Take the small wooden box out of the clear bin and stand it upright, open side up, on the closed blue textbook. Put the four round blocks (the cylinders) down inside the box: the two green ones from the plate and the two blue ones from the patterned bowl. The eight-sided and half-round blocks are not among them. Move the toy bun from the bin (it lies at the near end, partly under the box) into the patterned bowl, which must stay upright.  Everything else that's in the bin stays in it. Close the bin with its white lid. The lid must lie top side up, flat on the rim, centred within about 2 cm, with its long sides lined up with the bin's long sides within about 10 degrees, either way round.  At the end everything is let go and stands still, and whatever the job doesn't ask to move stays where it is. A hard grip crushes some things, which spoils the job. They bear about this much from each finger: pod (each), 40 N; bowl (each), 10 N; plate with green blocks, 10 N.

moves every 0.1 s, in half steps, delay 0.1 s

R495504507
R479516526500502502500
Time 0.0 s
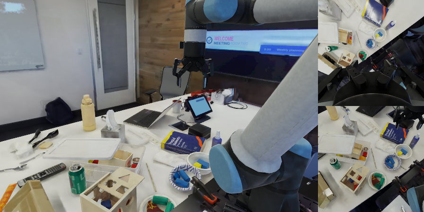C519 R531544424502600499600498502085

R456536553502504504500
R425562583503508506500
R391594608503510508500
R359628624503512510500
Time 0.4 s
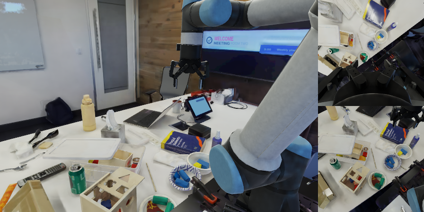C519 R526548430500600500600500500085

R331662629503514512500
R362636598503512510500
R349660587503512510500
R337684572501514512500
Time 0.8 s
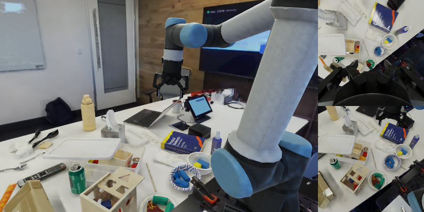C519 R510564445496600502600504494085

R369650551501510510500
R356678542501512510500
R352696524499512512500
R346718511499512512500
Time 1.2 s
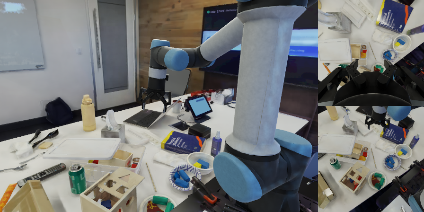C519 R493583453492600503599508489085

R377676499499510510500
R386676486499510510500
R401664475499508508500
R412650469497508508500
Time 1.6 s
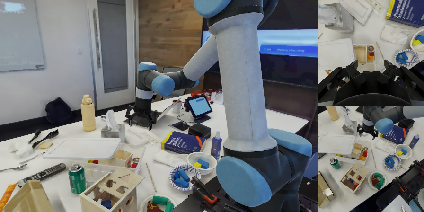C519 R477606455487599504598513484085

R432622469497506506500
R453584475
R472552481
R482528486
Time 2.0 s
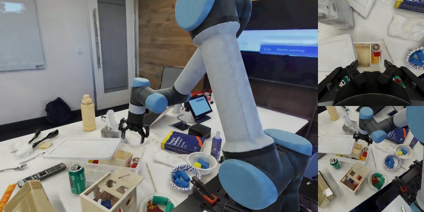C519 R469620453485599503597516481085

R491516489
R493508491
R495506490
R497502494
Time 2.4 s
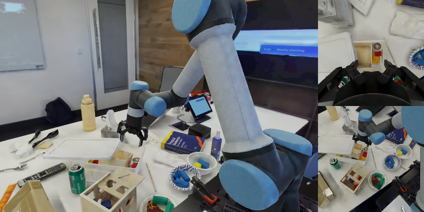C519 R468623452484599503597516480085

R500500496
hold
hold
hold
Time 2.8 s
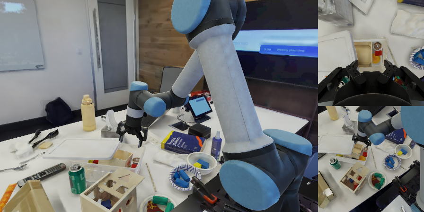C519 R467623451484599503597516481085

hold
R500508504494498501460
R501518506488498501460
R499528508482496504460
R502536514476496505490
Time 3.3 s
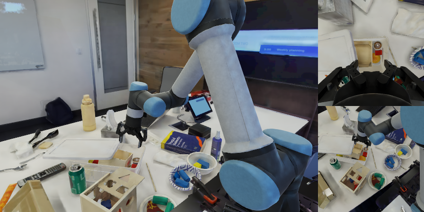C519 R466624450484599501597516482080

R502542518474498505460
R504544522472498505465
R504544522472498505479
R504544522472498505481
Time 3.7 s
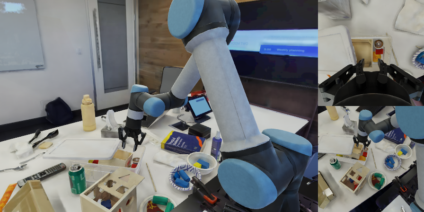C519 R466629450482598490597516482042

R504544522474498505487
R504544520478500504500
R506536517484500504500
R506534515488502503500
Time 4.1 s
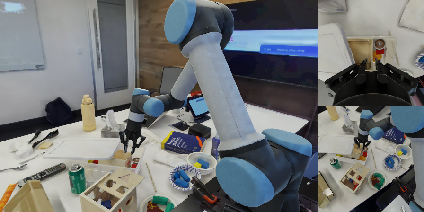C519 R465634451481596479597516483026

R505532513490502503500
R505530513492502503500
R505530511494502501500
R505528511
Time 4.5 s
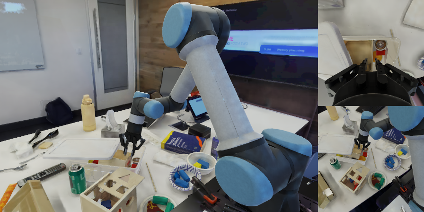C519 R465637451480595475597516483026

R505526510
R505524510
R503522510
R503520508
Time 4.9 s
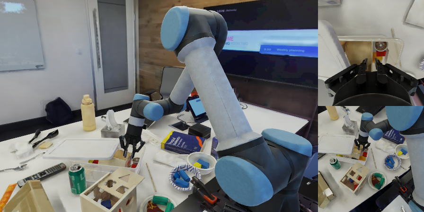C519 R464640451480594474597516483026

R503518508
R501518508
R501516506
R501516506
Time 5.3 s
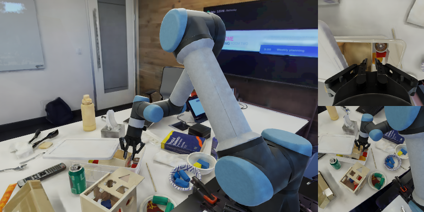C519 R464642451480594474597516482026

R501512506
R500512504
R500510504
R500510504
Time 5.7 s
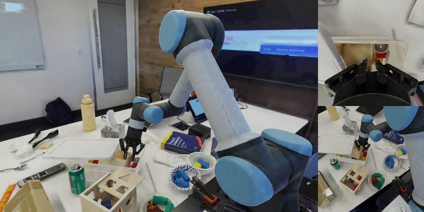C519 R464644451480594474597516482026

R498510502
R498510502
R498510502
R498510502
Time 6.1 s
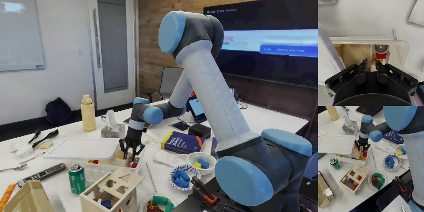C519 R464644451480594474597516482026

R498510500
R498510500
R498510500
R498510498
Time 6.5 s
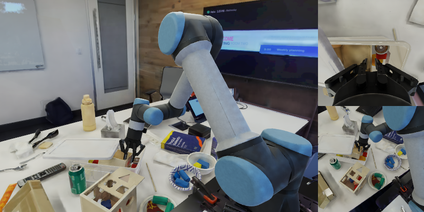C519 R464645451480594474597516481026

R498510498500500500474
R498508498500500500474
R498506500500500500474
R498504500
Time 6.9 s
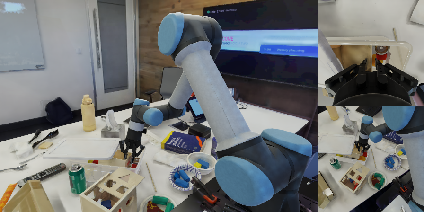C519 R464646451480594474597516481021

R498504500500500500484
R498502500500500500495
R498502500500500500495
R500502500500500500495
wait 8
R498490498504502496495
R496478496507502491495
R493466495511502487495
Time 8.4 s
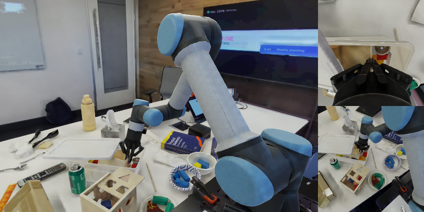C519 R464646451480595474597516481005

R491456493516502482495
R489448495519502476495
R489444495525502471495
R491442495524502465495
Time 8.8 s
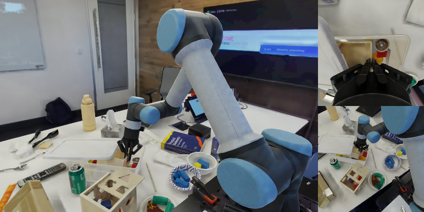C519 R463643450487597480598510481005

R493440495524500461495
R499438494519500456495
R503438494515498452495
R515434490508498447495
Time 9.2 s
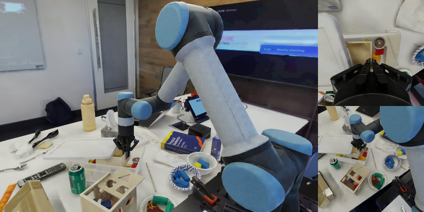C519 R462637449502599488598495481005

R523430489504498443495
R533426490499498440495
R541422491497498438495
R547422491495496436495
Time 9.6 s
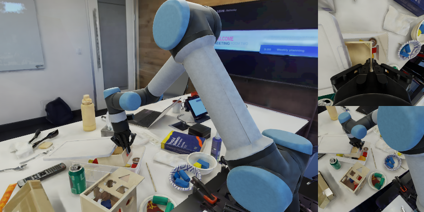C519 R465630447525596490595473482005

R553422492495496436495
R559420491493496436495
R565418491493496438495
R572418492494498448495
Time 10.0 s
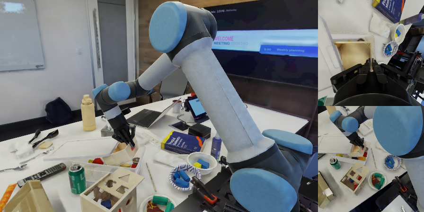C519 R471621446550586489584449484005

R576420492494498460495
R578412497498498482495
R577400504500498502495
R576392512504500516495
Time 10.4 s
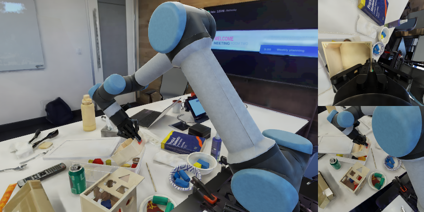C519 R479612445564576487575435486005

R574390518505502526495
R558414520505502524495
R542440518504502518495
R530464513503502510495
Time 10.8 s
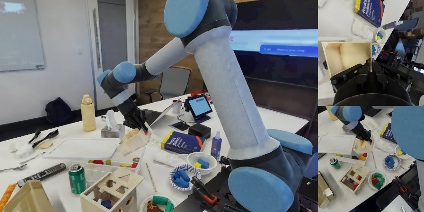C519 R486600445558581489580441486005

R519480512503502506495
R515488510
R513492511
R511494509
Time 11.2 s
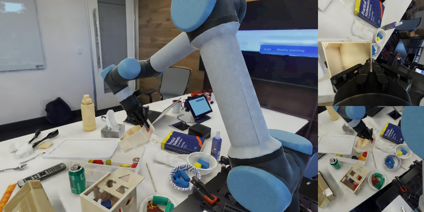C519 R488597446555583490582444485005

R509496507
R504498504
R502500502
hold
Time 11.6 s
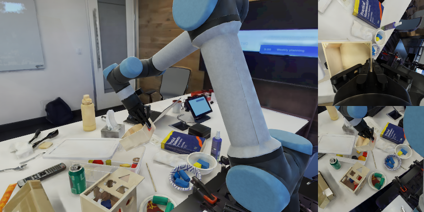C519 R489596447555583490582445484005

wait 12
R503506510498502502495
R523520544497506510495
R550542593496514523495
R593566651496522537495
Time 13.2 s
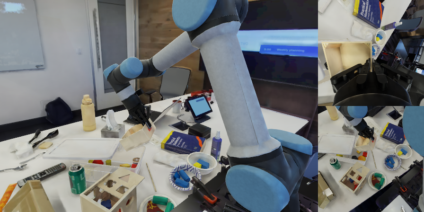C519 R490597448554584489582445484005

R639584702497528549495
R623572670499524542495
R662576692505526548495
R628556641506520536495
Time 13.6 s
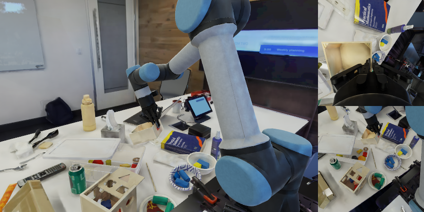C519 R501605468538591484588459477005

R669560665513520541495
R709560678519522544495
R679548645518518536495
R707546648524518538495
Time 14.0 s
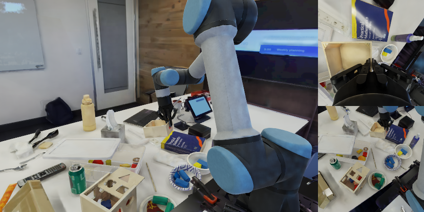C519 R519612487520597485592476468005

R716540633528516533495
R674530600523512526495
R668526586522510522495
R635518562518508516495
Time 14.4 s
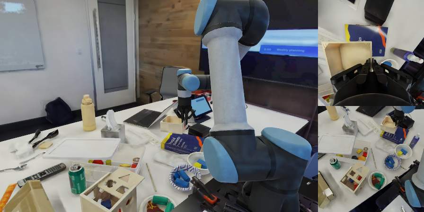C519 R541617504506600494592492461005

R599512541511506511495
R567508525507504505495
R542506514
R527504505
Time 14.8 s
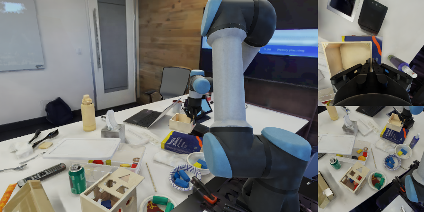C519 R553619510501600500591499459005

R518504502
R514504500
R512502501
R508502499
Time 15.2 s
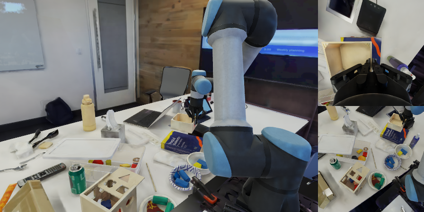C519 R555619510501600501591499459005

R504500500
hold
hold
hold
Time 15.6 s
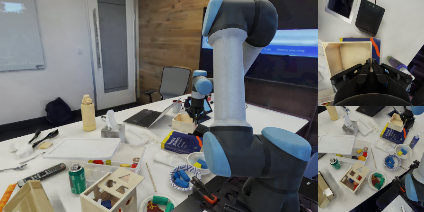C519 R556619510501600500591499458005

hold
R498512498
R498524498
R496534498
R496542498502502500495
R496548498
R496550496
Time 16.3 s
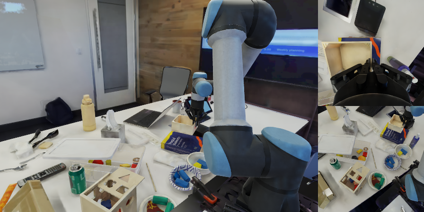C519 R556623510501600501591500458005

R496540496
R496540496
R496540496
R496544496
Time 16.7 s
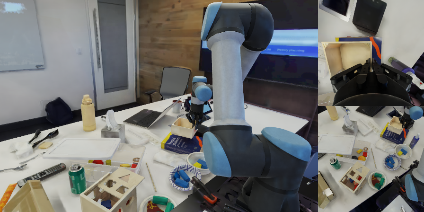C519 R556628510501600501590500457005

R496548496
R496550496
R496550496
R496540496
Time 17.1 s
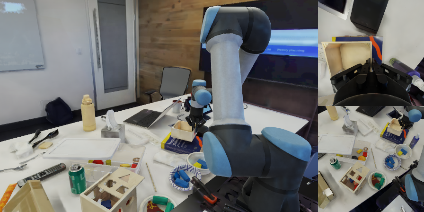C519 R556633509501600501590500457005

R496536496
R494534499
R494530499
R494528499
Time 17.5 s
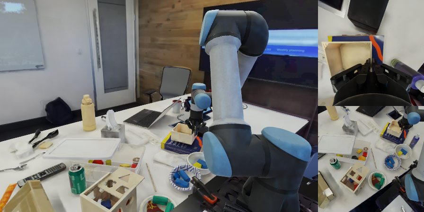C519 R556637509501600501590500457005

R494522499
R494516499
R494512499
R494508499
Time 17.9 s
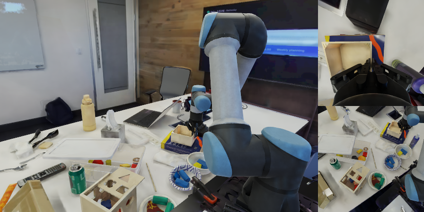C519 R556640509501600501590500457005

R494504499500500500514
R494504499500500500513
R494502499500500500513
R494502499500500500513
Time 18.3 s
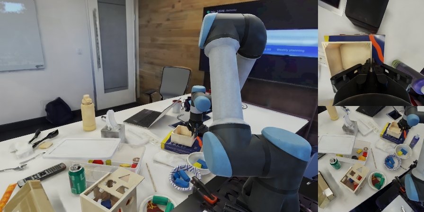C519 R556641509501600501590500457008

R496502498500500500507
R496500498
R496500498
R496500498
R496500498
hold
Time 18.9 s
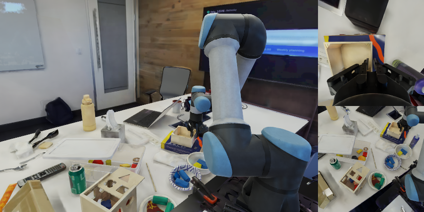C519 R556641509501600501590500457018

hold
hold
R500476500500500500510
R500452500500500500510
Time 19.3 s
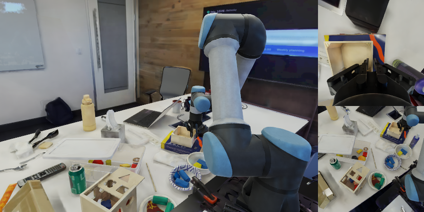C519 R556641509501600501590500457018

R494416479502492500519
R489386457502484502519
R483382433504476502513
R479388416504470504509
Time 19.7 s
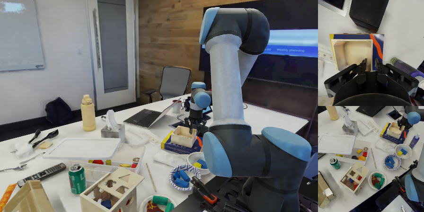C519 R555633507501600502591500459031

R482418430504476504500
R486446449504482502500
R493470471502490502500
R496484486
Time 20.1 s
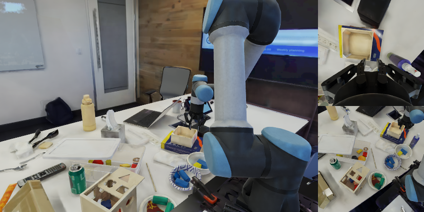C519 R553623498499600503595502469037

R499490494
R500492498
R500494500
R500496502
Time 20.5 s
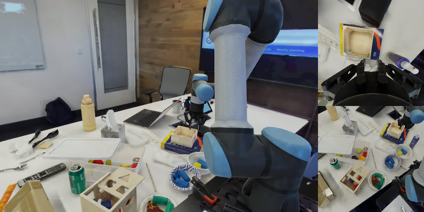C519 R552621497499600503596502470037

hold
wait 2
R497506494500498500500
R487522471502488502500
R473542435502474504500
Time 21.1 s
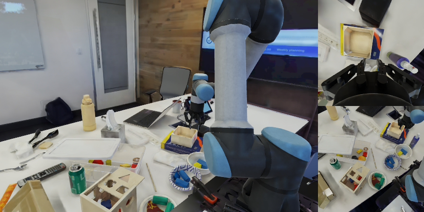C519 R552621497499600503596502471037

R456564390505458506500
R443580345507442505500
R435586306509430507500
R431582276511420509500
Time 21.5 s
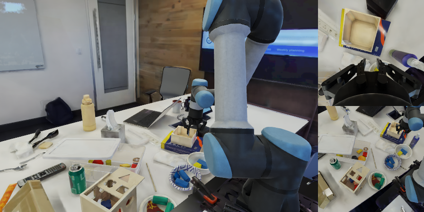C519 R548628486496600505599504486037

R435568258513416509500
R451546310511436507500
R457530312511438507500
R465518325511444505500
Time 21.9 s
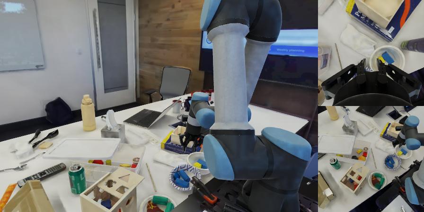C519 R540637460491599507598508517037

R470510336509448505500
R477504366508458503500
R484500407504470504500
R490498445504482502500
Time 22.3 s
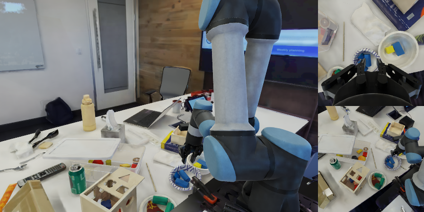C519 R537639441487599508592509538037

R495498470502490502500
R496500486
R499500492
R500500496
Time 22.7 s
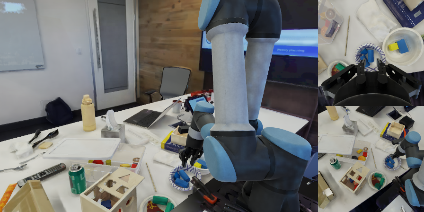C519 R536638436486599509590509543037

hold
hold
hold
hold
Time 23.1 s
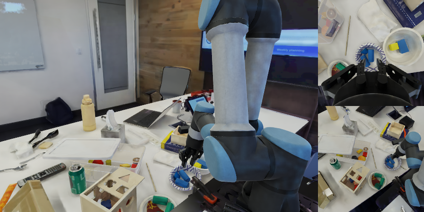C519 R536638435486599509589509544037

hold
R498512500
R496524502
R496536502
R494542505
R494536505
R495538507
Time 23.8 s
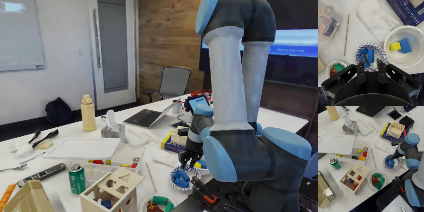C519 R535642435486599509589509544037

R495540507
R495544507
R493546507
R494538505
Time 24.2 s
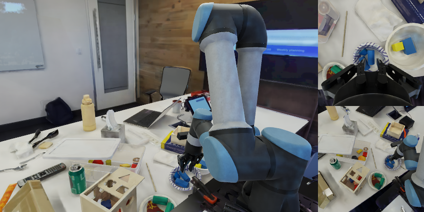C519 R535647436486599509589509544037

R494536505
R494534505
R496530504
R496528504
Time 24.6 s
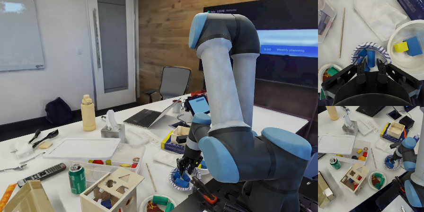C519 R534651436486599509589509544037

R496522504
R498516504
R498510504
R498506504
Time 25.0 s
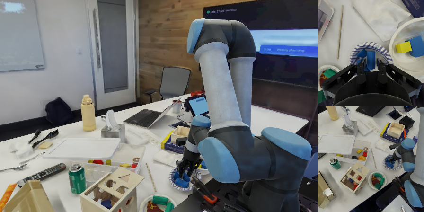C519 R534654436486599509589509544037

R498502504500498498463
R498502502500498498463
R500502502500500498463
hold
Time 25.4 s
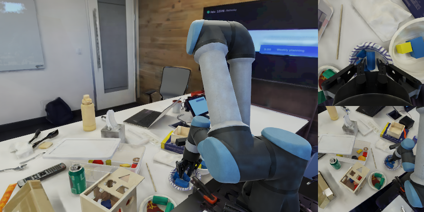C519 R534655436486599509589509544032

R500500502500500500472
R500500500500500500473
R500500500500500500473
R500498500500500500473
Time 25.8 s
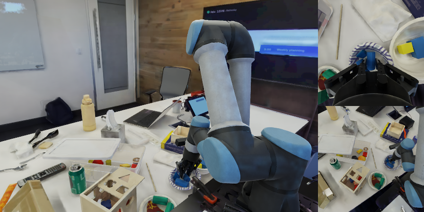C519 R534655437486599509589509544027

hold
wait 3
R502480500
R504460500
R507422505500498502490
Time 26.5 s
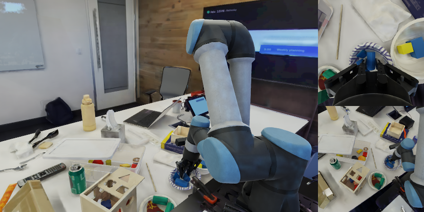C519 R534654437486599509589509544027

R509390511498496502490
R513378543496490504490
R516374573494484505490
R519380603493478507490
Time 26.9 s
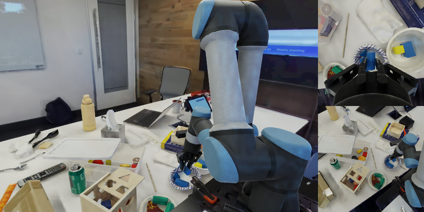C519 R534643438485599508588509547027

R521386622493474509490
R522398624493474509490
R521408618493476509490
R518434589495484507490
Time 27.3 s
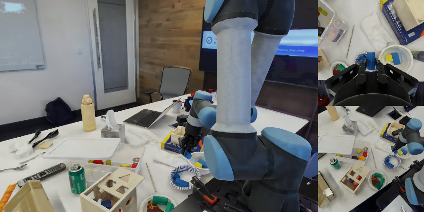C519 R535630451482598503582513556027

R515456561496490504490
R514474537
R512486521
R511494513
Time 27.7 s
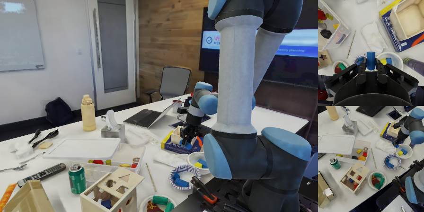C519 R536624459480598499578516561027

R509496509
R509498507
R507500505
R504500504
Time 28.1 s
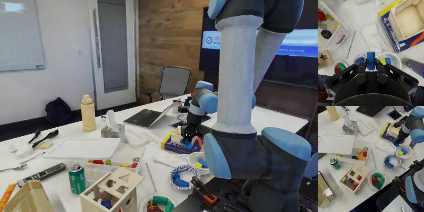C519 R537623460480598499578516561027

hold
hold
hold
hold
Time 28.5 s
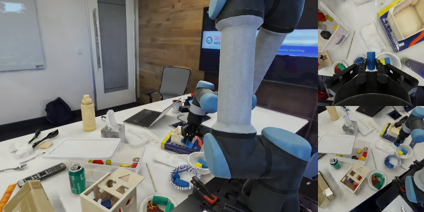C519 R538623460480598500578516560027

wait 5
R498502496
hold
hold
hold
hold
R499502506500498500490
R499502532498492500490
R501502568496484502490
R504502612492476503490
R508502650489466505490
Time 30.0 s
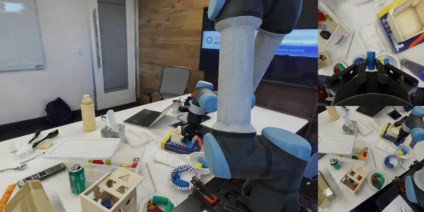C519 R537623463480598498577517562027

R514504682487460507490
R520504703487456511490
R527506710485454514490
R531506708486454516490
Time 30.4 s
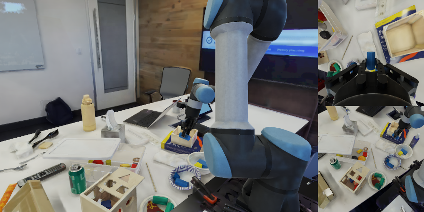C519 R538624483478597490565522573027

R533508694488458515490
R535506671488462515490
R534506641492468515490
R530504605493478511490
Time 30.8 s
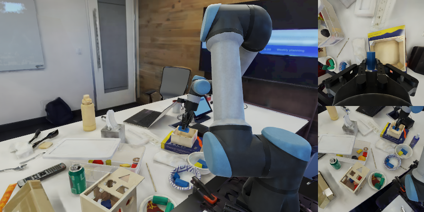C519 R540625506475595480548530582027

R526502570495486509490
R521500542496494504490
R519500524
R516498516
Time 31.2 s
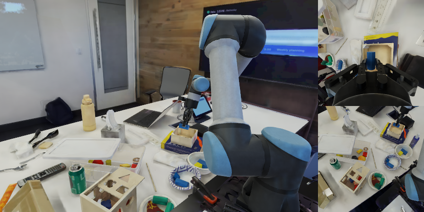C519 R541626515474593475540534585027

R515498510
R515498508
R515498506
R511498505
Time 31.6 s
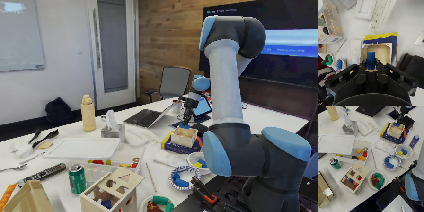C519 R542626516474593475540534585027

R506500503
hold
hold
hold
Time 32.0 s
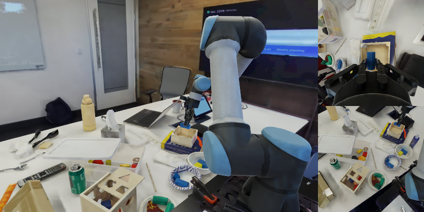C519 R544625517473593475541534584027

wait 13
R495510494
R493522491
R493532489
R493540487
R490544485
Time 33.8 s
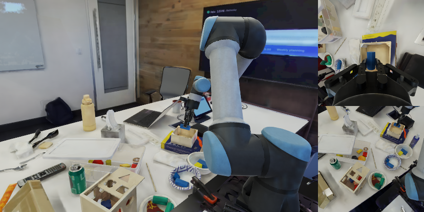C519 R543628516473593475541534584027

R490544485
R490546485
R490546485
R490546485
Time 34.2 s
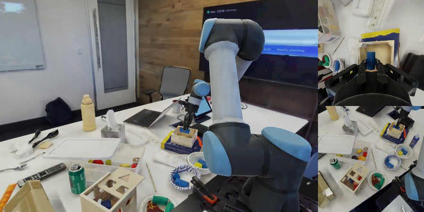C519 R542633514473593475541534584027

R490546485
R488546485
R488546485
R488544485
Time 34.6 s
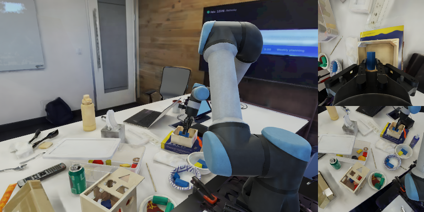C519 R542638512473593475541534584027

R490540485
R491534489
R493528491
R493520493
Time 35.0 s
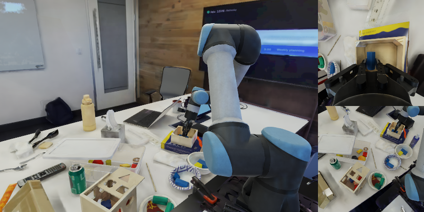C519 R541643511473593475541534584027

R493514495
R496508496
R496506498
R496502498500500502514
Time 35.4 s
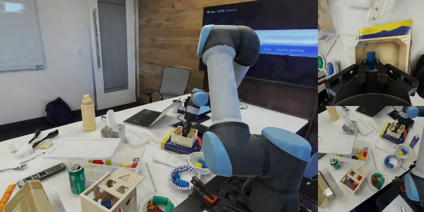C519 R540645510473593475541534584027

R496502498500500502510
R496500500500500502510
R498500500502500500510
R500500500502500500510
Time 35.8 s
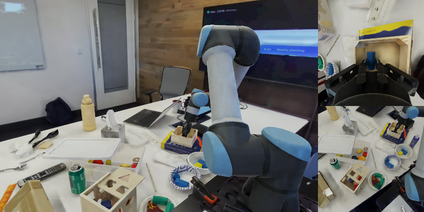C519 R540646510473593475541535584032

hold
hold
hold
hold
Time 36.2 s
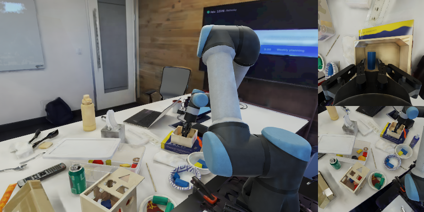C519 R540646510473593476541534585036

hold
R500496502
R500496502
hold
R503484506
R505470510
R508438517
R513410525
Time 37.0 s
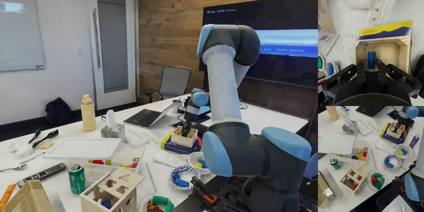C519 R540645510473593476541534585036

R512396497500502498500
R508390467
R506402445500504496500
R502416429500504496500
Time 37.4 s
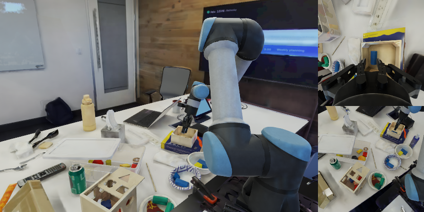C519 R540633510473593476541534585036

R502442443
R502464460
R499482476
R500492486
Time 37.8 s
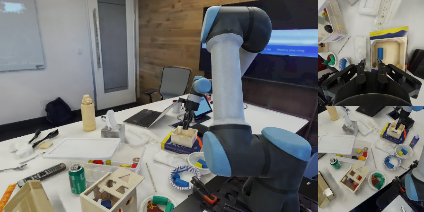C519 R541625503474594476543533584036

R499498492
hold
hold
hold
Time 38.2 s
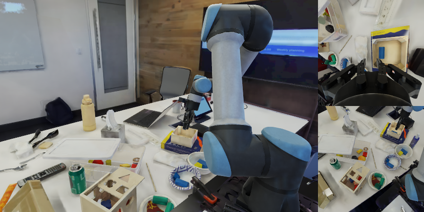C519 R541624502475594476543533584036

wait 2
R497506492502502498500
R488514465
R478528424501504494500
R468540373501506490500
R461550323503508488500
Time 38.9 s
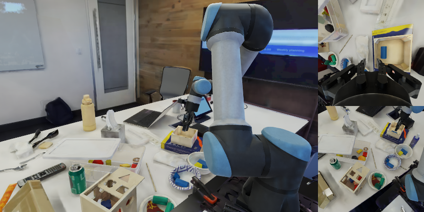C519 R539626498475594476544532584036

R458556279502510486500
R462556245504512483500
R472542296503510488500
R479536285505510487500
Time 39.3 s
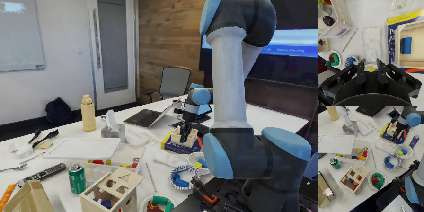C519 R535631478479595478548530582036

R486528284505510487500
R492524282505510487500
R498518295505510487500
R503512339503508492500
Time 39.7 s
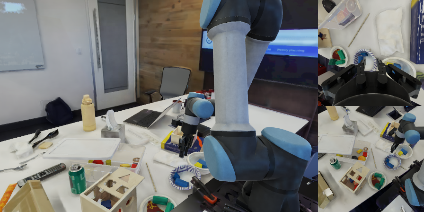C519 R532636451484597480553526581036

R502506391503506494500
R503502437
R502500468
R500500486
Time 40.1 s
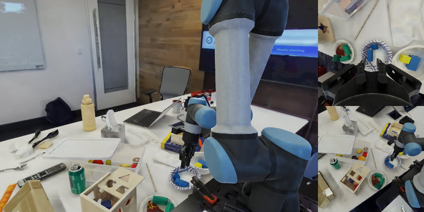C519 R532637432487597481557523579036

R501500494
hold
hold
hold
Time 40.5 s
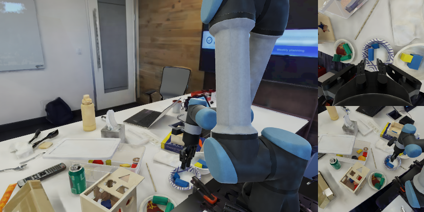C519 R532638431487597482557522579036

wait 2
R498512500
R498522496
R495534494
R495542490
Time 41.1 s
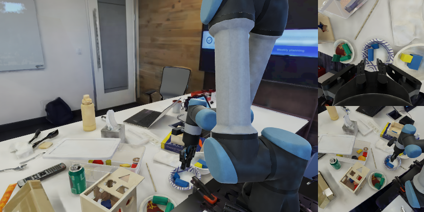C519 R532638431487598482557522579036

R495548489
R495544489
R495546489
R495546489
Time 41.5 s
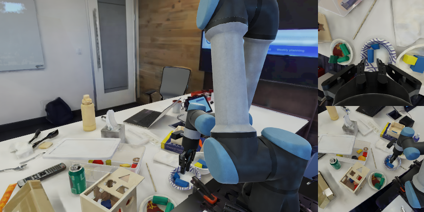C519 R532643430487598483557522579036

R495548489
R495550489
R495550487
R495546489
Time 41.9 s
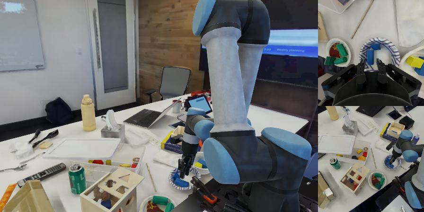C519 R531649429487598483557522579036

R495542489
R495540489
R495536490
R495530492
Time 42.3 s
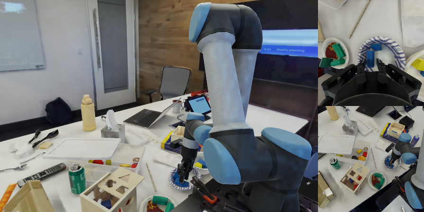C519 R531654428487598482557522579036

R495524494
R496518496
R498512498
R498508498
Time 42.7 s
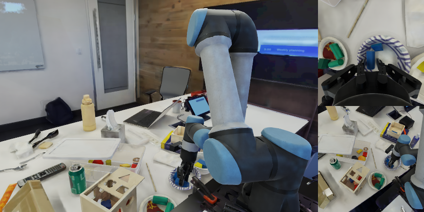C519 R531657427487598482557522579036

R498506498498500500463
R498504500498500500463
R498504500498500500463
hold
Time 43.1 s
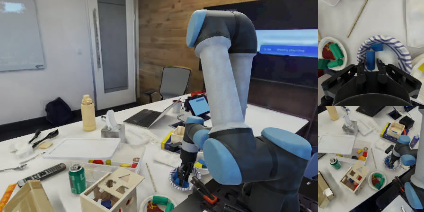C519 R531657427487598482557522579032

R498502498500500502473
R498500498500500502473
R500500498500500500473
hold
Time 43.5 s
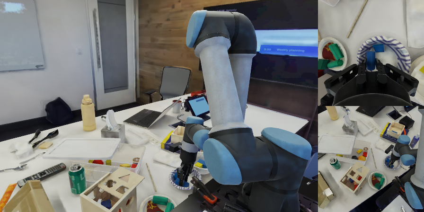C519 R530657427487597482557522579027

hold
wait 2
R502484500
R502466502
R505432508
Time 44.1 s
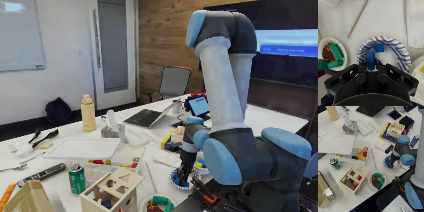C519 R530657427487597482557522579027

R507400513
R512382535500508502490
R514372555500516502490
R519378582500528504490
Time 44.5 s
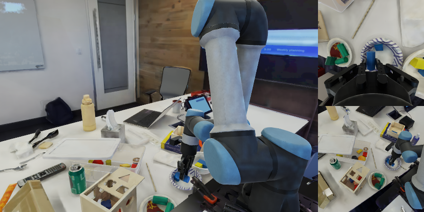C519 R531647428487597481557523579027

R522386606500538504490
R522402610500540504490
R522414608500540504490
R519438582500530504490
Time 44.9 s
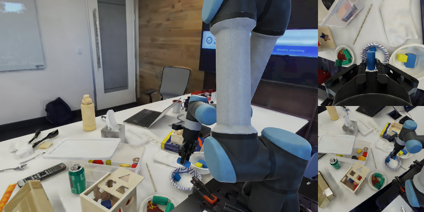C519 R532634438484597482566524571027

R516458559502520504490
R512476537502512502490
R511486523502508502490
R510492517502506500490
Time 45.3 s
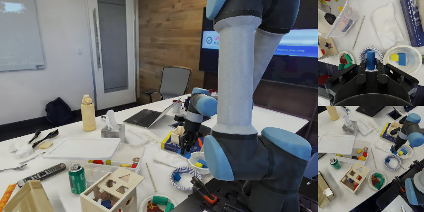C519 R533629445481597484572525565027

R507494513
R507494511
R505496510
R505498506
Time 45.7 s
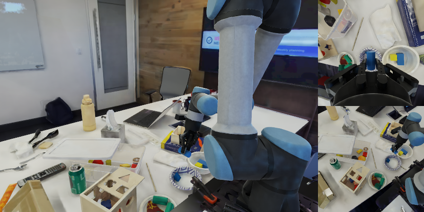C519 R534628446481597485573524564027

hold
hold
hold
R498502496
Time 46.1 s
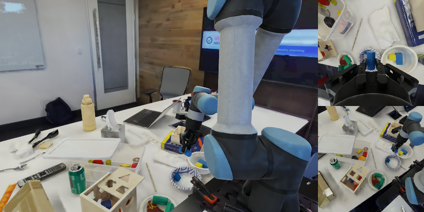C519 R534628447481597485574524563027

R498502496
R498502496
R498502496
R498502496
R498502496
R498502496
R498502496
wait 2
R499500506500502500490
R499498526500510502490
R500496556500524502490
R500494595502540502490
R507492634502558502490
R513492670502574504490
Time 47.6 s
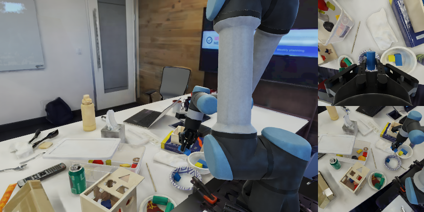C519 R534628452479597487578524558027

R520492697502586504490
R528492716503594506490
R535492728501600510490
R543492731501602512490
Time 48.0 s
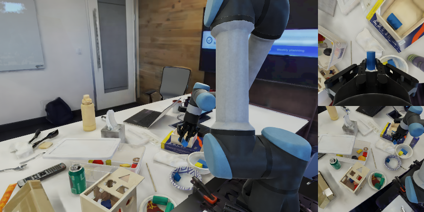C519 R534627473475597495592525530027

R549492726500602514490
R554492715498598514490
R556494697498590516490
R555494673498580514490
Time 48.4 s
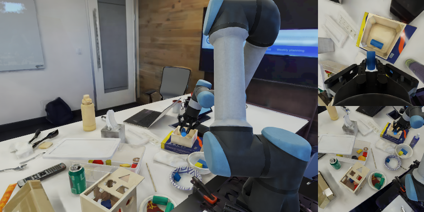C519 R537627496471596504596529496027

R552496641500566514490
R544496606499550510490
R534496571501532508490
R527496545500520504490
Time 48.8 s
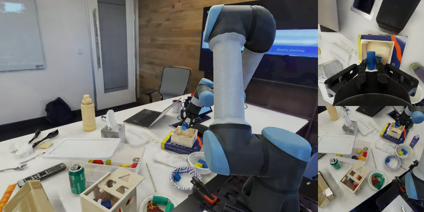C519 R542626516468594513587534465027

R521496528500512502490
R518496518500508502490
R518498514
R517498510
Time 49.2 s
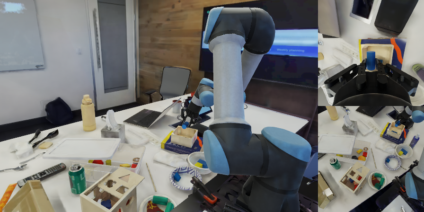C519 R543626519468594515585535461027

R517498508
R513498507
R508498503
hold
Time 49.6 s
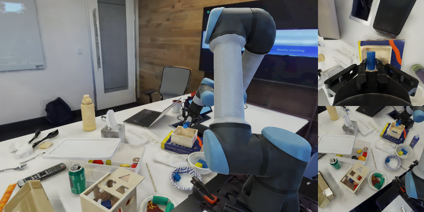C519 R545626520468593516584536459027

hold
R496500498
R496500496
R496500496
R496500498
R496500498
R496500498
R496500498
R496500498
R496500498
R496500498
R496500498
R496500498
R496500498
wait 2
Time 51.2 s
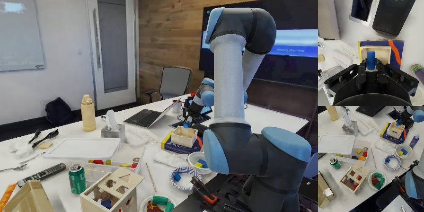C519 R546626520468593516584536459027

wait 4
R496510502
R492522503
R489532505
R487542505
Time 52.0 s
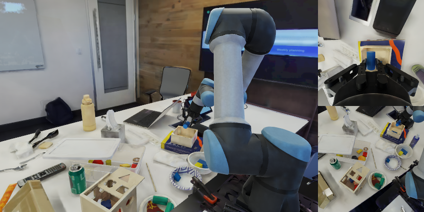C519 R545627520468593516584536459027

R485546506
R485546508
R485546508
R485546508
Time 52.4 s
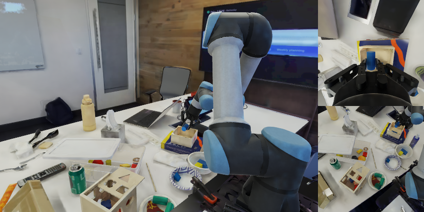C519 R543632521468593516584536459027

R485548508
R485548508
R483550508
R485548508
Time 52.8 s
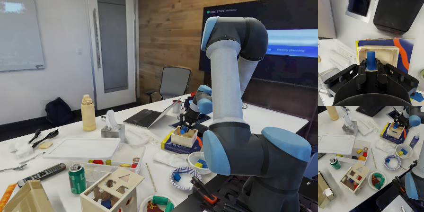C519 R541637521468593516584536459027

R485544508
R487542507
R489536505
R490530505
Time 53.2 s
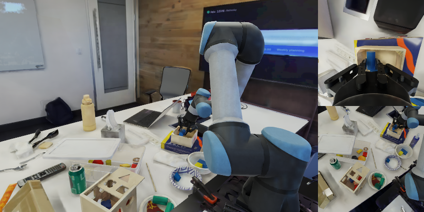C519 R539641522468593516584536459027

R492524505
R494518505
R496514504
R498510502
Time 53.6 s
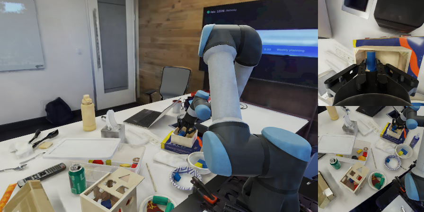C519 R538645522468593516584536459027

R498506502500500500514
R500504502500500500510
R500504502500500500510
R500504502500500500510
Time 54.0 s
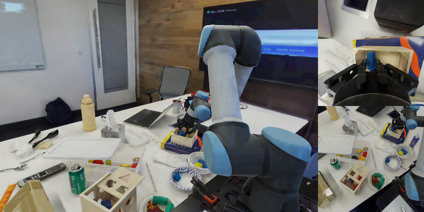C519 R538645522468593516584536459027

R500504502500500500510
hold
hold
hold
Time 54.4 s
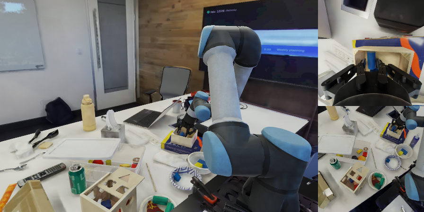C519 R538646523468593516584536459037

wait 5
R506480495
R513462493
R522426481
R529396471500504498500
R520382442498516498500
R509380417498526496500
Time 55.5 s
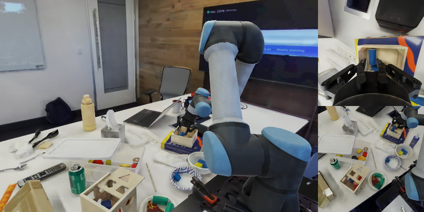C519 R538639520468593516584536460037

R494384394497536494500
R483390379497540494500
R473402382497538494500
R470412389497536494500
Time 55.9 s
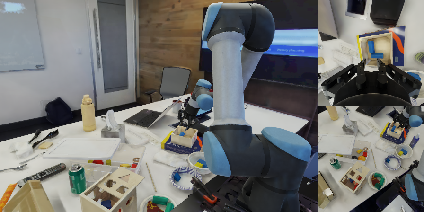C519 R538625509472594518579534449037

R477438418498526496500
R484458445500518498500
R493476469500510498500
R496488484
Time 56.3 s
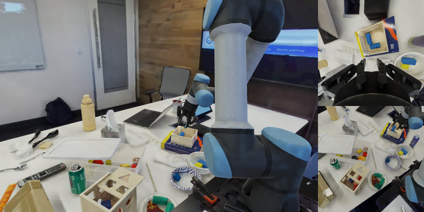C519 R535617499476595520573532439037

R499494492
R499496494
R500496496
hold
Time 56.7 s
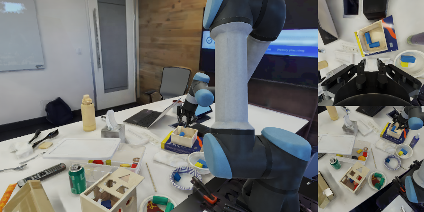C519 R535616497477595521572531438037

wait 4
R498504498
R491506493498502500500
R480512482496506500500
R466518467492512501500
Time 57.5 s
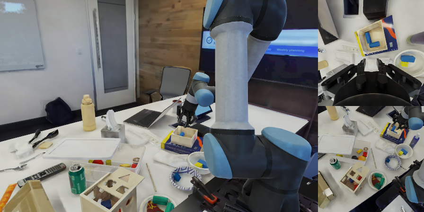C519 R535615497477595521572531438037

R452526451488516499500
R439534436486522498500
R427542419483526496500
R419546404481530496500
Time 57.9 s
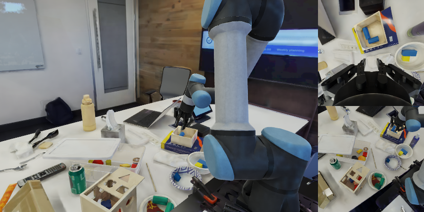C519 R529617492478596519568529433037

R414550391481534494500
R412554377481538492500
R411556365481542490500
R414558355483546488500
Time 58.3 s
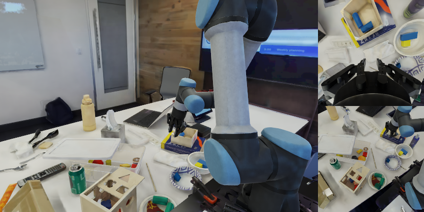C519 R519623479482597514559522422037

R419558346482548486500
R424556339486550485500
R431554332488550483500
R441552329490550483500
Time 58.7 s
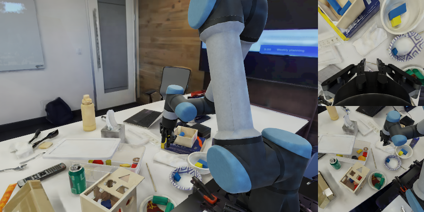C519 R509629462490599510543513411037

R451550328494550483500
R461548329498550482500
R472544334500550482500
R482542339504550483500
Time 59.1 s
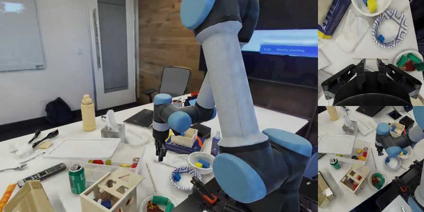C519 R502635441499600508524508403037

R491538346506548483500
R498534355508544485500
R505530365511542487500
R509526376513538489500
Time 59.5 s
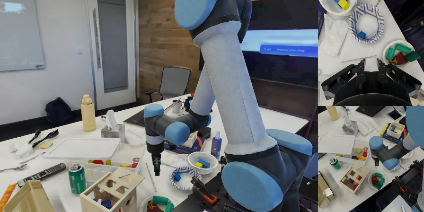C519 R500639422507599509505509401037

R514522388513536489500
R515518402513532491500
R517516416511528493500
R516512430510522495500
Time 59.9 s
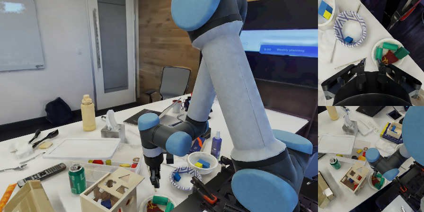C519 R501642409513598513491514401037

R514510444508518495500
R512508460506512497500
R507506475504508498500
R504506485502506498500
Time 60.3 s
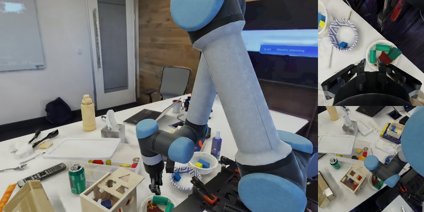C519 R503643401516597515483518403037

R503504492
R504504496
R502504498
R502504500
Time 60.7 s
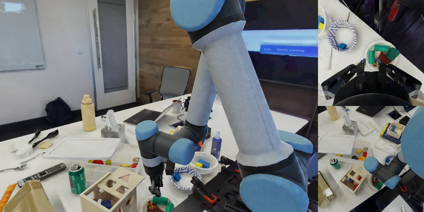C519 R503643400517597516481519404037

hold
hold
hold
hold
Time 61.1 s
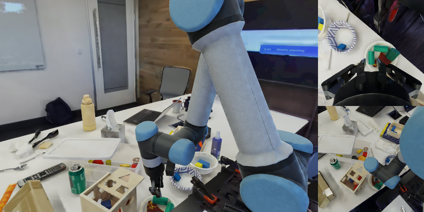C519 R503643400518597515481519404037

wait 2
R502510504
R504522504
R507532505
R509540507
R511544511
R513548513
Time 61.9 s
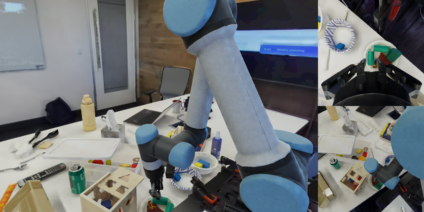C519 R504647400517597516482519403037

R513548513
R513544513
R513542513
R511534513
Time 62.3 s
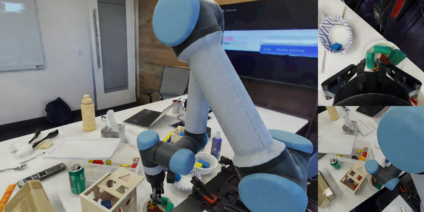C519 R505652401517597516482519403037

R509528513
R507520511
R507514511
R505510510
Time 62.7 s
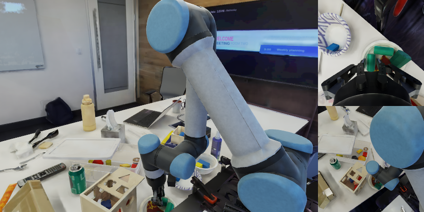C519 R505656401517597515482519403037

R505506510
R505504510502502500463
R505502510502502500463
R503500510502502500463
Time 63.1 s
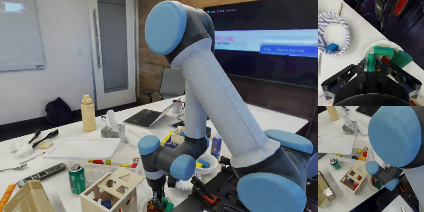C519 R506657401517597516483519403037

R503500508
R503500506500502500470
R502500504500502500470
R502500504500502500470
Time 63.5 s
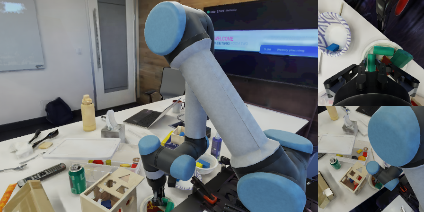C519 R506657402517597516482519404029

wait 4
R500484500
R500468498
R498432500498500500490
R496402500498498500473
R505384524496490498473
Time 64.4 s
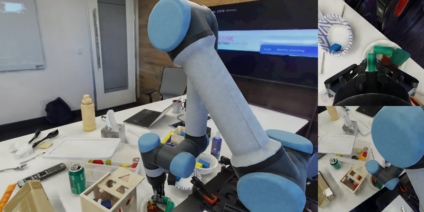C519 R505653402517597516482519404027

R513376545492484497473
R519390562492480497490
R524406572489478495490
R520434556492482497490
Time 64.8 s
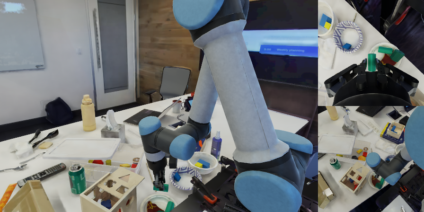C519 R506640407518597515488517402027

R515458541494488499490
R509476523496494500490
R503486512
R501492506
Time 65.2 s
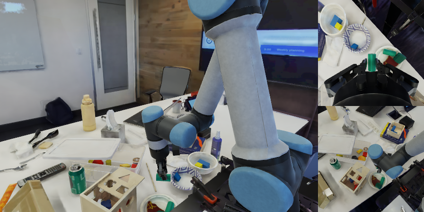C519 R508634412518597513494515401027

R500494502
R498496502
hold
hold
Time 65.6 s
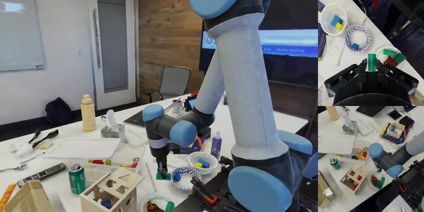C519 R508633413518598513494514401027

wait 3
R500502502500498498490
R497502512500496498490
R495500531500490496490
R492500551497484494490
R490500576495478490490
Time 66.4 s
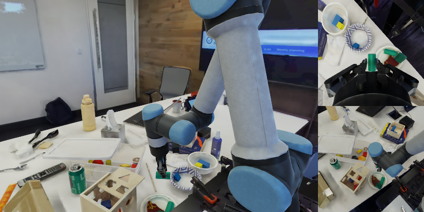C519 R508633414518598513495514401027

R489498598493472489490
R489498620491466487490
R491496640488460485490
R497494659486456483490
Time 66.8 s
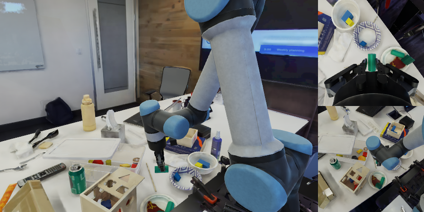C519 R506633423520597513505512401027

R503492675484450484490
R512490688480448482490
R524488699478444482490
R537486705476442483490
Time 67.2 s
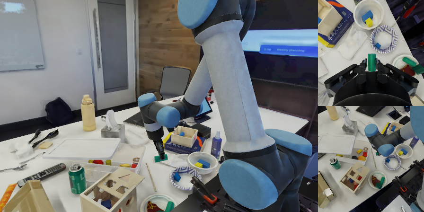C519 R506631446524596511527504404027

R549484710476442483490
R561482711474442483490
R573482709472442483490
R585480704470442485490
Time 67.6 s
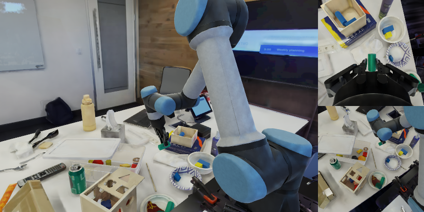C519 R510629471529595508549493413027

R594480697470442485490
R601480686470444487490
R607480673471448489490
R608480659471450489490
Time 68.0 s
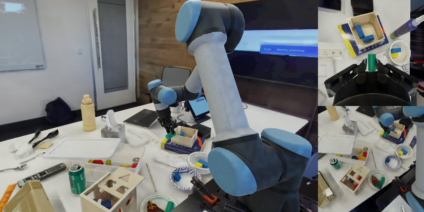C519 R520626495533594504567480429027

R608480643473454491490
R602482626475458493490
R594484608477464494490
R584488587479470494490
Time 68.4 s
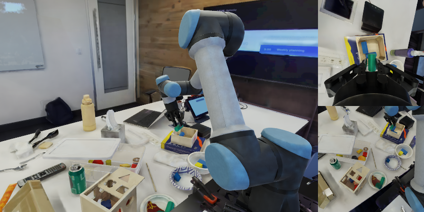C519 R533623513536593501579470446027

R570490569483476496490
R552494549488484497490
R536498530492490497490
R522502516494494499490
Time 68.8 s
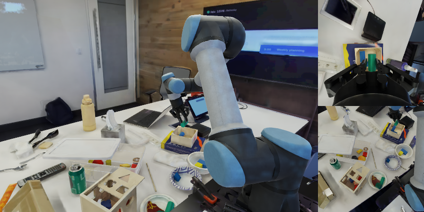C519 R541621522537593498584465457027

R513504507
R506504503
R504506502
R504506500
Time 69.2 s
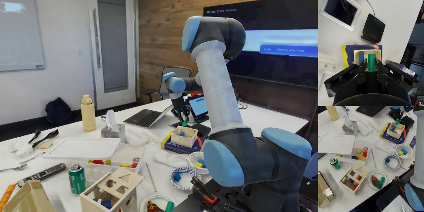C519 R543621524538593497584464459027

R502504500
R502504500
hold
hold
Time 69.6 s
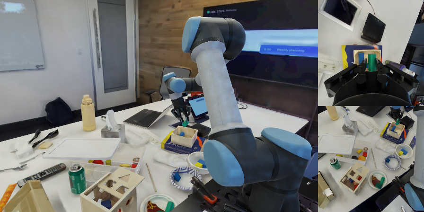C519 R543622524538592497584464460027

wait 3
R504510498
R508520495
R511532493
R513540493
R515546490
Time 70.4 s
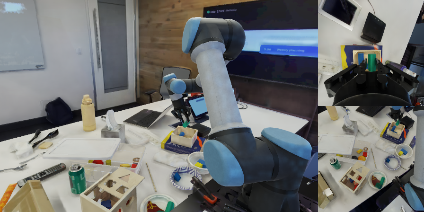C519 R544624523538592497584464460027

R515548490
R517548490
R513538491
R513538491
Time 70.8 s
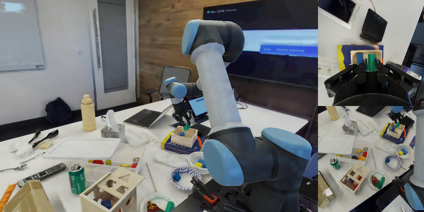C519 R545629523538592497584464460027

R513540491
R515544490
R515546490
R515548490
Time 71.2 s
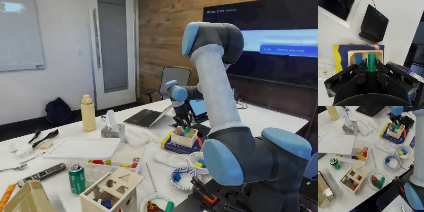C519 R547633522538592497584464460027

R517548488
R517550488
R513538491
R511536491
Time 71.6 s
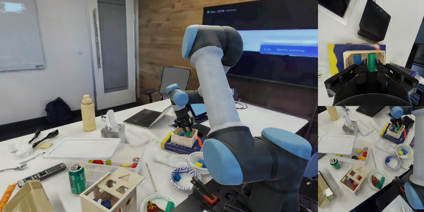C519 R549639521538592497584464460027

R511534491
R509530493
R509528493
R507522493
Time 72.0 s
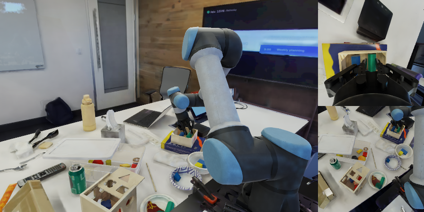C519 R550643520538592497584464460027

R506516495
R504512496
R504508496
R502506496500498500514
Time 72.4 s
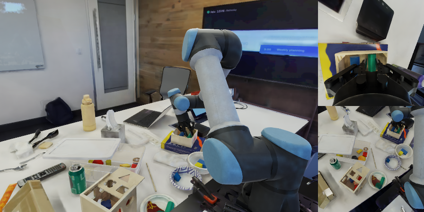C519 R551644520538592497584464460027

R502504496500498500510
R502502496500498500510
R500502498500500500510
R500500498500500500510
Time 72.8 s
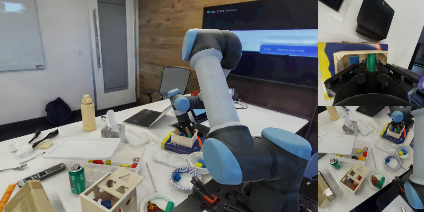C519 R551645520538592497584464460033

hold
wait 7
R494484505
R489468507
R477436509
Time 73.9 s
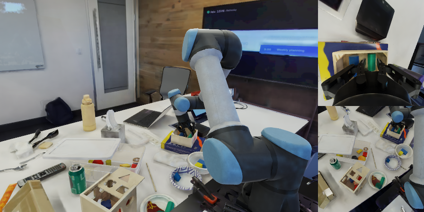C519 R551645519538592497584464460037

R467408512
R458394484
R449388455502496502500
R449398435502496504500
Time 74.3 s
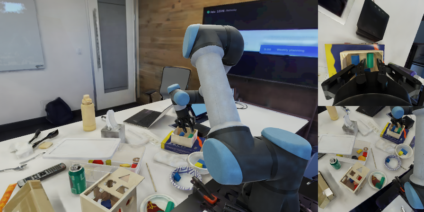C519 R550636520538592496584464459037

R451412423502494504500
R461440438502496504500
R469462455
R475478473
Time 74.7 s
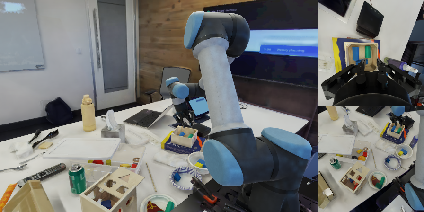C519 R546625513537593498585465459037

R478490482
R481494488
R483498492
R487500495
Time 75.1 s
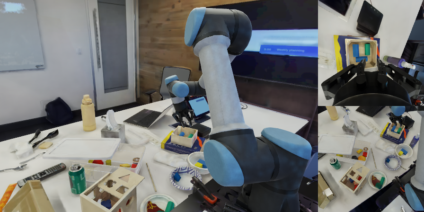C519 R544623510537593498585466460037

R494500499
hold
hold
R502502504
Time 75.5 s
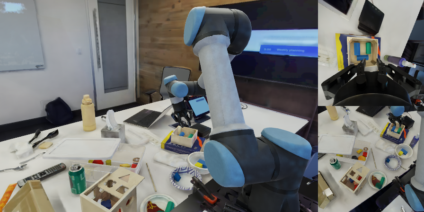C519 R543623510536593499585466461037

R504502504
R502502504
R502502504
R502502504
R504502502
R504502502
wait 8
R486500485
R439502440502498502500
R379504370505494506500
R313504283507492509500
R332504303507492507500
R370502343505492506500
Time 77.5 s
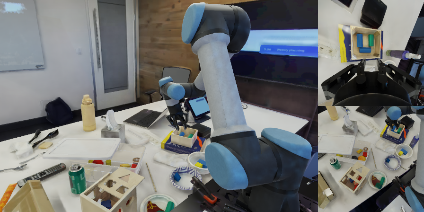C519 R532624498535594500586468461037

R360504288505490508500
R347506207505488511500
R369504241505490511500
R403502293503492510500
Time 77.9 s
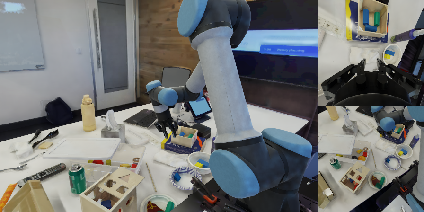C519 R515625474532595503588471462037

R416506244503492510500
R440504301503494508500
R448508224503492510500
R464506279503492508500
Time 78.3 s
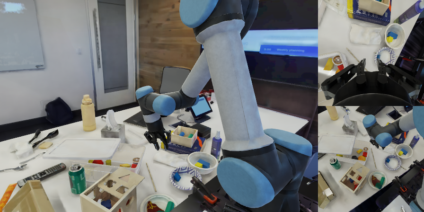C519 R505626446529596505590475464037

R482508228501490508500
R493506291501492506500
R513508265499492508500
R528508274499492508500
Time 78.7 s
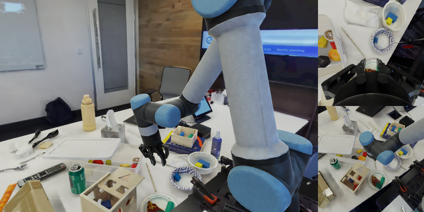C519 R502627421526596507591478466037

R531508301499492506500
R526506354500494504500
R518504406
R508502445
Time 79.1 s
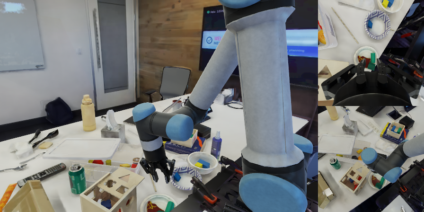C519 R506628396523597507593480468037

R502500468
R500498480
R498498486
R497498492
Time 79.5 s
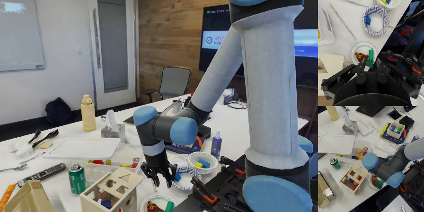C519 R507628391523597507593481468037

hold
hold
hold
R500500504
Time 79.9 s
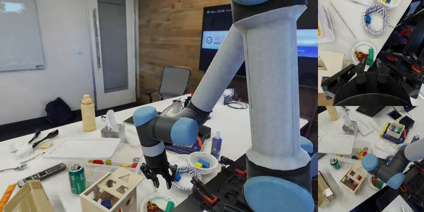C519 R506628390522597508593481469037

R500500504
R500500504
R500500504
R500500504
R500500504
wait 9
R504512502
R506524503
R508534503
R511542505
R513546505
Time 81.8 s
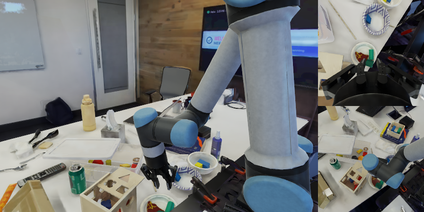C519 R507630391523597508593481469037

R513546505
R515546504
R514546502
R514548502
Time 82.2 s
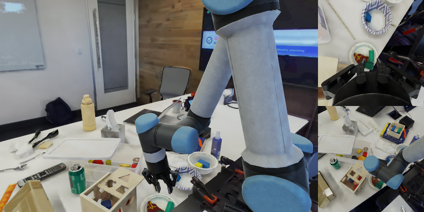C519 R508636392523597508593481469037

R514548502
R515548504
R515546504
R515546504
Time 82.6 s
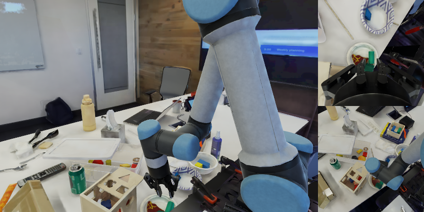C519 R509641392523597508593481469037

R515546504500502500500
R515548504
R515548504
R515548504
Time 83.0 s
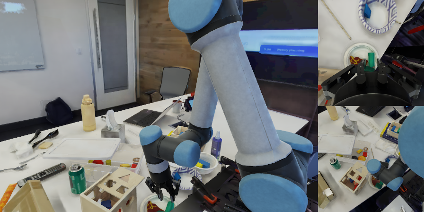C519 R511647393523597507593481468037

R514546502
R512544503
R512540503
R510534503
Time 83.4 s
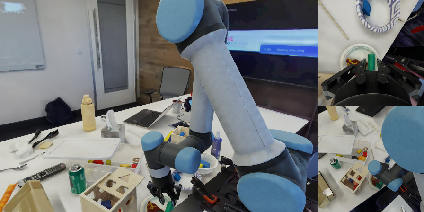C519 R512653394523597507593481468037

R510528501
R508520501
R506516499
R504510500
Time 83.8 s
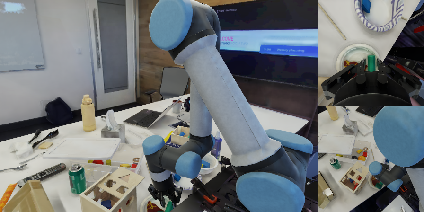C519 R513656394523597507593481468037

R504506500
R502502500500500500463
R502500500500500500463
R502500498500500500463
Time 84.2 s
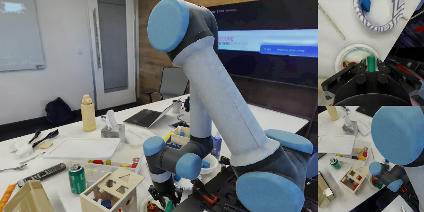C519 R514657394523597507593481468037

hold
R500500498500500500472
R500500498498500500473
R500500498498500500473
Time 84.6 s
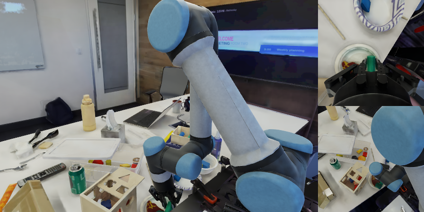C519 R514657394523597507593481468027

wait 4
R498484498
R496466498
R494432501
R490400503
R497384526500500502490
R503376550502502504490
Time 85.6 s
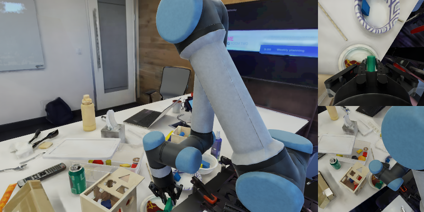C519 R513651395523597507593480468027

R511390567
R516404577
R513434561
R509456543
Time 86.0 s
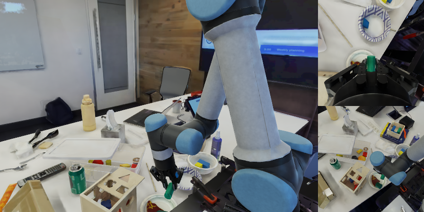C519 R514638401522597507593482467027

R503474528
R500486516
R499492510
R497494506
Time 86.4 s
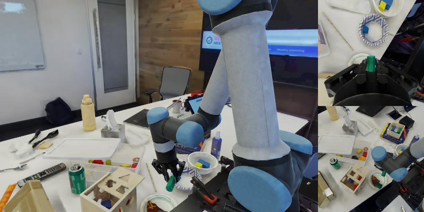C519 R515634405522597507593482467027

R496496504
R496496504
R498498502
hold
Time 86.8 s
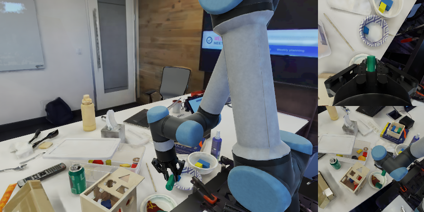C519 R515633406521597507593482467027

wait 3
R496500517500500502490
R481498564498502504490
R465492641499504508490
R457486730497508512490
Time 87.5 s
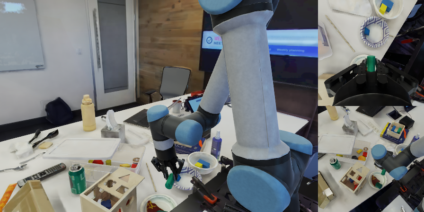C519 R514633408521598508593483467027

R466488705497506510490
R482482774499508512490
R495486712499506510490
R522478779501506512490
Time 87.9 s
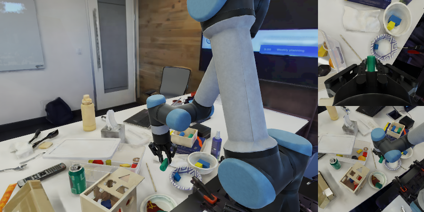C519 R510631435516598507593487464027

R526482716501506510490
R563472785503506512490
R558480721503506508490
R603470776505506510490
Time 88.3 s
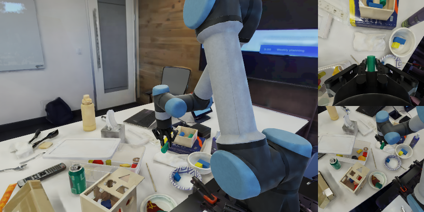C519 R512628465512599507592492462027

R587478710503504508490
R630470749505506510490
R605478686505504508490
R637472706507504507490
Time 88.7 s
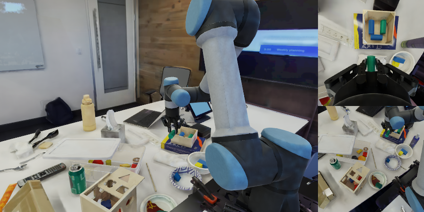C519 R524624494509599509591496460027

R648472695507504505490
R635476666506504503490
R602484620
R564492571
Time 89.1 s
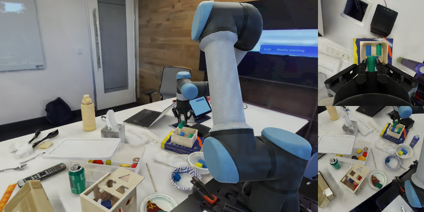C519 R540620517507599512591499458027

R534498537
R516502516
R507504507
R502506502
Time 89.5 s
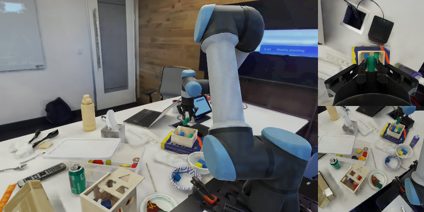C519 R546619524507599513590500457027

R500506500
R500504498
hold
hold
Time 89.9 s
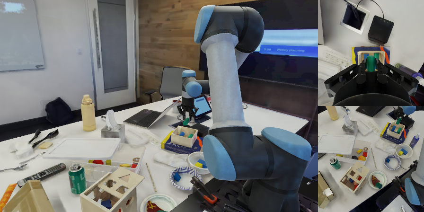C519 R546620524506599513590500457027

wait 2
R500512498
R500524498
R500536500
R500544500
R500548500
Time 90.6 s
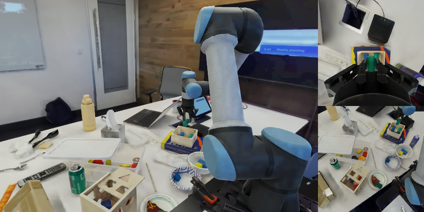C519 R546622524506599513590500457027

R500548500
R500548498
R500548498
R500550498
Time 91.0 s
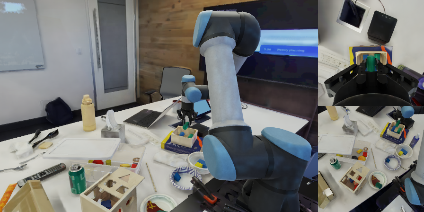C519 R546628524506599513590500457027

R500550500
R500550500
R500548500
R500546500
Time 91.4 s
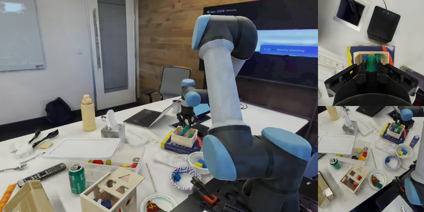C519 R546633524506599513590500457027

R500542500
R500536500
R500530500
R500522500
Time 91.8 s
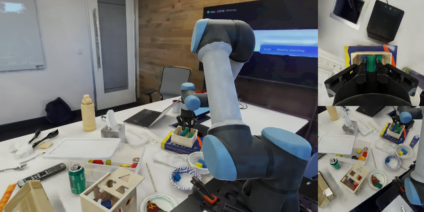C519 R546639524506599513590500457027

R500516500
R500510500
R500506500
R500504500500502500514
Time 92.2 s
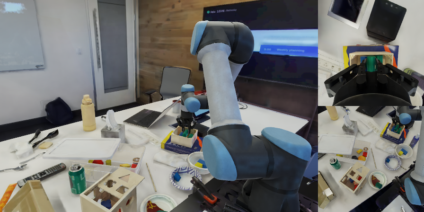C519 R546641524506599513590500457027

R500502500500502500507
R500502500500502500507
R500500500500500500507
R500500500500500500507
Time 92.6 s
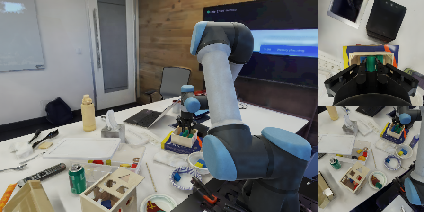C519 R546641524506599512590500457031

hold
hold
hold
hold
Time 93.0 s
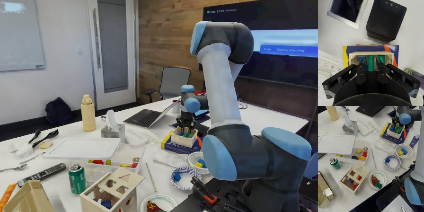C519 R546641524506599512590500457033

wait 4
R500476500
R500454500
R484418484500504500524
R468388467498508500524
R450386449498510502540
R433392435496512502540
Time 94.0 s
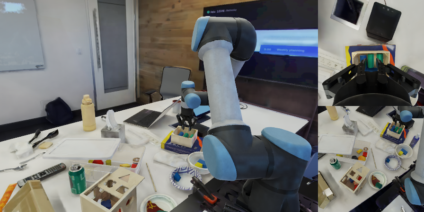C519 R545634523506599512589500455038

R440420444498510500540
R451448457498506500528
R465468474500502500518
R474482483500500500511
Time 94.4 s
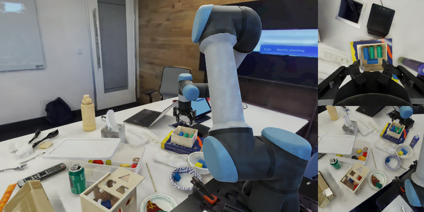C519 R541624517506599511587500451073

R479490490500498500505
R481492492
R483496494
R487496495
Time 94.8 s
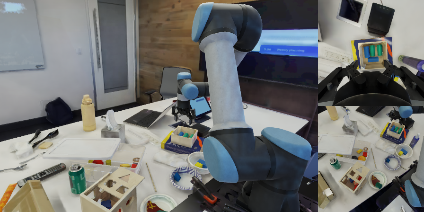C519 R539622516506599510587500450085

R494498497
hold
hold
R504502502
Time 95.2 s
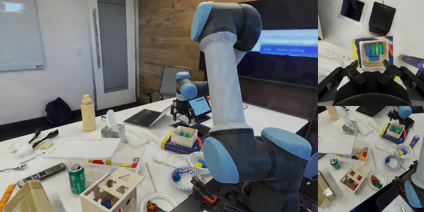C519 R537622515506599510587500451085

R504502502
R504502504
R504502502
R504502502
R504502502
R504502502
R504502502
R504502502
R504502502
R504502502
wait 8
R492500497
R470502487500504502500
R440506470498510504500
R402510448496516504500
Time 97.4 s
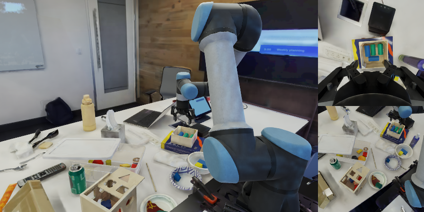C519 R537622515506599510587500450085

R361514421495520507500
R325520392493526507500
R300522365491530507500
R283526341489534507500
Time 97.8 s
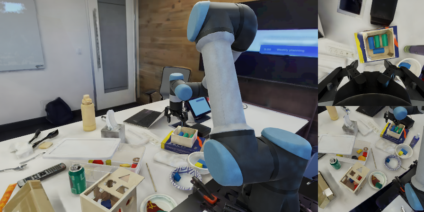C519 R524623508505600508582501443085

R328520366490526505500
R327520350490528505500
R327522334488528503500
R318522309488532503500
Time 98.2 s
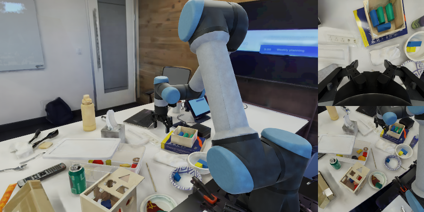C519 R503626493503600504573501432085

R354518341490526501500
R359518328490528501500
R368516321490528499500
R371516311490530497500
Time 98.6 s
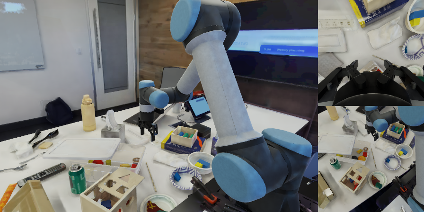C519 R485628474502600500564498423085

R380516308490528497500
R396514320491526495500
R417510344494520497500
R438506378496514496500
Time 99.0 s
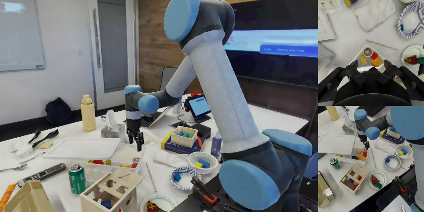C519 R471631454503600495553494415085

R458504414496508498500
R474500443
R484498464
R489498473
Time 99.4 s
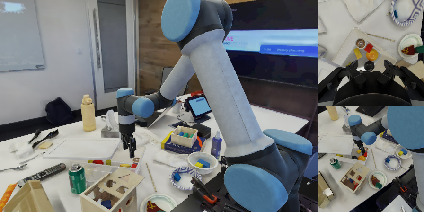C519 R466632444504600493548492413085

R490498479
R492496481
R492496483
R495498487
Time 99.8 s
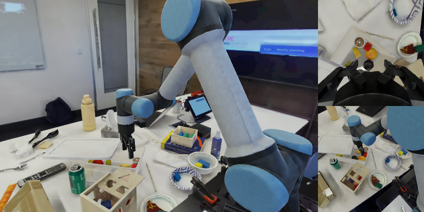C519 R465631442503600493548492413085

R497498492
hold
hold
R500500504
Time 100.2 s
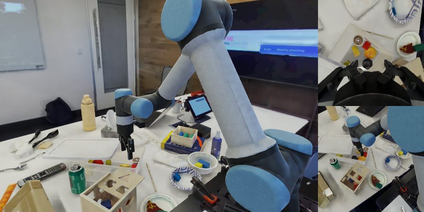C519 R464631440503600493549492413085

R500500504
R500500504
R500500504
R500500504
R500500504
R500500504
R500502504
R502502504
R502502504
R502502504
R502502504
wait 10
R500512498
R500524498
R502534498
R502544496
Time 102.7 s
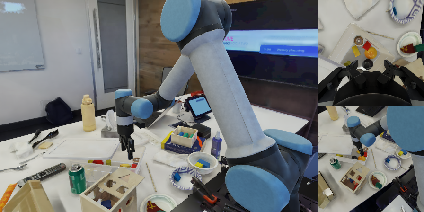C519 R464632441503600493549492413085

R504548496
R504550496
R504552496
R504552496
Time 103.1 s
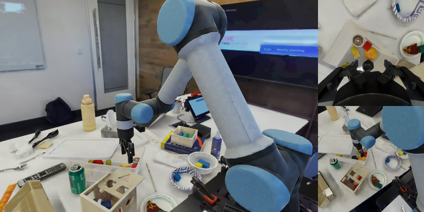C519 R464637441503600493549492413085

R505552493
R505552493
R505552493
R504550496
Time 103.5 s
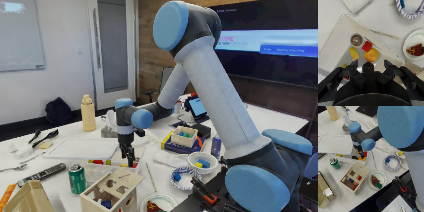C519 R465643441503600493549493413085

R504550496
R504550496
R504550496
R502550496
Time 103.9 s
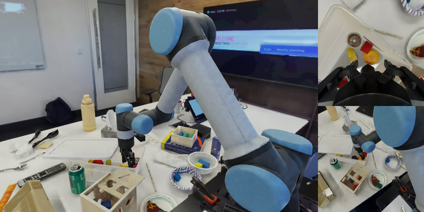C519 R465649441503600493549492413085

R502550498
R502550498
R500546498
R500544498
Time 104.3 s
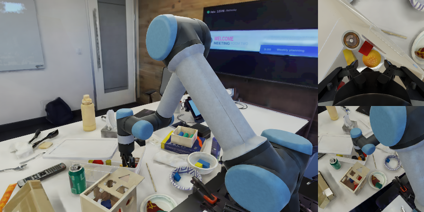C519 R465655440503600493549492413085

R500542498
R500536498
R502530498
R502522498
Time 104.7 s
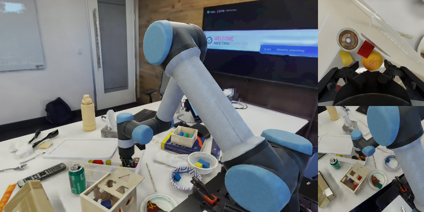C519 R465659441503600493549492413085

R502516498
R500512498
R500508498
R500504498500500500460
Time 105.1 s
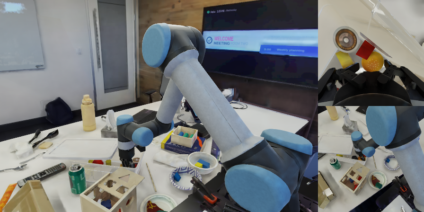C519 R465662440503600493549492413085

R502504498500500498460
R502502498500500498460
R502504496
R502502496500500500460
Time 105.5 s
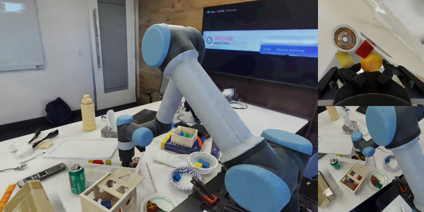C519 R465662441503600493549492413068

R502502496500500500460
R500502496500500500460
R500502496500500500460
R501496492500500500461
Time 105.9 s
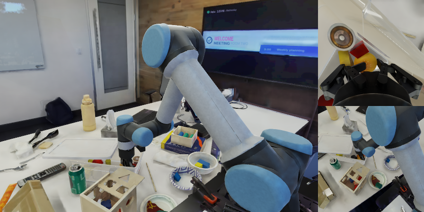C519 R465662441503600493549493413032

R505494489500500500474
R505494489500500500487
R503494492500500500495
R501494494
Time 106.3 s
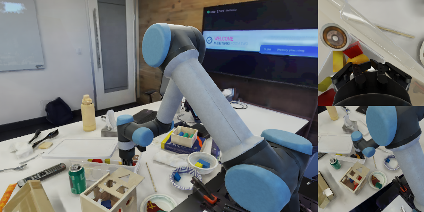C519 R466662440504600493548492413001

R499494494
R499496494
R499496494
R499496494
R499496494
R499496494
R499496494
R498476496
R498456498
R496420498
R496390500
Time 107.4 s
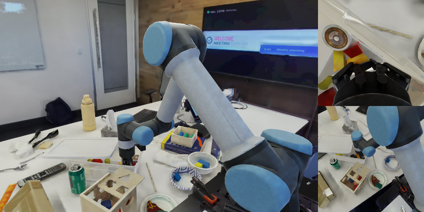C519 R466660440504600493548492413000

R496360500
R496338500
R518330496500504500500
R539330492500508500500
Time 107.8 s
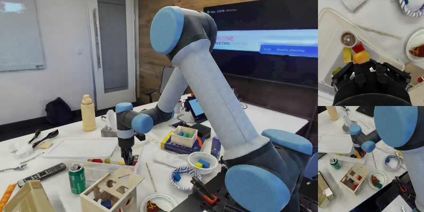C519 R465645441504600493548492413000

R575344486502516500500
R605360483502524502500
R617382481504526502500
R619400481504528502500
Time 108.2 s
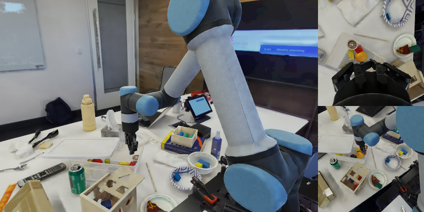C519 R472626440503600494543493410000

R589430484504520502500
R561454489502514500500
R535474492502508500500
R518486496
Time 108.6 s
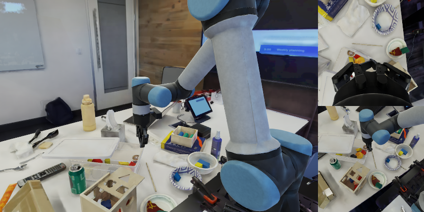C519 R483617438502600495535494407000

R510492497
R506494499
R504496500
hold
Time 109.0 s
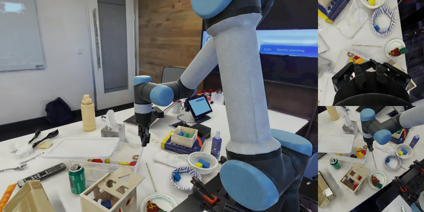C519 R485616438502600495534495406000

hold
hold
hold
hold
R489506505498496500540
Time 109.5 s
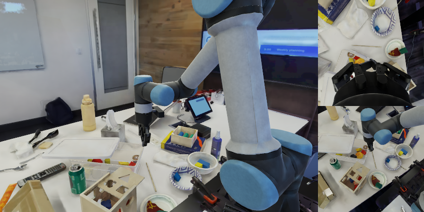C519 R485615438502600495534495406000

R479510510498494500540
R469516515498490500540
R471514513498492500540
R465516512498490500540
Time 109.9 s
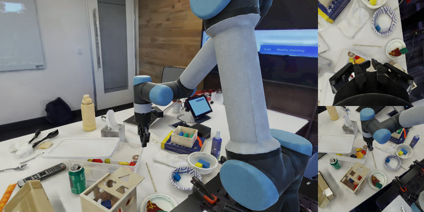C519 R484616439503600495535494406010

R461518510498488500540
R457518511498486500540
R453520511498486500540
R451522509498486500539
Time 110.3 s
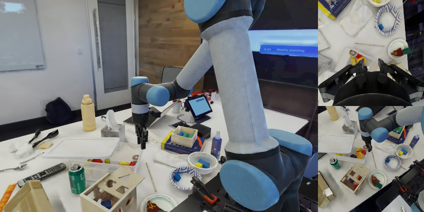C519 R481618442503600494538494408052

R451520509498486500527
R451520507498486500513
R453520507498486500506
R454520505498486500500
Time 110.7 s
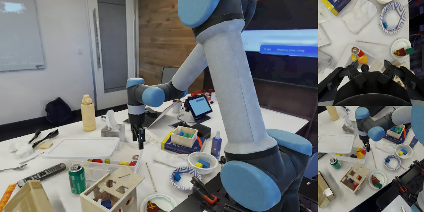C519 R477620444503600494542493409084

R456518505498486500500
R458518503498488500500
R462516500500488500500
R464514500500488500500
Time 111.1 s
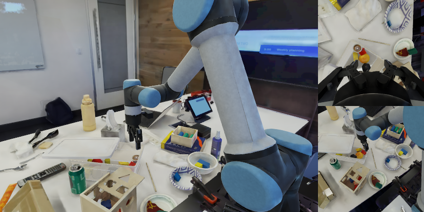C519 R473622447503600493546493411085

R466514498500490500500
R468512498500490500500
R470512497498492500500
R473510495498492500500
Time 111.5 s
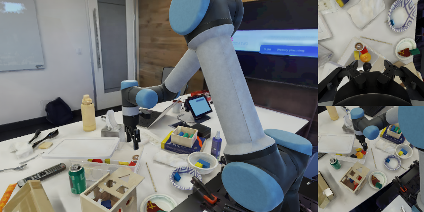C519 R470623448504600494548493413085

R475510495498492500500
R475508493498492500500
R477508492500492500500
R477508492500492500500
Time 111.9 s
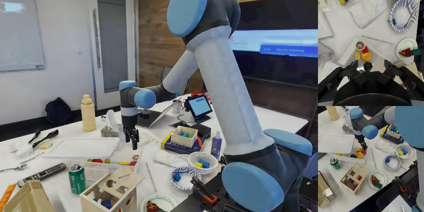C519 R468624449504600493550492414085

R477508492500494500500
R479508492500494500500
R479506492
R481506492
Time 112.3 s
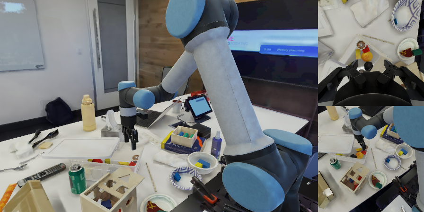C519 R467625449504600493551492414085

R481506490500494500500
R481506490500494500500
R481506490500494500500
R481506490498494500500
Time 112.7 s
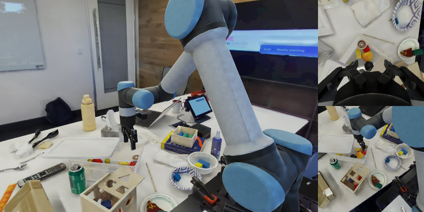C519 R466625450504600493551492415085

R481508492498494500500
R481508492498494500500
R481508490500494500500
R483506490
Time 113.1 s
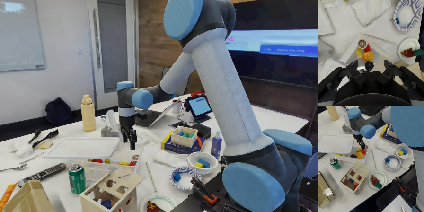C519 R466625450504600493552492415085

R485504488
R487504487
R487504489
R487502489
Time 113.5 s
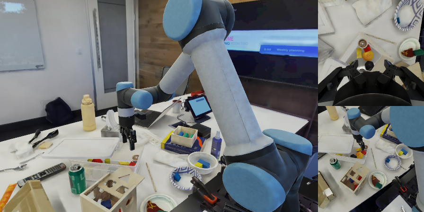C519 R465626450504600493553492415085

R491502493
R493500495
hold
hold
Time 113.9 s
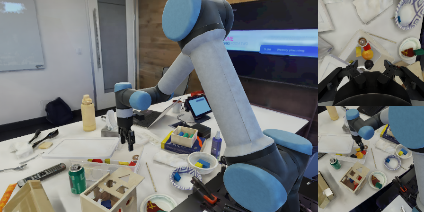C519 R463626449504600493554492416085

hold
R504500504
R504500504
R504500504
R504500504
R504500504
R502500504
R502500502
R502500502
R502500502
R502500502
R502500502
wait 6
R500500500
R500502500500500502500
R498504498
R498506498498500504500
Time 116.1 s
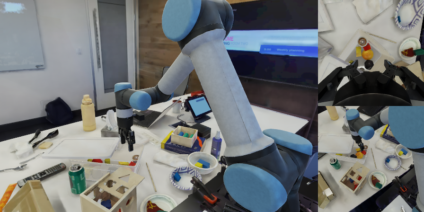C519 R463626449504600493554492416085

R498506496
R498508496498502504500
R498508496
R498510496500502504500
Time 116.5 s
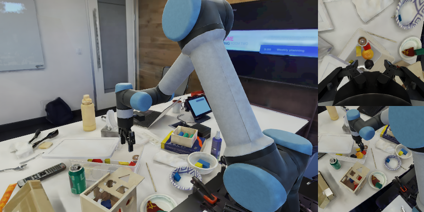C519 R463627449503600493554493416085

R498510496
R498512496498502504500
R497512494
R497512494498502504500
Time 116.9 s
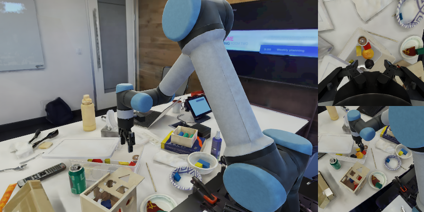C519 R463627448501600493553494416085

R497512494
R497512494498500504500
R498512496498500504500
R498514496
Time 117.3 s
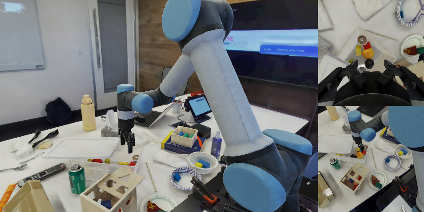C519 R463628448499600493553495415085

R500514496498500504500
R499514494498502504500
R499512494
R497512494498502504500
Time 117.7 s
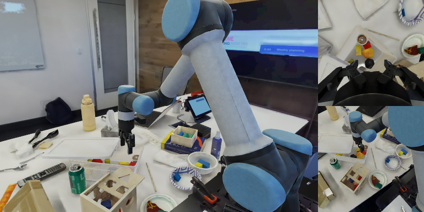C519 R462629448497600493553495415085

R497512494
R497512494500502504500
R497514494
R498514496500500504500
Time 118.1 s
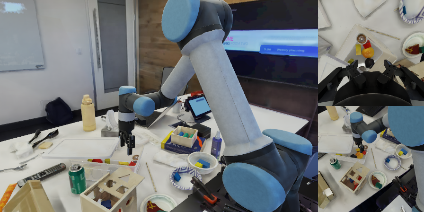C519 R462630447495600493552496415085

R500514496498500504500
R499512494
R499512494498502504500
R497512494
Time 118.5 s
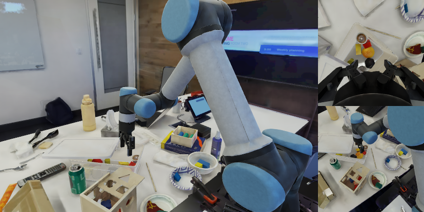C519 R462631447494600493552497415085

R497512494498502504500
R497514494
R497514494498500504500
R498514496
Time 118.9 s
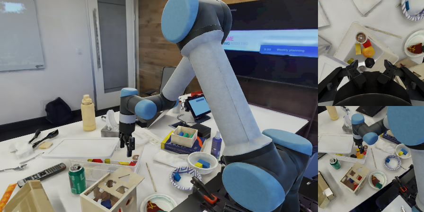C519 R462632446492599493551498414085

R498512496498502504500
R498512496
R499512494498502504500
R499512494
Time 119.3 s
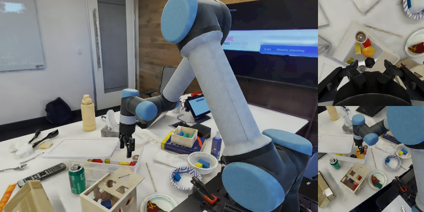C519 R461633446490599493551499414085

R499514494498500504500
R499512494
R500512496
R500512496
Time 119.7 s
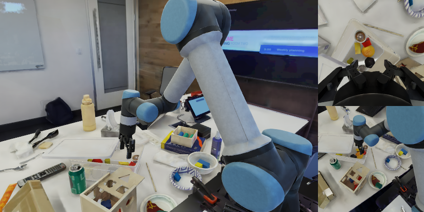C519 R461633446489599493551499414085

R500514498
R500514498
R500514498
R500514498
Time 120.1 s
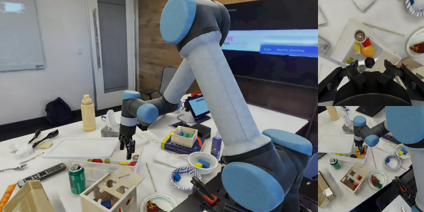C519 R461634446488599493551500414085

R500514498
R500514498
R500514498
R500514498
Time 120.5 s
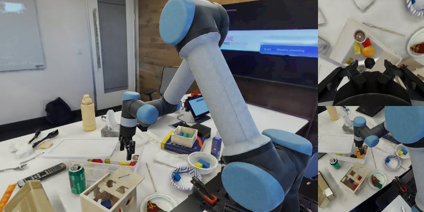C519 R461635446488599493551500414085

R500514498
R500512498
R500512498
R500512498
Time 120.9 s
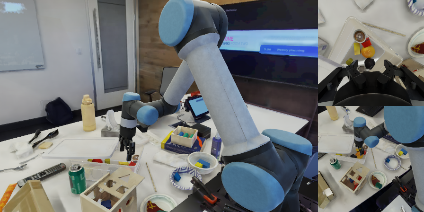C519 R461636446488599493551500414085

R500514498
R500514498
R500514498
R500514498
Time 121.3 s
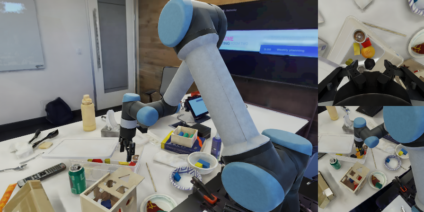C519 R461637446488599493551500414085

R500514498
R500514498
R500514498
R500512498
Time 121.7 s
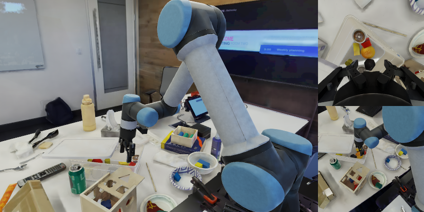C519 R461639446488599493551500414085

R500512498
R500512498
R500514498
R500514498
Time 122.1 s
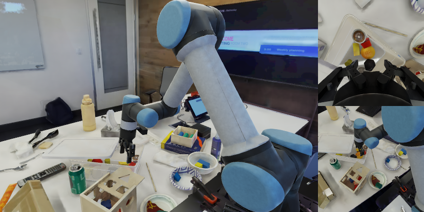C519 R461639446488599493551500414085

R500514498
R500514498
R500512498
R500512498
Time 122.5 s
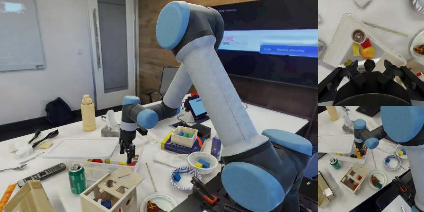C519 R461640446488599493551500414085

R500512498
R500514498
R500514498
R500514498
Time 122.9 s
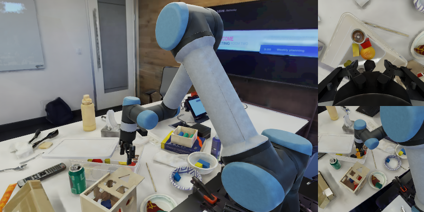C519 R461641446488599493551500414085

R500514498
R500514498
R500512498
R500512498
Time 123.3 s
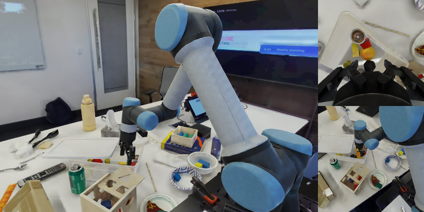C519 R461643446488599493551500414085

R500512498
R500512498
R500512498
R500514498
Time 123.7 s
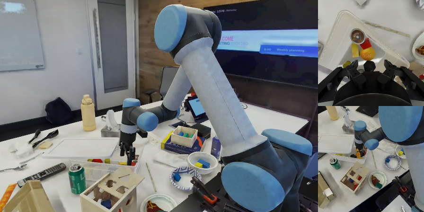C519 R461643446488599493551500414085

R500514498
R500514498
R500514498
R498512498
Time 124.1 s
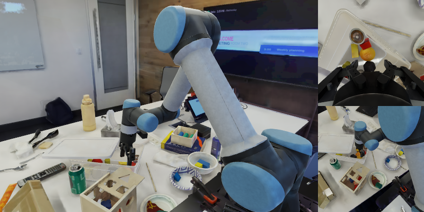C519 R461644446488599493551500414085

R498512498
R498512498
R498512498
R498512498
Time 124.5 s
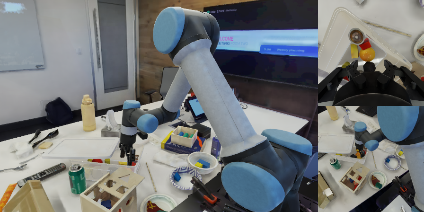C519 R461645445488599492551499414085

R498512498
R498512500
R498512500
R498512500
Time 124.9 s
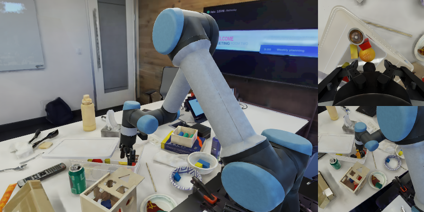C519 R461646445488599492551499414085

R498512500
R498512500
R498512500
R496512500
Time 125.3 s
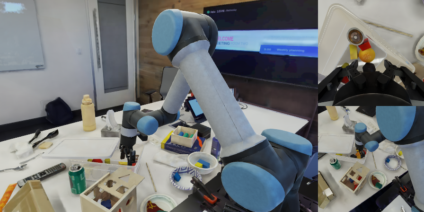C519 R461648445488599492551499414085

R496512500
R496512500
R496512500
R498512500
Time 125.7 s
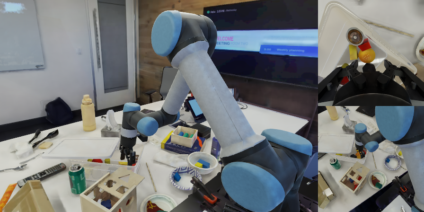C519 R461649445488599492551499414085

R498510500
R498510500
R496510500
R498512500
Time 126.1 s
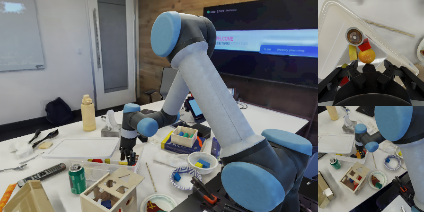C519 R461650445488599492551499414085

R496512500
R496512500
R496512500
R496512500
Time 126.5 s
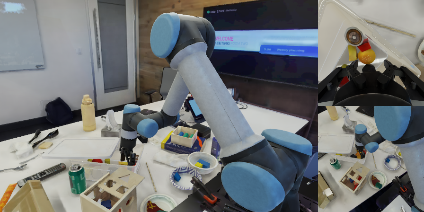C519 R461651445488599492551499414085

R498512500
R498512500
R498512500
R498512500
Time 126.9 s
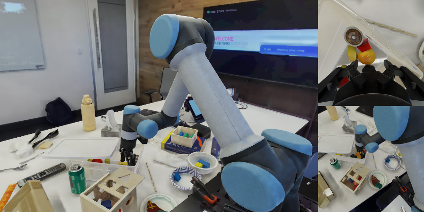C519 R461652445488599492551499414085

R498512500
R496512500
R496512500
R496510500
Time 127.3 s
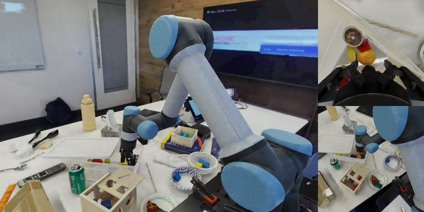C519 R461653445488599492551499414085

R496510500
R496510500
R498510500
R498512500
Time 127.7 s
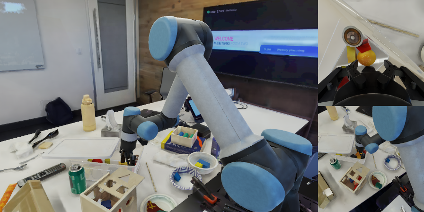C519 R461654445488599492551499414085

R498512500
R498512500
R496512500
R496512500
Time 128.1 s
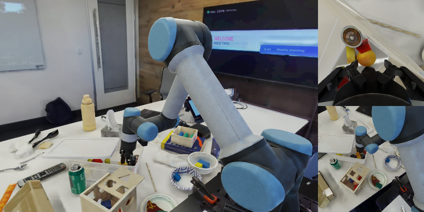C519 R461655445488599492551499414085

R496512500
R496512500
R498512500
R498512500
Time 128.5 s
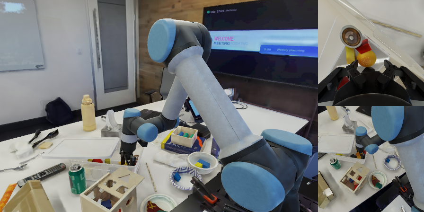C519 R461656445488599492551499414085

R498510500
R496510500
R496510500
R496510500
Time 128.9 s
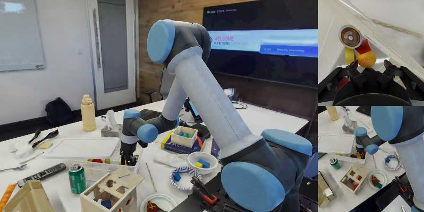C519 R461656445488599492551499414085

R496510500
R498510500
R498508500
R498508500
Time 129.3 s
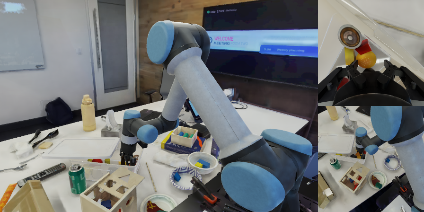C519 R461657445488599492551499414085

R496506500
R494506503
R494504505
R493504507
R493504507
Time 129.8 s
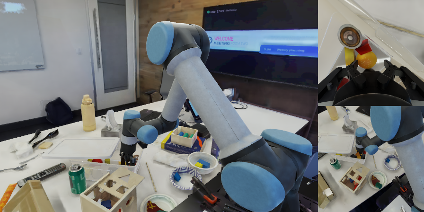C519 R461658446488599492551499414085

R495504507
R495504507
R495504507
R495504507
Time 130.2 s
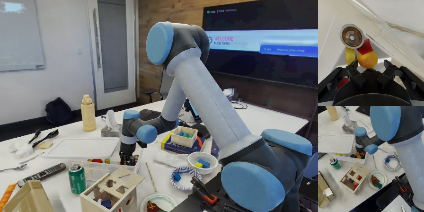C519 R461658446488599493551500414085

R495504507
R495504507
R495504507
R495504507
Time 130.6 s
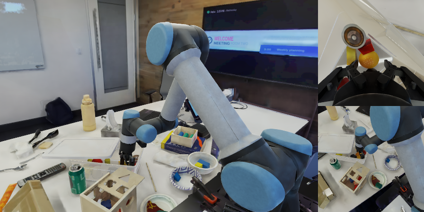C519 R460658447488599493551500414085

R495504507
R495504507
R495504507
R495504507
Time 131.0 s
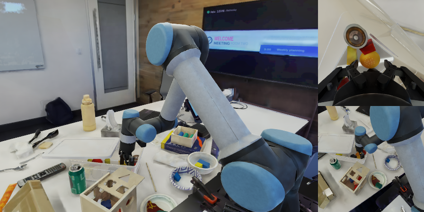C519 R460658448488599493551500414085

R495504507
R495504507
R495504507
R495504507
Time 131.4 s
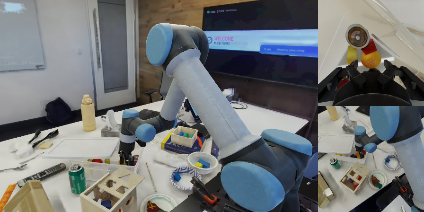C519 R459658449488599493551500414085

R495504507
R495504507
R495504507
R494504505
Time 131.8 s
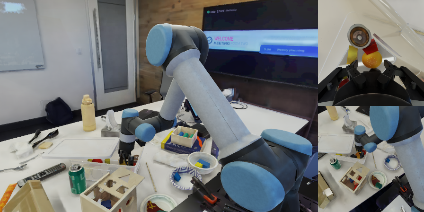C519 R459657450488599493551500414085

R494504505
R495504507
R496504504
R496504502
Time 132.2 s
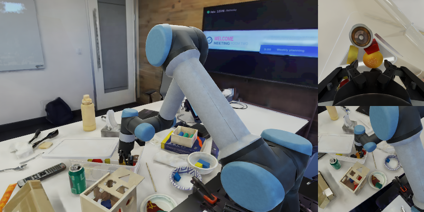C519 R458657451488599493551500414085

R500504500
R500504498
R502504496
R503504494
R503504492
R503504492
R503504492
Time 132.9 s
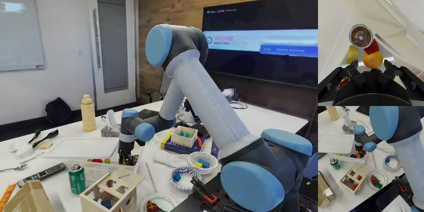C519 R458658450488599492551499414085

R503502492
R503502492
R503500490
R501500492
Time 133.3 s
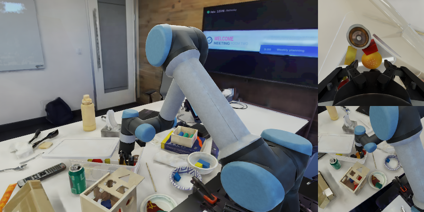C519 R459658450488599492551499414085

R499498494
R498498496
R498498498
R496498498
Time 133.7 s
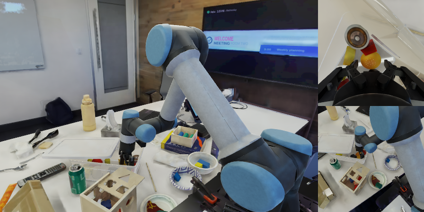C519 R460658449489599492551499414085

R496498498
R496498498
R496498498
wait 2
R498508498
R498516498
R498520498
R500522498
R500522496
R500518496
R500516496
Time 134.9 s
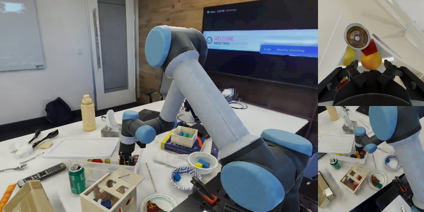C519 R459660449488599492551500414085

R500512496
R500510496500500500460
R502508496500500500460
R502508496500500500460
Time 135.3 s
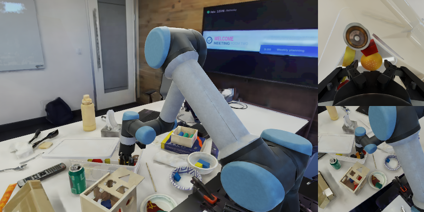C519 R459660449488599493551500414085

R501508494
R501506494500500500460
R503500494498500498460
R503500494498500498460
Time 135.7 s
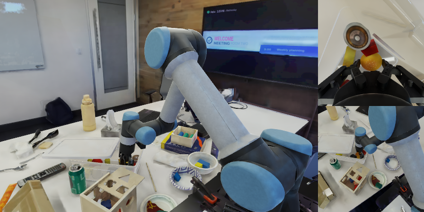C519 R459661450487599493551500414070

R503500494498500498460
R503500494
R503500494
R503500494
R503500494
R508490485
R514480476
R517462470
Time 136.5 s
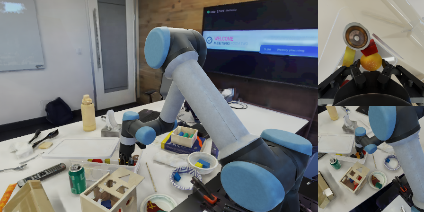C519 R459661449488599493550500414069

R517446468
R513412474
R508382481
R505356487
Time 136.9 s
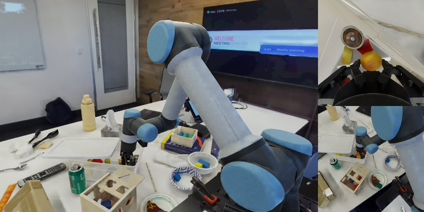C519 R461656447488599492550499413069

R501338490
R523338487502504500490
R547342485502510498490
R580358479502518496490
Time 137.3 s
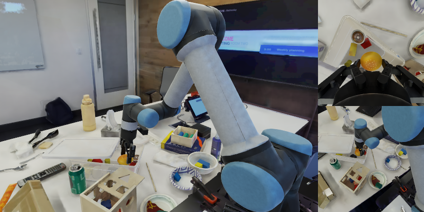C519 R462637445488599492550499413069

R608372478501524494490
R619392481501526494490
R617406483501526494490
R589434488502520496490
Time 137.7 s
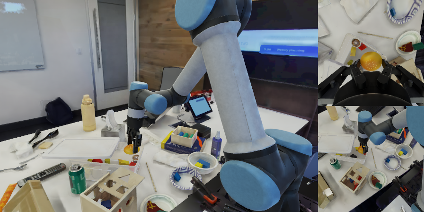C519 R472622442489599494543499410069

R562456493502514496490
R538474498502510498490
R524486501500506498490
R517492504
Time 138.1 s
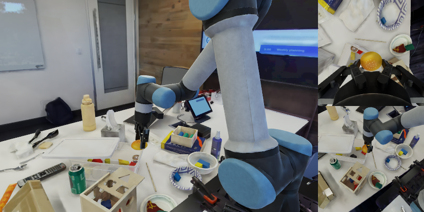C519 R480616441490599495537499407069

R513494505
R511496505
R507498505
R502500504
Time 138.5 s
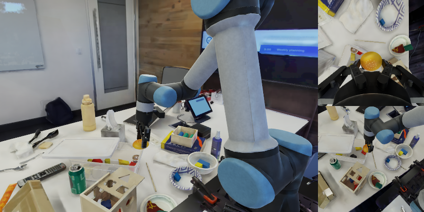C519 R481615441491599495536499407069

hold
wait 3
R510512503502502500490
R543538509502510498490
R594574514504520496490
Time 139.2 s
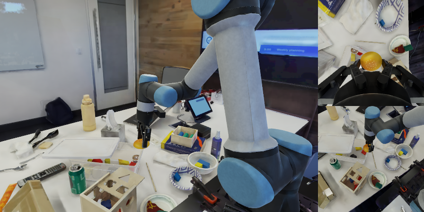C519 R482615441491599495535499406069

R652610510503532492490
R701634496503544490490
R670610491503536492490
R688610471503542490490
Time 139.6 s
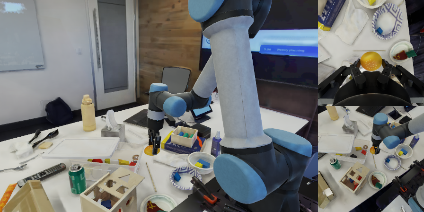C519 R497626443493600498524499403069

R692598449503544490490
R696590432501546490490
R679572424501544490490
R641550430501536492490
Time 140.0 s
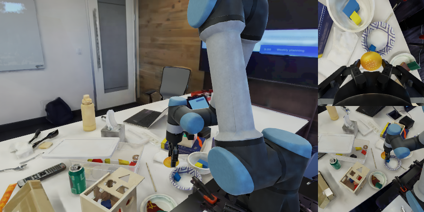C519 R520639439497600500507500400069

R593530448499524494490
R555516466500514496490
R528508481500508498490
R513504491
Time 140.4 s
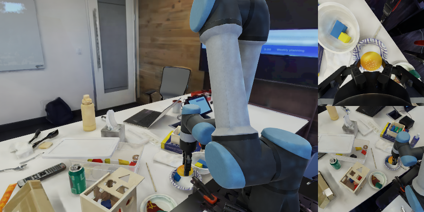C519 R534643432500600500495500400069

R507502493
R504502496
hold
hold
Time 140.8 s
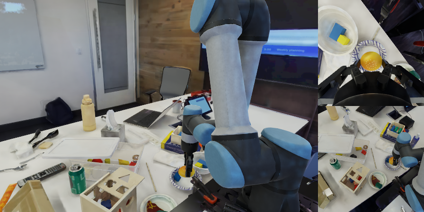C519 R535644431500600500494500400069

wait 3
R498512502
R498524502
R498534502
R498542502
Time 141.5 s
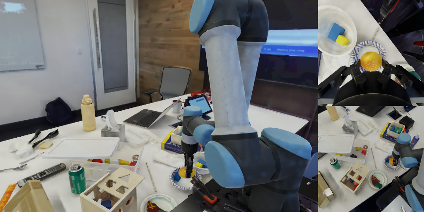C519 R535644431500600500494500400069

R498546502
R498548502
R498548502
R498542502
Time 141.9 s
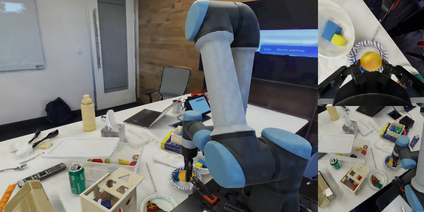C519 R535650431500600500494500400069

R498540502
R498538504
R498532504
R498528504
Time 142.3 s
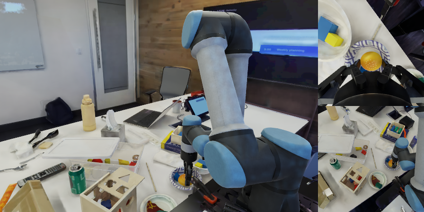C519 R535655431500600500494500400069

R498522504
R498516504
R498510504
R498506504
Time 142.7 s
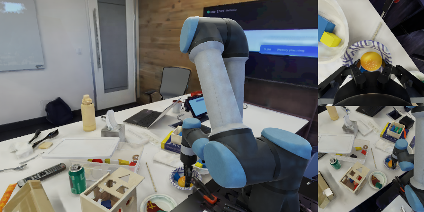C519 R535658431500600500494500400069

R498502504500500500514
R498500502500500500510
R498500502500500500510
R498500502500500500510
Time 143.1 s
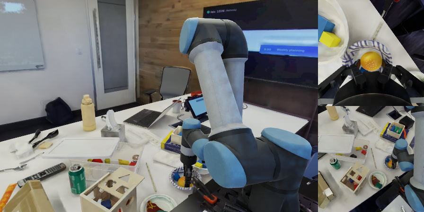C519 R535659431500600500493500400069

R498500502500500500510
hold
hold
hold
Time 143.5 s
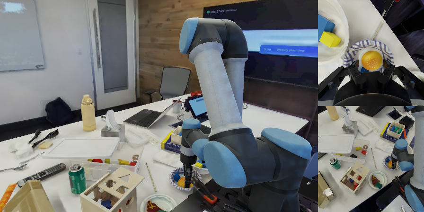C519 R535659431500600500493500400079

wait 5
R500482500
R500466500
R498430500
R496400498500498500500
R471386507504488504483
R445382516507480507483
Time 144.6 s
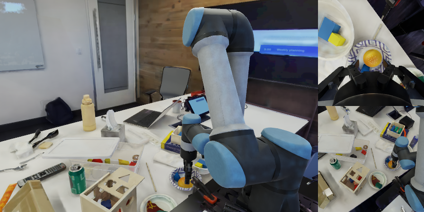C519 R535653432500600500493500400079

R428396522509474509471
R420412525509472511471
R436438519507478509481
R453460511505484506488
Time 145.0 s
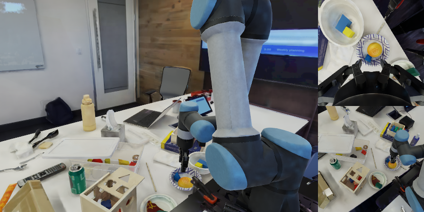C519 R528639435497600503502503400058

R470478505502490504500
R482490500502494502500
R490496499
R492498499
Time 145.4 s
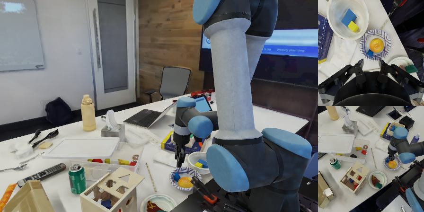C519 R524635436495600505506505400050

R494498499
R496500498
hold
hold
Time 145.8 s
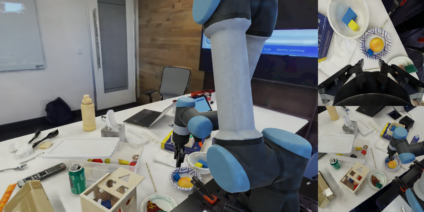C519 R523635436494600505507505400050

hold
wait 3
R498502500498498500500
R487500507500490504500
R468498520501480510500
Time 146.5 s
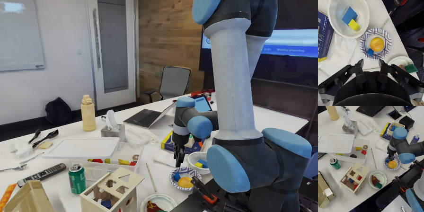C519 R523635436494600505508506400050

R443494532504466516500
R416488545506452521500
R394484558511438527500
R372478566516426532500
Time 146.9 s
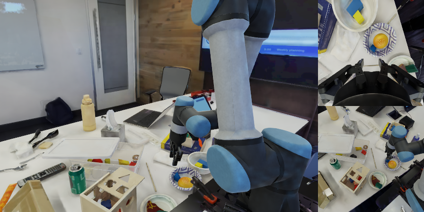C519 R517635439488599505520508402050

R357472570520416538500
R343464571527408541500
R335458570531404543500
R330452569537402544500
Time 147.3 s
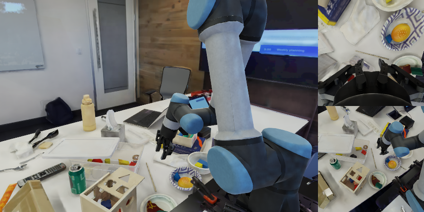C519 R503632446474596506544517412050

R332446563539402544500
R335442556543404544500
R344440549545408543500
R356440542545416541500
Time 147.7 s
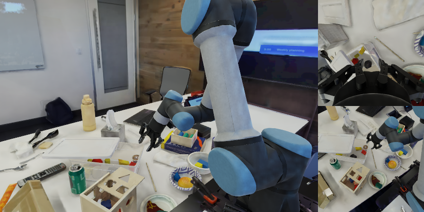C519 R481626455452588504572542445050

R373444534542424538500
R390450526538436532500
R412458520531448527500
R435468513524462519500
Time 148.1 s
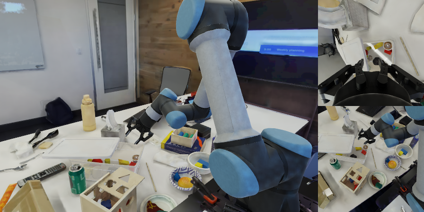C519 R465619459438578501576561478050

R459478509515476512500
R474488505509486507500
R486494502504492504500
R492496501
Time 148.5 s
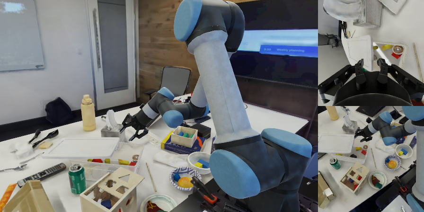C519 R459616461433574499574567493050

R496498500
hold
hold
hold
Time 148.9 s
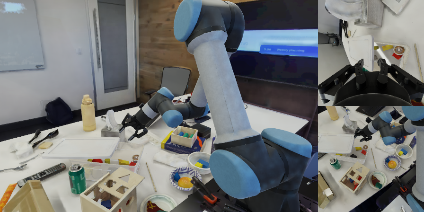C519 R459616461433574498574567494050

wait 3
R492510499
R484518500
R476526501
R472532501
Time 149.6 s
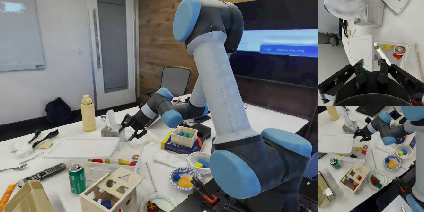C519 R458617461433574498574567494050

R468534501
R468534501
R470534501
R474528501
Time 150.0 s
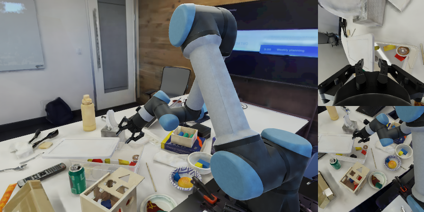C519 R454620461433574498574567494050

R476526503
R478522502
R480522502
R480520502
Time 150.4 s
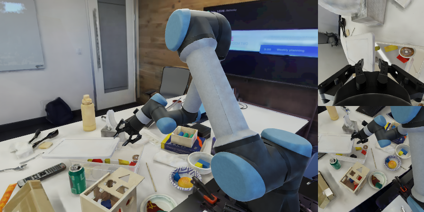C519 R451624461433574498574567494050

R482520502
R484518502
R486516502
R486514502
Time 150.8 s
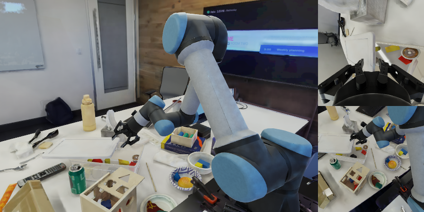C519 R449626461433574498574567494050

R488514501
R490512501498500500500
R490512501
R492510503
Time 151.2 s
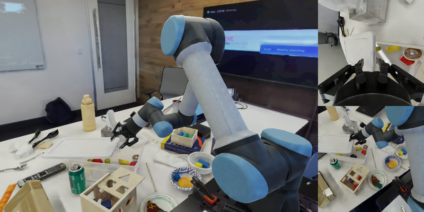C519 R447628460433574498574567494050

R492508501
R492508501
R494508501
R494508501
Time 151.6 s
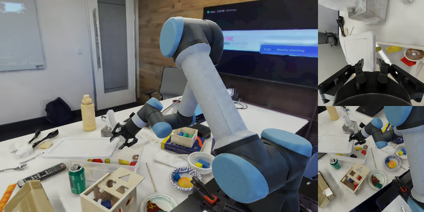C519 R446629461432574497574567494050

R494506501
R494506501
R494506501
R494506501
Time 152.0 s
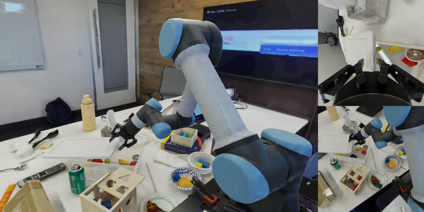C519 R445630460432574497574567494050

R494506503
R494506503
R494506503
R496506502
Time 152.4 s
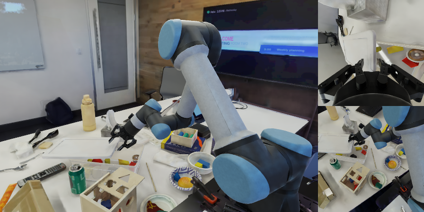C519 R445630460432574497574567494050

R498504502502500500460
R498502502502500500460
R500500502502500500460
hold
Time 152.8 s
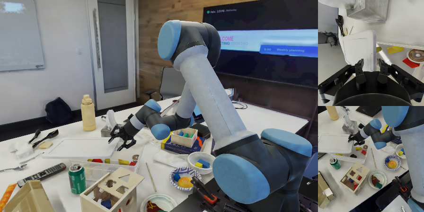C519 R444631461432574497574567494045

R500500502500500500460
R500500500500500500474
R500500500500500500476
R500502500500500500477
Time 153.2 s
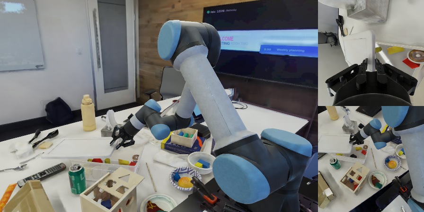C519 R444631461432574497574567494023

R500502500500500500477
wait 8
R508490497502500500490
R516480496506502499490
R525478491508502499490
R535480488512504501490
R535484490510504501490
R541488489508504501490
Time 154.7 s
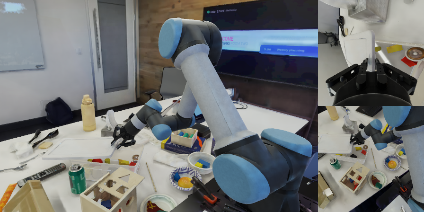C519 R446630459433574499574567496022

R545490491506506501490
R544492493504506502490
R546494493504508502490
R547494493502508502490
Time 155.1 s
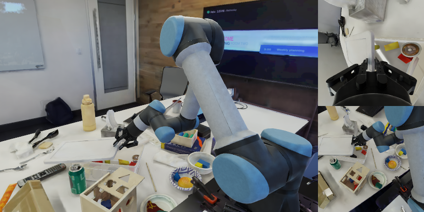C519 R450629456432573502573568497020

R546494495502508502490
R548494495500510502490
R550494495500510502490
R546494495500510502490
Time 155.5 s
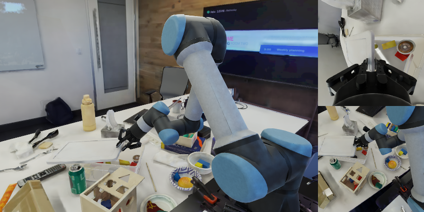C519 R454629454432573504573568496020

R548494495500510502490
R547494493500510502490
R546494495500508502490
R548494495500508502490
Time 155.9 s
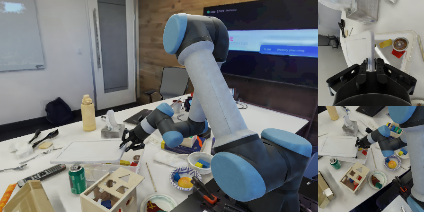C519 R458629452432573506572569494020

R550496495500508504490
R546496497500508504490
R548496499500506504490
R548496501500506504490
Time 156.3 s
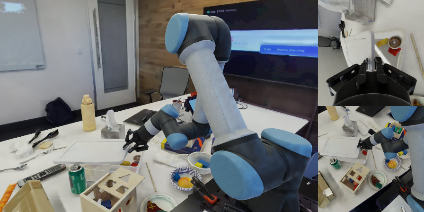C519 R463629450431572507572569493020

R548496501500506504490
R547494503
R545494505
R543494505
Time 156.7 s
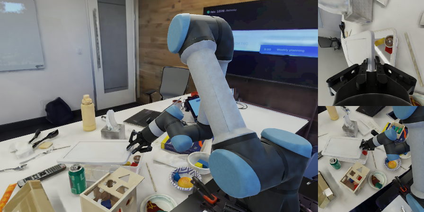C519 R467629448430571508571570492020

R541494508
R539494508500502504490
R535494508
R533494508
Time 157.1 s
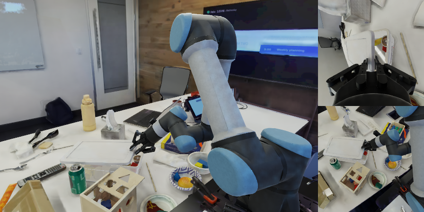C519 R471629448430571508570571492020

R531496509
R529496509
R527496509
R525494509
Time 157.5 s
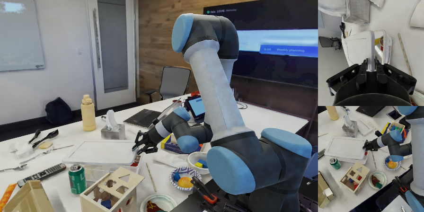C519 R474629447429570508569571492020

R523494510
R521494510
R521494510
R519494510
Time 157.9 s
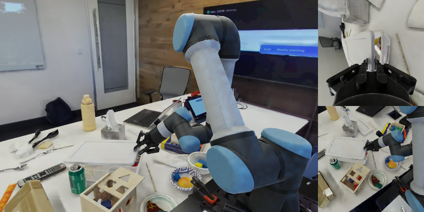C519 R476629447429570508569572492020

R519494510
R517494510
R517494510
R517494510500504502490
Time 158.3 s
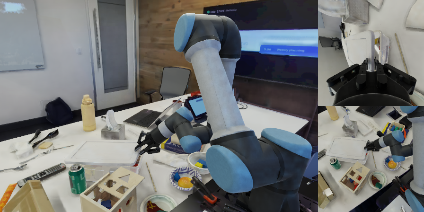C519 R477629447429570508569572492019

R517494510
R517494510
R519494510
R519496510
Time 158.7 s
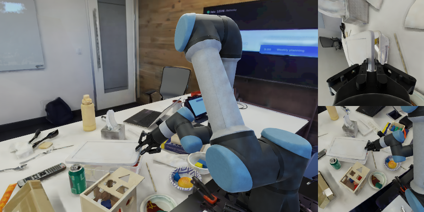C519 R478629447429570508569572492019

R519496510
R517496510
R515494510
R513494511
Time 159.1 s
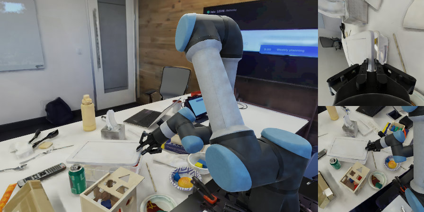C519 R479629447429570508569572492018

R511494511
R509494511
R509494511
R509494511
R507496509
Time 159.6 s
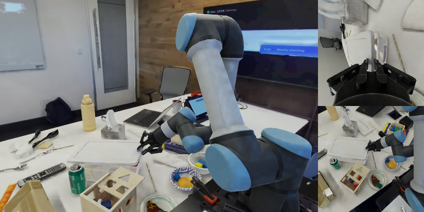C519 R480629447428569508569572491018

R505498506
hold
hold
hold
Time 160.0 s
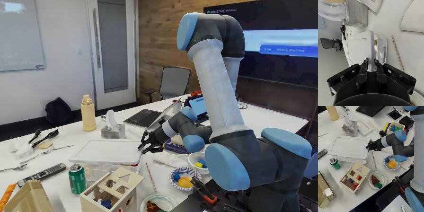C519 R481628448428569509569572491018

hold
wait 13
R498500498500500502514
R498500498500500502510
R498500500500500502510
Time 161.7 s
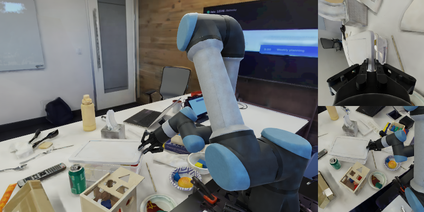C519 R481628448428569509569572491018

R498498500500500500510
R500498500500500500508
hold
hold
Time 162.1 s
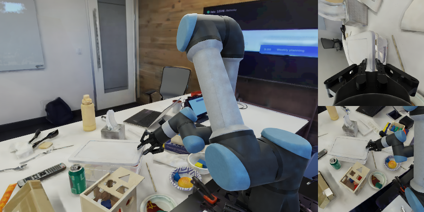C519 R480629448428569509568572491028

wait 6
R512500499
R524500497
R524500497
R532478499500500500506
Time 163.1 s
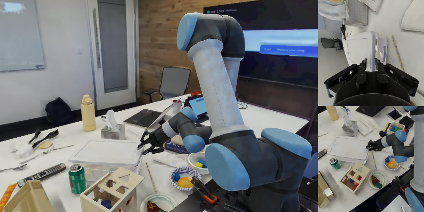C519 R481628447428569509568572491028

R536456500500502500506
R542418501500502500516
R547386503500502500516
R547374503500502502519
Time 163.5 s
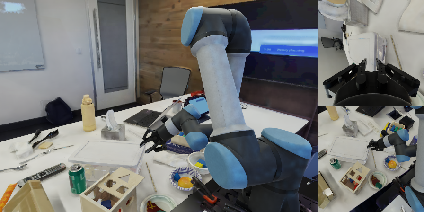C519 R484623447428569509569572492032

R545372503500502502516
R534404502500502502510
R525438503500502500507
R517466504
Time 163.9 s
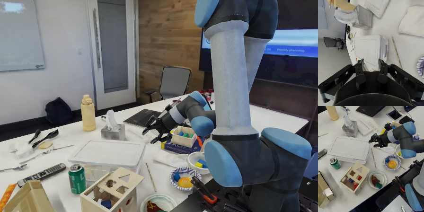C519 R488609446428569509568573492049

R513484507
R511494507
R509498509
R509500507
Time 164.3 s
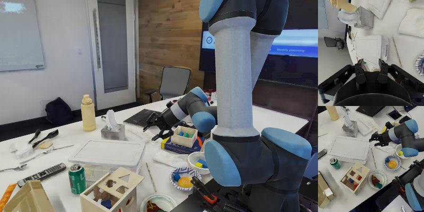C519 R489606446428569509569572493050

R507500505
R504502504
hold
hold
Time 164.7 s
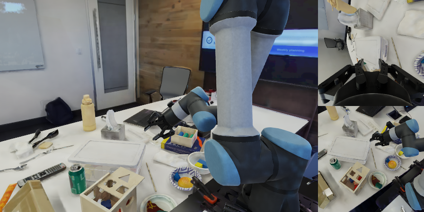C519 R490606447428569509569572492050

hold
hold
hold
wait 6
R488506499499500490460
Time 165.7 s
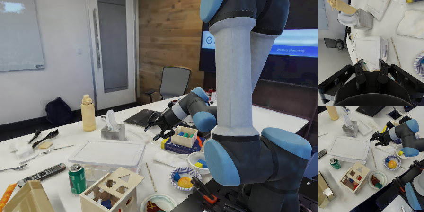C519 R491606447428569509569572491050

R480514500498500480460
R476518501495500476460
R470522501497500470490
R466524502496500466460
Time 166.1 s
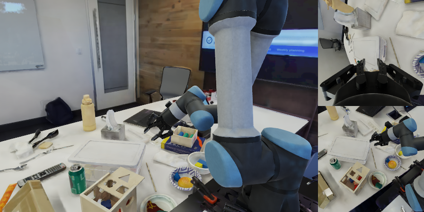C519 R489608447433573509573568490033

R464524500496500464474
R462526500496500460488
R460526500496500460490
R460528500495500458500
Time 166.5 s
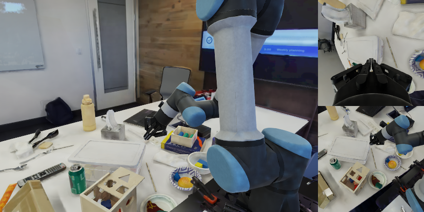C519 R486611448444583508582556489002

R460528500493500458500
R460530498493500458500
R460530498493498458500
R462530498496498460499
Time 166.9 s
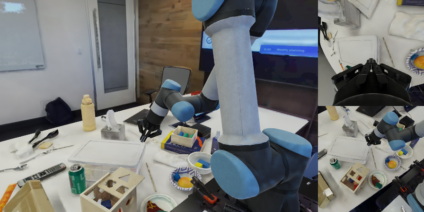C519 R481615448459591506590541487001

R462528498496498462499
R466528498496498464499
R468526498497500468499
R474520497497500476499
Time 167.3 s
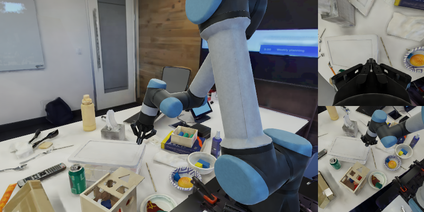C519 R478618448474597503596526487001

R477518496498500480499
R481518496498498486499
R483520496499498488499
R483520496499498490499
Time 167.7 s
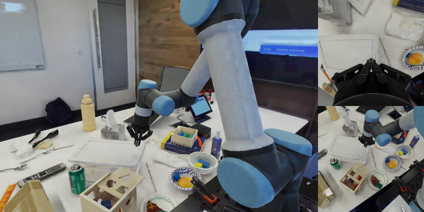C519 R475621449483599503598517486001

R484520498499498490499
R486518498499500492499
R486516498499500492499
R487512495499500494499
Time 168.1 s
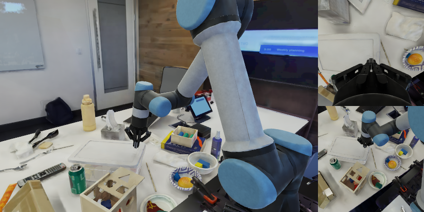C519 R474623449487599502598513486001

R489512495
R491510495
R491510495
R492510497
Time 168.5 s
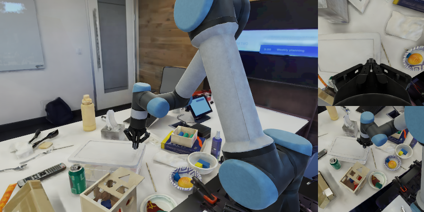C519 R473625449489599502598511486001

R492510497
R492508497
R492508497
R492506497
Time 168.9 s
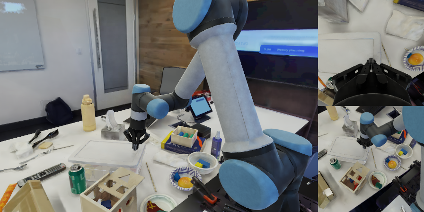C519 R473626449489599502598511486001

R492506497
R492506497
R492506497
R492506497
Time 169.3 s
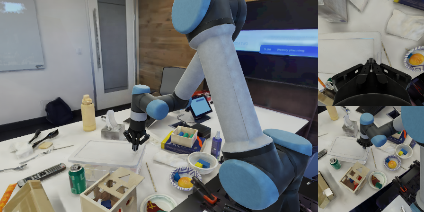C519 R473627449489599502598511486001

R492508497
R492508497
R492506497
R494504497
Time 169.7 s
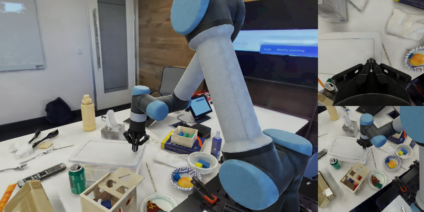C519 R473628449489599502598511486001

R494502497
R494500497
R494500497
R496500498
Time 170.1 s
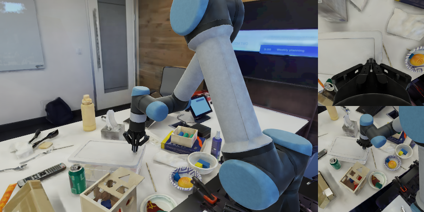C519 R473629449489599502598511486001

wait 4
R504500500
R506500499
R506502499
R508504499
R510504499
R510506501
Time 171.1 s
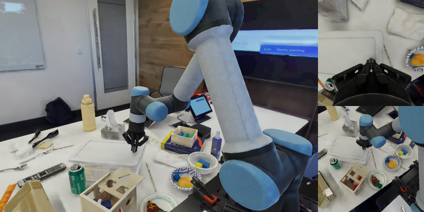C519 R472629448489599502598511487001

R510506501
R510506501
R512506503
R514508502
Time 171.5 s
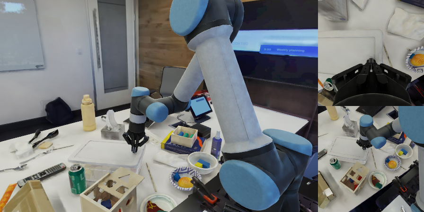C519 R472629448489599502599511487001

R512508503
R514508502
R516508502
R518506502
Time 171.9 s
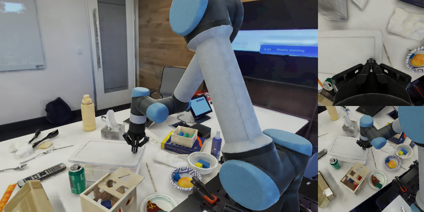C519 R472629448489599502599511487001

R518506502
R519506504
R517504504
R517504504
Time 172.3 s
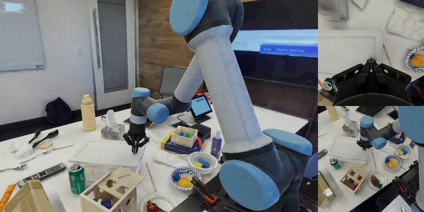C519 R473630447489599503599512488001

R515504504
R500500500500500500499
hold
R500498500
R500496500
R502494500
R502494498
R502494498
R502494498
R502496498
R502496498
R502496498
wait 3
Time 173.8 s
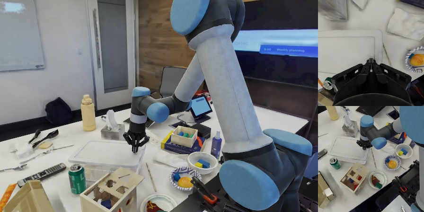C519 R473629447489599503599512488001

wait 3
R502502502
R504504502
R506504501
R506506501
R508506503
R508506503
R508508503
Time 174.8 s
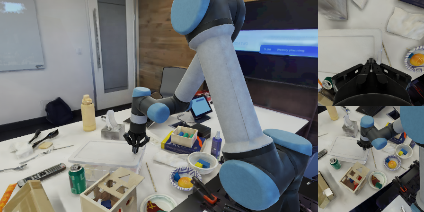C519 R473629446489599503599511488001

R509508505
R511508507
R513510507
R513508507
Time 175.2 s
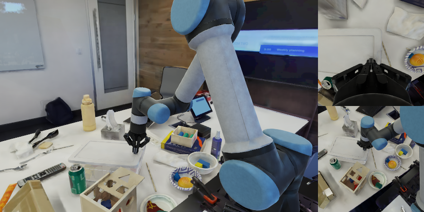C519 R474629446489599503599512489001

R513508507
R513508507
R515508508
R513508509
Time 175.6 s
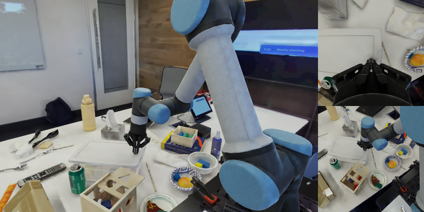C519 R474630446488599503599512489001

R513506509
R511506509
R511506509
R509508509
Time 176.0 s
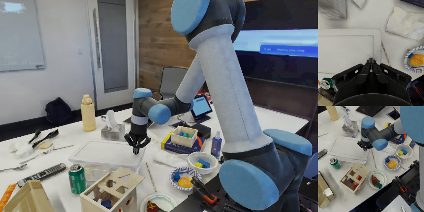C519 R474630446489599503599512489001

R507508507
R503506506
R500504502
R498504502
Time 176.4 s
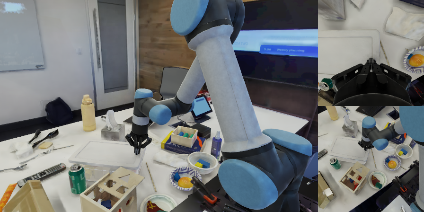C519 R476631447489599502599511488001

R498504500
R500500500
hold
hold
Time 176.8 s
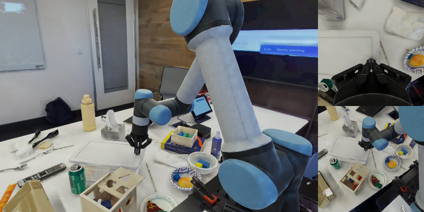C519 R476631447489599502599511488001

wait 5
R500480500
R500464500
R510428499500500500529
R520396498500500500529
R532370497500500500540
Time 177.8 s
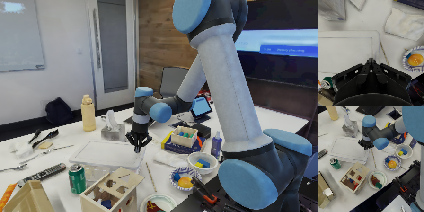C519 R476627447489599503599511488001

R540354496500500500540
R540360494500500500540
R540370494500500500540
R530406495500500500540
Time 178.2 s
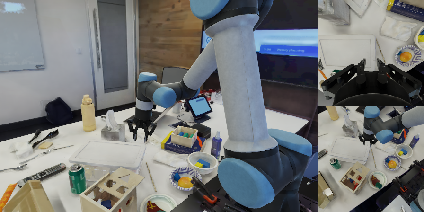C519 R480611447489599503599512488039

R520438496500500500540
R510466499500500500538
R504482500500500500526
R500492502500500500512
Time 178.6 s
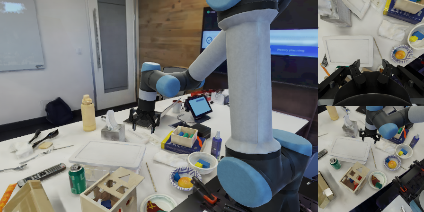C519 R483602446489599503599511488076

R498498502500500500505
R496502502
R496506502
R498506500
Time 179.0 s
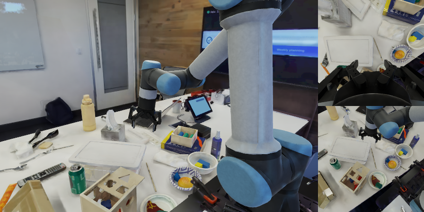C519 R484600446489599503599511488085

R498506500
R498506500
R500504498
hold
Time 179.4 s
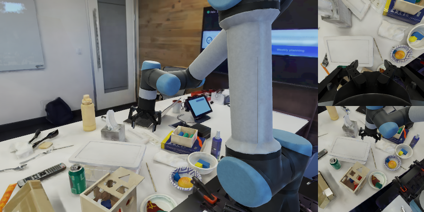C519 R483601446489599503599512488085

hold
hold
hold
hold
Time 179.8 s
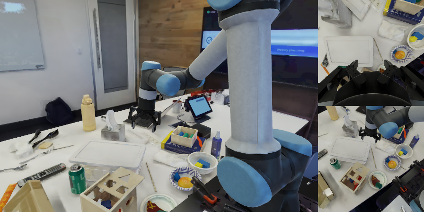C519 R483601446489599503599512488085

hold
hold
hold
hold
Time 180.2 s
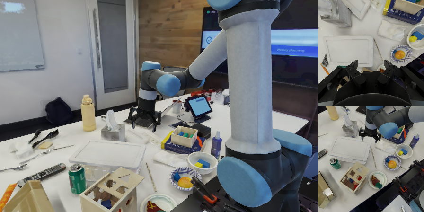C519 R483601446489599503599511488085

hold
hold
hold
hold
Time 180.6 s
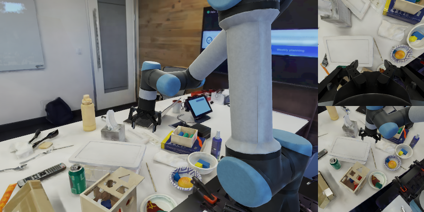C519 R483601446489599503599511488085

done
